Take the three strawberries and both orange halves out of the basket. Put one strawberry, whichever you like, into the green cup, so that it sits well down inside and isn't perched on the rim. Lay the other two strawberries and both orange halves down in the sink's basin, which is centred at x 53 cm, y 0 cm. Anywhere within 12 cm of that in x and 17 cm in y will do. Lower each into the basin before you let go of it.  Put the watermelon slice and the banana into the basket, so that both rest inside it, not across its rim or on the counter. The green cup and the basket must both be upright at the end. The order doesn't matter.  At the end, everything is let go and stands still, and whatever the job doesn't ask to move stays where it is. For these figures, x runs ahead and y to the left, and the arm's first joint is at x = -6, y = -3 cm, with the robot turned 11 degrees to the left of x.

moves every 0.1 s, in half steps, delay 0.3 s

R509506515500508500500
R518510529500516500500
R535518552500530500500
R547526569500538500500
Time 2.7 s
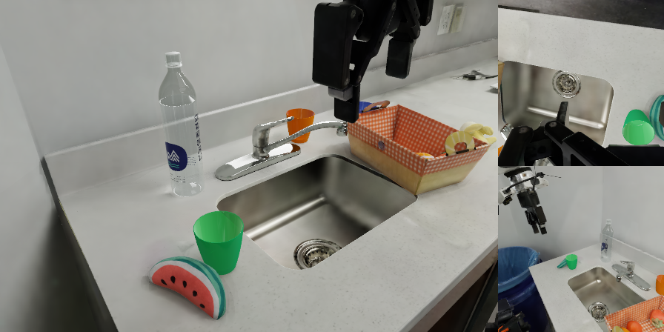C529 R532528333515597519430524433088e632438277

R542524563500534500500
R544526565502536500500
R543528569502538500500
R538524561504534500500
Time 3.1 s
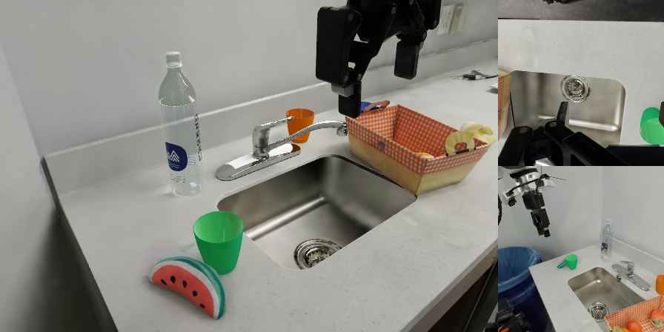C529 R537530340517597515421523444088e631438278

R544526567504536500500
R545528571504540500500
R540526563504534500500
R544528567504536500500
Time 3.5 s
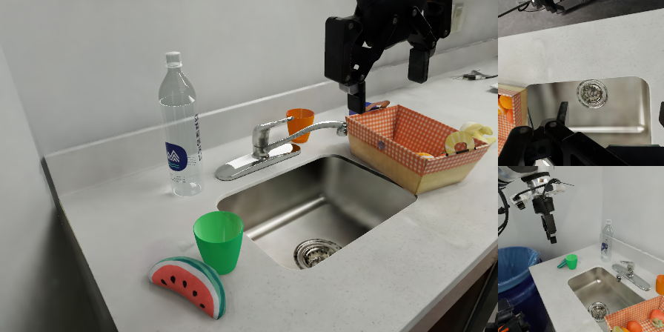C529 R543533349520597511412523458088e629438280

R545528571504540500500
R540524563504534500500
R544526567502536500500
R545526571502538498500
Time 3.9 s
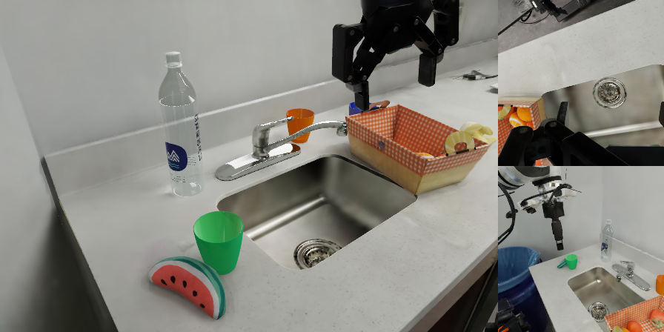C529 R549537358521597508406522476088e627437283

R538522563502534498500
R537524571502536498500
R539524577504540500500
R531518568504534500500
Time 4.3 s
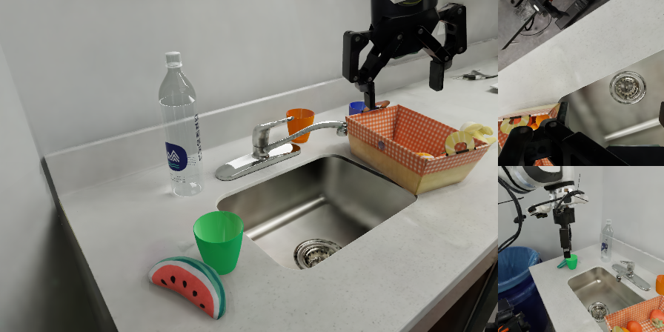C529 R556541367522597503403522493088e625437287

R537520573502536498500
R539522577502536498500
R535520573502534498500
R539524579502530498500
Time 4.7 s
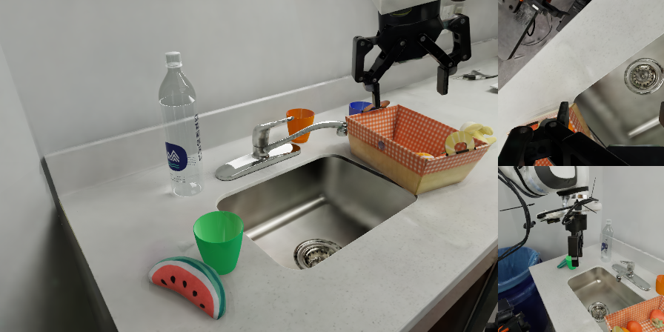C529 R562544376522598500403522510088e623438292

R541526583502528498500
R544526587502528498500
R533520568502520498500
R533522570502522498500
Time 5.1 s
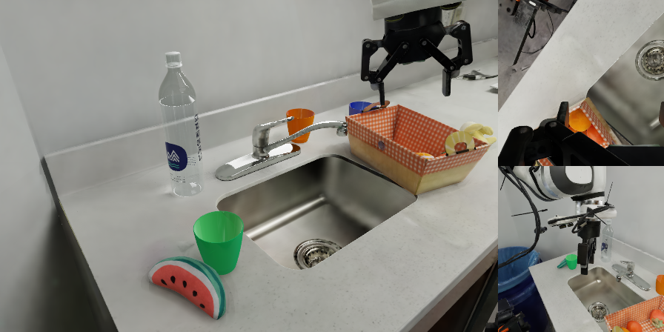C529 R568547386522598496406522525088e622438298

R535522573502524498500
R543526583502528498500
R535520569502522498500
R537524573500524498500
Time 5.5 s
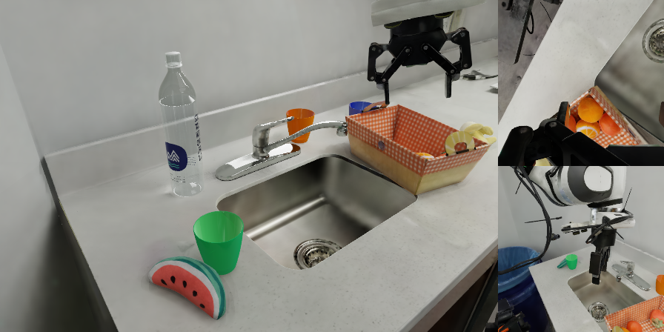C529 R574551395521598494409522536088e620440305

R537526575500528498500
R543528583500532498500
R532522566500524498500
R533526568500528498500
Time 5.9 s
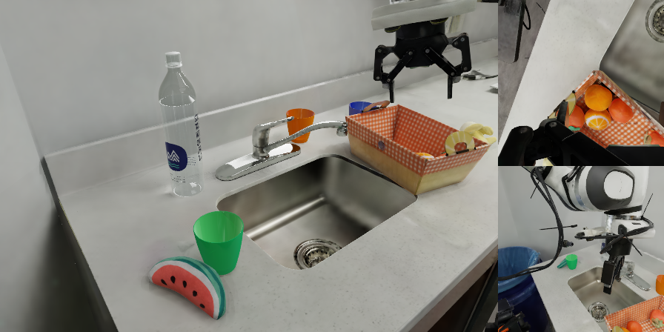C529 R580554404520598491414522547088e619441312

R533528570500534498500
R532524566500534498500
R533526568500538500500
R532526564498540502500
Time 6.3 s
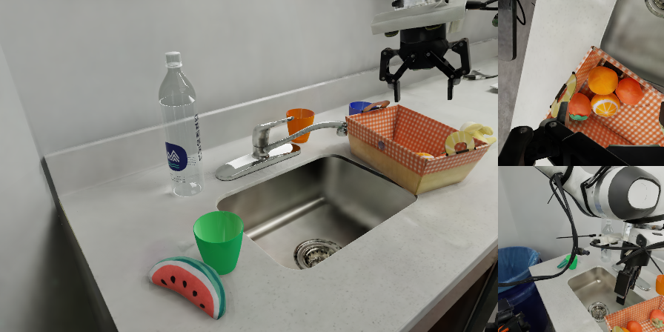C529 R586557414519598489422522558088e618444320

R525524552498538502500
R519522545496538502500
R514518537496538502500
R510516531496536502500
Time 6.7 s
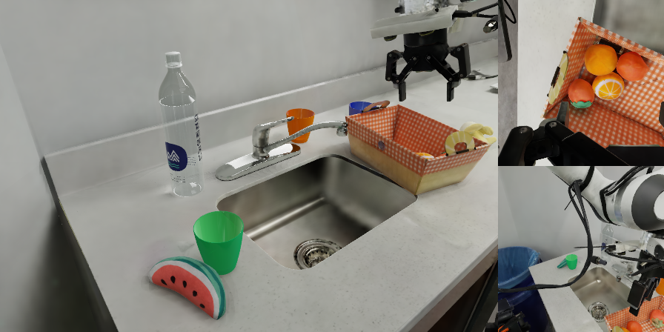C529 R593561423518598487433521571088e617448327

R507510520494528502500
R505508514494528502500
R503508510494530502500
R505508508494534502500
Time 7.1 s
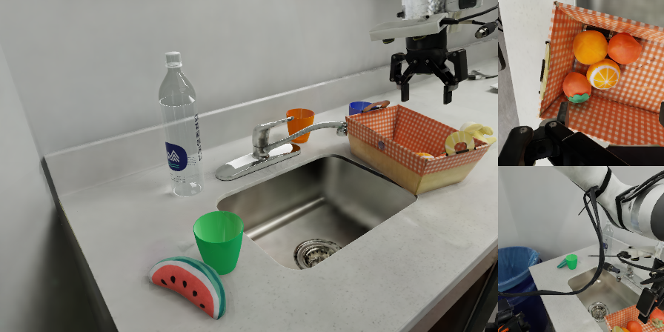C529 R595564429515598486445520581088e617451332

R504506504494526502500
R502508500494522502500
R500512498494518504500
R498512496494514504500
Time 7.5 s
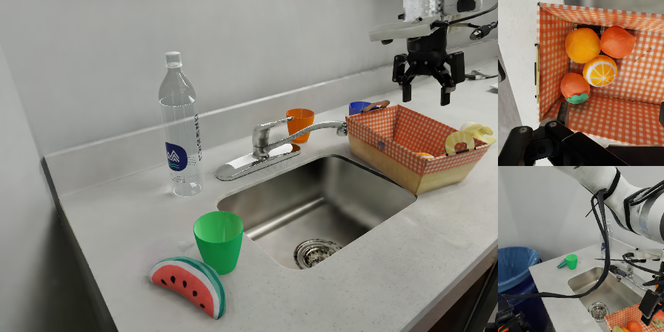C529 R596565431513598484456520587088e617452334

R498508496494512502500
R498504496494508502500
R496500498496506502500
R496498496496506502500
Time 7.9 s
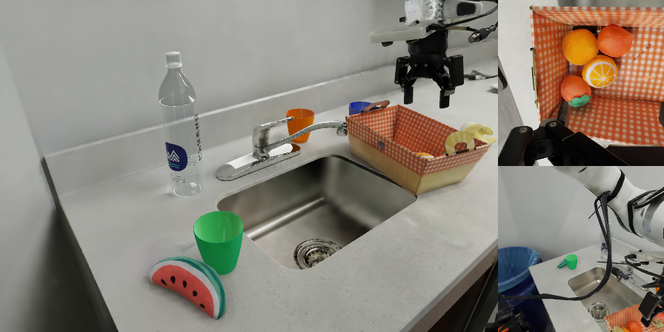C529 R597567431512598483460521589088e617453335

R496498496496506502500
R498498496496504502500
hold
hold
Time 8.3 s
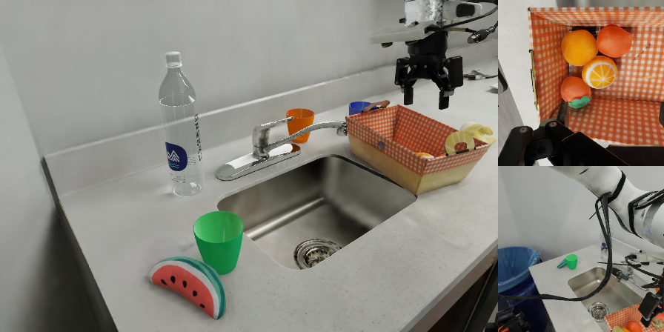C529 R597567431511598482462521590088e617453335

hold
hold
hold
hold
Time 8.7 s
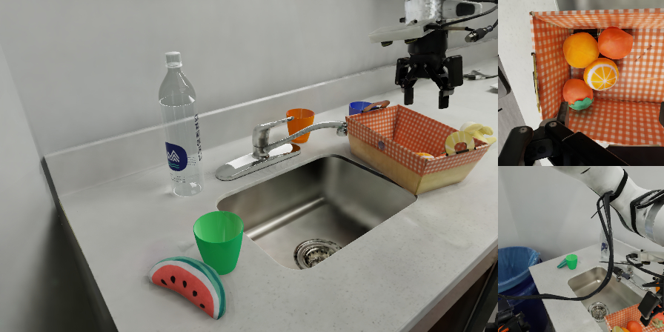C529 R597567430510598480463522590088e617454336

hold
R502524496500498500495
R504546494498498500494
R507574490498496502495
R509594487
R509604487502494502500
R509600485504494502500
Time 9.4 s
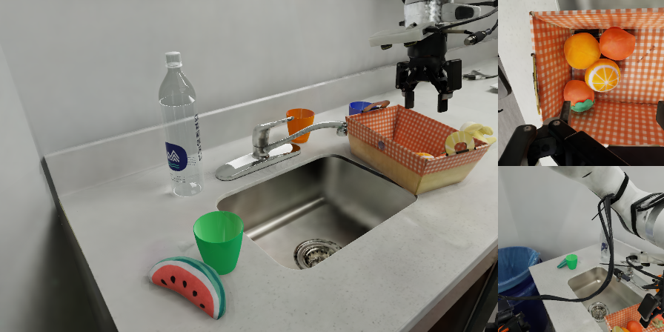C529 R597571429511597478463524590082e616455338

R507586484504494504500
R507568484504494504500
R507554486506494504500
R505542488506494504500
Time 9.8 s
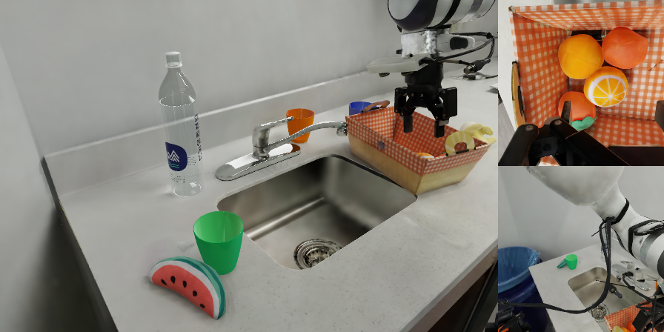C529 R598585427511597477463526589082e615459342

R503528490506494504500
R503524492506494504500
R503522492506494504500
R503522492506494504500
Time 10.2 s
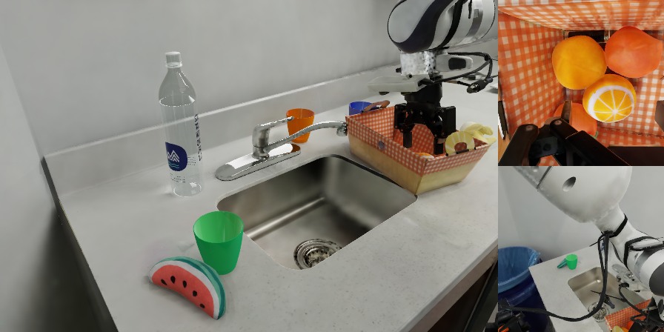C529 R599592426511597477463526589082e615461344

R503524492506494502500
R503524492504494502500
R502520494504494502500
R502516494506494502500
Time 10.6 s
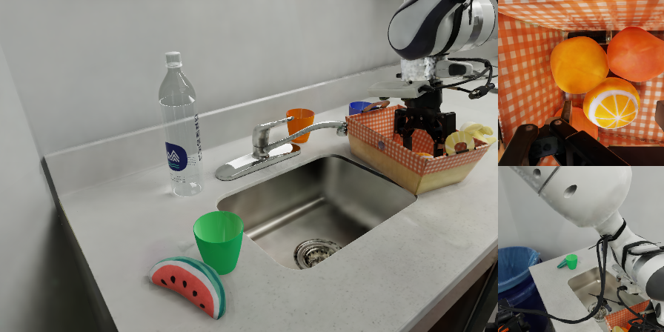C529 R599595425511597477463525589082e614461345

R502514496506494504500
R502510496506494504460
R502506496506494504460
R502506496506494502460
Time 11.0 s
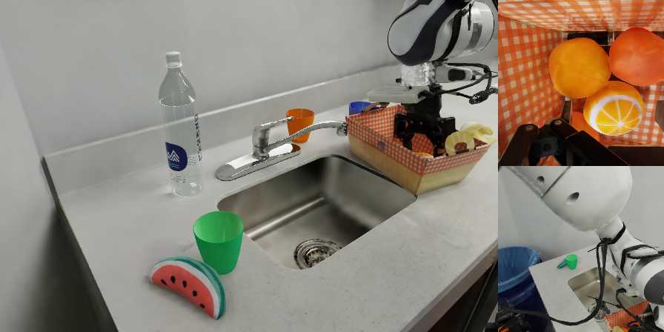C529 R599597425511597477463526589082e614462345

R500504496506494502460
R500502494504494502460
R502498494502496502460
R502494494502498502460
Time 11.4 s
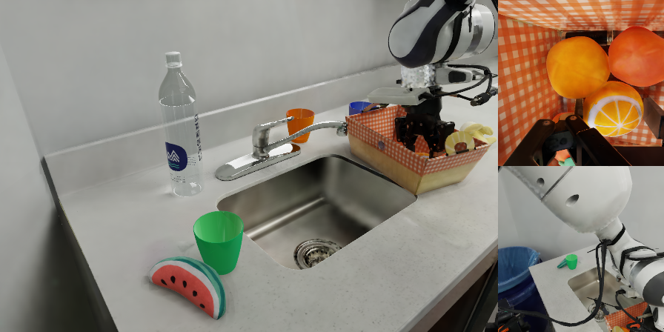C529 R599598425511597478462524589053e614462345

R500492494500500500460
R500494496500500500460
R500496498
hold
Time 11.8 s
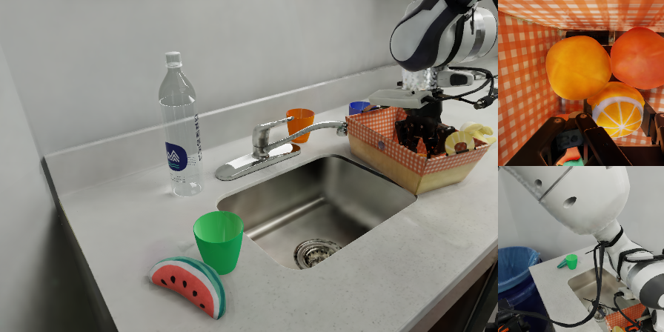C529 R600598424510597480460523589047e614462345

hold
hold
hold
hold
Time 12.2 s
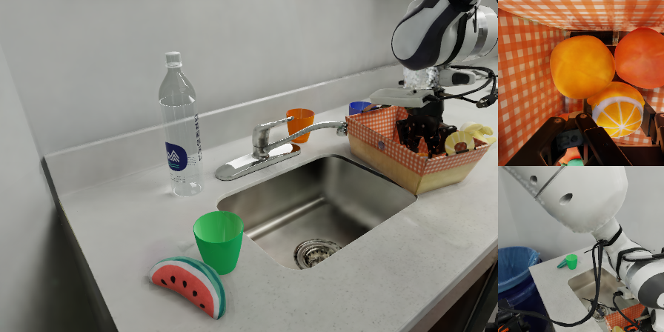C529 R600598424510597480460523589047e615460343

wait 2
R497474508
R493450514
R481408519
R471372520
R443356508502498502490
R422356495508496503490
R399372475508496505490
R387386458508498503490
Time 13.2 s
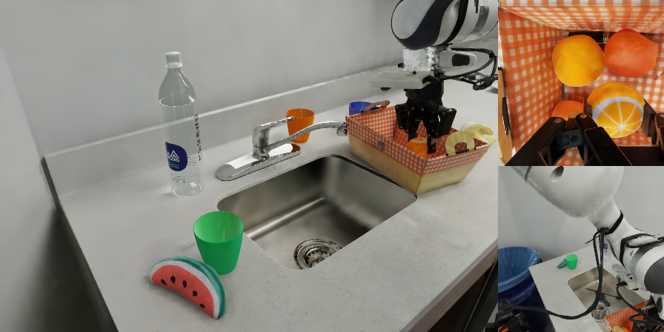C529 R596583428509598482459520589047e615456339

R395412451506500502490
R409434450
R423448453502504500490
R450466465
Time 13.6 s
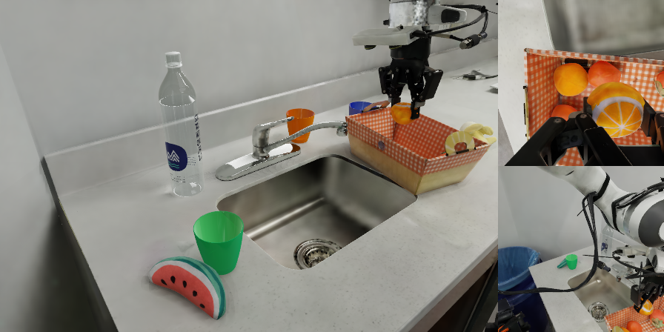C529 R579565425506599489454513588047e614450330

R450468465502506498490
R444466462
R433462457502504498490
R442466462
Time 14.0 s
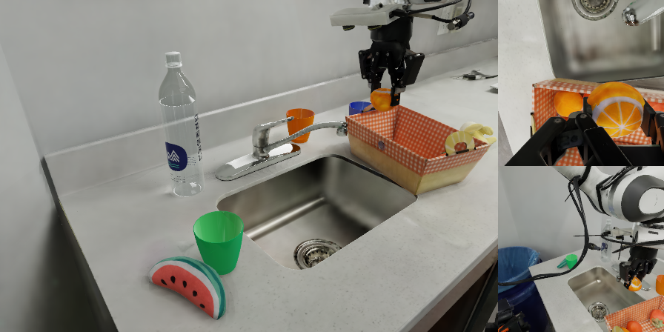C529 R568558421505599491453510588047e613448325

R440468462502504498490
R438472462504504500490
R431472459506504500490
R442478466506504500490
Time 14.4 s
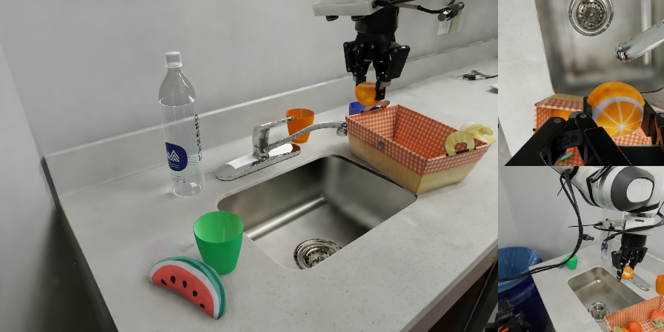C529 R558553416504600494452508587048e612446321

R436490466508504501490
R432502467510502501490
R424512467512502503490
R440512474512502501490
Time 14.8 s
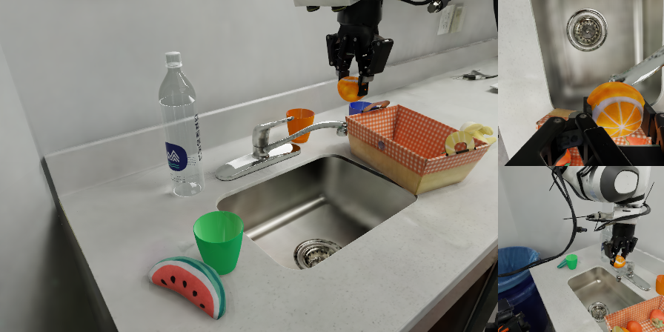C529 R548549410502600496451505587048e611445319

R445530478510504499490
R451546483508504499490
R447562486508504497490
R456558493508504497490
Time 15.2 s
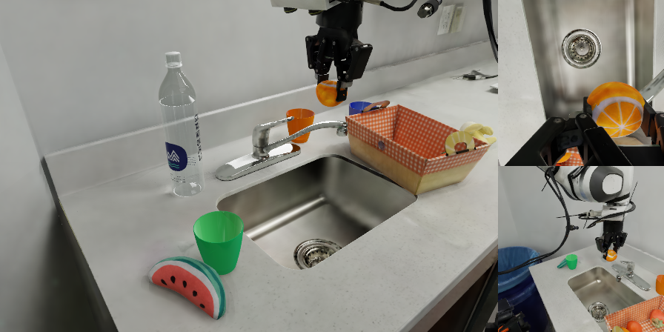C529 R536550405500600499449501586048e609445317

R460572497506504496490
R464582502504504496490
R466594504504504496490
R472580506504504496490
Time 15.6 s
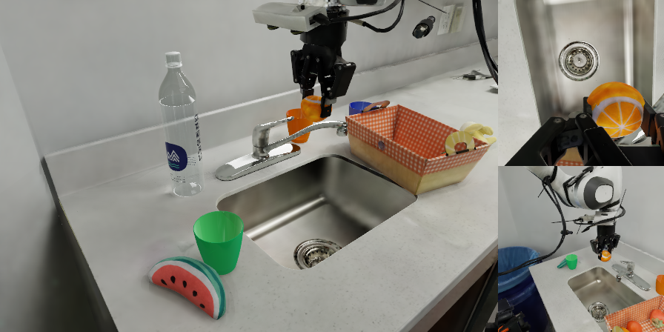C529 R530557401499600501449499586048e606447319

R476586506504504496490
R480590507504504496490
R482598507504504496490
R483582507504504496490
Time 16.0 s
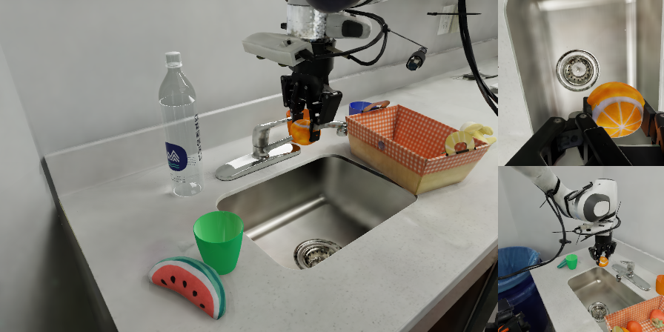C529 R526569399499600501449499586048e602450322

R485588509504504496490
R487590511506504496490
R489600513506504496490
R493586512504504496490
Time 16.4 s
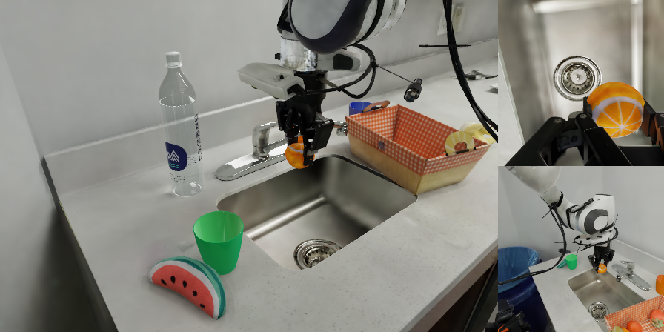C529 R524581399500600500449499586048e598454327

R493590512504504496490
R493592514504504498490
R493600516504502498490
R493586514504502496490
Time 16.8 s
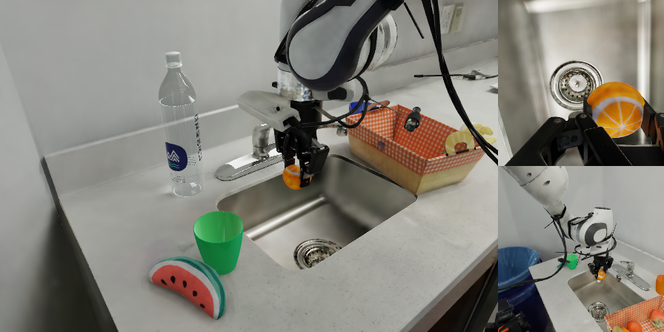C529 R524593398500600501450499586048e594459331

R491590515504502496490
R489594517504502496490
R485602517504504498490
R485588517504504498490
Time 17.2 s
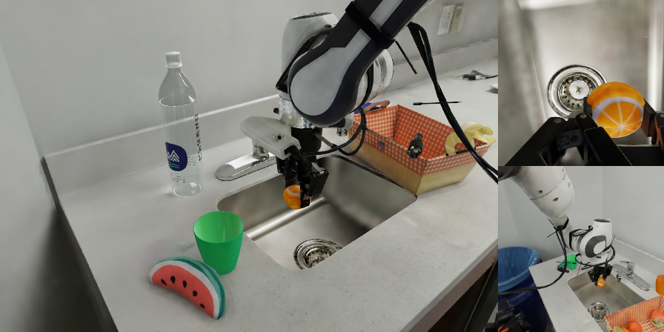C529 R525605398500600501450499586048e590465335

R487590519504502498490
R487584519504502496490
R487580519504502496490
R485572517504502498490
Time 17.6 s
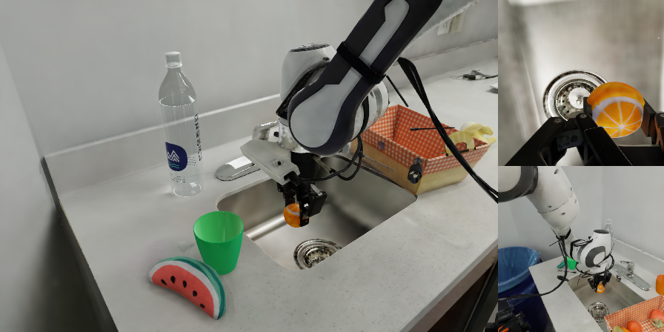C529 R525617398500600501450499586048e587471339

R485564515
R485550515
R487542515504502496490
R487538515504502496490
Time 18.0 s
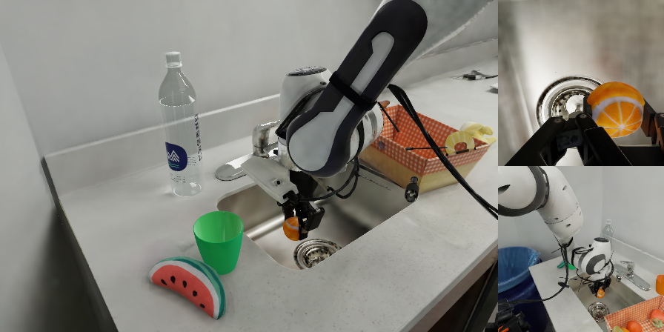C529 R525625399500600501450499586048e584477341

R487536513504502496490
R489538511
R489538511
R491536511
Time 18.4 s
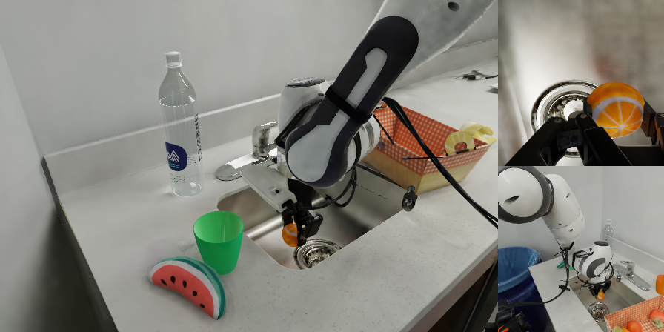C529 R524629399500600501450499586047e583480343

R491532511
R491528511
R489524511504502498520
R489522509504502498520
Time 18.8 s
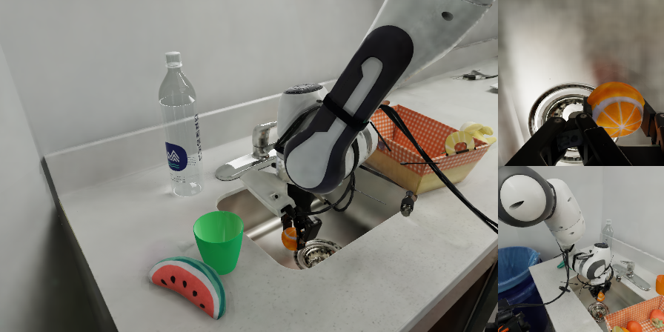C529 R524632399500600501450499586047e582482343

R489520509504502498520
R491518509504502498514
R491518509504502498505
R491518509
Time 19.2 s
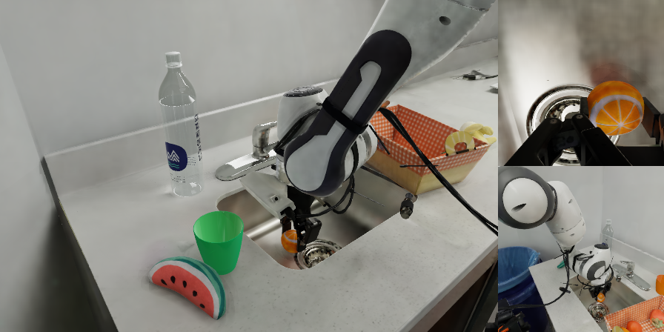C529 R524632399500600501450499586062e581483344

R493518508
R494514506
R496508504
hold
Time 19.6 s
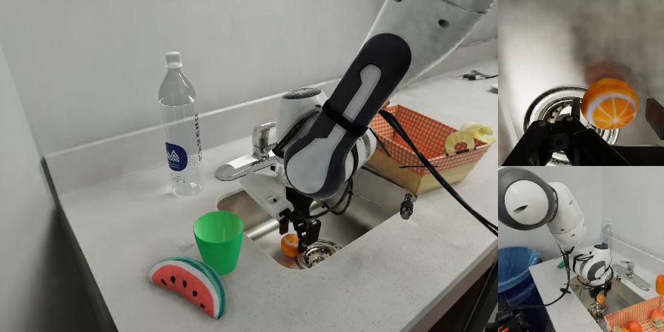C529 R524634400501600502450498587067e581484344

hold
R502494500
R502496498
R504496496
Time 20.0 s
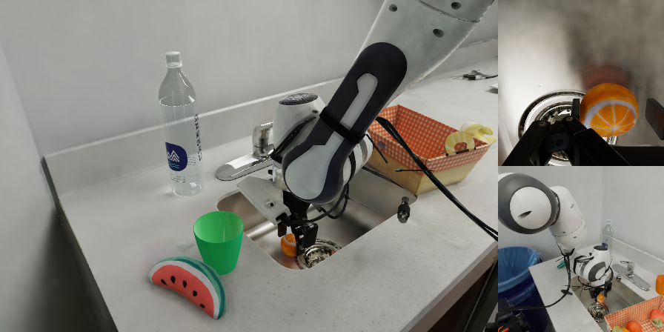C529 R523635401501600503450498587067e580486344

R502496496
R502496496
R502496496
R502496496
R504496496
R502496496
R502496496
R504496496
R504496496
R504496496
R504496496
R502498496
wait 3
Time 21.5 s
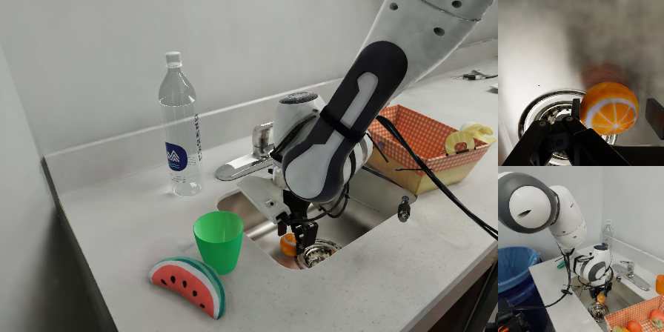C529 R523635401501600503450498587067e580485344

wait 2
R500476500
R500452500
R500408498
R502372496
R505346490
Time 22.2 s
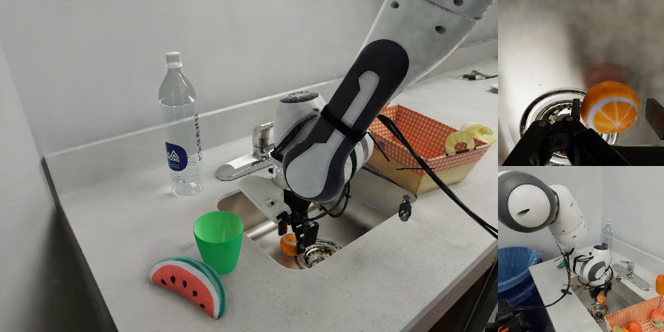C529 R523633401500600503450497587067e581483343

R507334484
R509332481
R509336479494500500500
R509340479494500500500
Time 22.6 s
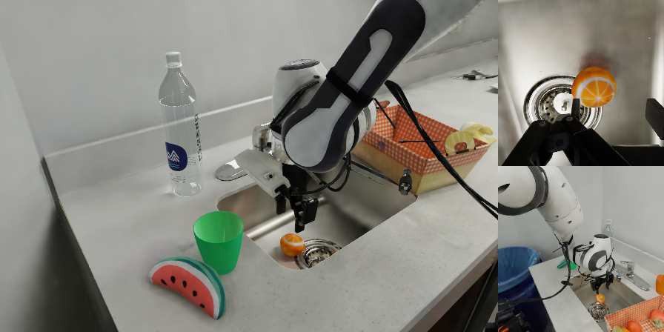C529 R522614403501600505450496587067e585472338

R507342480492500501500
R509344483492500501500
R509344487492498501500
R520348495486506501500
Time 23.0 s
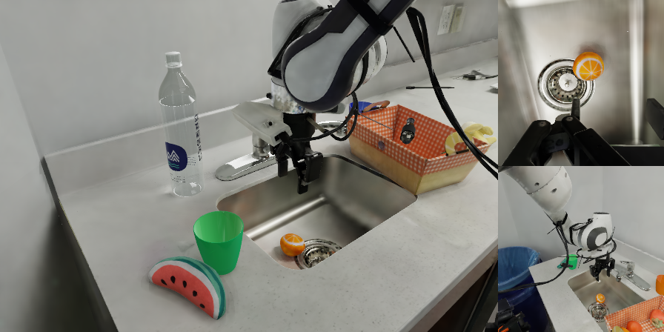C529 R522590402502600506451496587067e593459330

R530350502478512499500
R553366524470520498521
R567380543466524498521
R572422555468522500519
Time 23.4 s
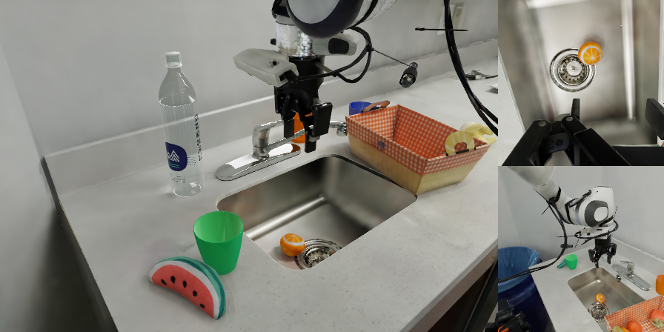C529 R526566401504600502454500589067e600451323

R570456559472520500510
R564482556474516500500
R533498542480510503500
R529512544482508503500
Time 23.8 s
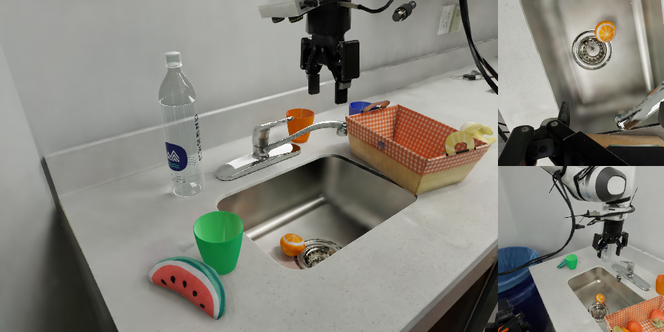C529 R541550406506599489467513594089e605448322

R533520548482508503500
R546522555480510503500
R533518548484506505500
R537522553486506505500
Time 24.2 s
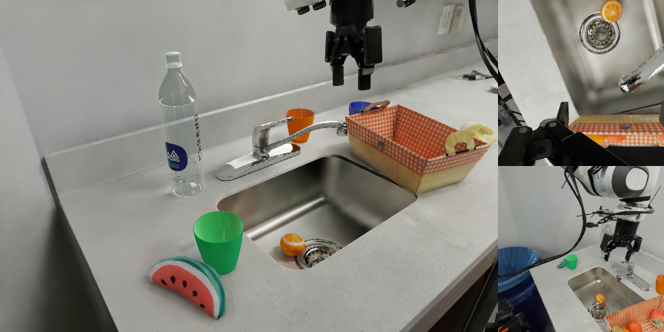C529 R551550411508598482474520595089e607450326

R539524553488504505500
R546528555488504505500
R533522548487502507500
R537526551487504507500
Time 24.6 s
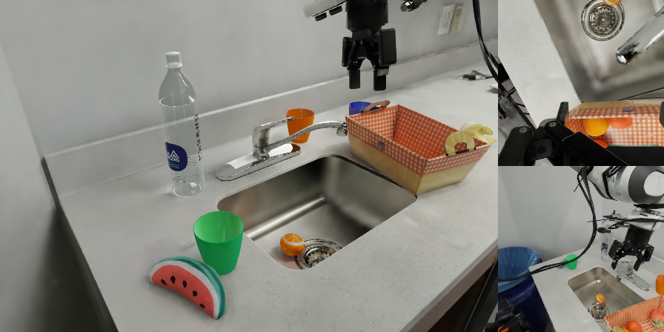C529 R560553417508597476479525595089e608452331

R541528553486504505500
R548532557486506505500
R535526550488504505500
R531530548488506505500
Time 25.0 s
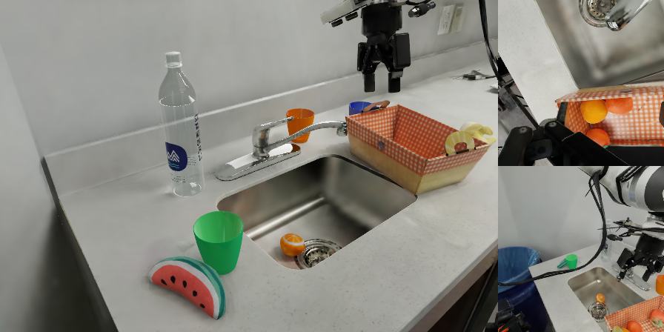C529 R570556422508596472483529594089e609455335

R523528542486506505500
R519528539486506505500
R515526539487506507500
R512524537489504507500
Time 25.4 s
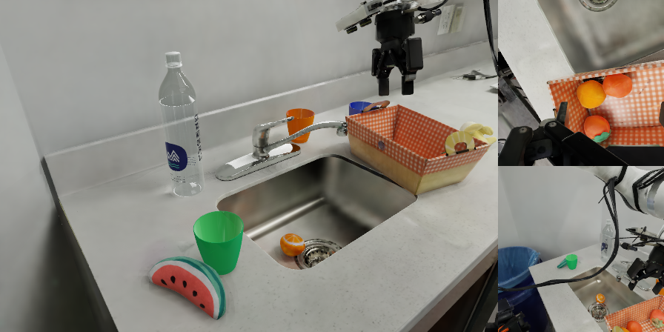C529 R579560427508594468488533594089e610459340

R508520533489504507500
R498516528491502507500
R492516524491500507500
R489520519493500508500
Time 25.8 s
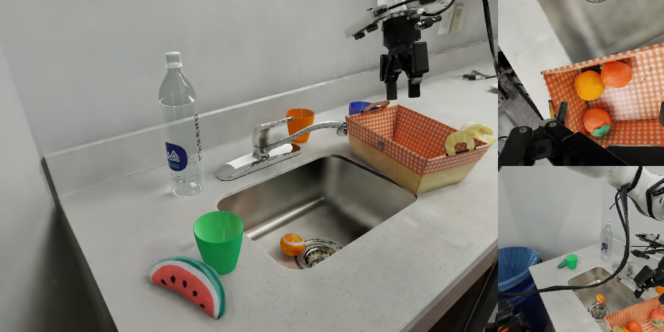C529 R584563430507593464492537593089e610462344

R489522517493500508500
R491526515491500507500
R493524516493502508500
R491520515493500508500
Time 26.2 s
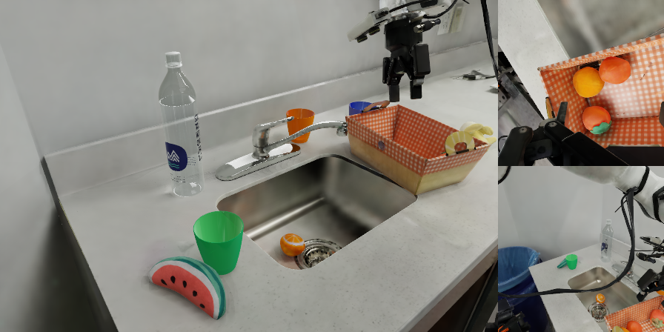C529 R585564431507592462493539592089e611464346

R489514517495500508500
R485508517495500508500
R485506515495500508500
R485506515495498508500
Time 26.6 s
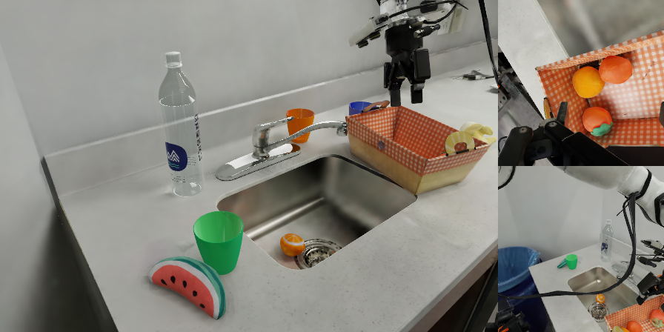C529 R586566431507592460494540591089e611465347

R485508515495498508500
R487508517498498506500
R491504515
R495500512
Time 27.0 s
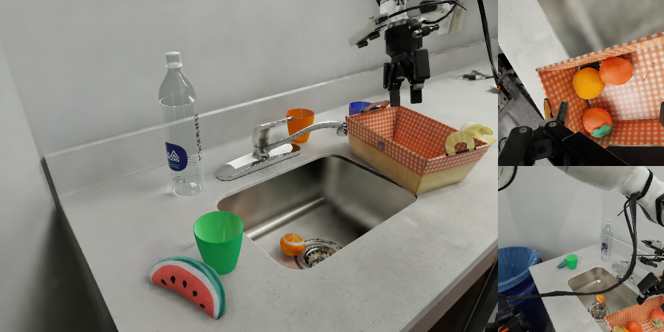C529 R585566431505591459493541591089e610466348

R498496506
R498494502
R500494498
R500496496
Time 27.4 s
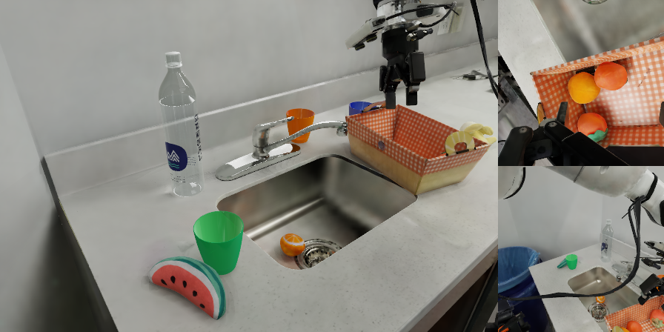C529 R584568433504591459492542591089e610469350

R500498496
R500500496
R502500496
R500500496
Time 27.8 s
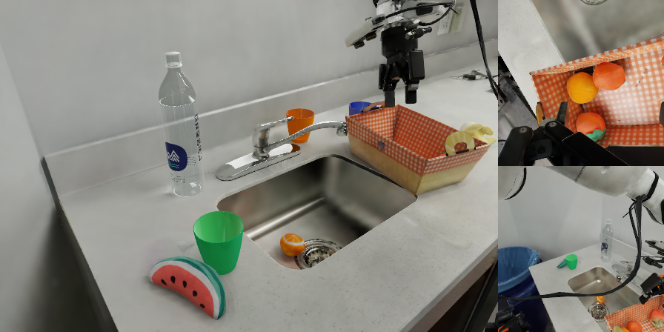C529 R584567433504591458492542591089e610469350

R502500496
R502500496
R502500496
R502500496
R502500496
R502500496
R500498496
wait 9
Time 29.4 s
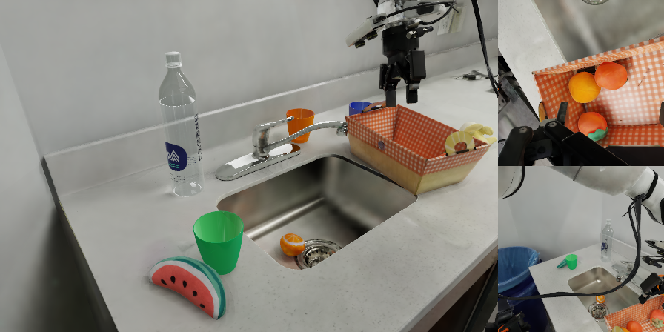C529 R584567432504591458492542591089e610468350

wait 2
R502524496
R503548490
R503574482
R503590478
R504596476
R503592478
R501584484
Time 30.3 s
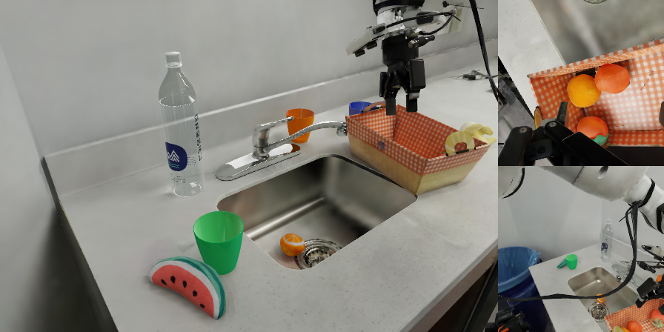C529 R585574430504591458492542590089e610468350

R499570488
R496558494
R494548498
R494536502
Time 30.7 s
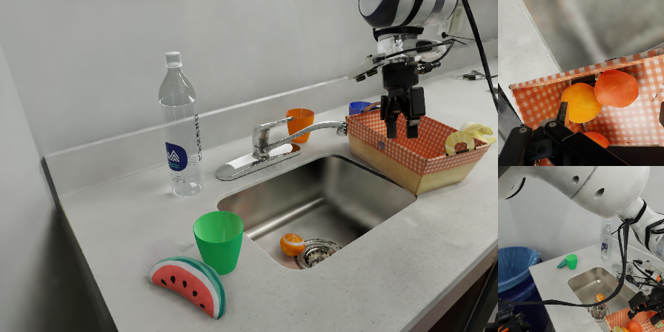C529 R586586426505591458493542590089e609469350

R494532504
R494530504
R492530503
R492530503
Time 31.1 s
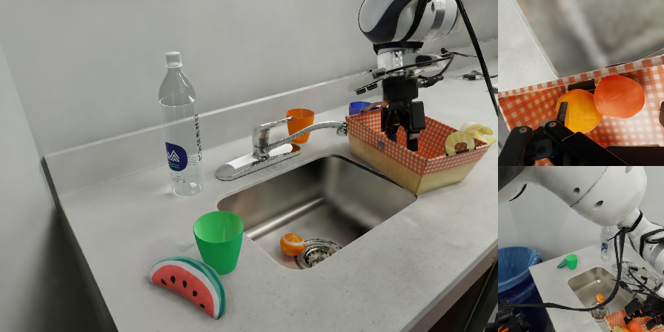C529 R587591424505591458493542591089e609470351

R492532505
R489526507
R489522507
R489520507
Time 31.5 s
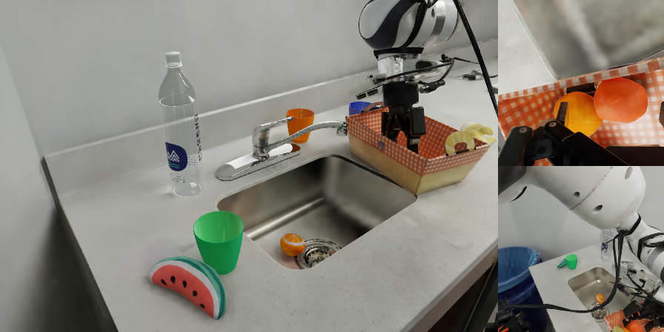C529 R587594423506591458494542591089e609470351

R489516509502500504460
R489516509502500504460
R489514509502498504460
R489514509502498504460
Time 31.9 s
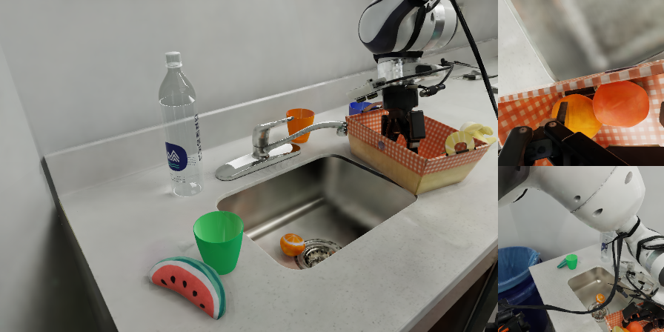C529 R587595423506591459494542591086e608471351

R489512509502498504460
R491512509502500504460
R493512508500500504460
R494510506500500504460
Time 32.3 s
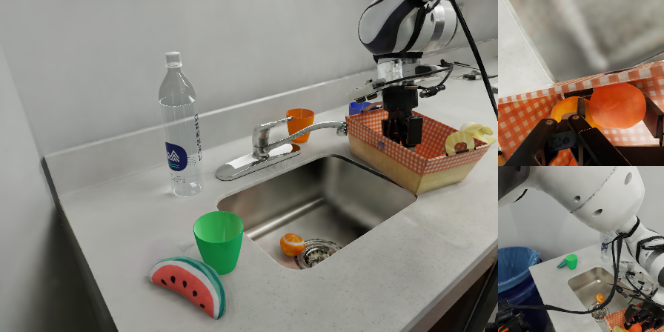C529 R587596423505591459493541591049e608471351

R496508506500500502460
R498504506500500502460
R498502506
R498502506
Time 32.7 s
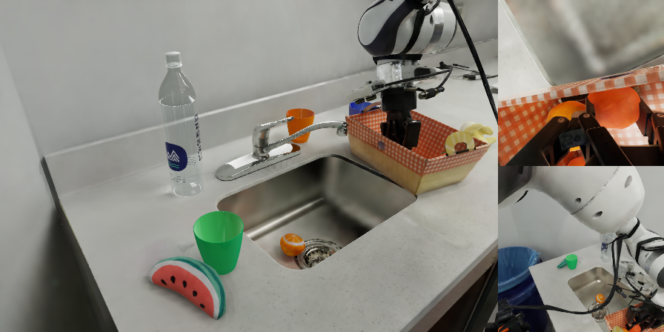C529 R586597423504591459493541591043e608471351

R498502506
R498502506
R498502504
hold
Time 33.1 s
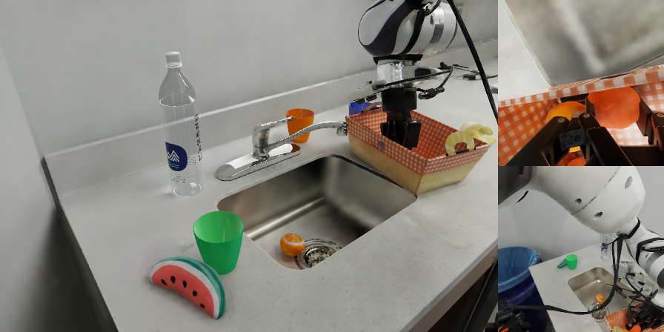C529 R586597423504591459492541591043e608471351

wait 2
R499480508
R497456514
R496414524
R496378528
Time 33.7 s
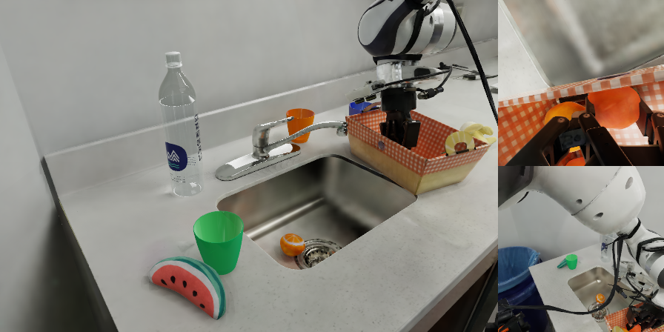C529 R586597424504591460492541591043e608471352

R494346526500504498490
R495328522504506496490
R484324503510514495490
R473326486515520493490
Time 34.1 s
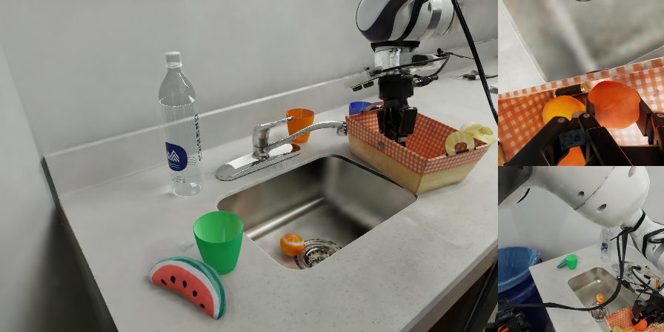C529 R584586430503592461491539592043e609470350

R449350450519524491490
R429374419521526491490
R429418397517524491490
R435454389517522491490
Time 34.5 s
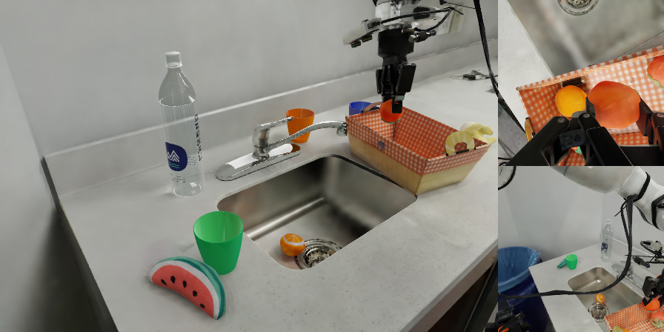C529 R578563435499595470497530595043e610463344

R449480390515520493490
R478492414511514493490
R484500417511514493490
R482502417511514493490
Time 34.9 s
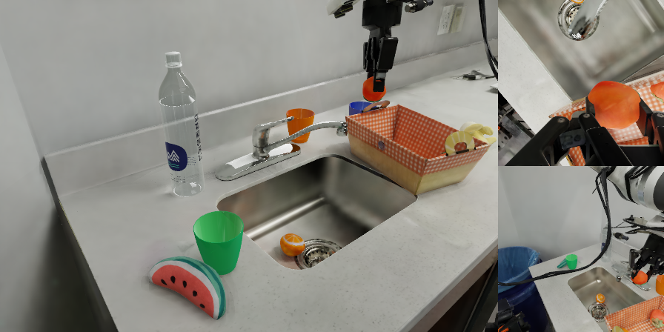C529 R563554425498597478505522597043e609454334

R472506410513514493490
R483500423511510493490
R481504421513510493490
R483510421515512491490
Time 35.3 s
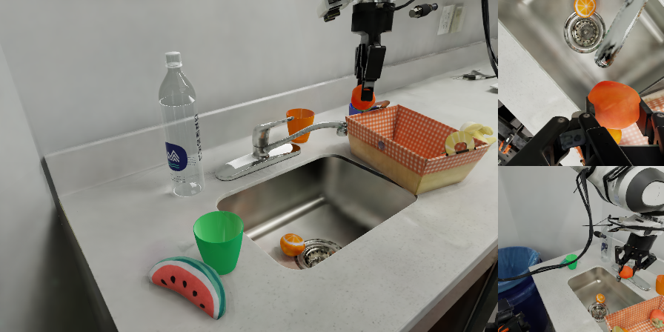C529 R556556416497598481510519598043e609450327

R478518416517514491490
R489512427513510491490
R489518429515510493490
R489526431515512493490
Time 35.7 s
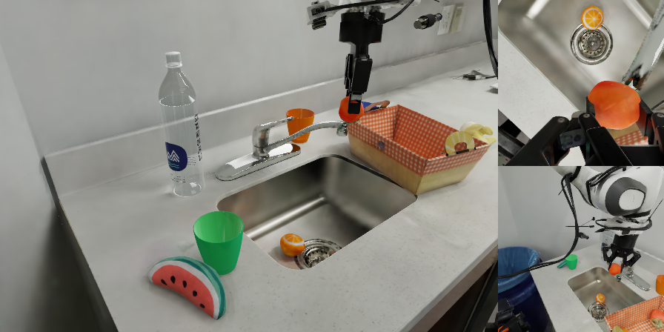C529 R548559407497599486515515598043e608448322

R483534429517514493490
R492524439515512493490
R492532441513510493490
R494538443512510495490
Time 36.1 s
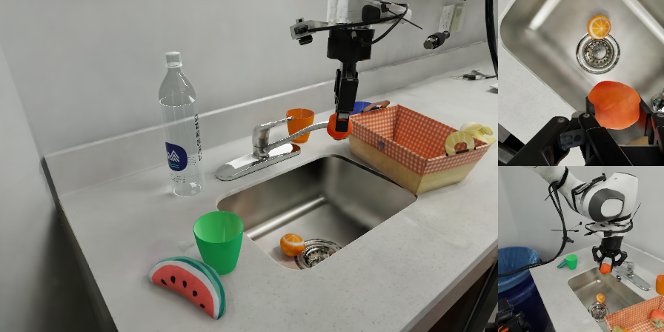C529 R542565399497600490519510598043e607446319

R492550443514510495490
R497538454512508495490
R497550456508506495490
R495558462506504494490
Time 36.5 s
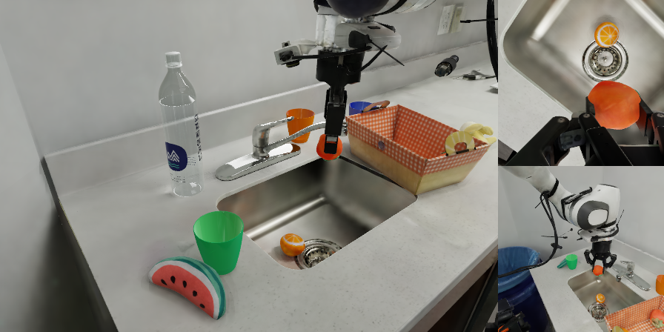C529 R537572393497600495523506597043e605447318

R492572463504502494490
R498558472504502494490
R498564474504502494490
R497568478504502494490
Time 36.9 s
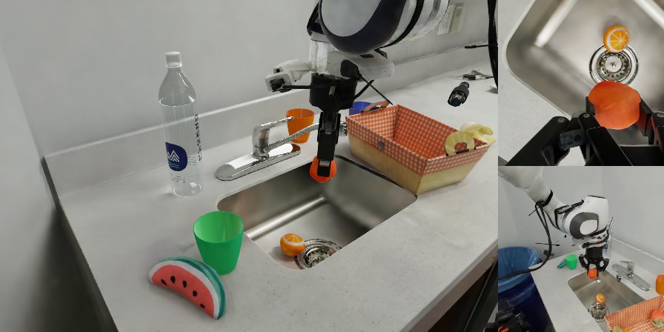C529 R534581387498600497524504597043e602448318

R498578476504502496490
R501560478504502496490
R501564480504502496490e462522503
R503568484504502496490e456526503
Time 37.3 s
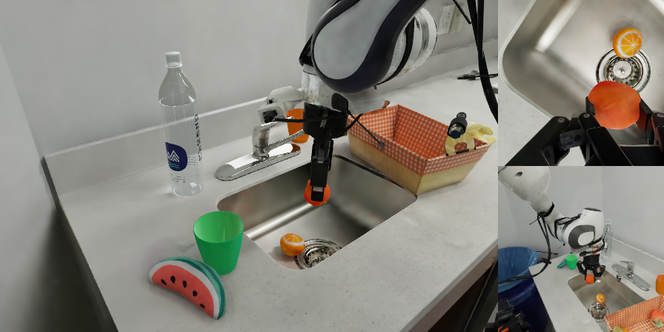C529 R531592384498600497525504597043e597452322

R501576484
R501558486
R503564490
R502568496
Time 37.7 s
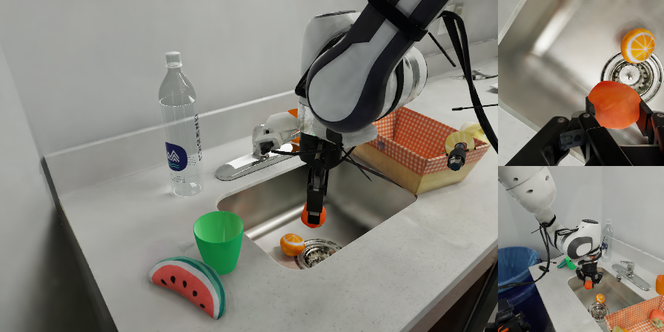C529 R531604383499600498525503597043e591457325

R500578500
R498560500e459538507
R496560500e459540507
R494552500
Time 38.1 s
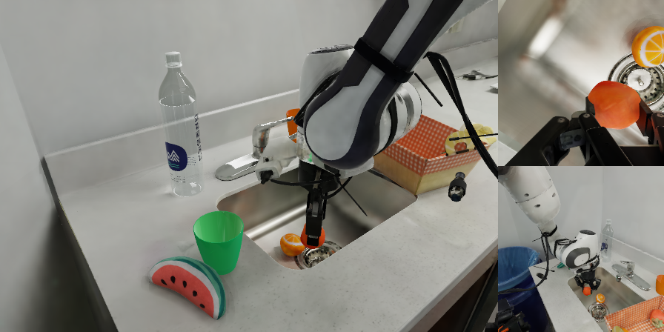C529 R531615381499600498526502597043e585463328

R494548502
R498542502
R498534504
R498522502
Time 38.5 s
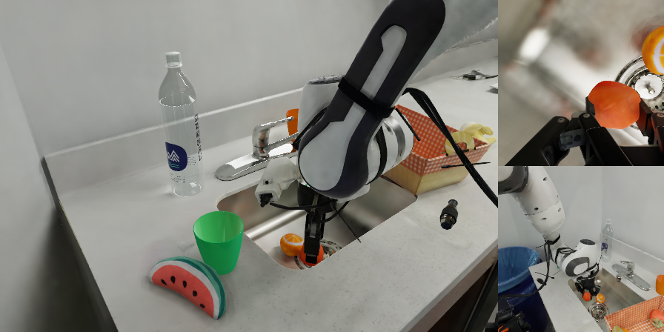C529 R531625381499600498527502596043e580469331

R496514502
R496510500
R498508500
R498510498
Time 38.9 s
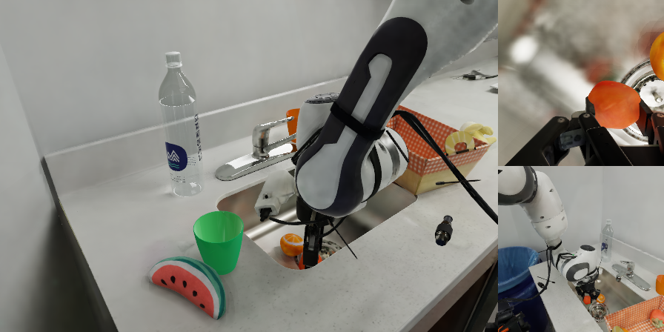C529 R531631381500600498527502596043e578474333

R498510498
R498506498
R496502498
R496498496e493500489
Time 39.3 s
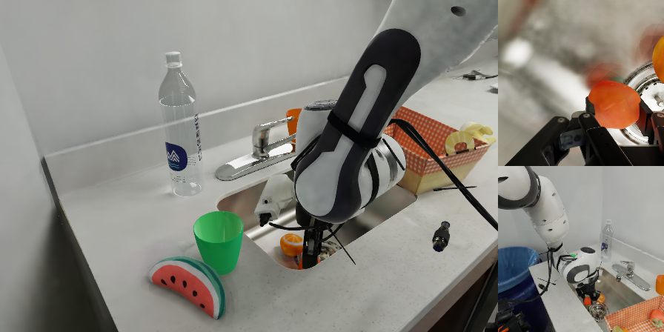C529 R531634382500600498527502596043e577476334

R496496496500496500522e493496489
R498494496500496500522
R498494496502496498522
R500494496502496498515
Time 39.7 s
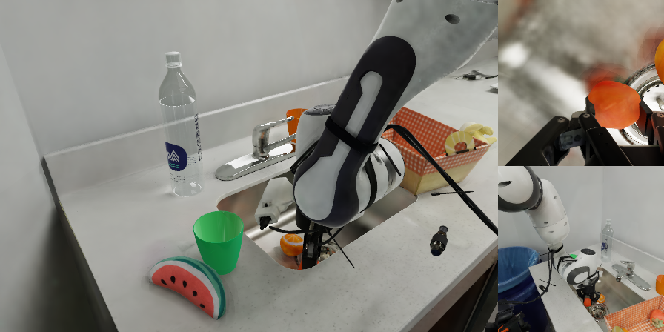C529 R531635382499600498527502596043e576477334

R500492498502498498507
R500490498
R500492498
R502492498
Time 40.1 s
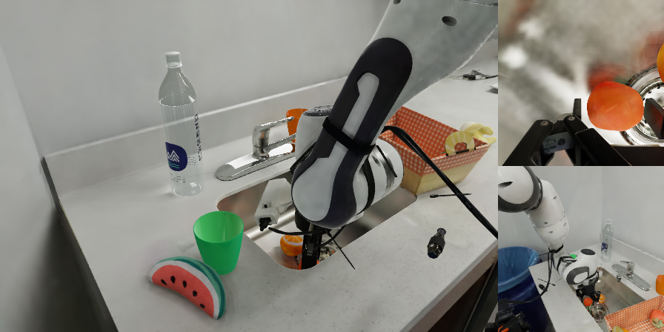C529 R531636382500600498526502597064e575478333

R502492498
R502492498
R502492498
R502492498
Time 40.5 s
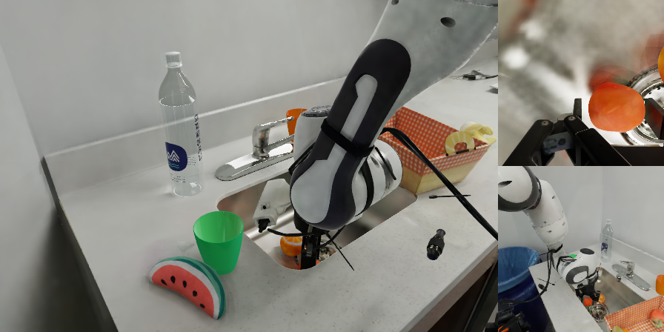C529 R531635381500600499525501597064e575477332

R502494496
R504496494
R506498494
R506500494
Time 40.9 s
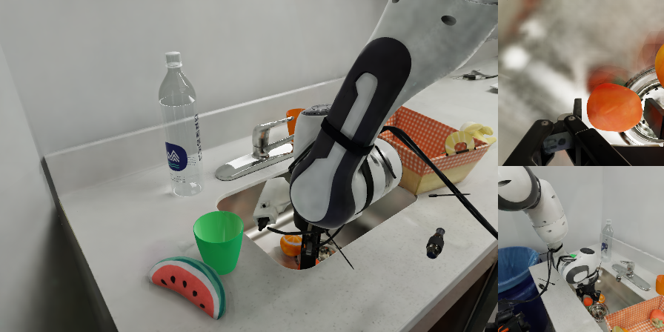C529 R530635382500600499525501597064e575477332

R504500494
R504500496
hold
hold
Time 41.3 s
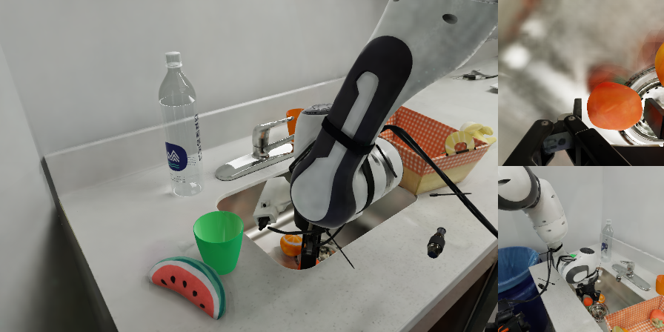C529 R531635382500600499525501597064e575477332

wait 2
R498476500
R498452500
R500410498
R502376496
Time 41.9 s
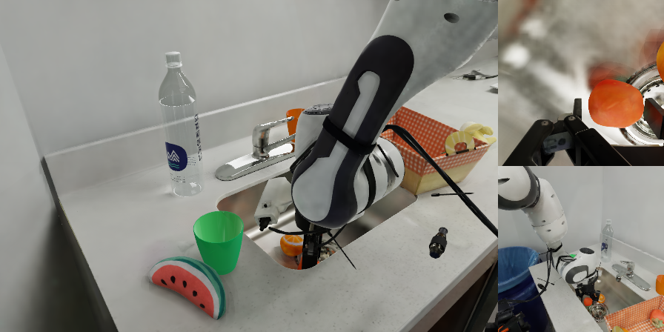C529 R531634381500600499526501597064e576475332

R506350494
R507336490
R511334489
R515336489
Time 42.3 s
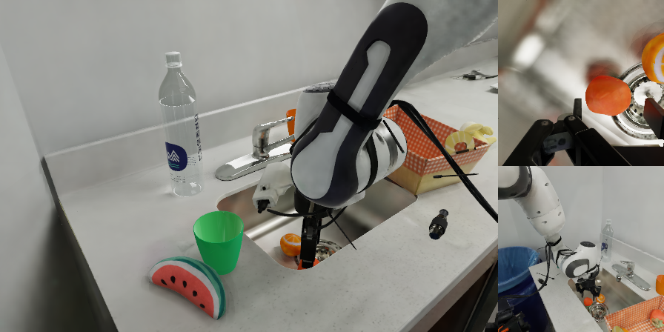C529 R530621382499600499526502597064e580467328

R528342498496502498500
R540348509494508500500
R562360528486514503500
R581372544480518507500
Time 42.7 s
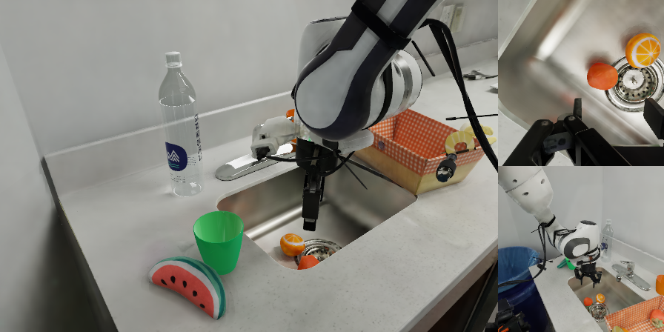C529 R530596381498600497525504597064e591454319

R587402550479518509500
R583428554479516509500
R573446553481514509500
R543468541488510505500
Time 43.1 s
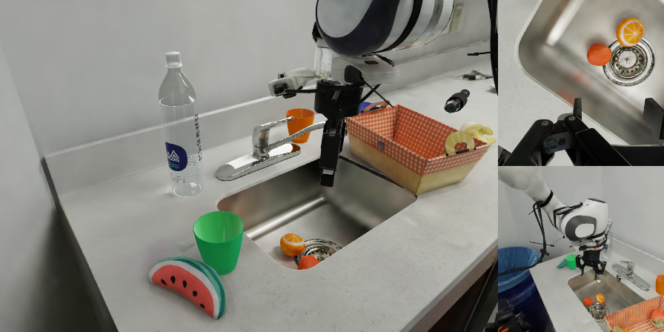C529 R540576385494599488532513594064e603446314

R541476547490508503500
R547480551490508503500
R558478560488510505500
R548482555490508503500
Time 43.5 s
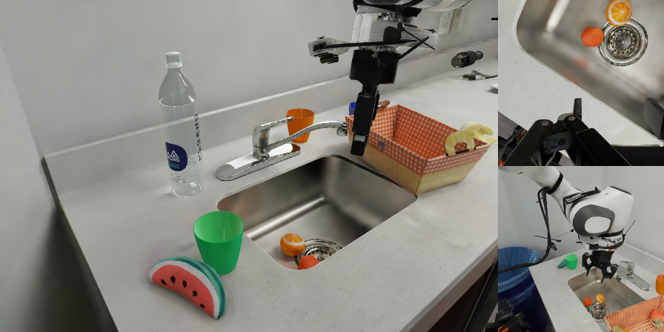C529 R551570391489598481537522590064e610444314

R554486560490508503500
R556492562490508503500
R564494568488510503500
R550500562492508501500
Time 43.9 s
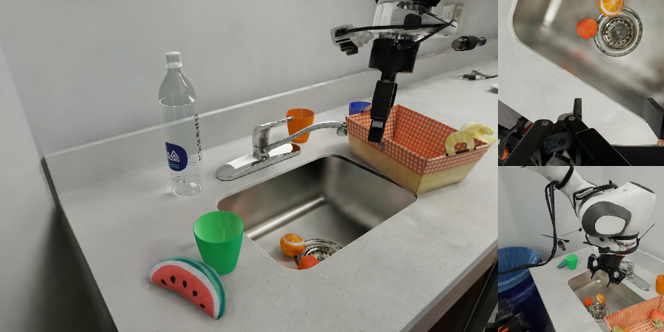C529 R560566396485596476540528587064e613444316

R554506566492508501500
R556510568492506499500
R565510573490506501500
R552510566492506499500
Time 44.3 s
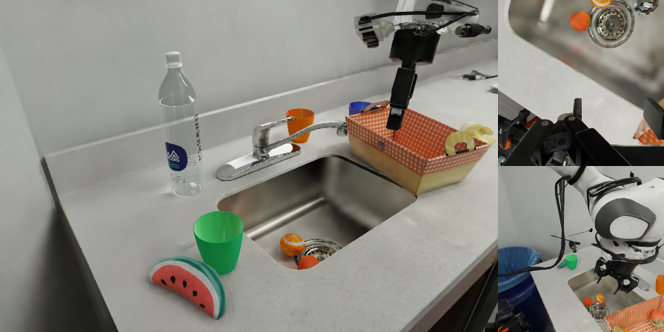C529 R569564401481594472543534584064e614445319

R557512570490506499500
R561514570490508499500
R571516577488508501500
R558516568490506499500
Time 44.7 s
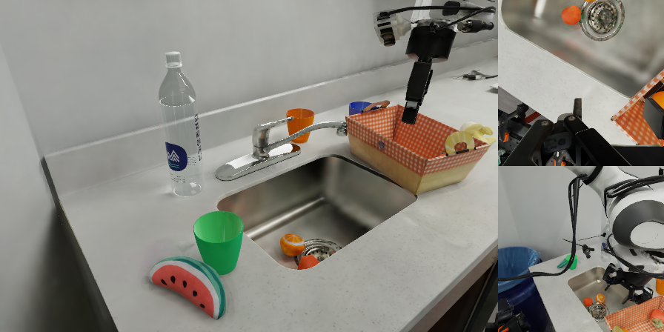C529 R578564407478592468545538581064e615447324

R556518566490506499500
R550518562492506497500
R546518559492506497500
R544516557492504497500
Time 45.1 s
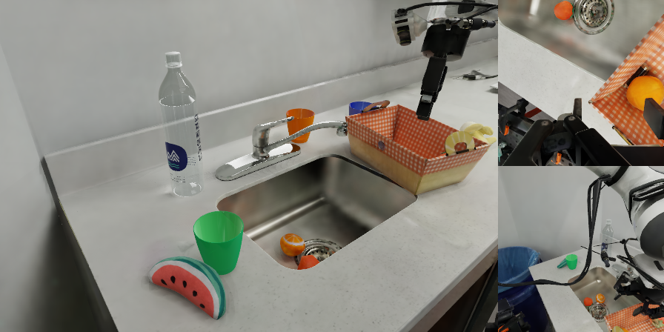C529 R588564413475590465546544577064e615450329

R539516553492504497500
R529516544494502498500
R525518540494502496500
R522516538496502496500
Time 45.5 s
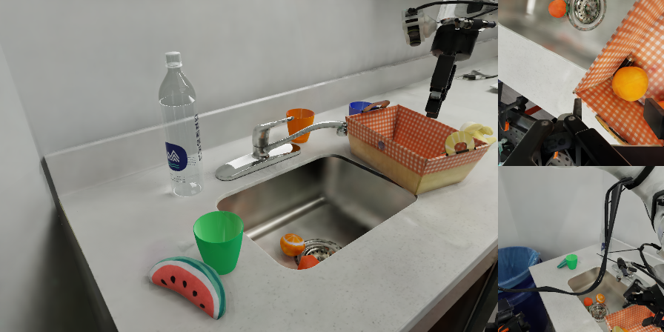C529 R594564417472588462548547574064e616452334

R522516536496502496500
R524516536496502496500
R526516536496502496500
R526516536496504496500
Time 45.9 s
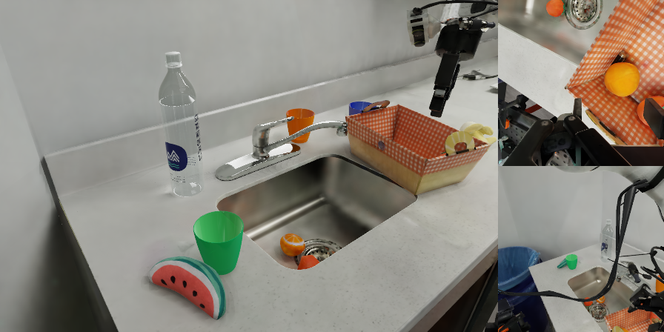C529 R596565420471588461548548573064e616454337

R520516531496502496500
R514516527
R510516525
R508516523
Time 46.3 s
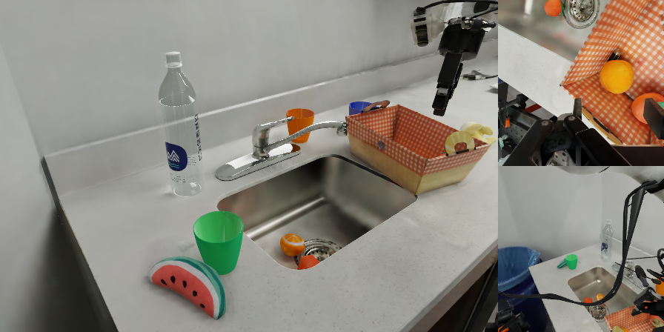C529 R599565421470587460549549572064e617456338

R508516523
R509514521
R507510517
R503506510
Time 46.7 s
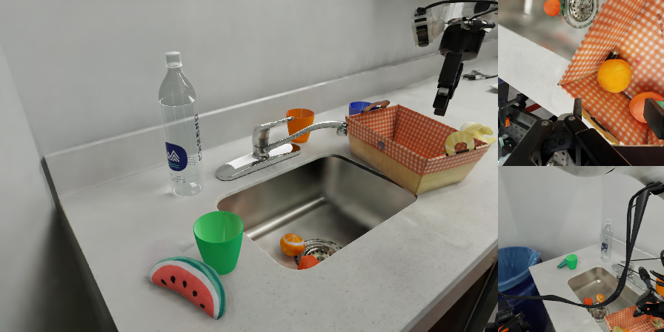C529 R599565422471587460549550572064e617457340

R502500504
R500496500
R500494498
R500494496
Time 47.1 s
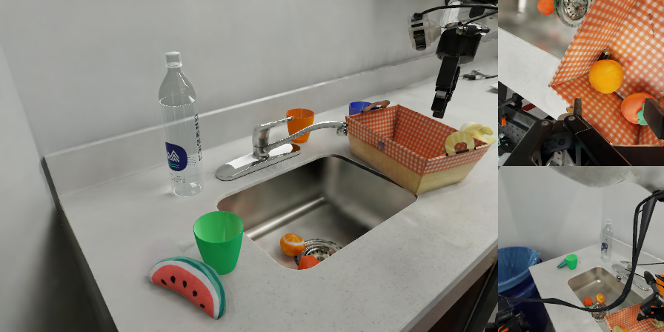C529 R600567425472587459549549572064e616459342

R500496496
R498498494
R498498494
R498498494
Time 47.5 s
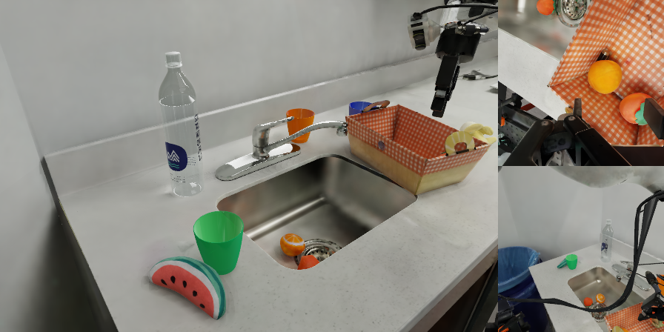C529 R600567425472587459549549572064e616459343

R498498494
R498498494
R498498494
R498498494
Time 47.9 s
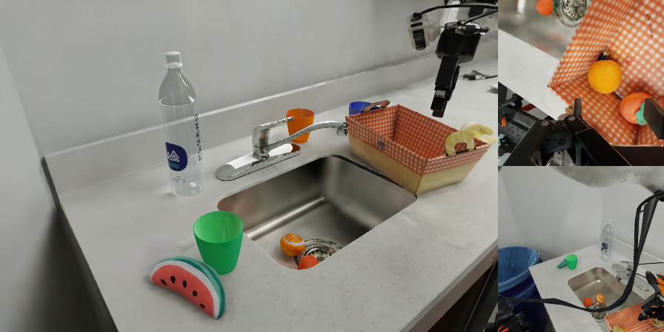C529 R600567425472587459550549572064e616459343

R500498494
R500500494
hold
hold
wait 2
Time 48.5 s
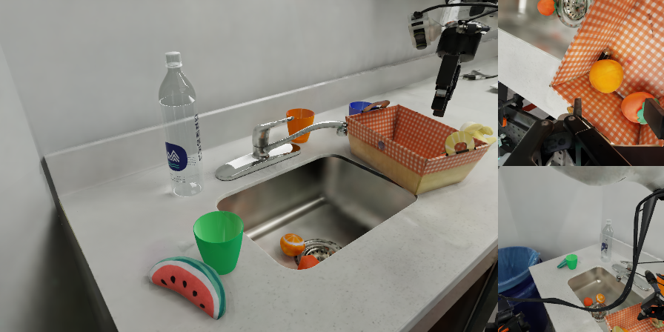C529 R600566424472587459550549571064e616459342

hold
R502502504
R496524496
R491546487
R486572477
R482588473
R480598471502498500500
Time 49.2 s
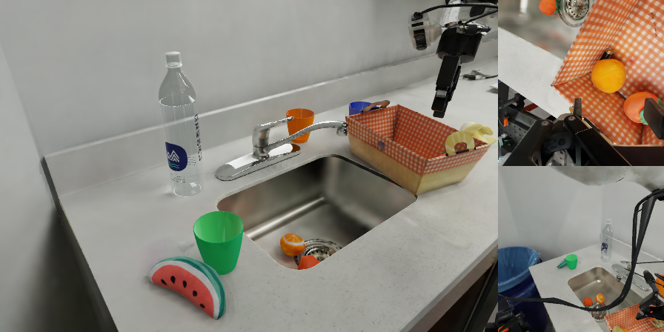C529 R599568423472587459550550571064e616459342

R485574483
R487572489
R486566495504498504500
R486564497504498506500
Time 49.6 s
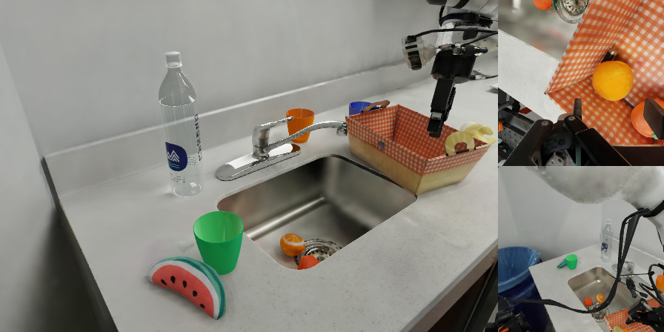C529 R597579417474587458551549571064e614459342

R486562497504498506500
R488556499504500506500
R492542505504500506500
R491536507504500504500
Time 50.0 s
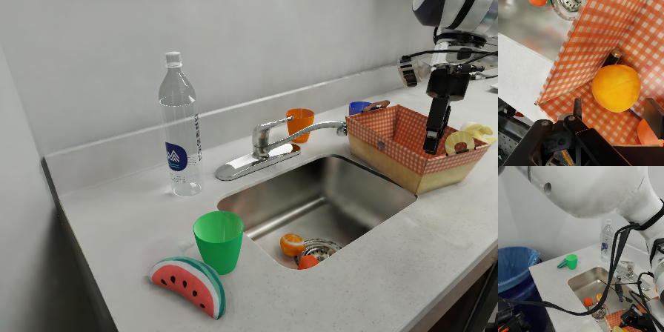C529 R595587414474587457550550571064e613460343

R493532510504498504500
R491532509506498504500
R491534507506498506500
R491534507504498506500
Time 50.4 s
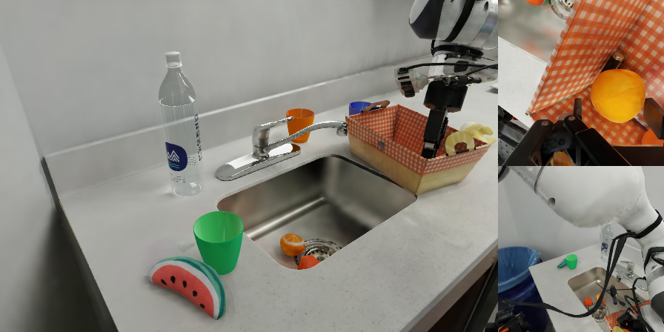C529 R595591413474587457551550570064e612462344

R493530508504500506500
R495526512504500504500
R495524512504500504500
R495520514504498504460
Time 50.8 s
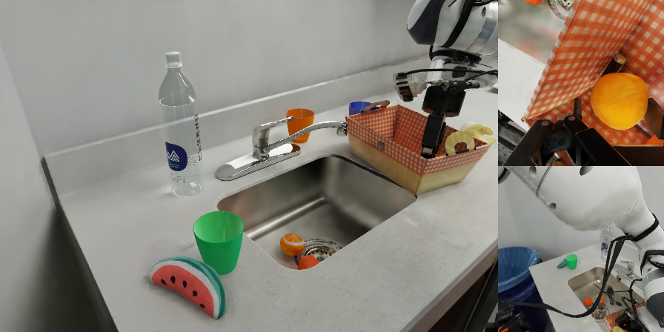C529 R594593412474587457550550571064e612462344

R495518514504498504460
R495518514504498504460
R497518514504498504460
R497518514504498504460
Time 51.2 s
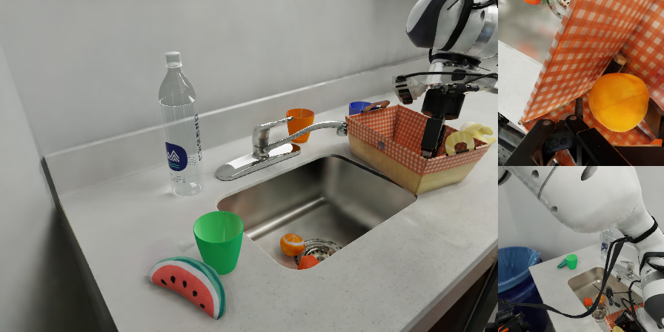C529 R594594412474587457550550570053e611463345

R497516514504500504460
R499512512504500502460
R501508510
R501508510
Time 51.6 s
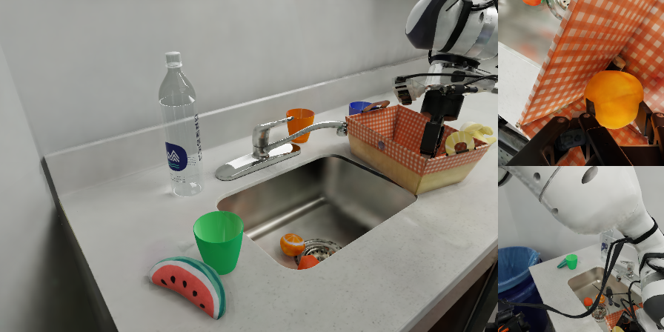C529 R593595412473587458549550571042e611463345

R501508508
R501508508
R502508506
R502508506
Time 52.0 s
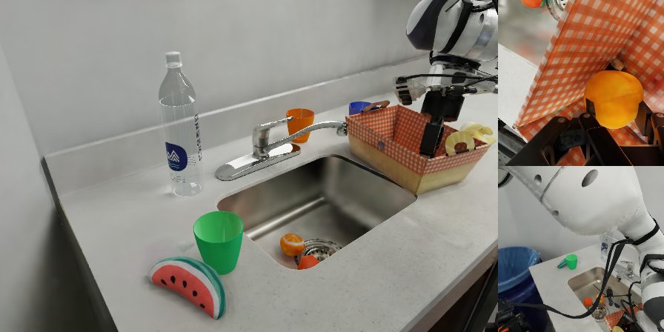C529 R593595413472587459549550572042e611463345

R502508506
R502508506
R500508506
R500508506
R500508504
R500508504
R505486512
R511464521
R520422533
R527384540
R514350533504492496490
R500330524513484493490
R460336499519478489490
R427348477521476487490
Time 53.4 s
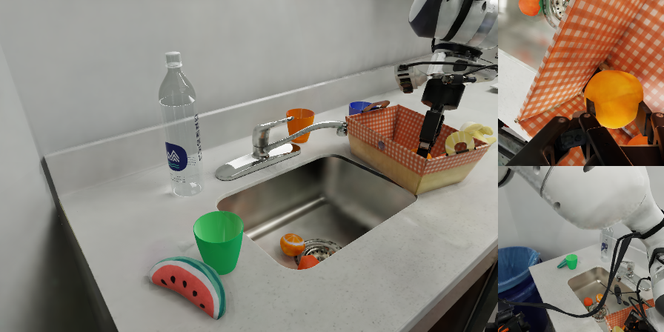C529 R595586420471588462548547574042e612461343

R413384456517480487490
R416418444513486487490
R428444445513490489490
R461466457509494491490
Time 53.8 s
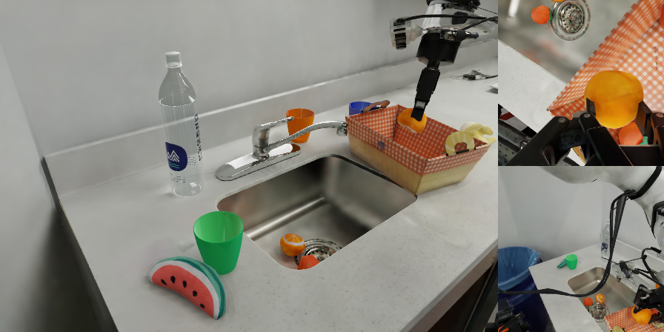C529 R585565424477593470539537584042e612454335

R463472457509496491490
R457472459509496491490
R443468454511496491490
R457470459509498491490
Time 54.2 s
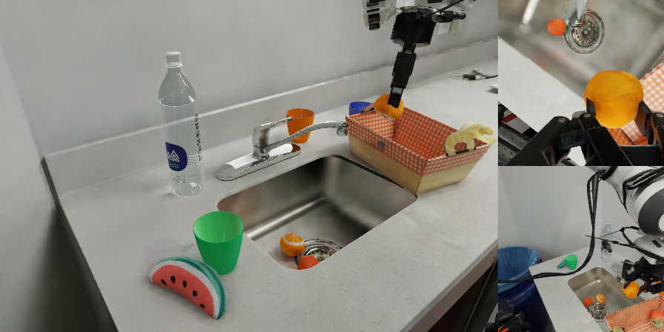C529 R572560419481595474534531589042e611450328

R453470457511498491490
R451472457511498491490
R443474454511496491490
R459476461509498491490
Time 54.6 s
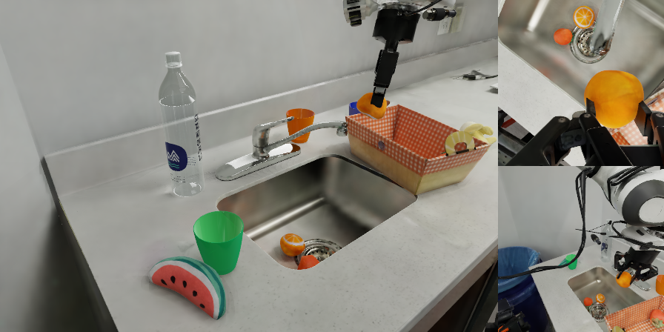C529 R561557415483596478531527591042e609448324

R455480461511498491490
R452484463513496491490
R443486458515494491490
R458486463513496491490
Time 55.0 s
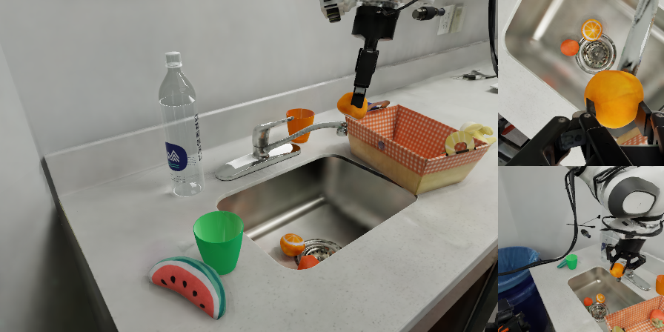C529 R550556411485597481528522593042e607447321

R454492463515496491490
R452500465517494491490
R444504462519492491490
R460502467515494491490
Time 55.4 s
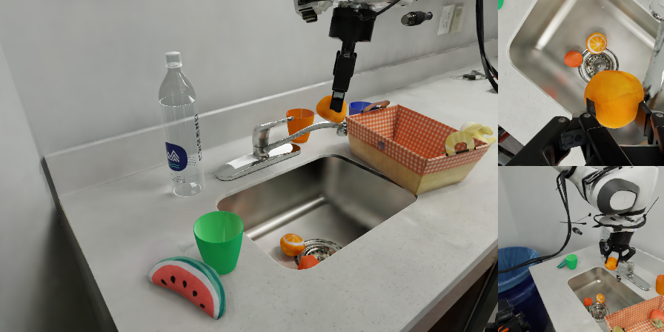C529 R539556406487598486523516596042e605447319

R460514469515494491490
R460526475517494491490
R451538477519492491490
R463532479517494491490
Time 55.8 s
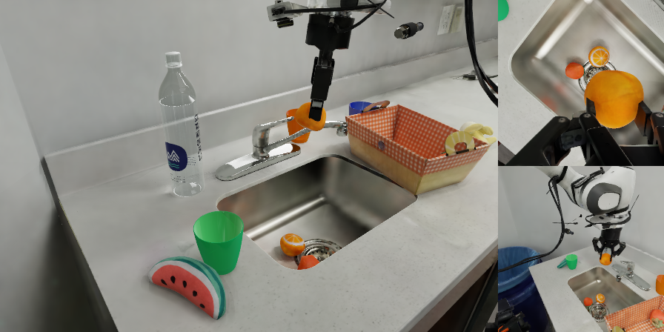C529 R529558401489599493518509598042e602448317

R465542482511498493490
R467550484506502494490
R463562485504504494490
R472550492504504494490
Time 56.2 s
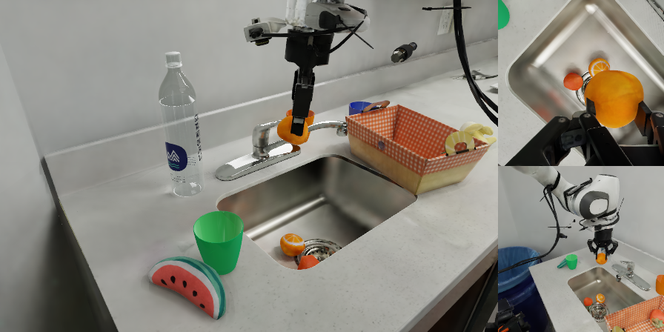C529 R520564397491600499513502599042e598449317

R472556494504504496490
R472560496504504496490
R470570498502504496490
R476554498
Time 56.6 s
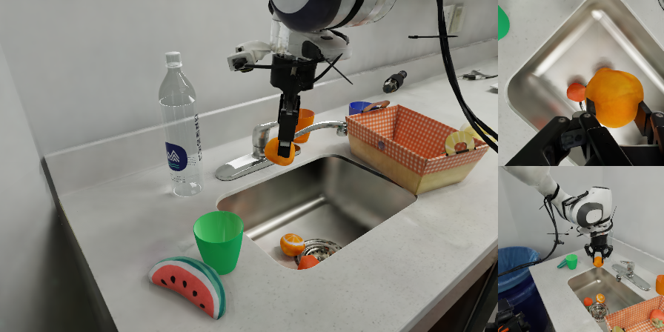C529 R515574395492600500512501599042e593452319

R476560500
R476566502
R476576502
R480560503
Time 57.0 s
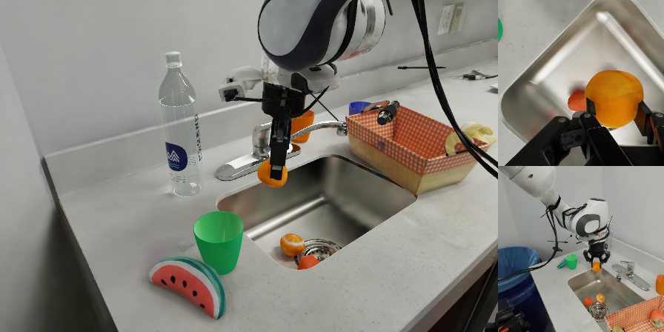C529 R512585393493600500512501599042e588457321

R480566503
R482568503
R482578503
R484562503
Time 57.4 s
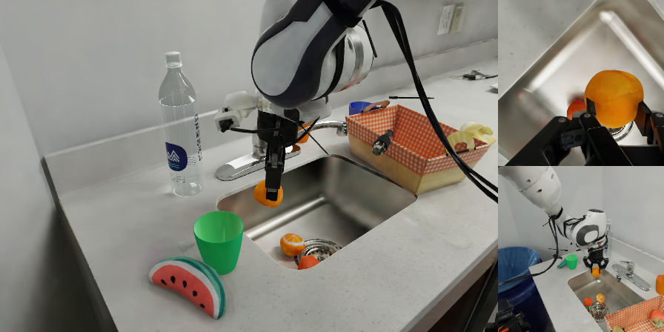C529 R511596393494600501512500599042e583462325

R486566505
R486570505
R486580505
R488562505
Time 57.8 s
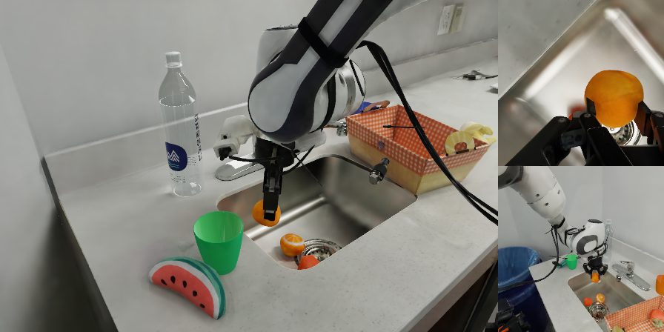C529 R510608392494600501512499599041e578469328

R487562507
R487556507
R485550507
R485546507
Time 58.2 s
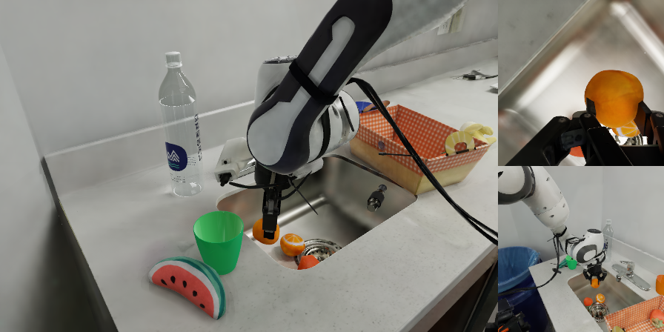C529 R510619392495600502513499599041e575475330

R485538507
R486524505
R488518505
R488512505
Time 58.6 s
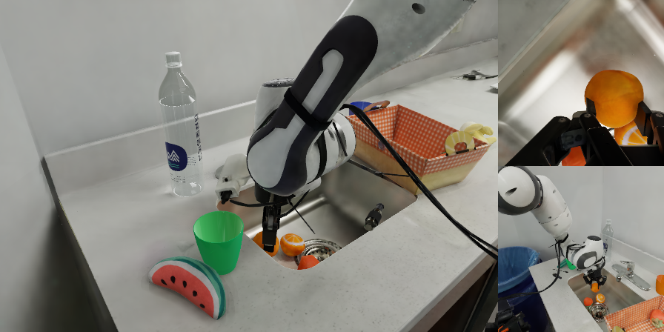C529 R510628392495600502513499599041e572481332

R488512503
R488512503
R488514503
R490510503
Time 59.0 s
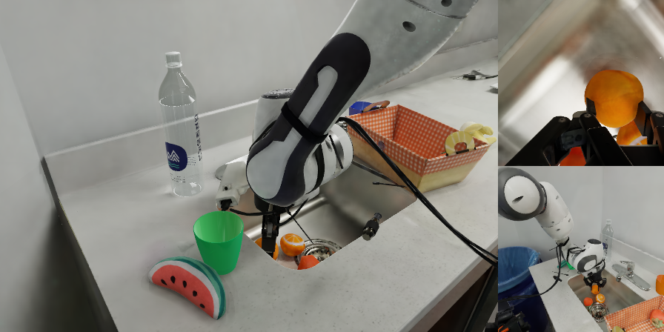C529 R510631393495600502513499599041e571484334

R490506503
R490504503
R490502501498502502523
R490502501498502502523
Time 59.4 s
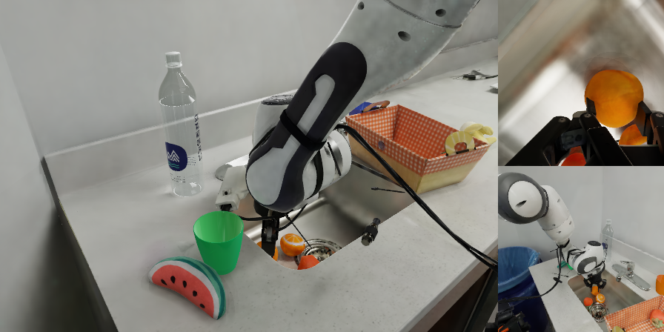C529 R510633393495600502513499599041e571486334

R492502501498502502523
R492500501498502502517
R490498501498502502508
R492496501
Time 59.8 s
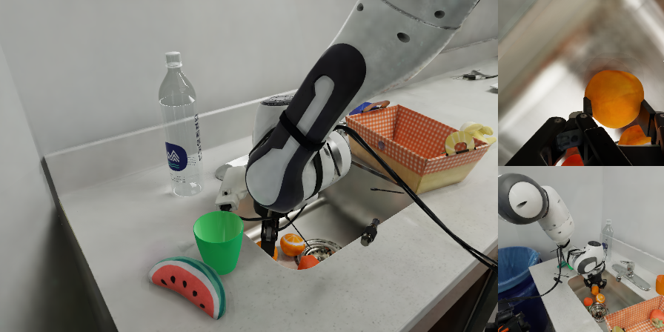C529 R510634393494600502513499599056e571486334

R494494502
hold
hold
R502500496
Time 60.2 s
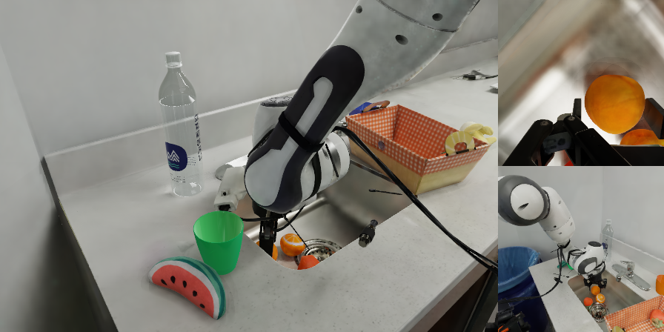C529 R508634393493600502514499599065e571487335

R504500496
R504500496
R504500496
R504500496
R502500496
R502498498
hold
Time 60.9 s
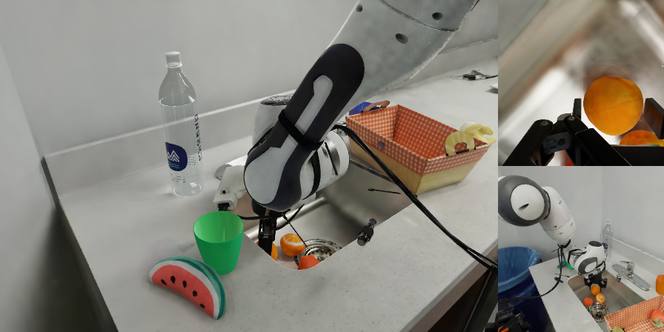C529 R508634393493600501514500599065e571487335

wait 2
R500472500
R500448500
R502402500
R504362498
R512334495506490498500
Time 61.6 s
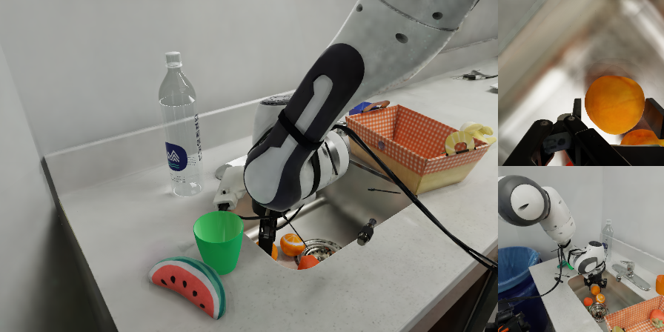C529 R508633393493600501514500599065e572485334

R523322492512482497500
R535322488518472495500
R545326487520466495500
R557334492524460496500
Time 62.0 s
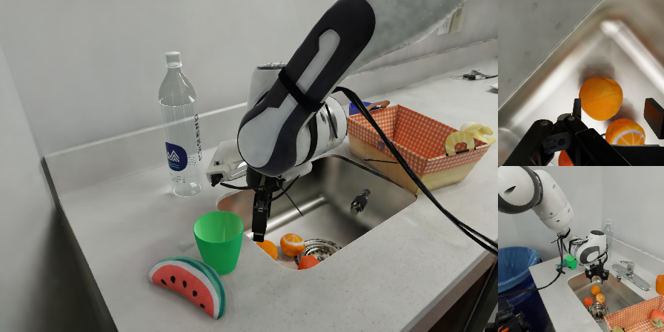C529 R505613396492600503512498599065e576475331

R568338499526454496500
R582348508526450496500
R591356514528448496500
R605374523530448496500
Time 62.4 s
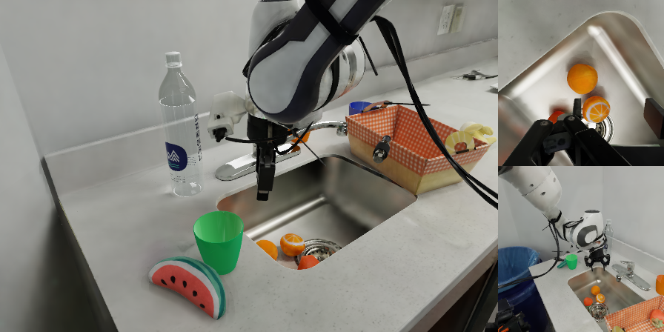C529 R508589398492599513496487599065e585460322

R612388530530448498500
R608418531528452500500
R604440531526456502500
R596454529524458502500
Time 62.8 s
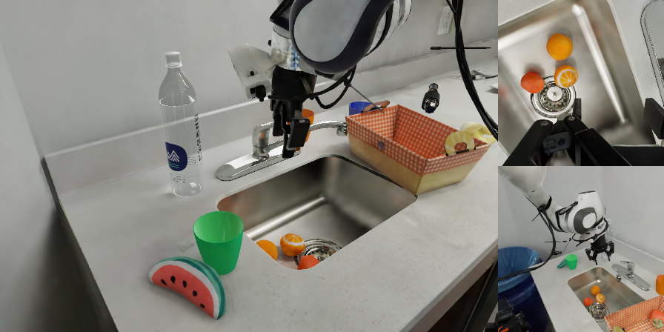C529 R520569403491597524473474593065e597449315

R567470517518468501500
R565476516518468501500
R567480523518468501500
R578482531520466501500
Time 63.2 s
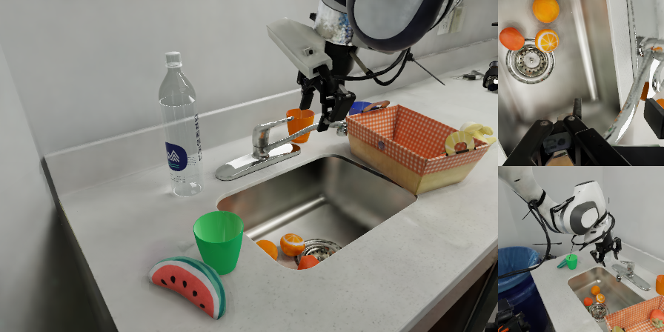C529 R534561410486594532458466584065e607444312

R568484527518472501500
R570486527516476503500
R570486527514480503500
R576488531514480503500
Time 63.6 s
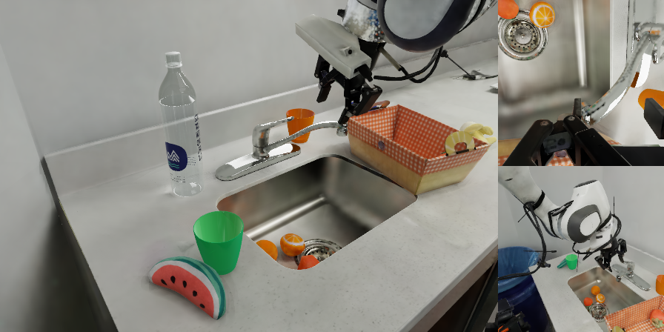C529 R544560416483592536448461576065e612443312

R563488524512484503500
R566490527512482503500
R568490529514480503500
R576490535516478503500
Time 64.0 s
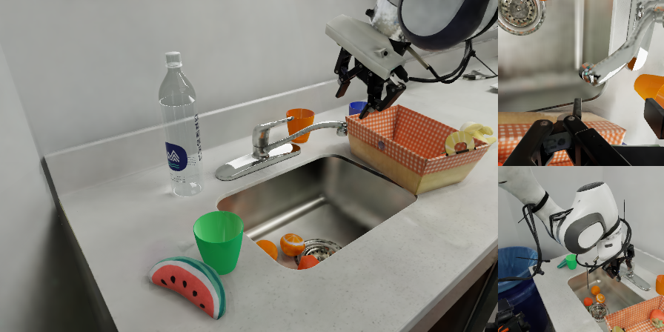C529 R555560421481590539443458570065e615442312

R566490531514482501500
R568494535516480499500
R572496539518478497500
R575498545520476497500
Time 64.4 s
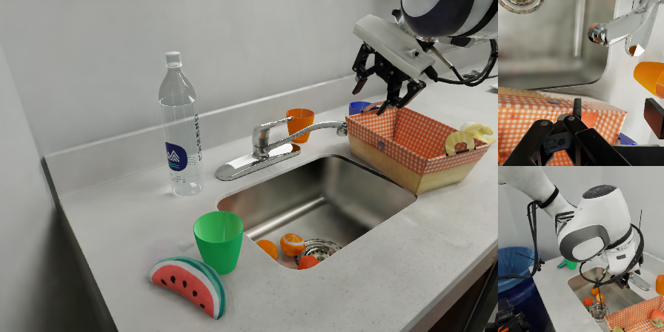C529 R565560426476589539439454565065e617442313

R567498545520480495500
R559502548520478495500
R547506545520478495500
R541510545520478495500
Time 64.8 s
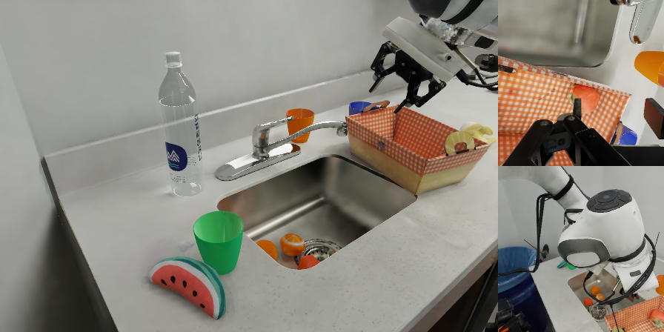C529 R575560430471586542433450556065e618442314

R537512541518480495500
R530512536514484495500
R520514529510488495500
R512516525506492496500
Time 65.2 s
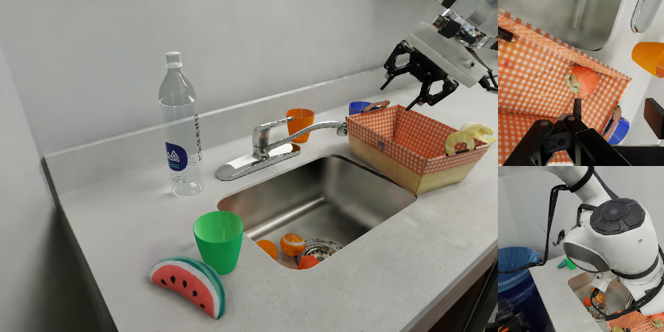C529 R580561434467583546429446545065e619443317

R507520520506494496500
R507522520504496496500
R509522521504496496500
R513520521504498496500
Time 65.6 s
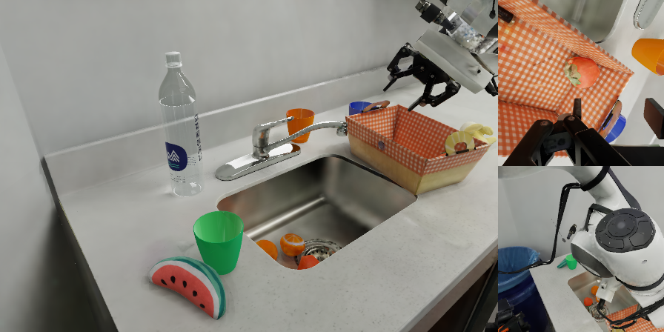C529 R582563437465581546426446540065e619444320

R513514517504498496500
R515508515504500496500
R513504511504500496500
R513504511504500496500
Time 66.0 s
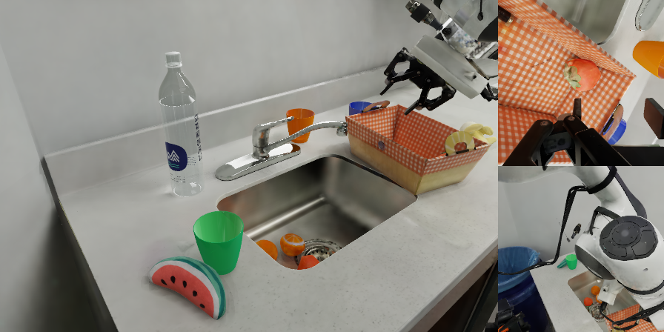C529 R581565438465581546426446539065e619445322

R513504509504500496500
R513504509
R512504507
R508502505
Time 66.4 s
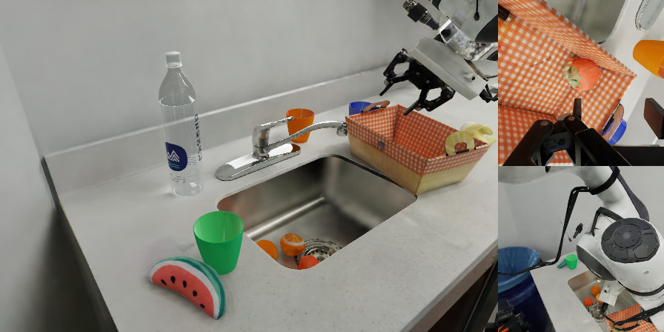C529 R581565439464581546426445539065e619446323

R504500502
hold
hold
hold
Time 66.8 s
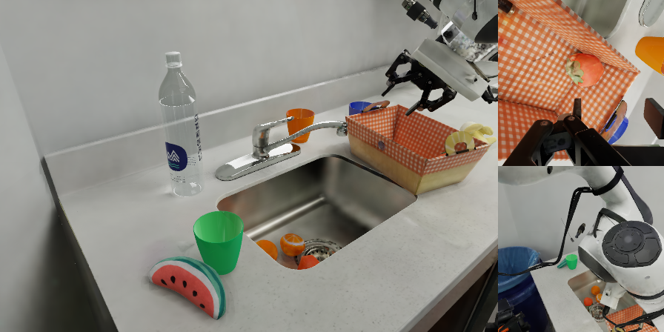C529 R583566440465581547425446538065e619446324

hold
hold
R496524506
R489546511
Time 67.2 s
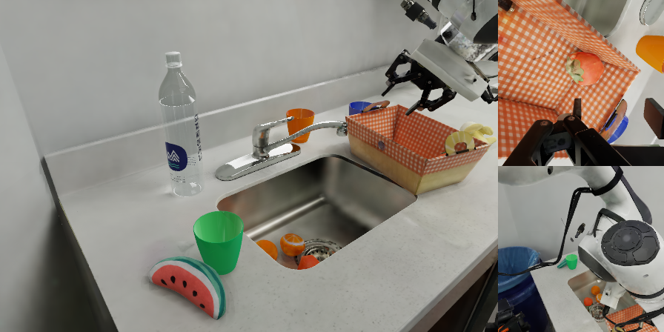C529 R583566440466581548425446538065e618446324

R485572521
R482590531500500498500
R481598539
R483596543
R485584543
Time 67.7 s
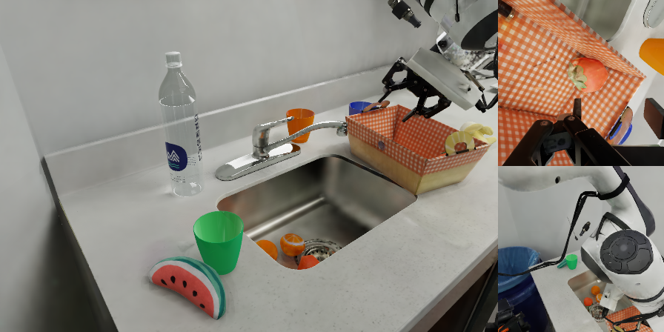C529 R581573440466581548426446539065e617450329

R487568541
R489554537
R492540534
R494526526
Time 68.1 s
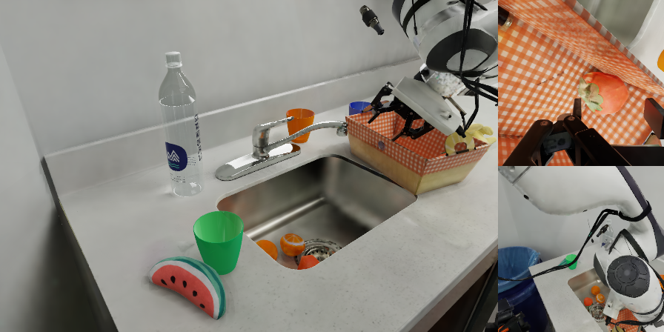C529 R578586444466582547425446539065e615457339

R497520522
R499516518
R499516516
R499516514
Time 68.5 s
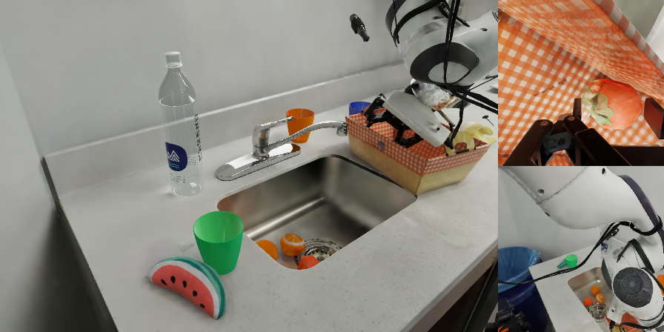C529 R577592447466581547426446539065e613462345

R499518514
R501514512
R501512510
R501510510
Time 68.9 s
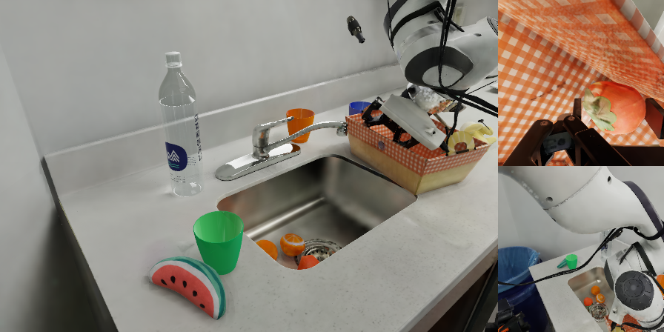C529 R576594448465581547426445539065e613464347

R503506508502500496460
R503502508502500496460
R504502506502500496460
R504500504502498496460
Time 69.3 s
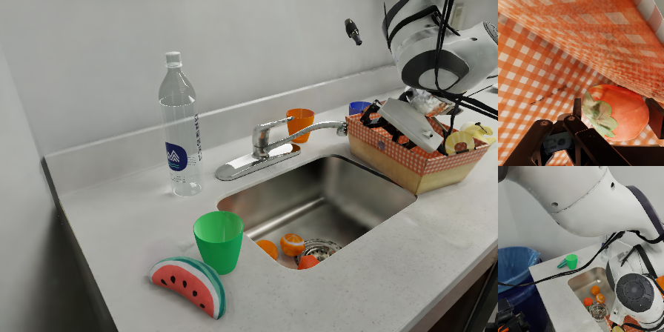C529 R576596449465581547426445539062e612465348

R504500504502498496460
R504500504502500498460
R502500502500500498460
R502502502
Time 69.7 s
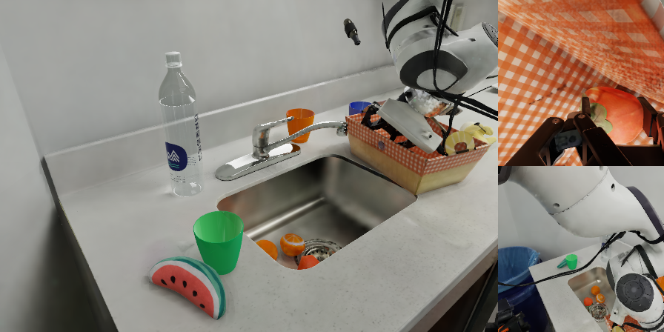C529 R576596449466581548425446538050e612465348

hold
hold
hold
hold
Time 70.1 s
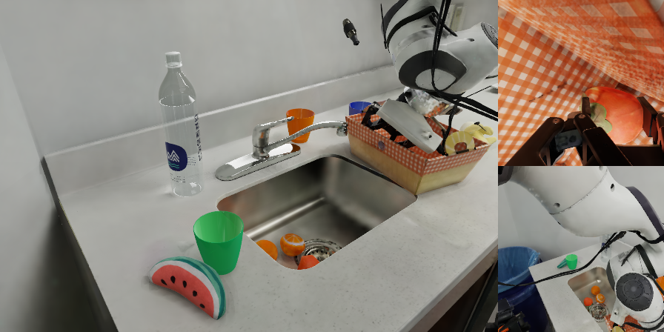C529 R576596449467581548425446538049e611466348

hold
hold
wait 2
R505478490
R509456483
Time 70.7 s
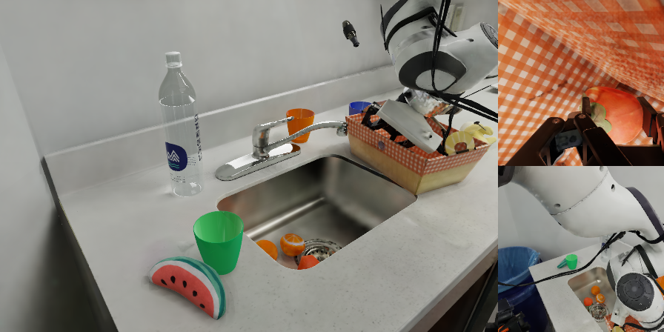C529 R576596450467581548424447538049e611466348

R518416465
R526380446
R525362428498492498490
R522358411494482494490
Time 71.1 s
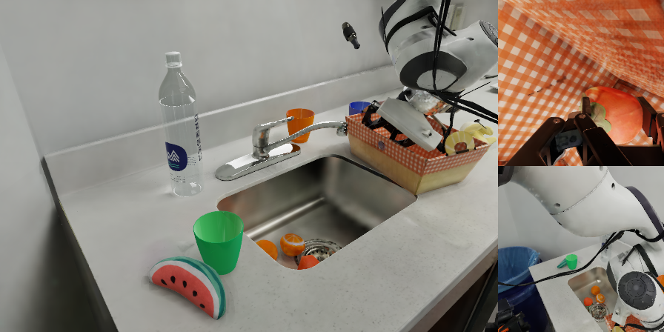C529 R577594451468582548424447539049e612463345

R515380399491472487490
R507406390485464483490
R502432384481460479490
R498448386480458477490
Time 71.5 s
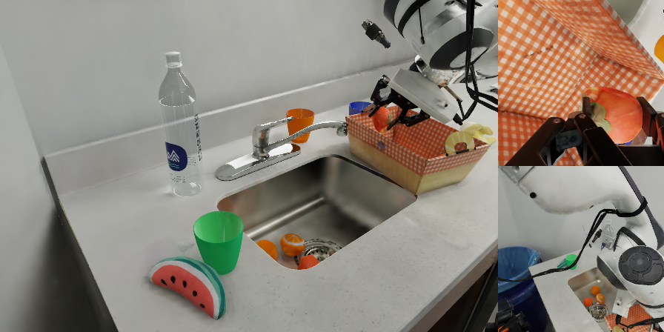C529 R580575448469582548419451533049e615454335

R492460385480458477490
R488468387480458475490
R483476389480458475490
R477484388480458475490
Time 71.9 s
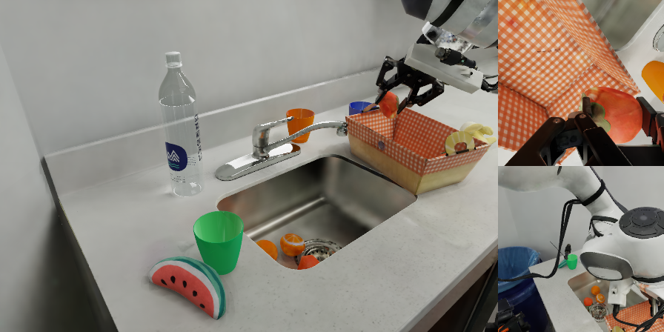C529 R578566437472589536408464517048e617446323

R473494390480458475490
R471500392482458473490
R475508400482458473490
R478514406482458471490
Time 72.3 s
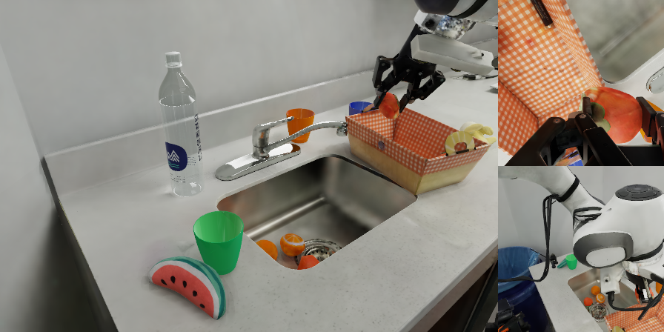C529 R573564426479595525402478498048e618443316

R482520415482458471490
R483524423482458471490
R483536431482460473490
R480546439484462473490
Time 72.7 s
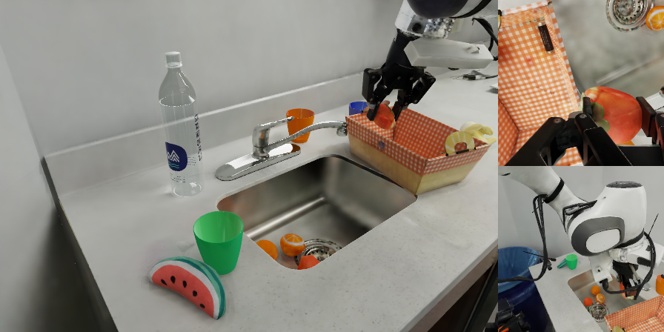C529 R567567415489598515403492477048e617442314

R482564447485472479490
R483578453489482487490
R485588457491492491490
R492566471494496496490
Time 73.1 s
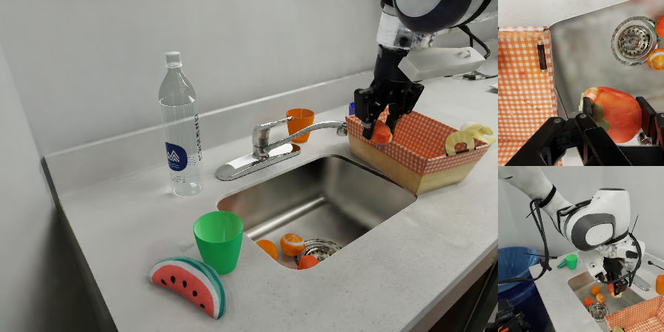C529 R563573406499600510408502460048e614443315

R496570474
R498574476
R498584474
R500568476
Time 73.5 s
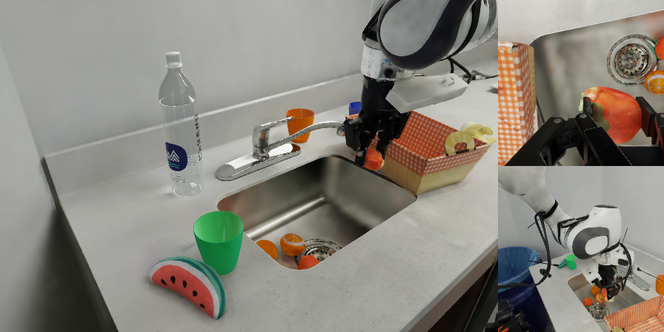C529 R560584402501600506410504457048e609447320

R502574476
R501578480
R503588482
R505570484
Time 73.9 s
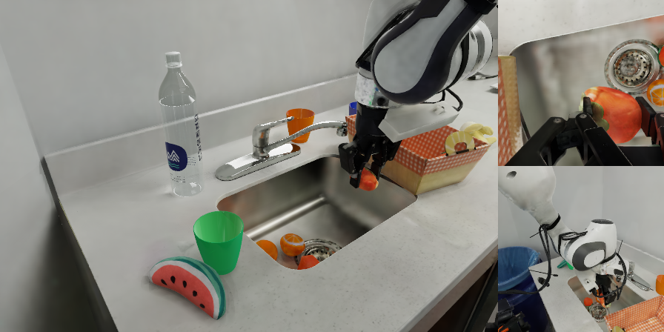C529 R558595400501600506410504457048e605451326

R505574486
R505576492
R502586496
R502568498
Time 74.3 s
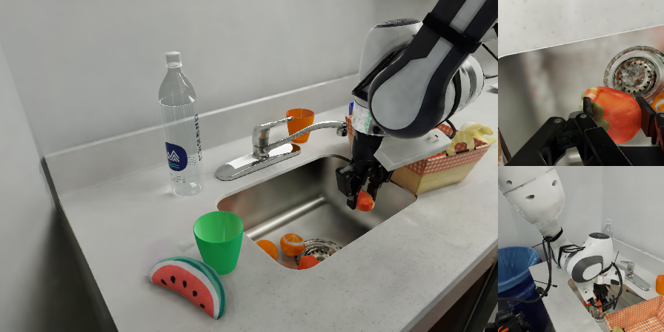C529 R558607398501600506410504456047e600456332

R502570500
R504564502
R504558502
R506554502
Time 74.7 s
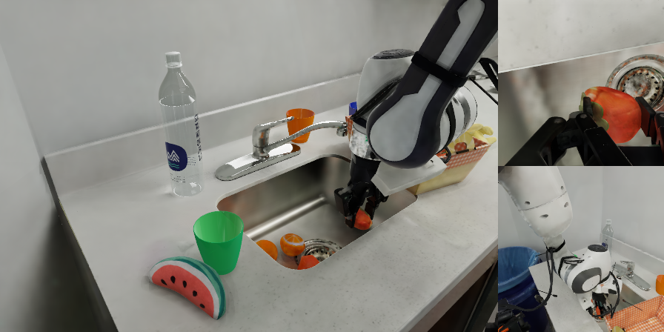C529 R558618397501600506410504456047e596462337

R506546502
R506532502
R506524502
R508518503
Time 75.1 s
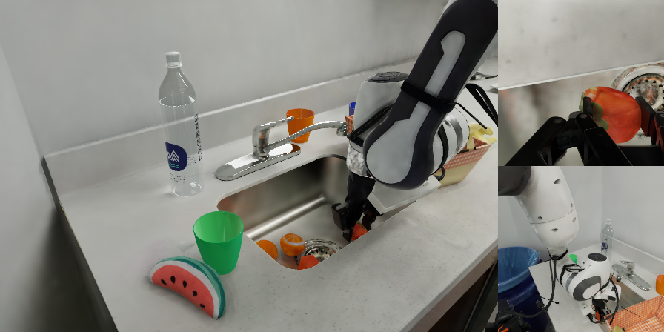C529 R558627397501600506410503456047e594468341

R508518503
R508518503
R510520501
R510516501
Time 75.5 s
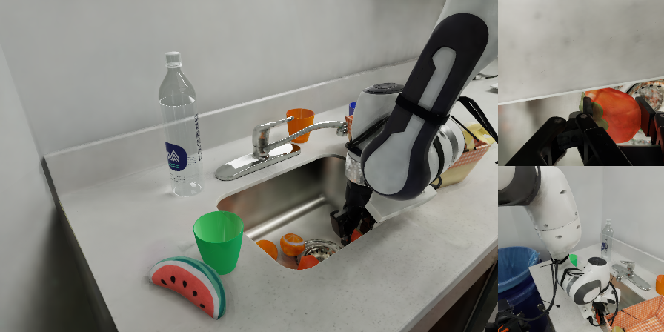C529 R557630397501600506410503456047e592471343

R510512501
R510508501
R510504501498502498522
R510502501498502498522
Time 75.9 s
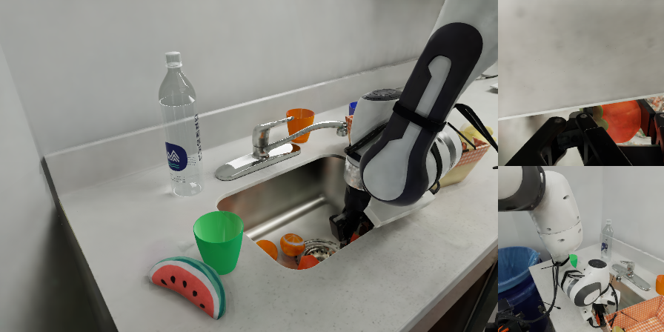C529 R557633397501600506410503456047e591473344

R510500501498502498522
R512500501498500498516
R512500501498500498508
R512500499
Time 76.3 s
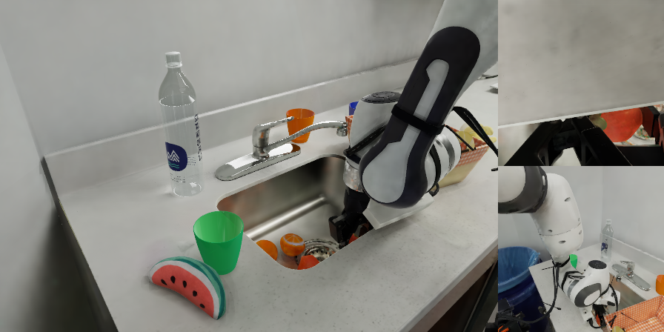C529 R557633397501600506410503457061e591474345

R510500499
R508498497
R506498496
R504498496
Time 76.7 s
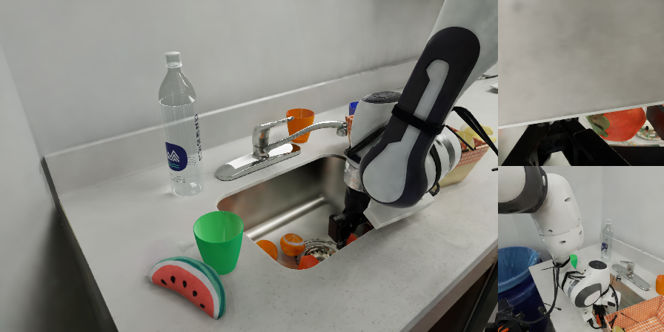C529 R558634398501600506410504457069e591474345

R502498496
R502498496
R500498496
R500496498
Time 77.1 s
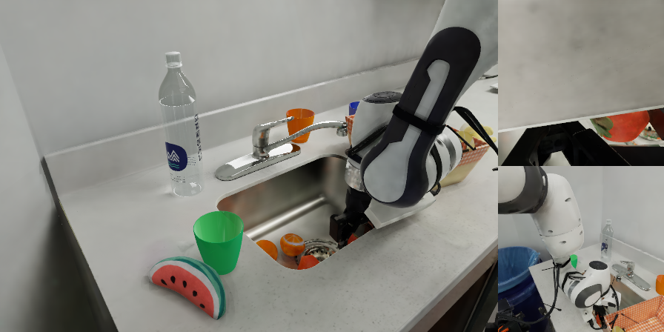C529 R559634398501600506410504457069e591474345

R498496498
R498496498
R498496500
R498496500
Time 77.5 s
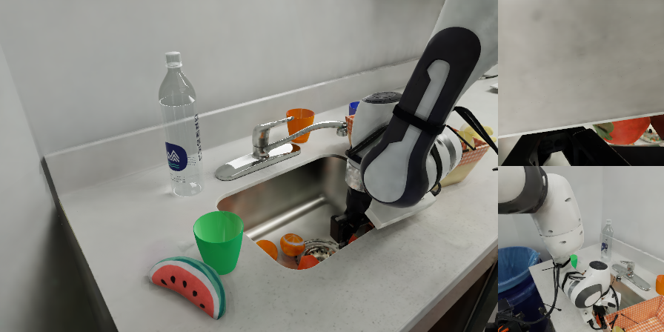C529 R559634397502600505410504457069e591474345

R498496500
R498496500
hold
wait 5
R500476498
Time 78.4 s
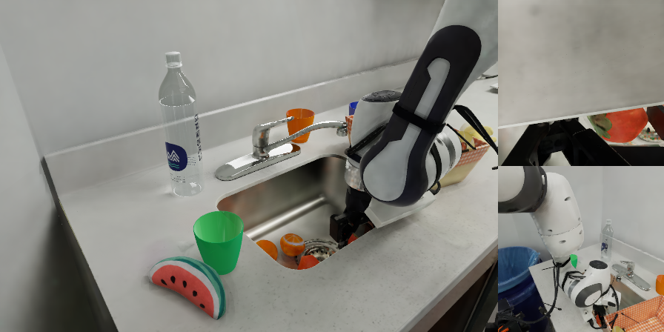C529 R559633398502600505410504457069e592472344

R500450498
R500406496
R502370494
R507342488
R509330485
R511326481
R513330481
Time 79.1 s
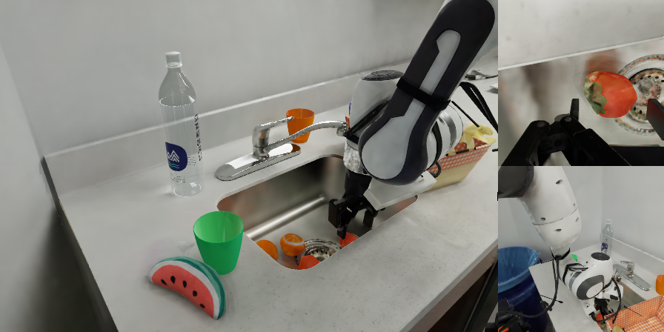C529 R557619399502600505410504457069e597464338

R521348485500508496500
R527364492501514492500
R530394500499528484500
R534416508500538476500
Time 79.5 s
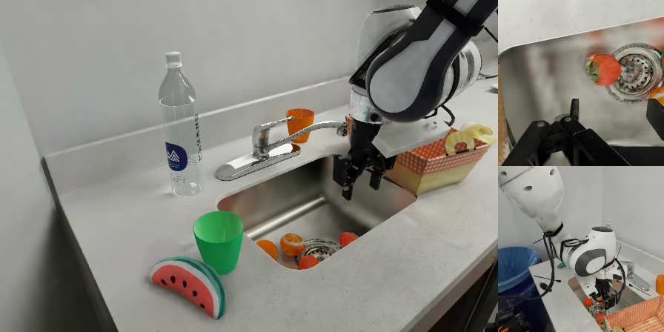C529 R558594399503600505410505457069e606451326

R535434520500546472495
R530444530502548470495
R531454540502550470495
R535458546502550468500
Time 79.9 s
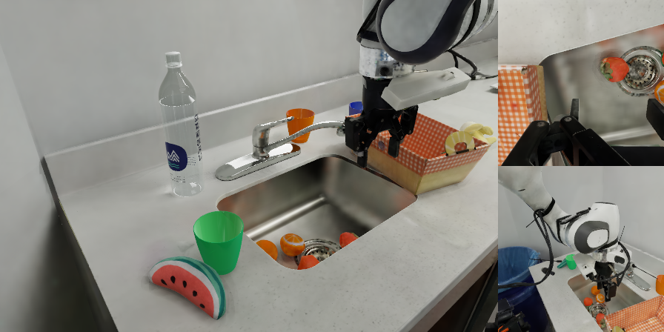C529 R565578399514599502406514469069e611445318

R538468555502550468500
R542478561502548468500
R546488567502548466500
R549496571502548466500
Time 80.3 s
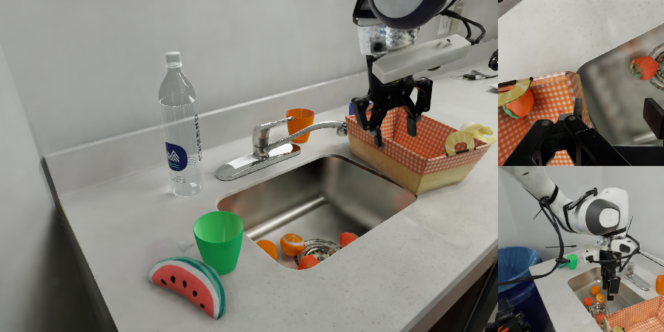C529 R573568402529596496405528491064e611445318

R553502578502546466500
R551508578502544468500
R535514569504534474500
R528518562504530476500
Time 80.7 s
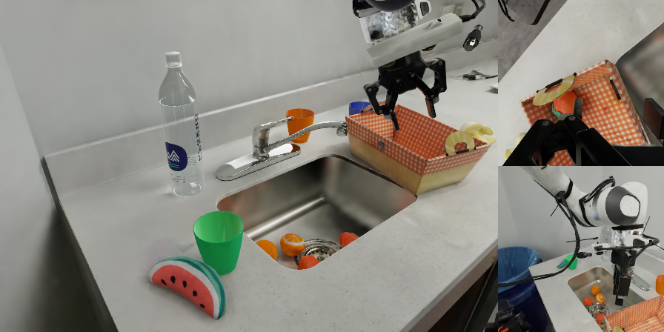C529 R584564409541590486410543512064e608449324

R522520556505524480500
R519518551505522482500
R517518549505518484500
R511518545505516486500
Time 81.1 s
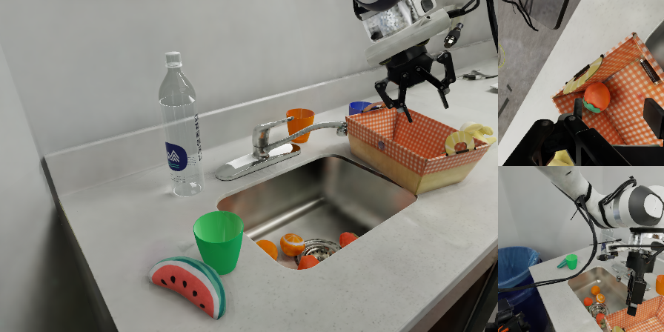C529 R592563416548585478419553524064e605454331

R502518536505512488500
R498518532505510490500
R496520530505508490500
R498520530505508492500
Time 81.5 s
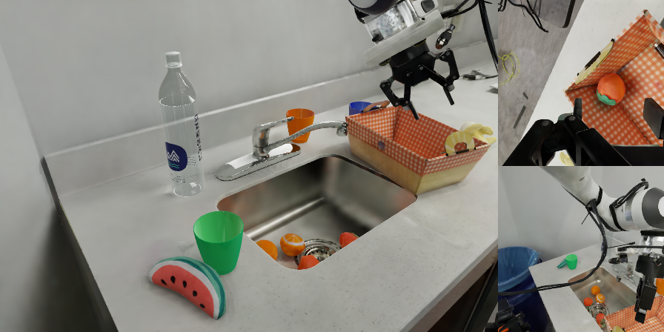C529 R597563419551582474424557530064e603457335

R500520532505508492500
R502520532505510490500
R498520528505508492500
R492520526506506494500
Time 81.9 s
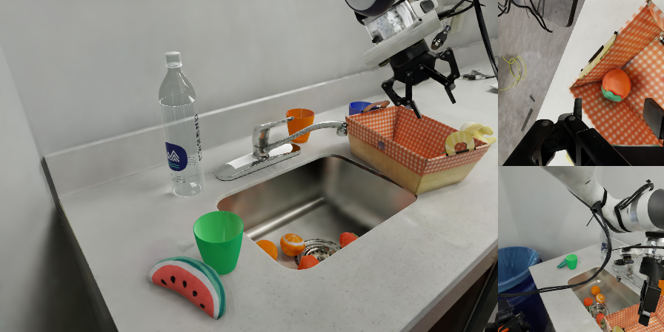C529 R599563421552580472426559532064e602459337

R487520521506504494500
R485520519506502496500
R485518517504502496500
R485518517504502496500
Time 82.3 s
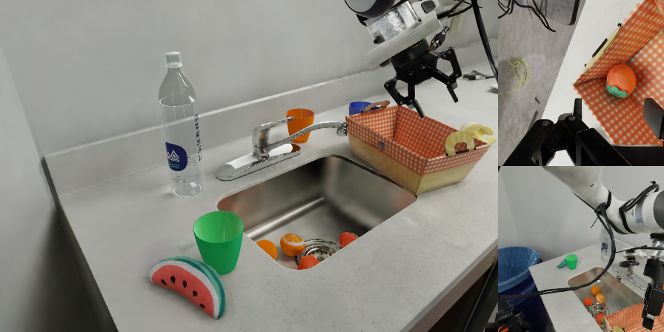C529 R601563422553580471428560534064e602461339

R485518515
R487514511
R491508507
R498502504
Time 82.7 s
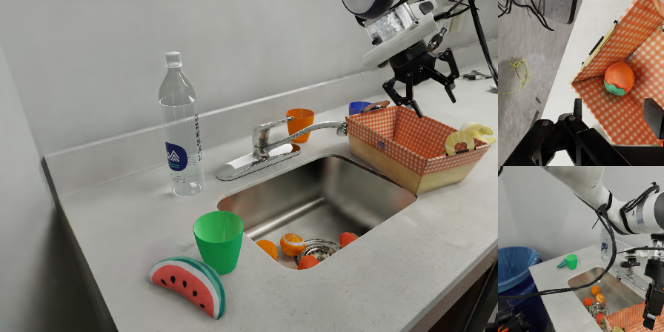C529 R600564424554579471429561536064e601462340

hold
R504496498
R502496496
R500498496
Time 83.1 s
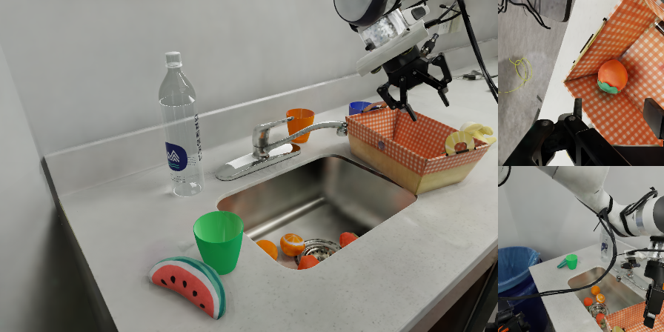C529 R598566425555579472430561536064e600464341

R498498494
R498498494
R498498494
R498498494
R500498494
R500498494
R500498494
R500500494
R500502494
R500502494
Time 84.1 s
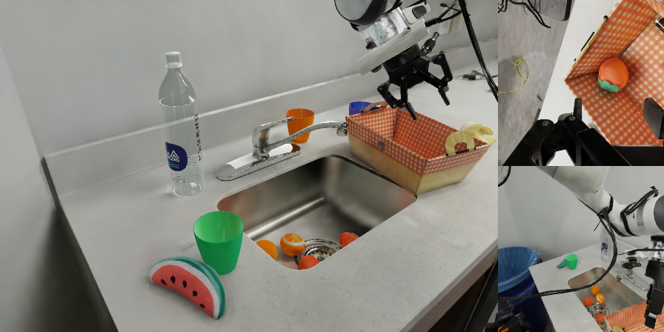C529 R598565425555579472430561536064e600464341

R500502496
hold
hold
hold
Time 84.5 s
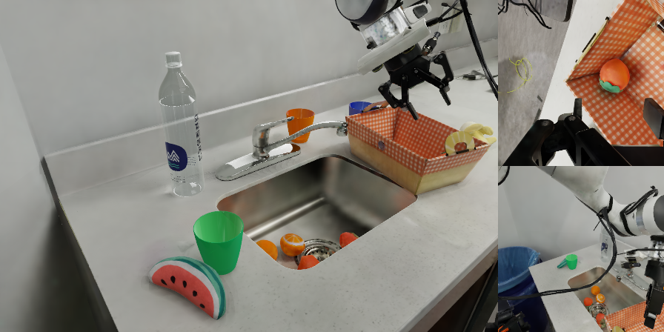C529 R599565424555579472430561536064e600463341

hold
R508524499
R518546495
R531572492
R539588493
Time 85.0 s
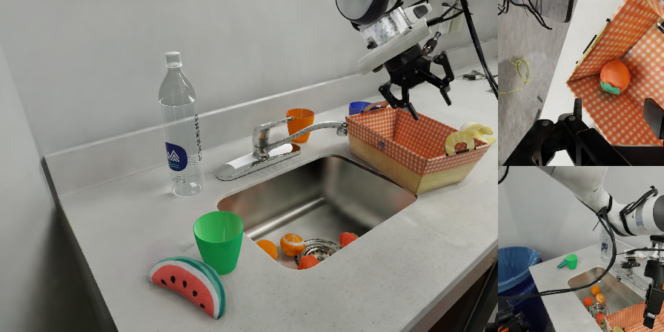C529 R599566424555579472430561536064e600463340

R545596493
R536576498
R534572500
R530564504506502498500
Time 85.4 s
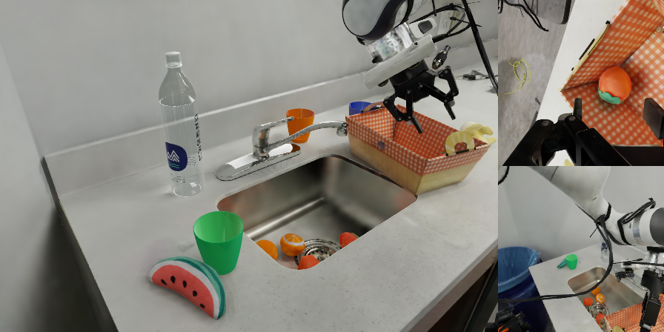C529 R603575421554579471429561535064e601463341

R530562506506502496500
R528558506506502496500
R526552508506502496500
R521540511506502494500
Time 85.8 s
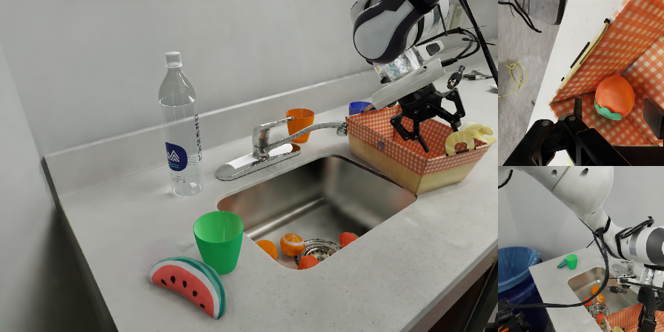C529 R607584419553580470428560534064e601464343

R519534513506502494500
R517528515506502494500
R517528515506502494500
R517528515506502494500
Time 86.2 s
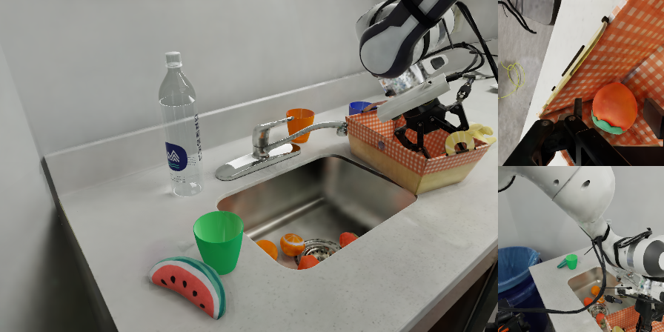C529 R609590417553580470428560534064e601465344

R519530515506502494500
R517528515506502494500
R517524517506502494500
R515522517506502494500
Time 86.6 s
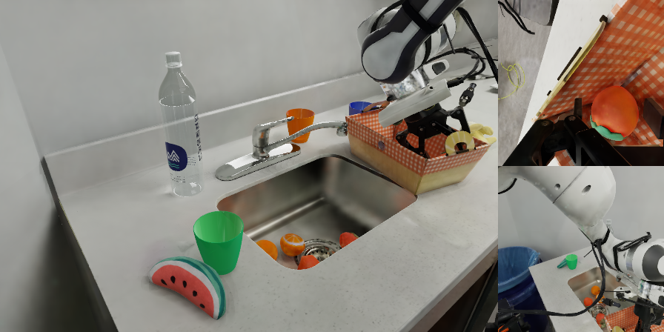C529 R610592417552580470428560535064e601466344

R513518517506502494460
R513516517506500494460
R513514517506500494460
R511514517506500494460
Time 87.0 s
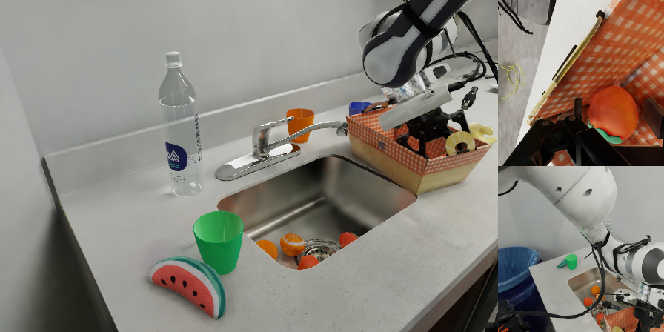C529 R611594417552580470428560535061e601467345

R511512515504500494460
R509510513504500496460
R505506512502500498460
R503504510502500498460
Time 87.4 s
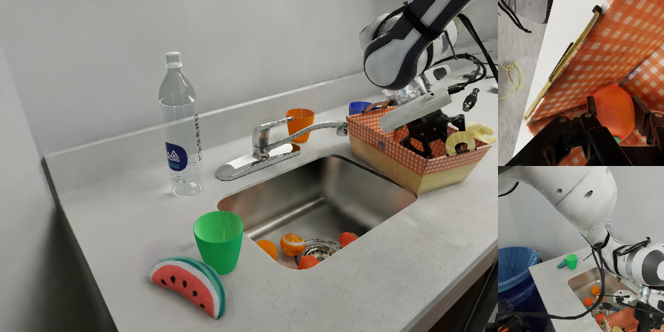C529 R612595417553580471429561536040e601467345

R503504510
R501504508
R500504506
R500504504
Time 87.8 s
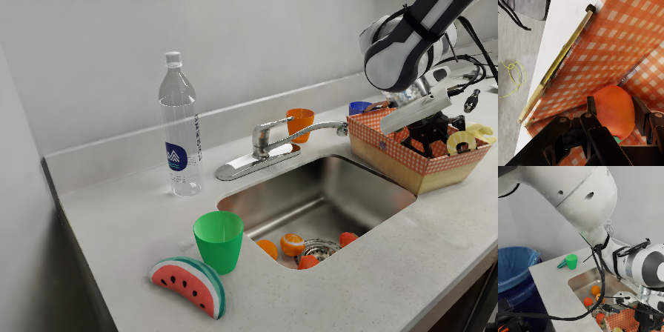C529 R612595418554579472430561537040e601467345

R500504504
R500504504
R500504504
R498504504
R498504504
R498502504
R498502504
R498502504
R489482509
R479460513
R459422519
R443386518
R430376503494486506490
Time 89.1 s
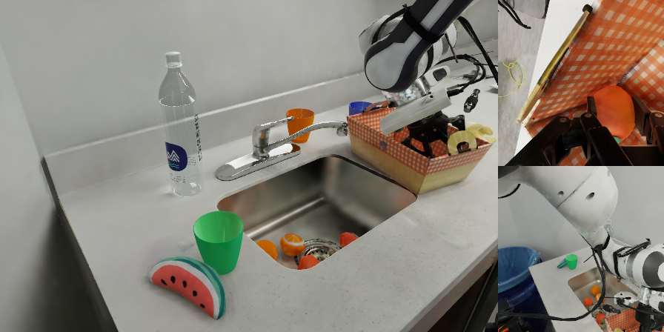C529 R612595420554580473430560537040e601467345

R423380489489474511490
R418396466485462517490
R419408454483454519490
R420422442483452519490
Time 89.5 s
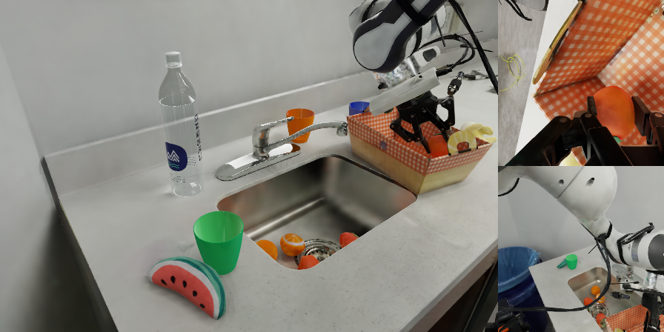C529 R604583425554581477427559536040e600465343

R422430431485452519490
R438444432487462515490
R436452432489464515490
R434458431489462517490
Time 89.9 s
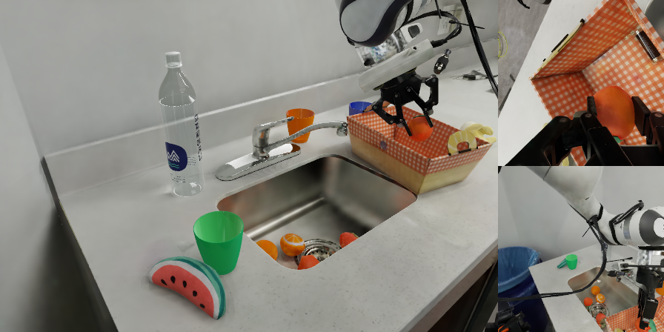C529 R591573423551585484417553516040e601460337

R430462431489462517490
R427464427489464517490
R423464423491464515490
R419466420491464517490
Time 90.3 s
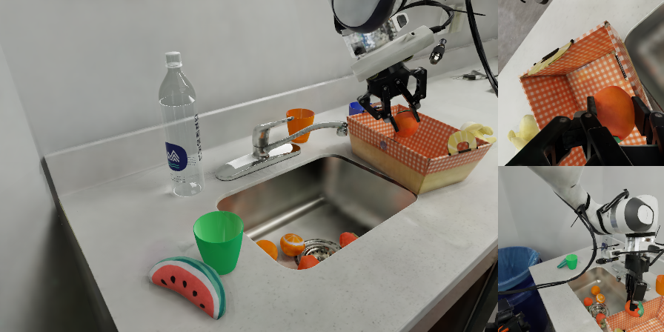C529 R580569417548587489412548501040e601455332

R441472430491472513490
R443474430491474513490
R441476428489474513490
R429478423489472515490
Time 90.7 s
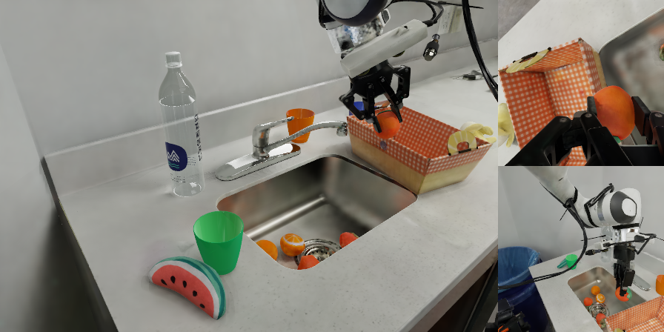C529 R568567411544590495411543486040e601453327

R443478430489478513490
R439480426489478513490
R437480424489478515490
R427482417489476515490
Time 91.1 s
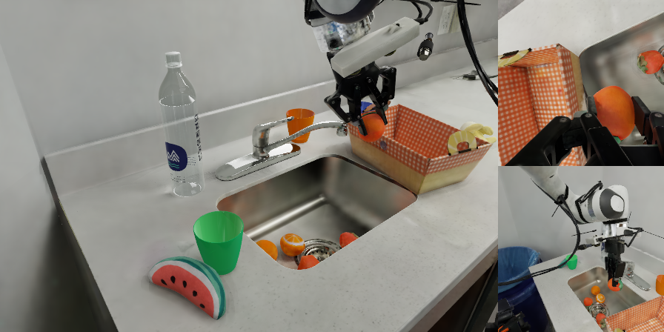C529 R559566405541591498412539475040e601451324

R445480426489480513490
R443480424489478513490
R439482424489474515490
R429482419489472517490
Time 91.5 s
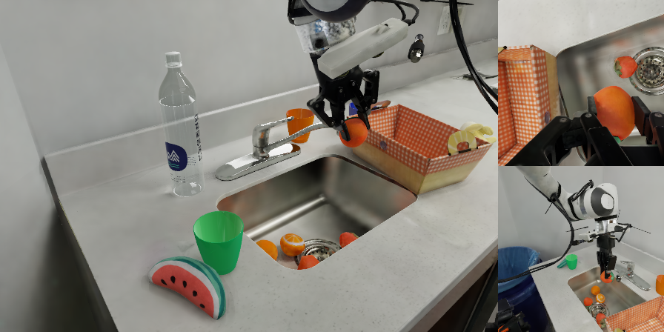C529 R549566399537593501413535466040e600450322

R449482428489478513490
R447482426489480511490
R443482426489480511490
R433482419489478511490
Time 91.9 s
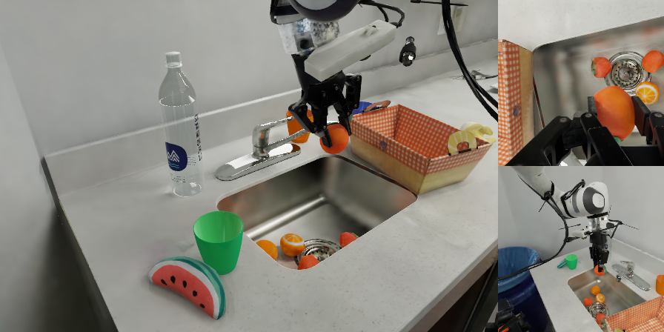C529 R538566392532595503415530456040e599450320

R447482430489482509490
R443482430489482509490
R438484432489480511490
R427484427489478511490
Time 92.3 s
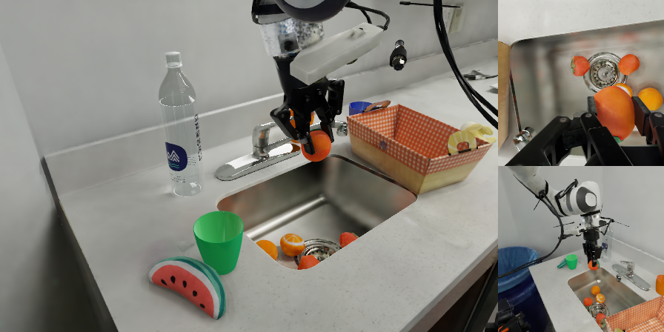C529 R529566385529596504418526449040e598450318

R440484438489482509490
R436484436489480509490
R430488437489478511490
R418490432489476511490
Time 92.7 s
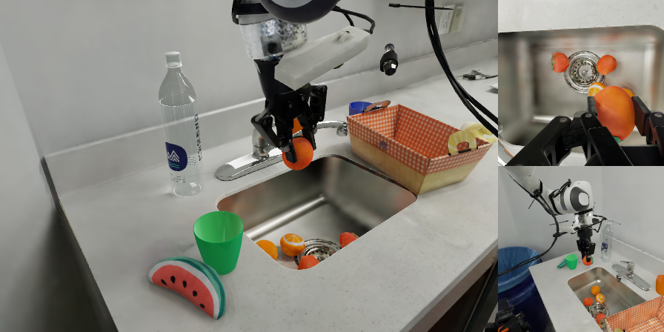C529 R520565378525597505422523442040e596450316

R436492442489480509490
R432492439487476509490
R428494439487472511490
R420492434487470513490
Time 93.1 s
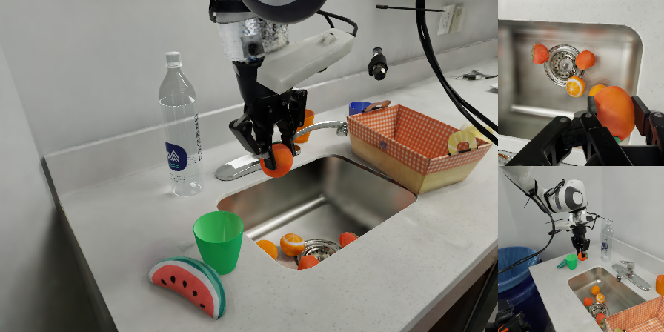C529 R511565371520598506427519435040e594450315

R438492446487476511490
R444492446487474511490
R449492452487472511490
R451492455489472511490
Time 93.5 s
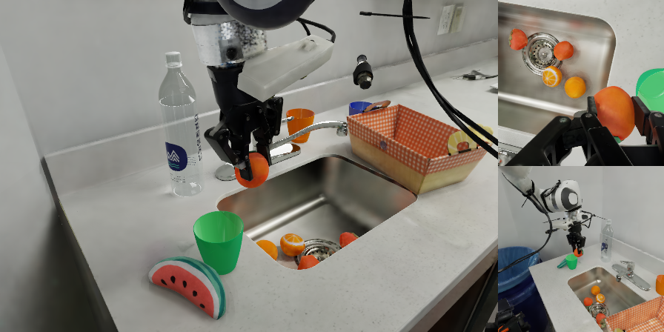C529 R501566365514599506434514426040e592451315

R457492455489474509490
R469492462489480507490
R472492464489480507490
R476492468489478507490
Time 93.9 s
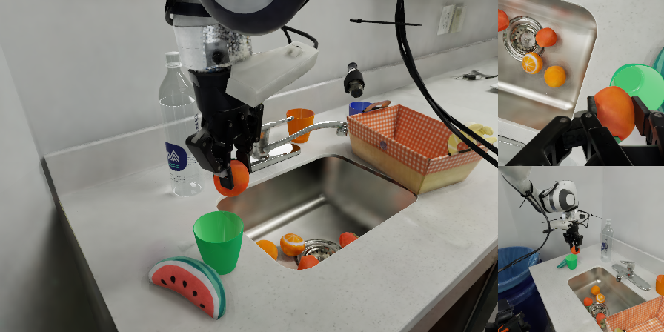C529 R495566361509599506442510419040e591452315

R476492468489476509490
R478492466489476509490
R484492469489480507490
R490496471489482507490
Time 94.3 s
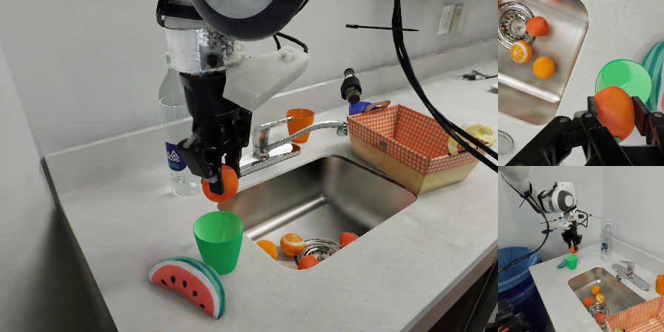C529 R491567359506600505449507414040e590453315

R494500474489482507490
R498500476490486505490
R502498476492490503490
R504494474492492503490
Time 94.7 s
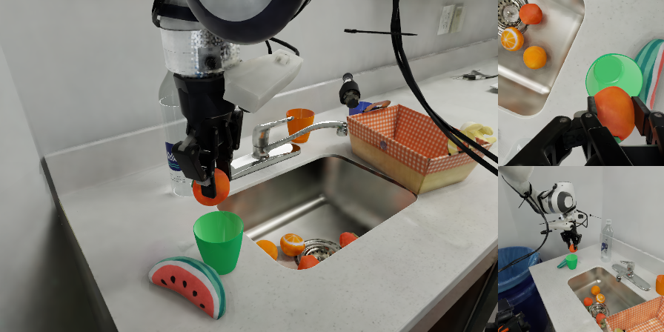C529 R488568358502600504456504410040e589453316

R504492474492494503490
R506490474492494501490
R506490474492494501490
R507490478494496502490
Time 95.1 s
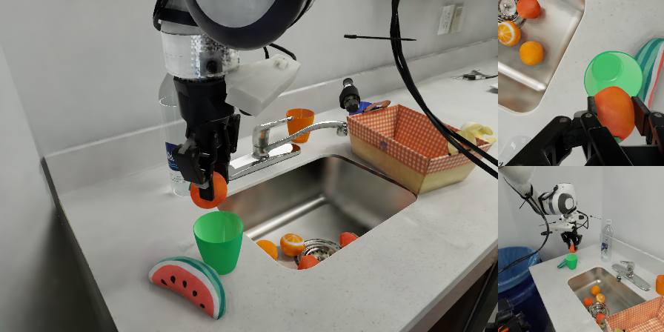C529 R488569358501600503458503409040e589454316

R509490485
R511490493
R510490497
R506492498
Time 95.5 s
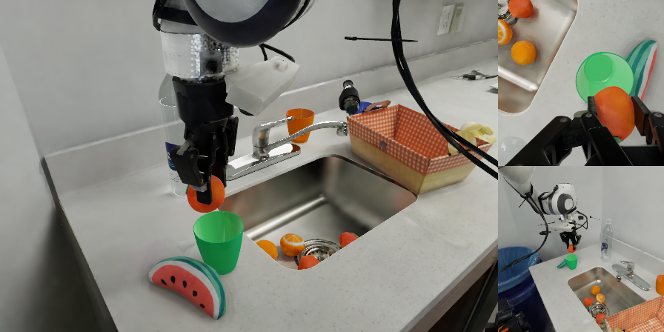C529 R487569355500600500460500408040e590453316

R504496498
hold
hold
hold
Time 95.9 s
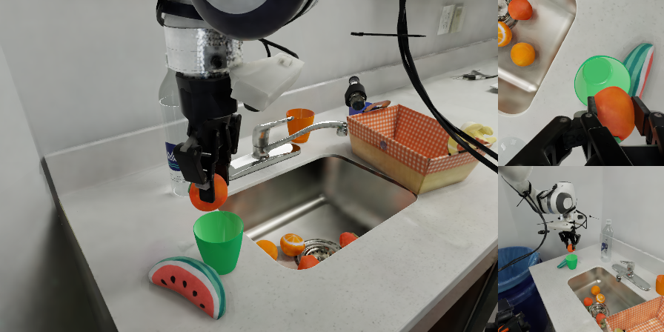C529 R489567355500600500460500408039e591452315

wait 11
R500520502
R504538500
R504552502
R504558502
R500556506
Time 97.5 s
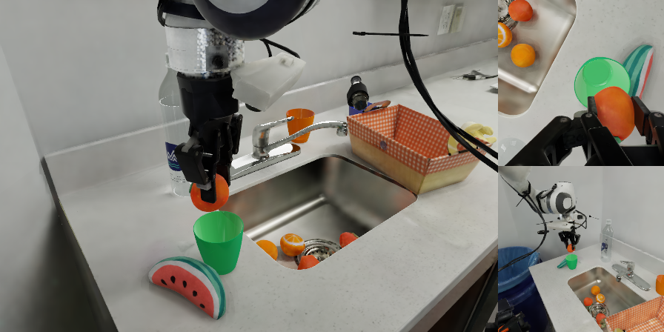C529 R489568354500600499460500408039e590453316

R499548508
R499538510506500502490
R497524510506500502490
R497520510508500503490
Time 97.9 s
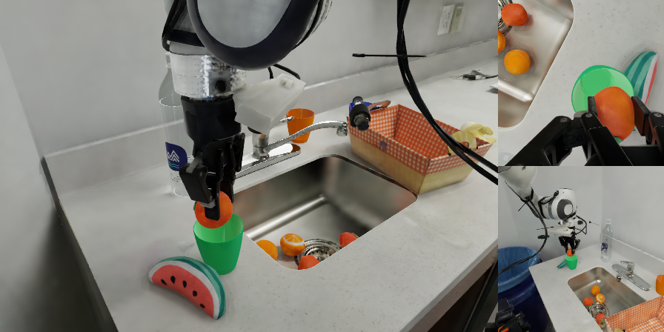C529 R490576353501600497460498408039e589455317

R497520510508500503490
R497522510508500503490
R499526510508500501490
R499522510508500501490
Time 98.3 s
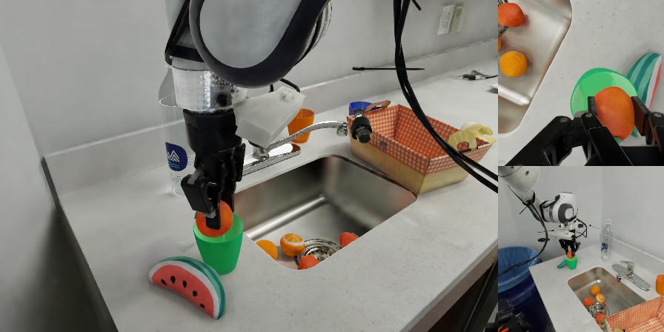C529 R490579353501600497460497409039e587456318

R497520510508500503490
R497514510508500503526
R497510510508500503526
R499508510508500501526
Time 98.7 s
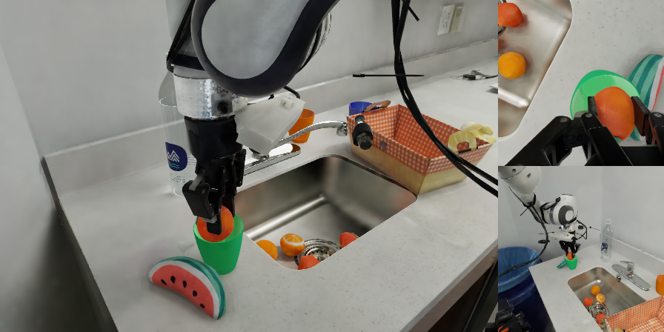C529 R490581353501600496460497409039e587457319

R499506510508500501519
R499506510508500501510
R497506508508500503500
R500506504
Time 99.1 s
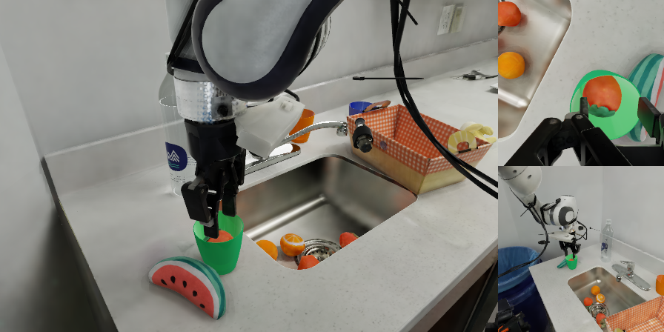C529 R490582354501600497460498409062e586457319

hold
hold
hold
hold
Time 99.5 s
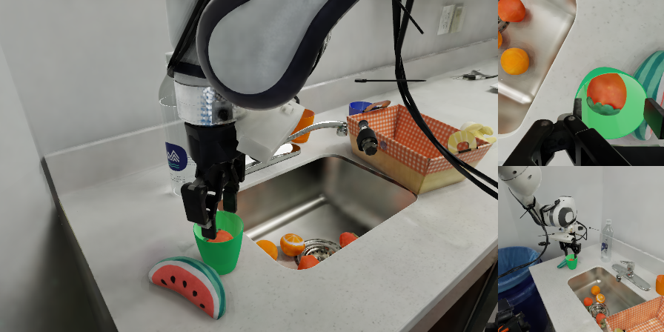C529 R490583355500600500460500408064e586457319

hold
hold
hold
hold
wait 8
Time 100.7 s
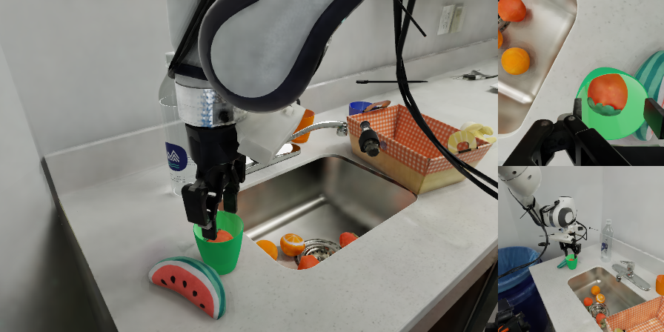C529 R490583355500600500460500408064e586457319

hold
R496486496498498494521
R490472493497496492521
R467470486492490477519
R443474478488486465510
R420488475486484465500
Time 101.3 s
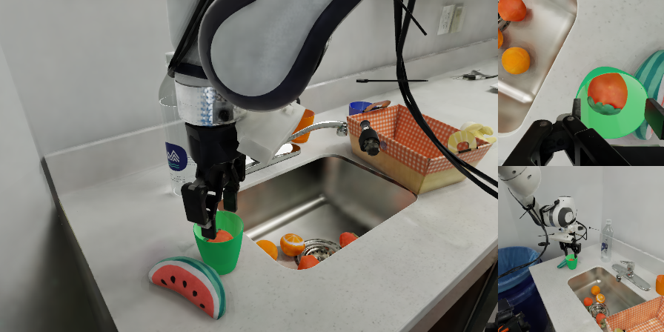C529 R490582355500600500460501408075e585457319

R407510478486484469500
R411528484488488475500
R422536493487490479500
R436534500489492483500
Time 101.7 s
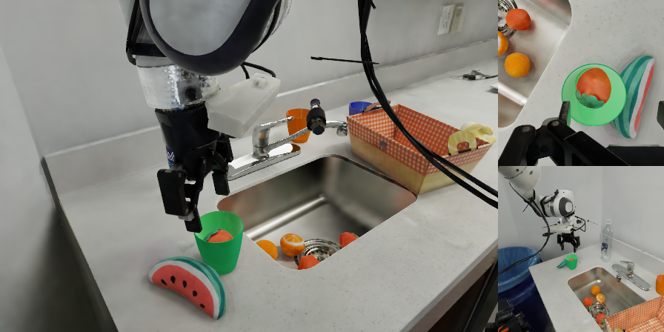C529 R484575350515599498466503406085e580462318

R452526505491494487500
R460520505493494489500
R466516504493494491500
R470514500493494491500
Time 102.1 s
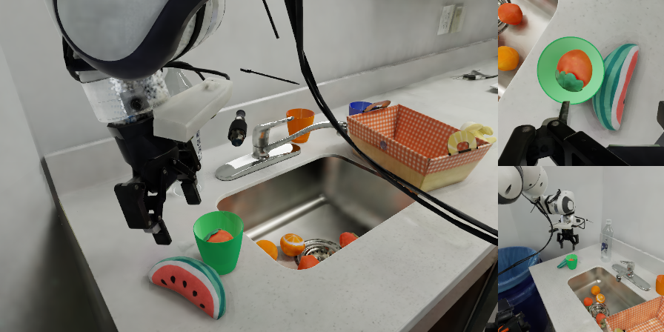C529 R476578347524597495468503405085e570473320

R470516498495494492500
R472516498495492492500
R472518498495492492500
R478518501494494494500
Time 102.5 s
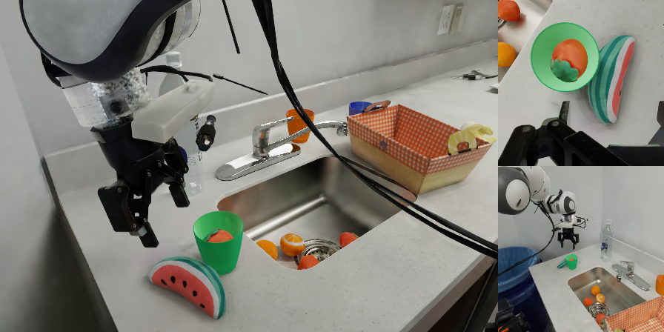C529 R472578347526596494469503405085e566479320

R484518505494494494500
R491518507494494496500
R495516508494494496500
R498514506494496496500
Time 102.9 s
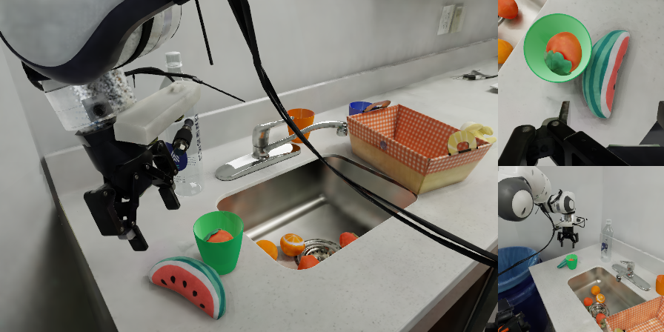C529 R469579346528596494470503405085e563484320

R498512504496496496500
R494510504
R492504503
R492498503
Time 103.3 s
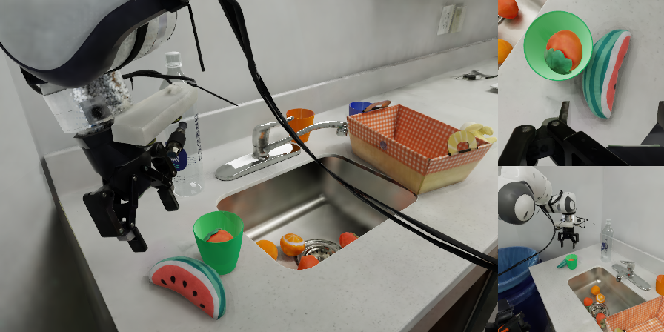C529 R470580346530595493471502404085e562486320

R494492504
R498492502
R500494502
hold
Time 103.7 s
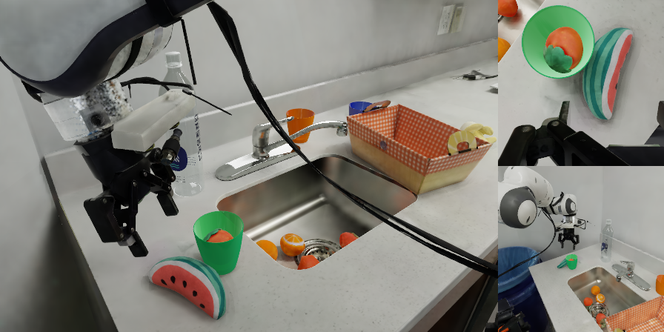C529 R469581347530595493472502404085e560489320

hold
R504502498
R504502498
R504500498
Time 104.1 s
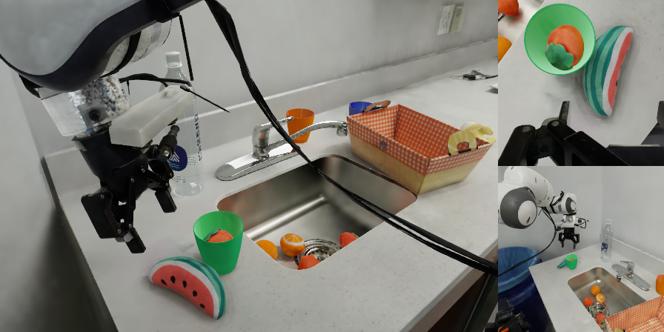C529 R469581347530595493472502404085e560489320

R504500498
R504500498
R504500498
R504500498
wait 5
R504520498498502500500
R508544499498504500500
R510566497
R506574496498506502500
R502572496498506502500
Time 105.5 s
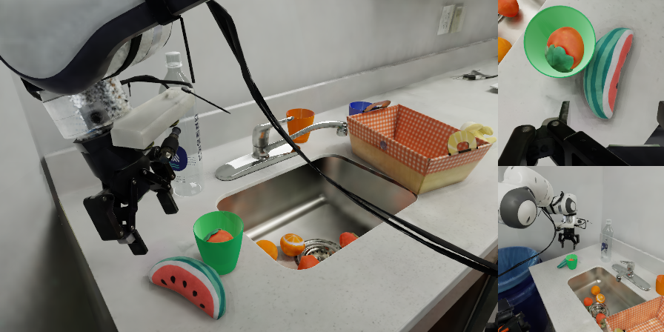C529 R470582347532595493472502404085e560489320

R498564496498508504500
R494554496500508504500
R490538495500508504500
R488532495500506504500
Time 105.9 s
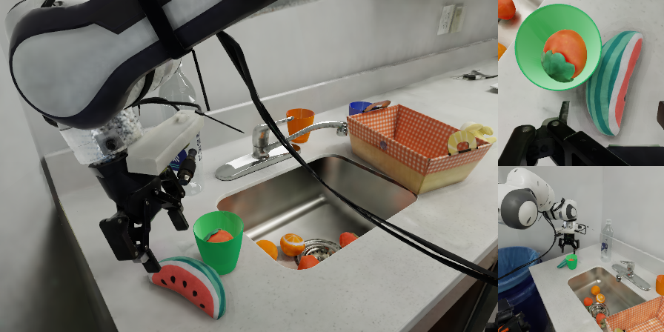C529 R473591347533594492472502404085e561490321

R486530495500506506500
R486532497500506506500
R488534497500506504500
R490534497500506504500
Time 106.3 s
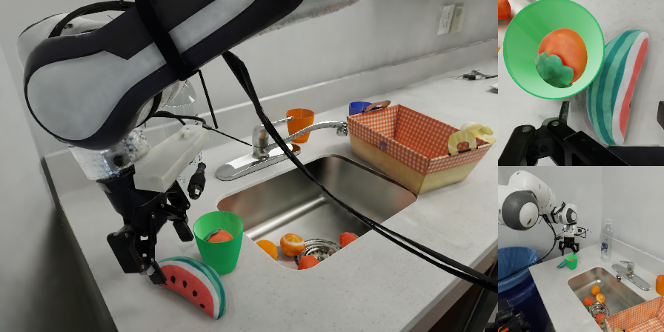C529 R474595346533594492472502404085e560491321

R488528497500506504500
R486526497500506504500
R486522497500506504500
R484518499500506506460
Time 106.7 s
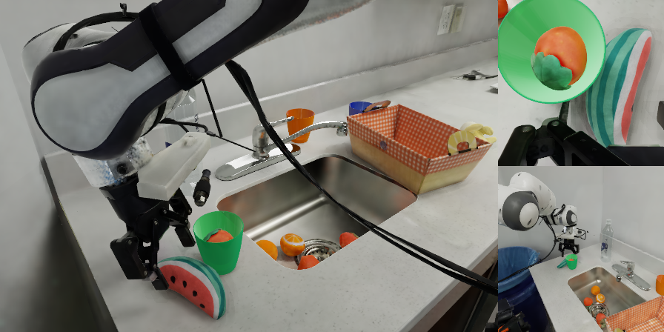C529 R474598346533594492472502404085e560491321

R484518499500506506460
R484516499500506504460
R484514499500506504460
R484514497500506504460
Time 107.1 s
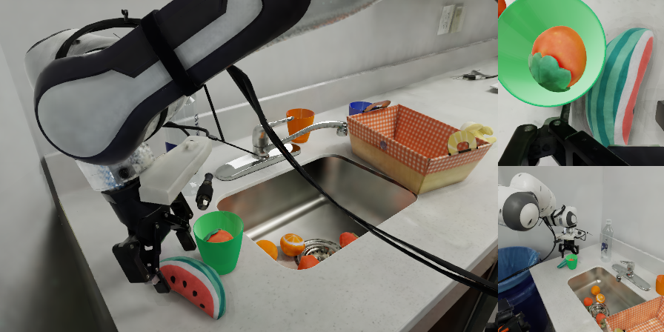C529 R474599346533594492471502404074e560491322

R484512497500504504460
R488510497500504504460
R488510497498502502460
R490508497498502502460
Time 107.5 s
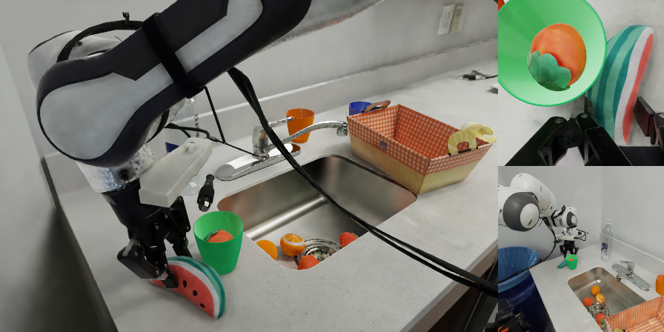C529 R474599346532594492470502405043e560491322

R492506497498500502460
R494506498
R496504498
R496504500
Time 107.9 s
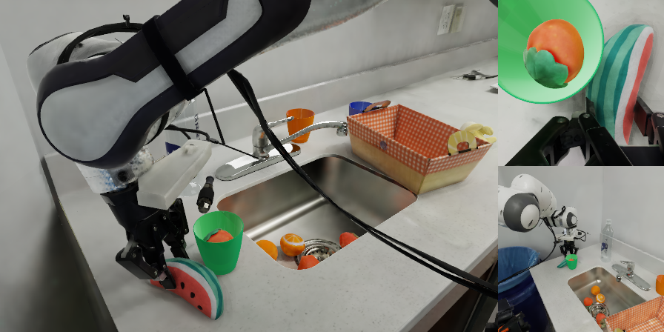C529 R473600346531595491469501405043e560492322

R498504500
R498504500
R498504500
R498504500
R500504500
R500504500
R500504500
R500506500
R500506500
R496482496
R491458491
R483416485
R479376481
R491340485
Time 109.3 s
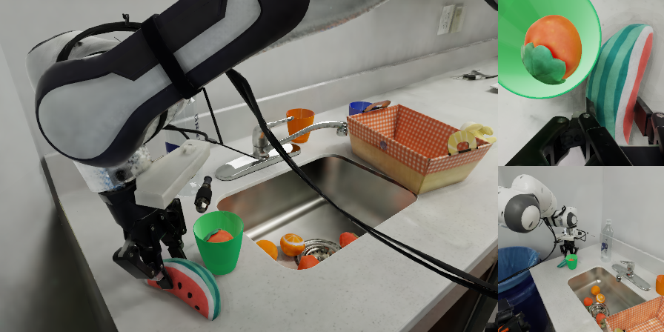C529 R472599345530595491469501405043e560492322

R503320488500496494490
R513358491501496492490
R540366507501494492490
R563372520501492492490
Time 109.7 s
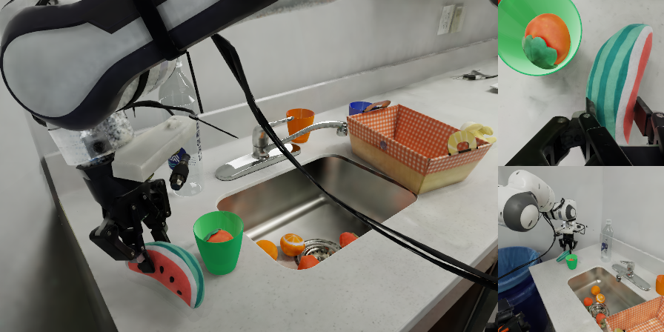C529 R467584344528596491469500405042e560490320

R582388534499492492490
R599398543499490492490
R611412544497490492490
R598436527497490492490
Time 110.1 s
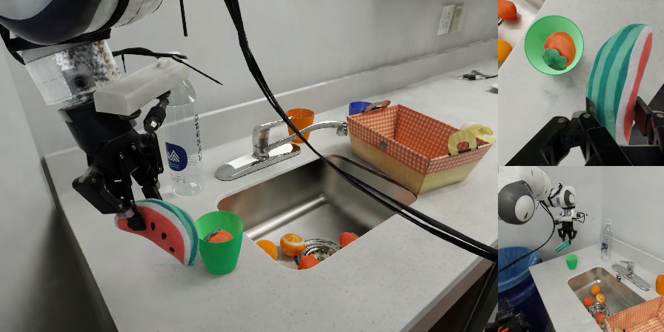C529 R468567346528596492469501405042e563483320

R603448525497490492490
R607456525497490492490
R612458532497490492490
R595462524498492496490
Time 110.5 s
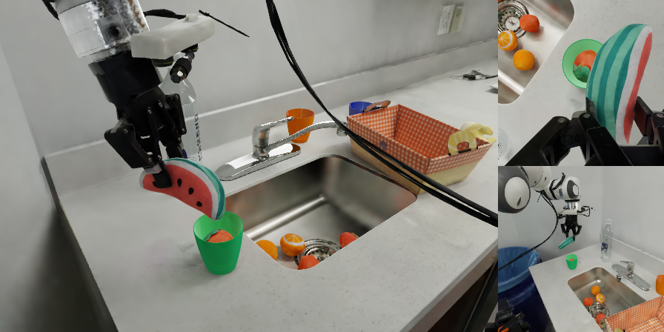C529 R477559355529595493471501404042e570475322

R596464529498492498490
R600466531498492498490
R608466537498490498490
R592470528500492498490
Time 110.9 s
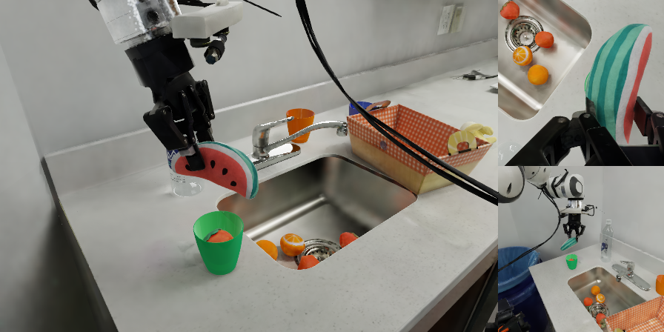C529 R488556360531595492472501404042e576468323

R596468531500492498490
R598468533500492498490
R606468537500490498490
R592470530500492500490
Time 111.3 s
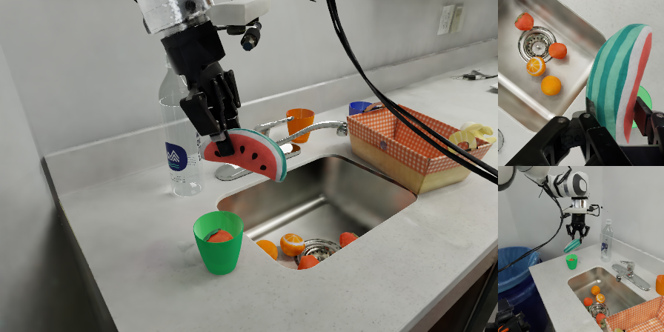C529 R497554367532594492473501404042e582463324

R594470532500492500490
R598470533500492500490
R606468537500490500490
R590470528500492500490
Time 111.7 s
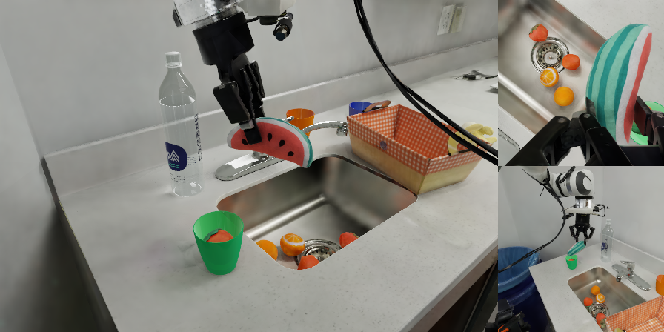C529 R507553374532594493474501403042e587459324

R592470528500492500490
R596470531500490498490
R604470535500490498490
R588472528500490498490
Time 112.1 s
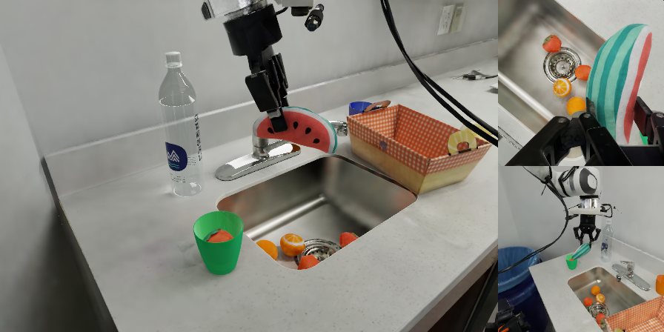C529 R517551381533594493475501403042e592455323

R590470532500492500490
R594470534502490500490
R602468539502490498490
R588470528502490498490
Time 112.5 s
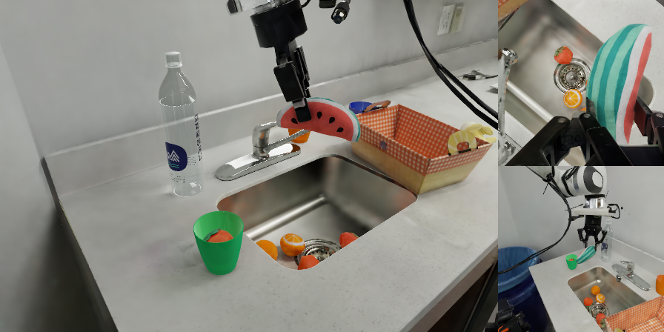C529 R527550387533594492477500403042e597453323

R592470530502490498490
R594470534502490498490
R603470541502490498490
R590470532502490496490
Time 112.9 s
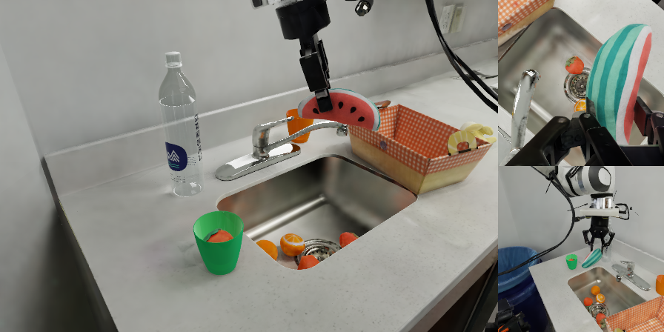C529 R536548393533594492477500403042e601451323

R592470534502490496490
R594470534504488496490
R600470539504488496490
R586472528502490498490
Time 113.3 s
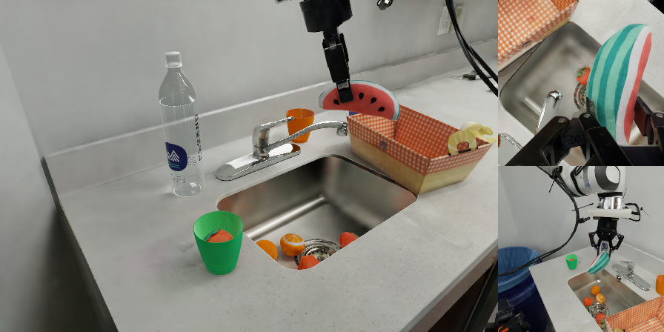C529 R546547400533594492478499402042e604449323

R590470530502490498490
R592470532502488498490
R600470539502488496490
R586472528502490496490
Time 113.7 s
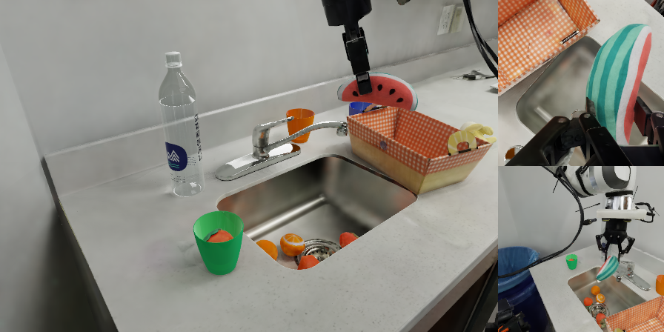C529 R556546407533594493480499402042e607448323

R586478528502490496490
R590482530502488496490
R598486537502488496490
R584486528502490496490
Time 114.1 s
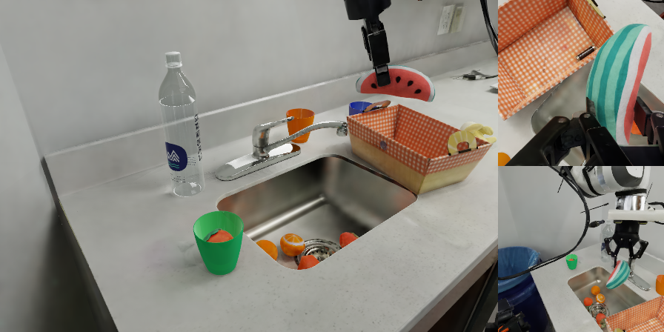C529 R566544414533594493481500402042e609448323

R584496528500490498490
R582508528500488496490
R588520534500488496490
R572516525500488496490
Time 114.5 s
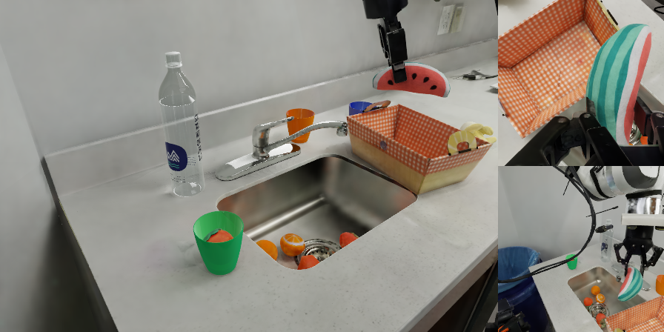C529 R576545420533594494482500402042e611448325

R567532523500490496490
R561544522500490496490
R563558522500492496490
R553544516500492496490
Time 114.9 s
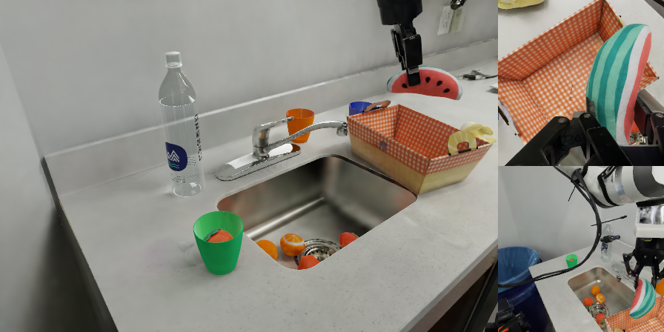C529 R585550426534594495484500401042e613449327

R547552513500492496490
R540558509500492496490
R538568507500492496490
R534552504500492496490
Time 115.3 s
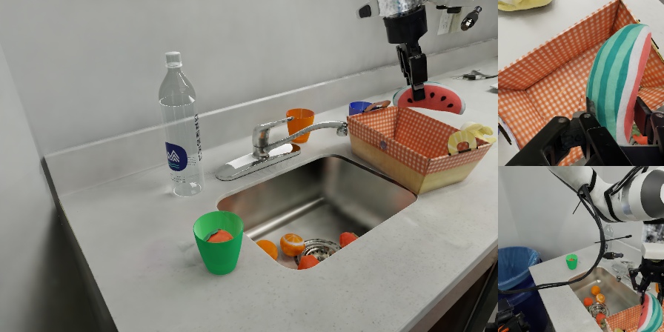C529 R591559429534594495484501401042e613451331

R530558502500494496490
R526562500500494496490
R524572498500494496490
R522554497
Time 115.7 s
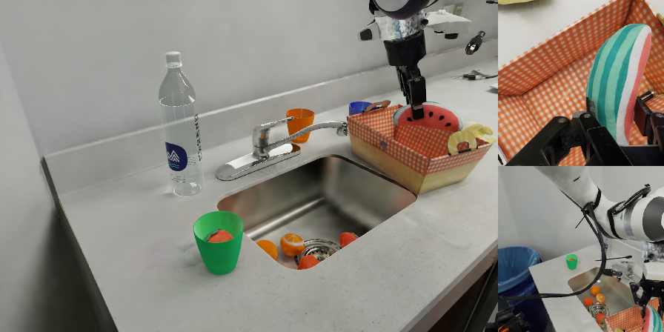C529 R593571431534594495486500401042e612454335

R522552497
R520546499
R520542499
R520536497
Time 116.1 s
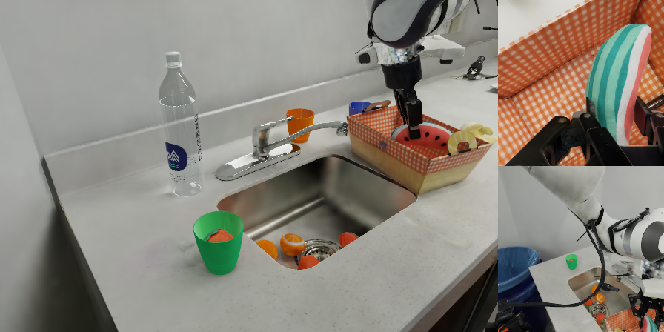C529 R593583431534594495487499401042e611458340

R520528497
R520514497
R520506497
R520502499
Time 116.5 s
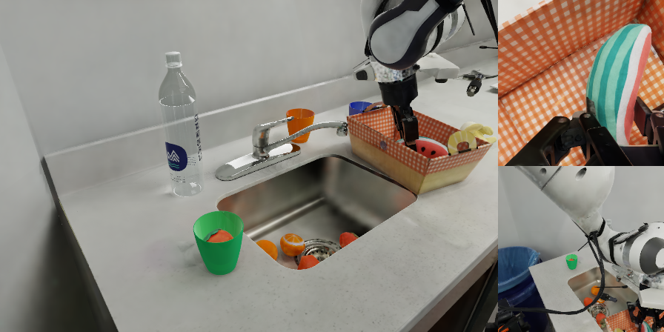C529 R593591431534594495487499401042e610461343

R520502499
R520502499
R520504499
R520500499
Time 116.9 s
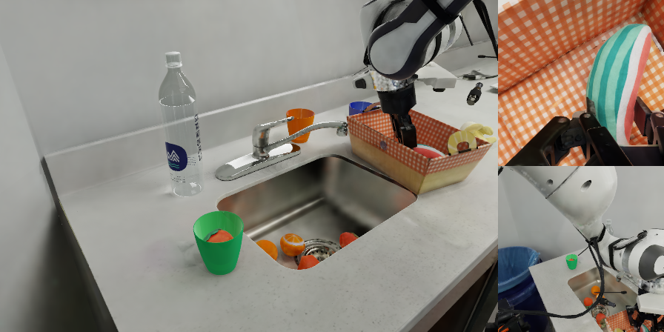C529 R593595431534594495487499401042e609463344

R520496499
R520492499
R520488501502498496521
R520486501502498496521
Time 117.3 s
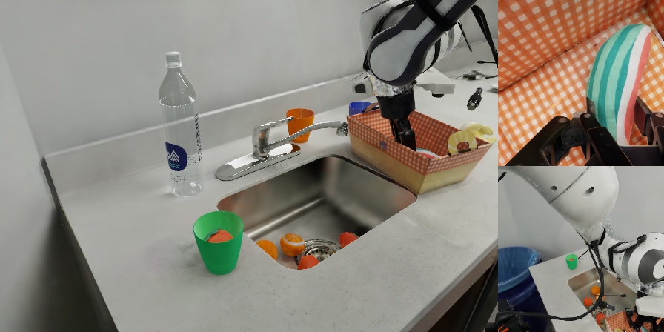C529 R593597431534594495487499401042e609464345

R520486499502498496521
R520486499502498496515
R518486499502498496506
R516486499
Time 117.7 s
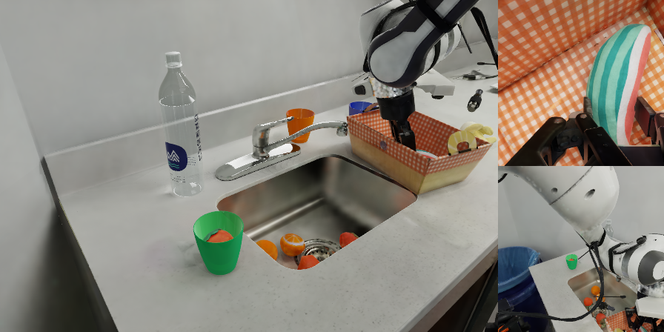C529 R594598431534594495487499401056e609464346

R512486497
R506488494
R503488492
R501492492
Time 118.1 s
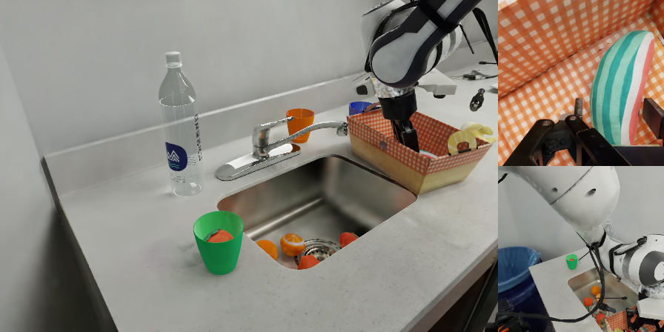C529 R596597432535594496488500401063e609464345

R500494494
R500498496
hold
hold
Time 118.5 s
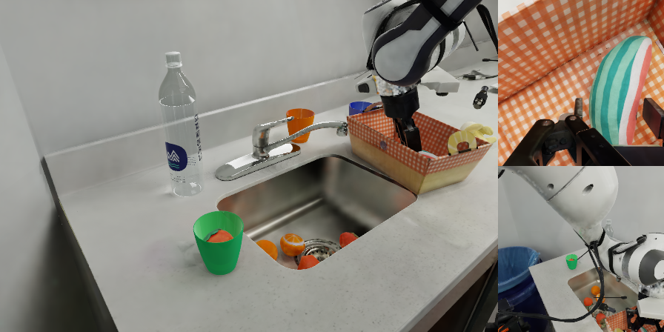C529 R596596431535594496488501401063e609463345

R498504502
R498502502
hold
hold
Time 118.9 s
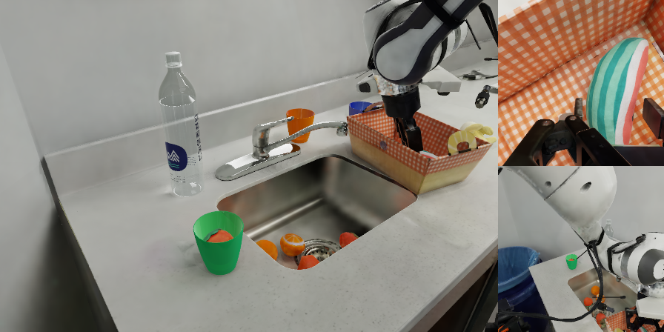C529 R596596431535594496488501401063e609462344

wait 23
R500474500
R500448500
R504410498500504500500
R511378493500508500500
R515384487504522502500
R517404483506536504500
R521432479508548507500
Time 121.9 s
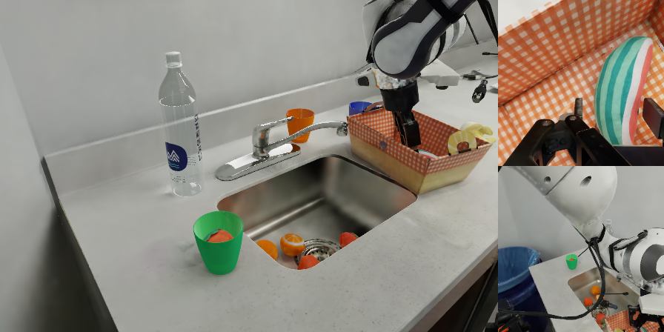C529 R596589433535593498487503401063e610461342

R527454482507554509500
R531466484507556509526
R533468486509556509526
R535470488509556509523
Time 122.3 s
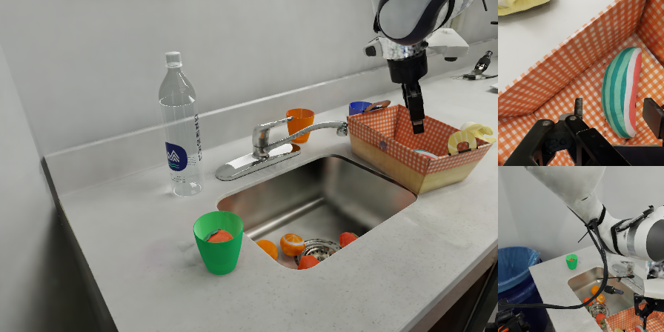C529 R598577435534594498469510405063e612456338

R537470492509556511514
R538472495511556511506
R542476499511556511500
R546482503513556511500
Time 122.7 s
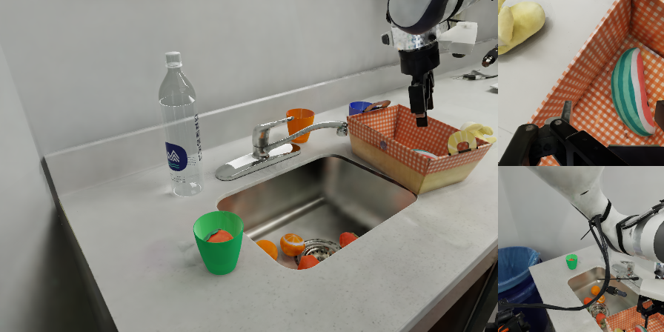C529 R603574436531595497444515418088e614455337

R546486507513556513500
R549492511515556513500
R551494513515556513500
R557498516515556513500
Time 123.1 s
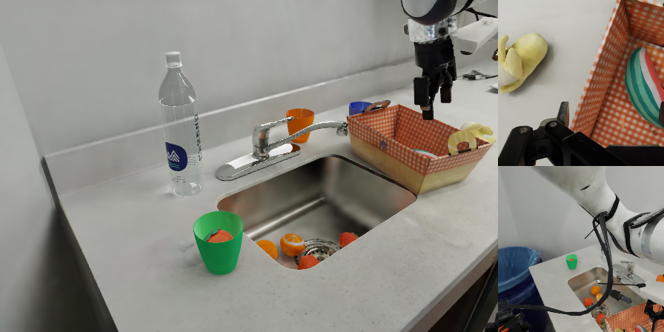C529 R611572439527596496424519438088e616454337

R559504518515556513500
R563512520515556511500
R566518525515554511500
R570526527515554511500
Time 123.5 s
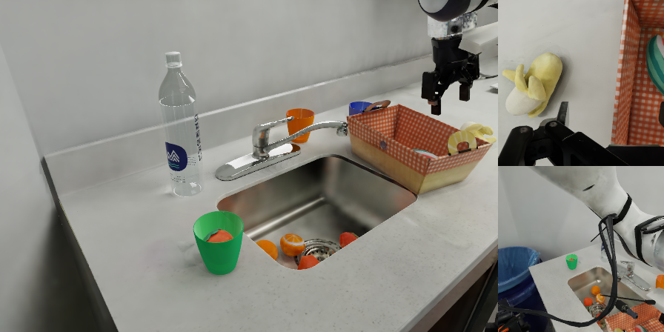C529 R620571442523597497409520463088e619454338

R566528529515552511500
R551522521511540511500
R541520521509532509500
R533516520507528509500
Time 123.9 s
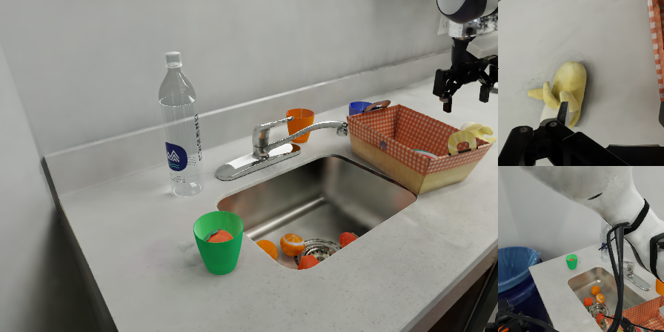C529 R632574447519598500402519490088e621455339

R529514520507526509500
R527512518506522506500
R523512516506518506500
R513508511504514506500
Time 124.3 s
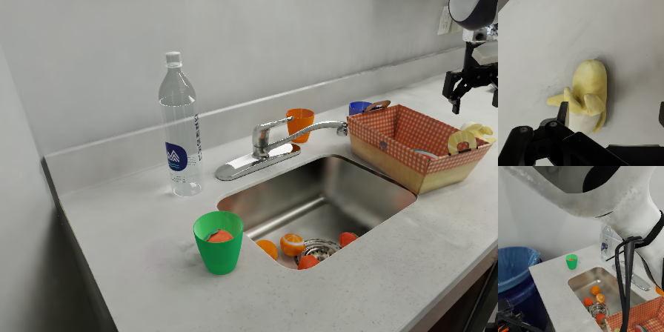C529 R638576449518598502402517506088e623457342

R511508511502512506500
R511506509502510506500
R513508511504510506500
R515508509504512506500
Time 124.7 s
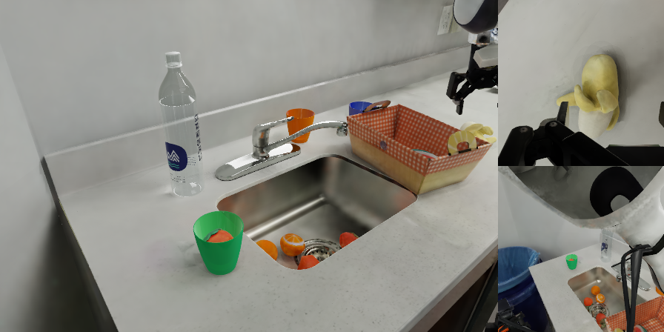C529 R641578451517598503402517513088e624458343

R513508509504512506500
R510506507502508506500
R504504504502506506500
R500502504502504506500
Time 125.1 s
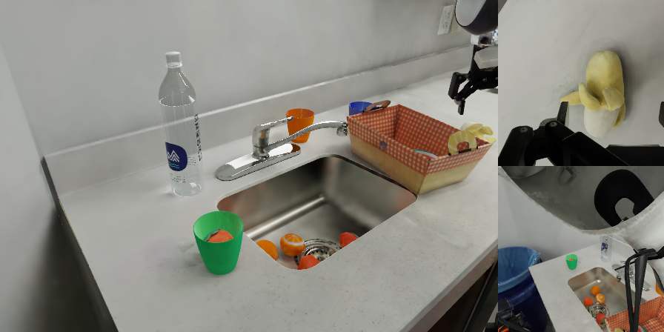C529 R644579452517599503403516518088e624459344

R498502502502504506500
hold
hold
hold
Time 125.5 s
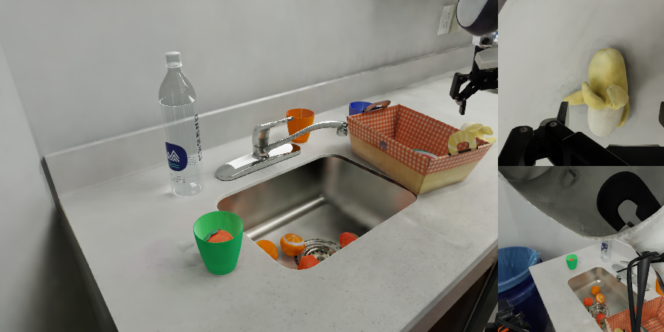C529 R644579453517599503403516519088e624460345

hold
hold
hold
hold
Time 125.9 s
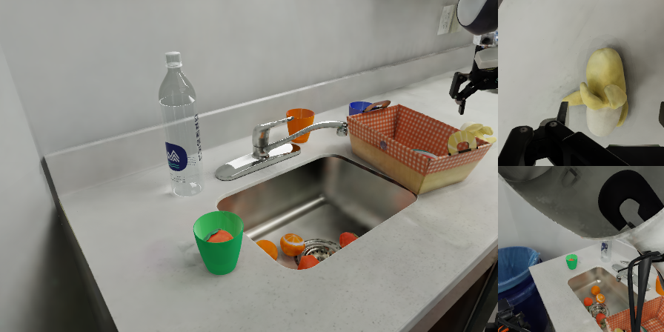C529 R644579453515599504403513521088e625460345

hold
R504522504496498498500
R505546508494500498500
R507566509492502497500
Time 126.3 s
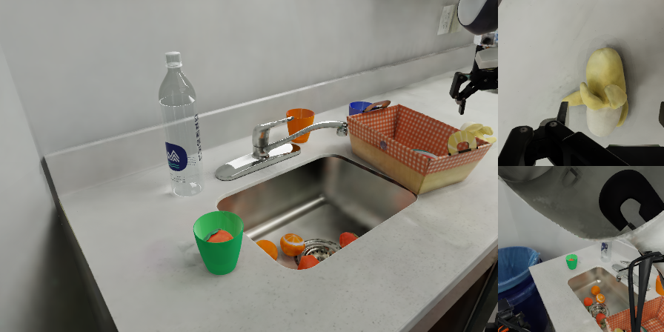C529 R644579453514599504403513521088e625460345

R509574509494502498500
R509568511
R507556511496502498500
R503542508
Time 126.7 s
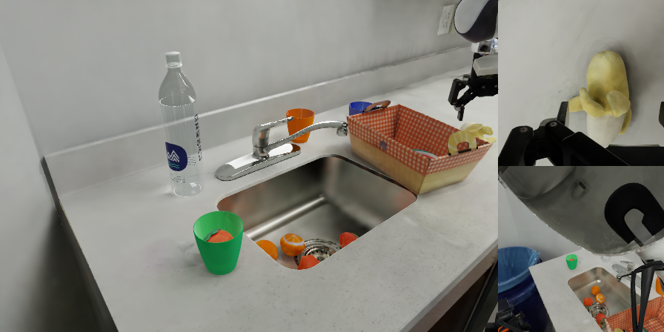C529 R645586453515599501403515521088e624463348

R501524508
R499518508
R500514506
R498516504
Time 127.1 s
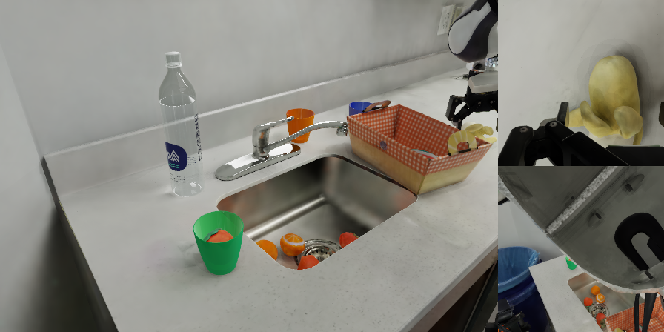C529 R646594453516599499403516521088e624468352

R498518502
R498520502
R498516502
R496512502
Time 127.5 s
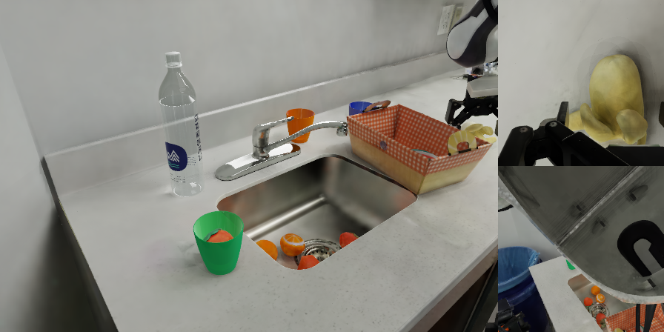C529 R647597454517599499404516521088e624470354

R496508504
R494504504500502502460
R494502504500502502460
R494502502500502502460
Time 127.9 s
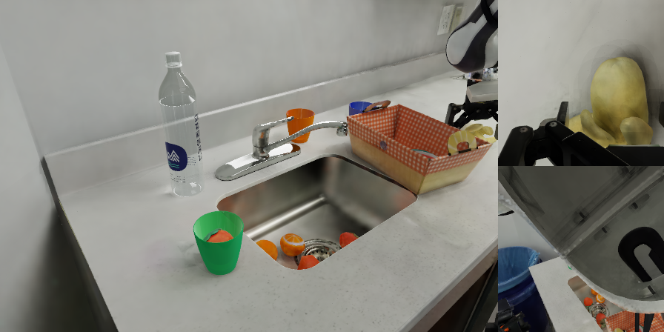C529 R647599454517599499404517521088e624471354

R494500502500502502460
R494500502500502502460
R496500500500502502460
R496502498500502500460
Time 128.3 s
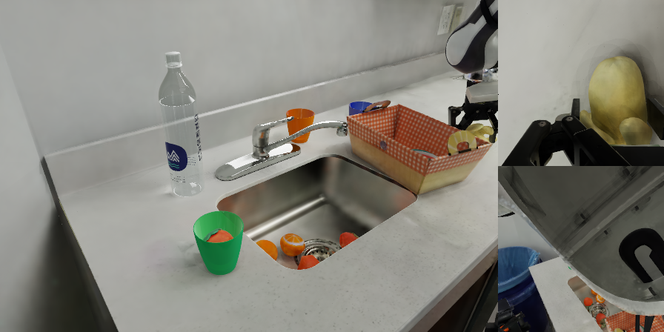C529 R647599454516599499404516521059e624471355

R498502498500502500460
R498500498500500500460
hold
hold
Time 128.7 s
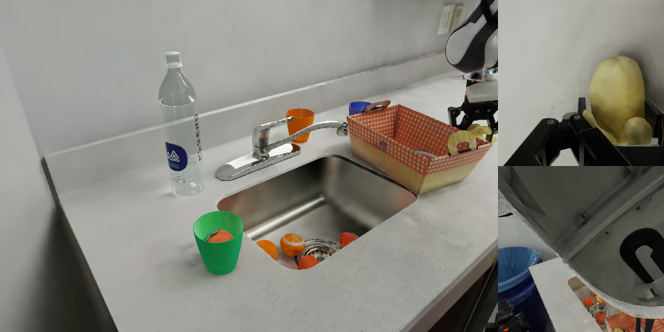C529 R647599454516599499403516521057e624471354

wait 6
R496474498
R494450500
R482404499
R474364496
R451342487500512496490
R433334477503524492490
R408354464503532488490
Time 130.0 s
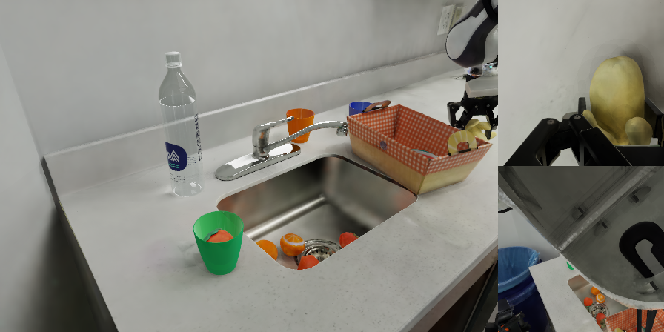C529 R645592456515599501403514522056e624468352

R391378455505536486490
R395414449503532486490
R407442448503528486490
R423460449501526488490
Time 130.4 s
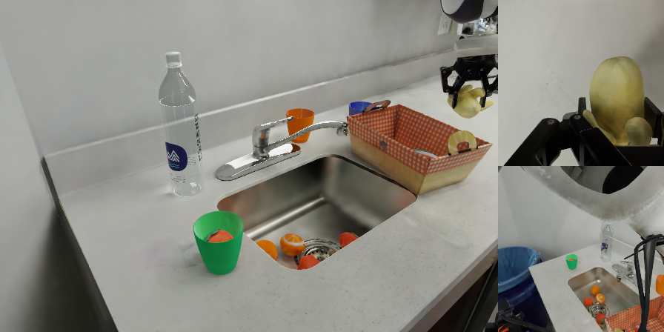C529 R631570456517599502408515535056e620460344

R455472457501520490490
R455478459501520490490
R449482458501520490490
R435482458503522488490
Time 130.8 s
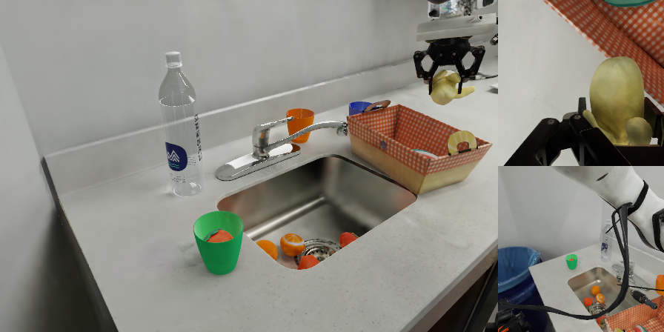C529 R614564451520598502414517548056e615456338

R446482462503518490490
R446498462503518490490
R450512465503520490490
R446526464503522488490
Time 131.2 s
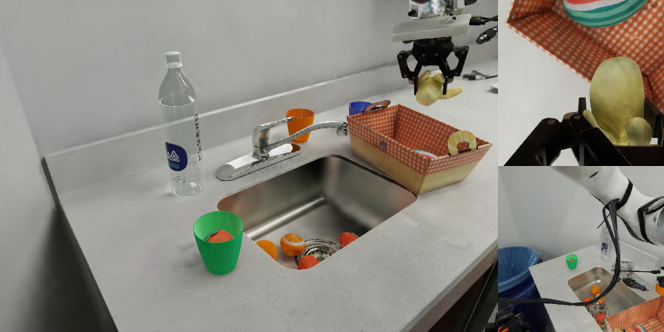C529 R604563448523597502419518557056e611456337

R460522471501518488490
R469542482501510490490
R481560489499506492490
R484576495499502492490
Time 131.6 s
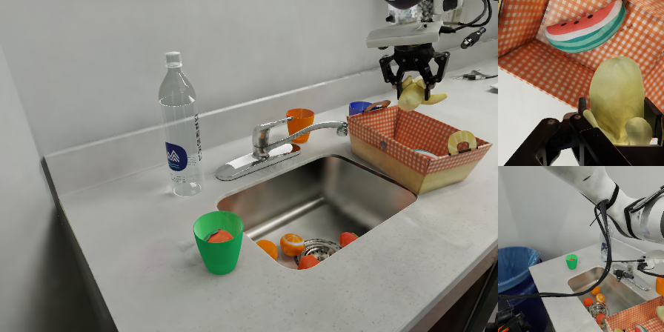C529 R594566444525597502426518565056e607456336

R488566501
R492568505
R495562510
R497558512
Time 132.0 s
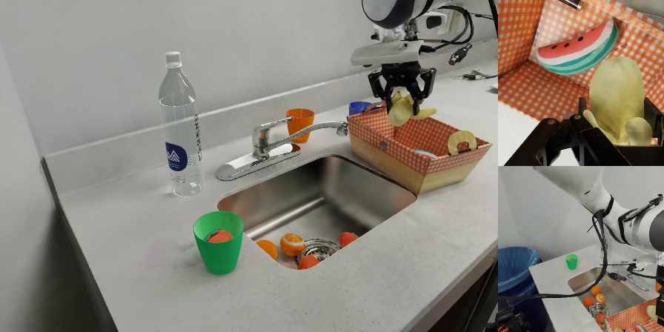C529 R590576442527596499428521566056e604459338

R499550510
R499542510
R499528510
R499522510
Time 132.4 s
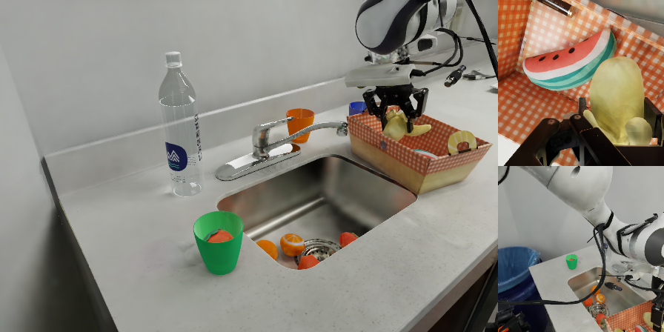C529 R589586442528596499428521566056e601463341

R497518510
R497516510
R497516510
R499518512
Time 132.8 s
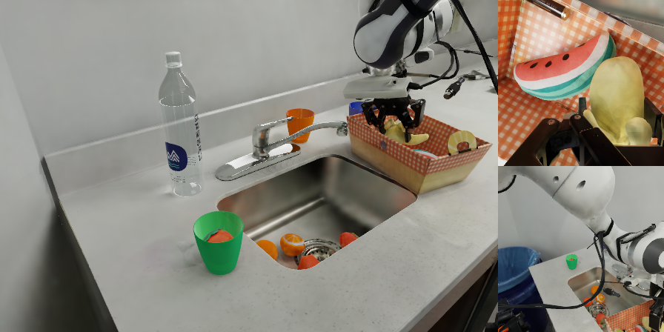C529 R589590442528596500428522566056e600466343

R499516512
R499514512
R499510510
R497506510502500500521
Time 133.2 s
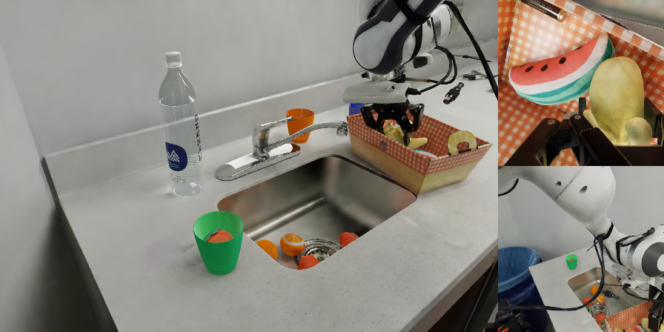C529 R589593442529596500428521566056e600467344

R497502510502500500521
R497500510502500500521
R499498510502500500514
R499498510502500500506
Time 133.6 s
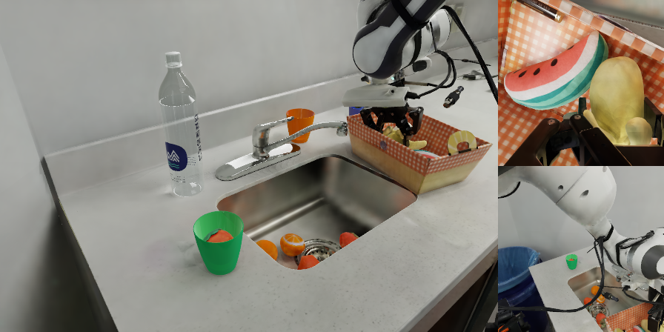C529 R589594442529596500428521566062e599467344

R499500510
R499500508
R500502504
hold
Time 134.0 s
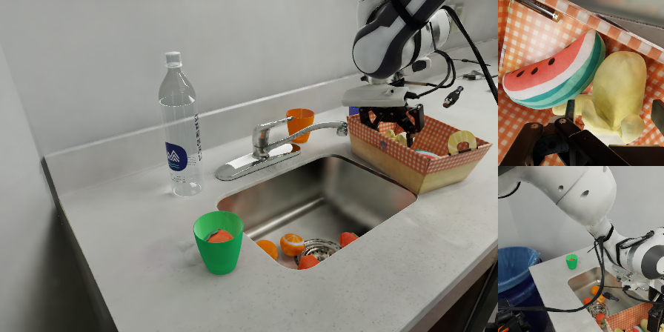C529 R589594443528596501428521566076e599468344

hold
hold
hold
hold
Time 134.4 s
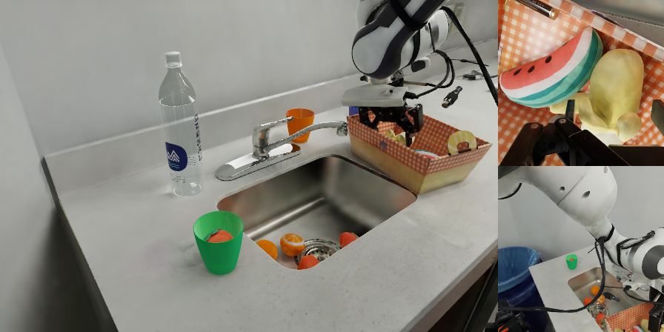C529 R589594443528596501428521566076e599468345

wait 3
R502478498
R500458498
R500420494
R503388486
R506360476
R506346470
R508348468494498498500
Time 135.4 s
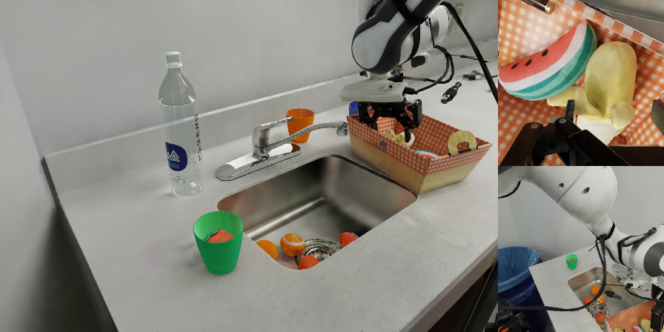C529 R588588445527596503428519567076e600465343

R510358469494496496500
R512386471494494496500
R512414475494494496500
R512448477494494496500
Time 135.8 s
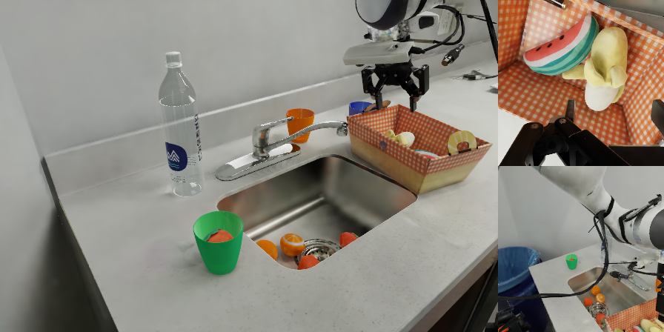C529 R587567444526596502430517569076e604458337

R513472479494494494500
R513486481494494494500
R513492483494494494500
R513492483494494494500
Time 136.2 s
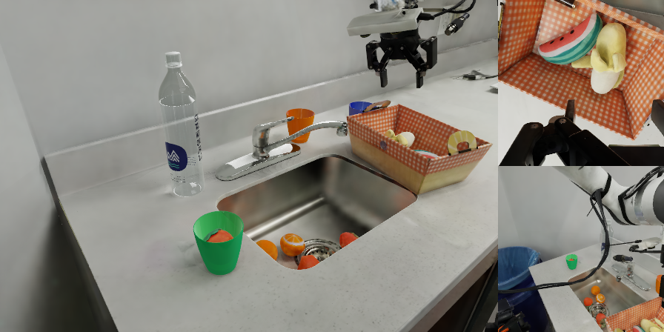C529 R587558443525597503430517569076e606455333

R513492483494494494500
R509492485494494496500
R505492488496496498500
R503492492
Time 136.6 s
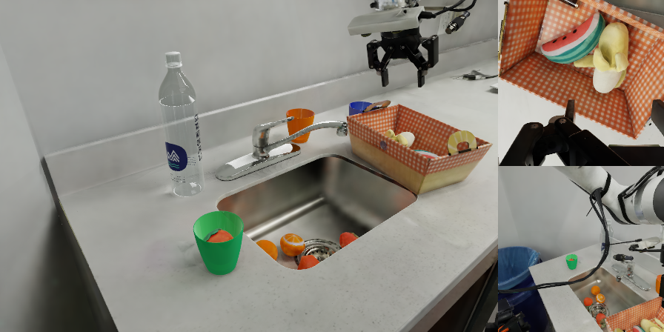C529 R588558443527596502429519568076e606454333

R502494496
hold
hold
hold
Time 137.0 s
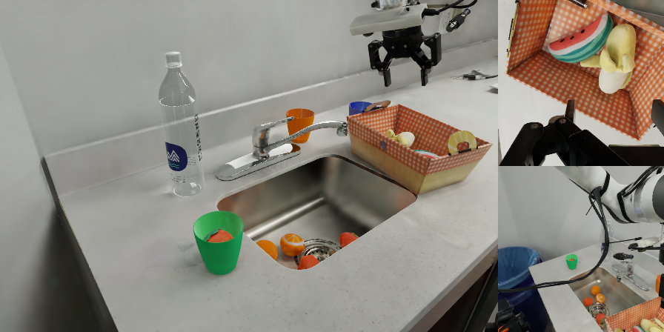C529 R589556441528596501428521567076e606454332

hold
hold
hold
hold
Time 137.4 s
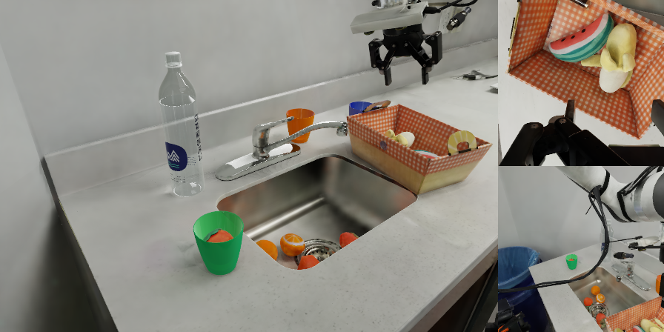C529 R589556441528596501428521567076e606454332

hold
hold
hold
hold
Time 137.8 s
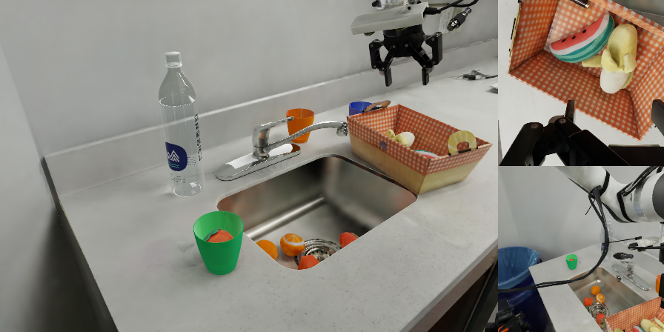C529 R589556441528596500428521566076e606454332

hold
hold
hold
hold
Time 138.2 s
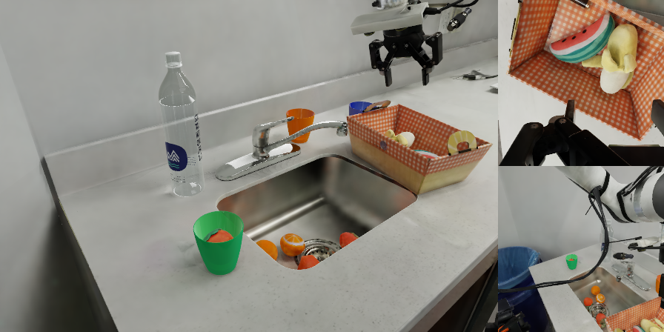C529 R589556441528596500428521566076e606454332

hold
hold
hold
hold
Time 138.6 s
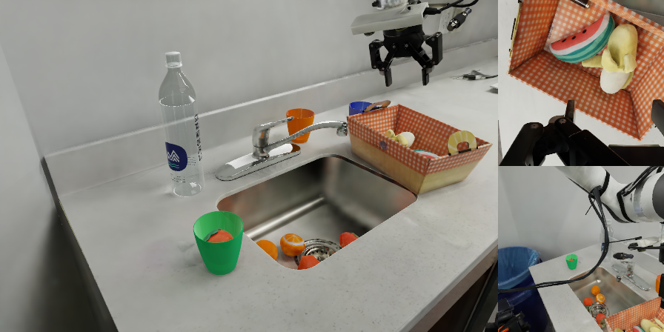C529 R589556441528596500428521566076e606454332

done
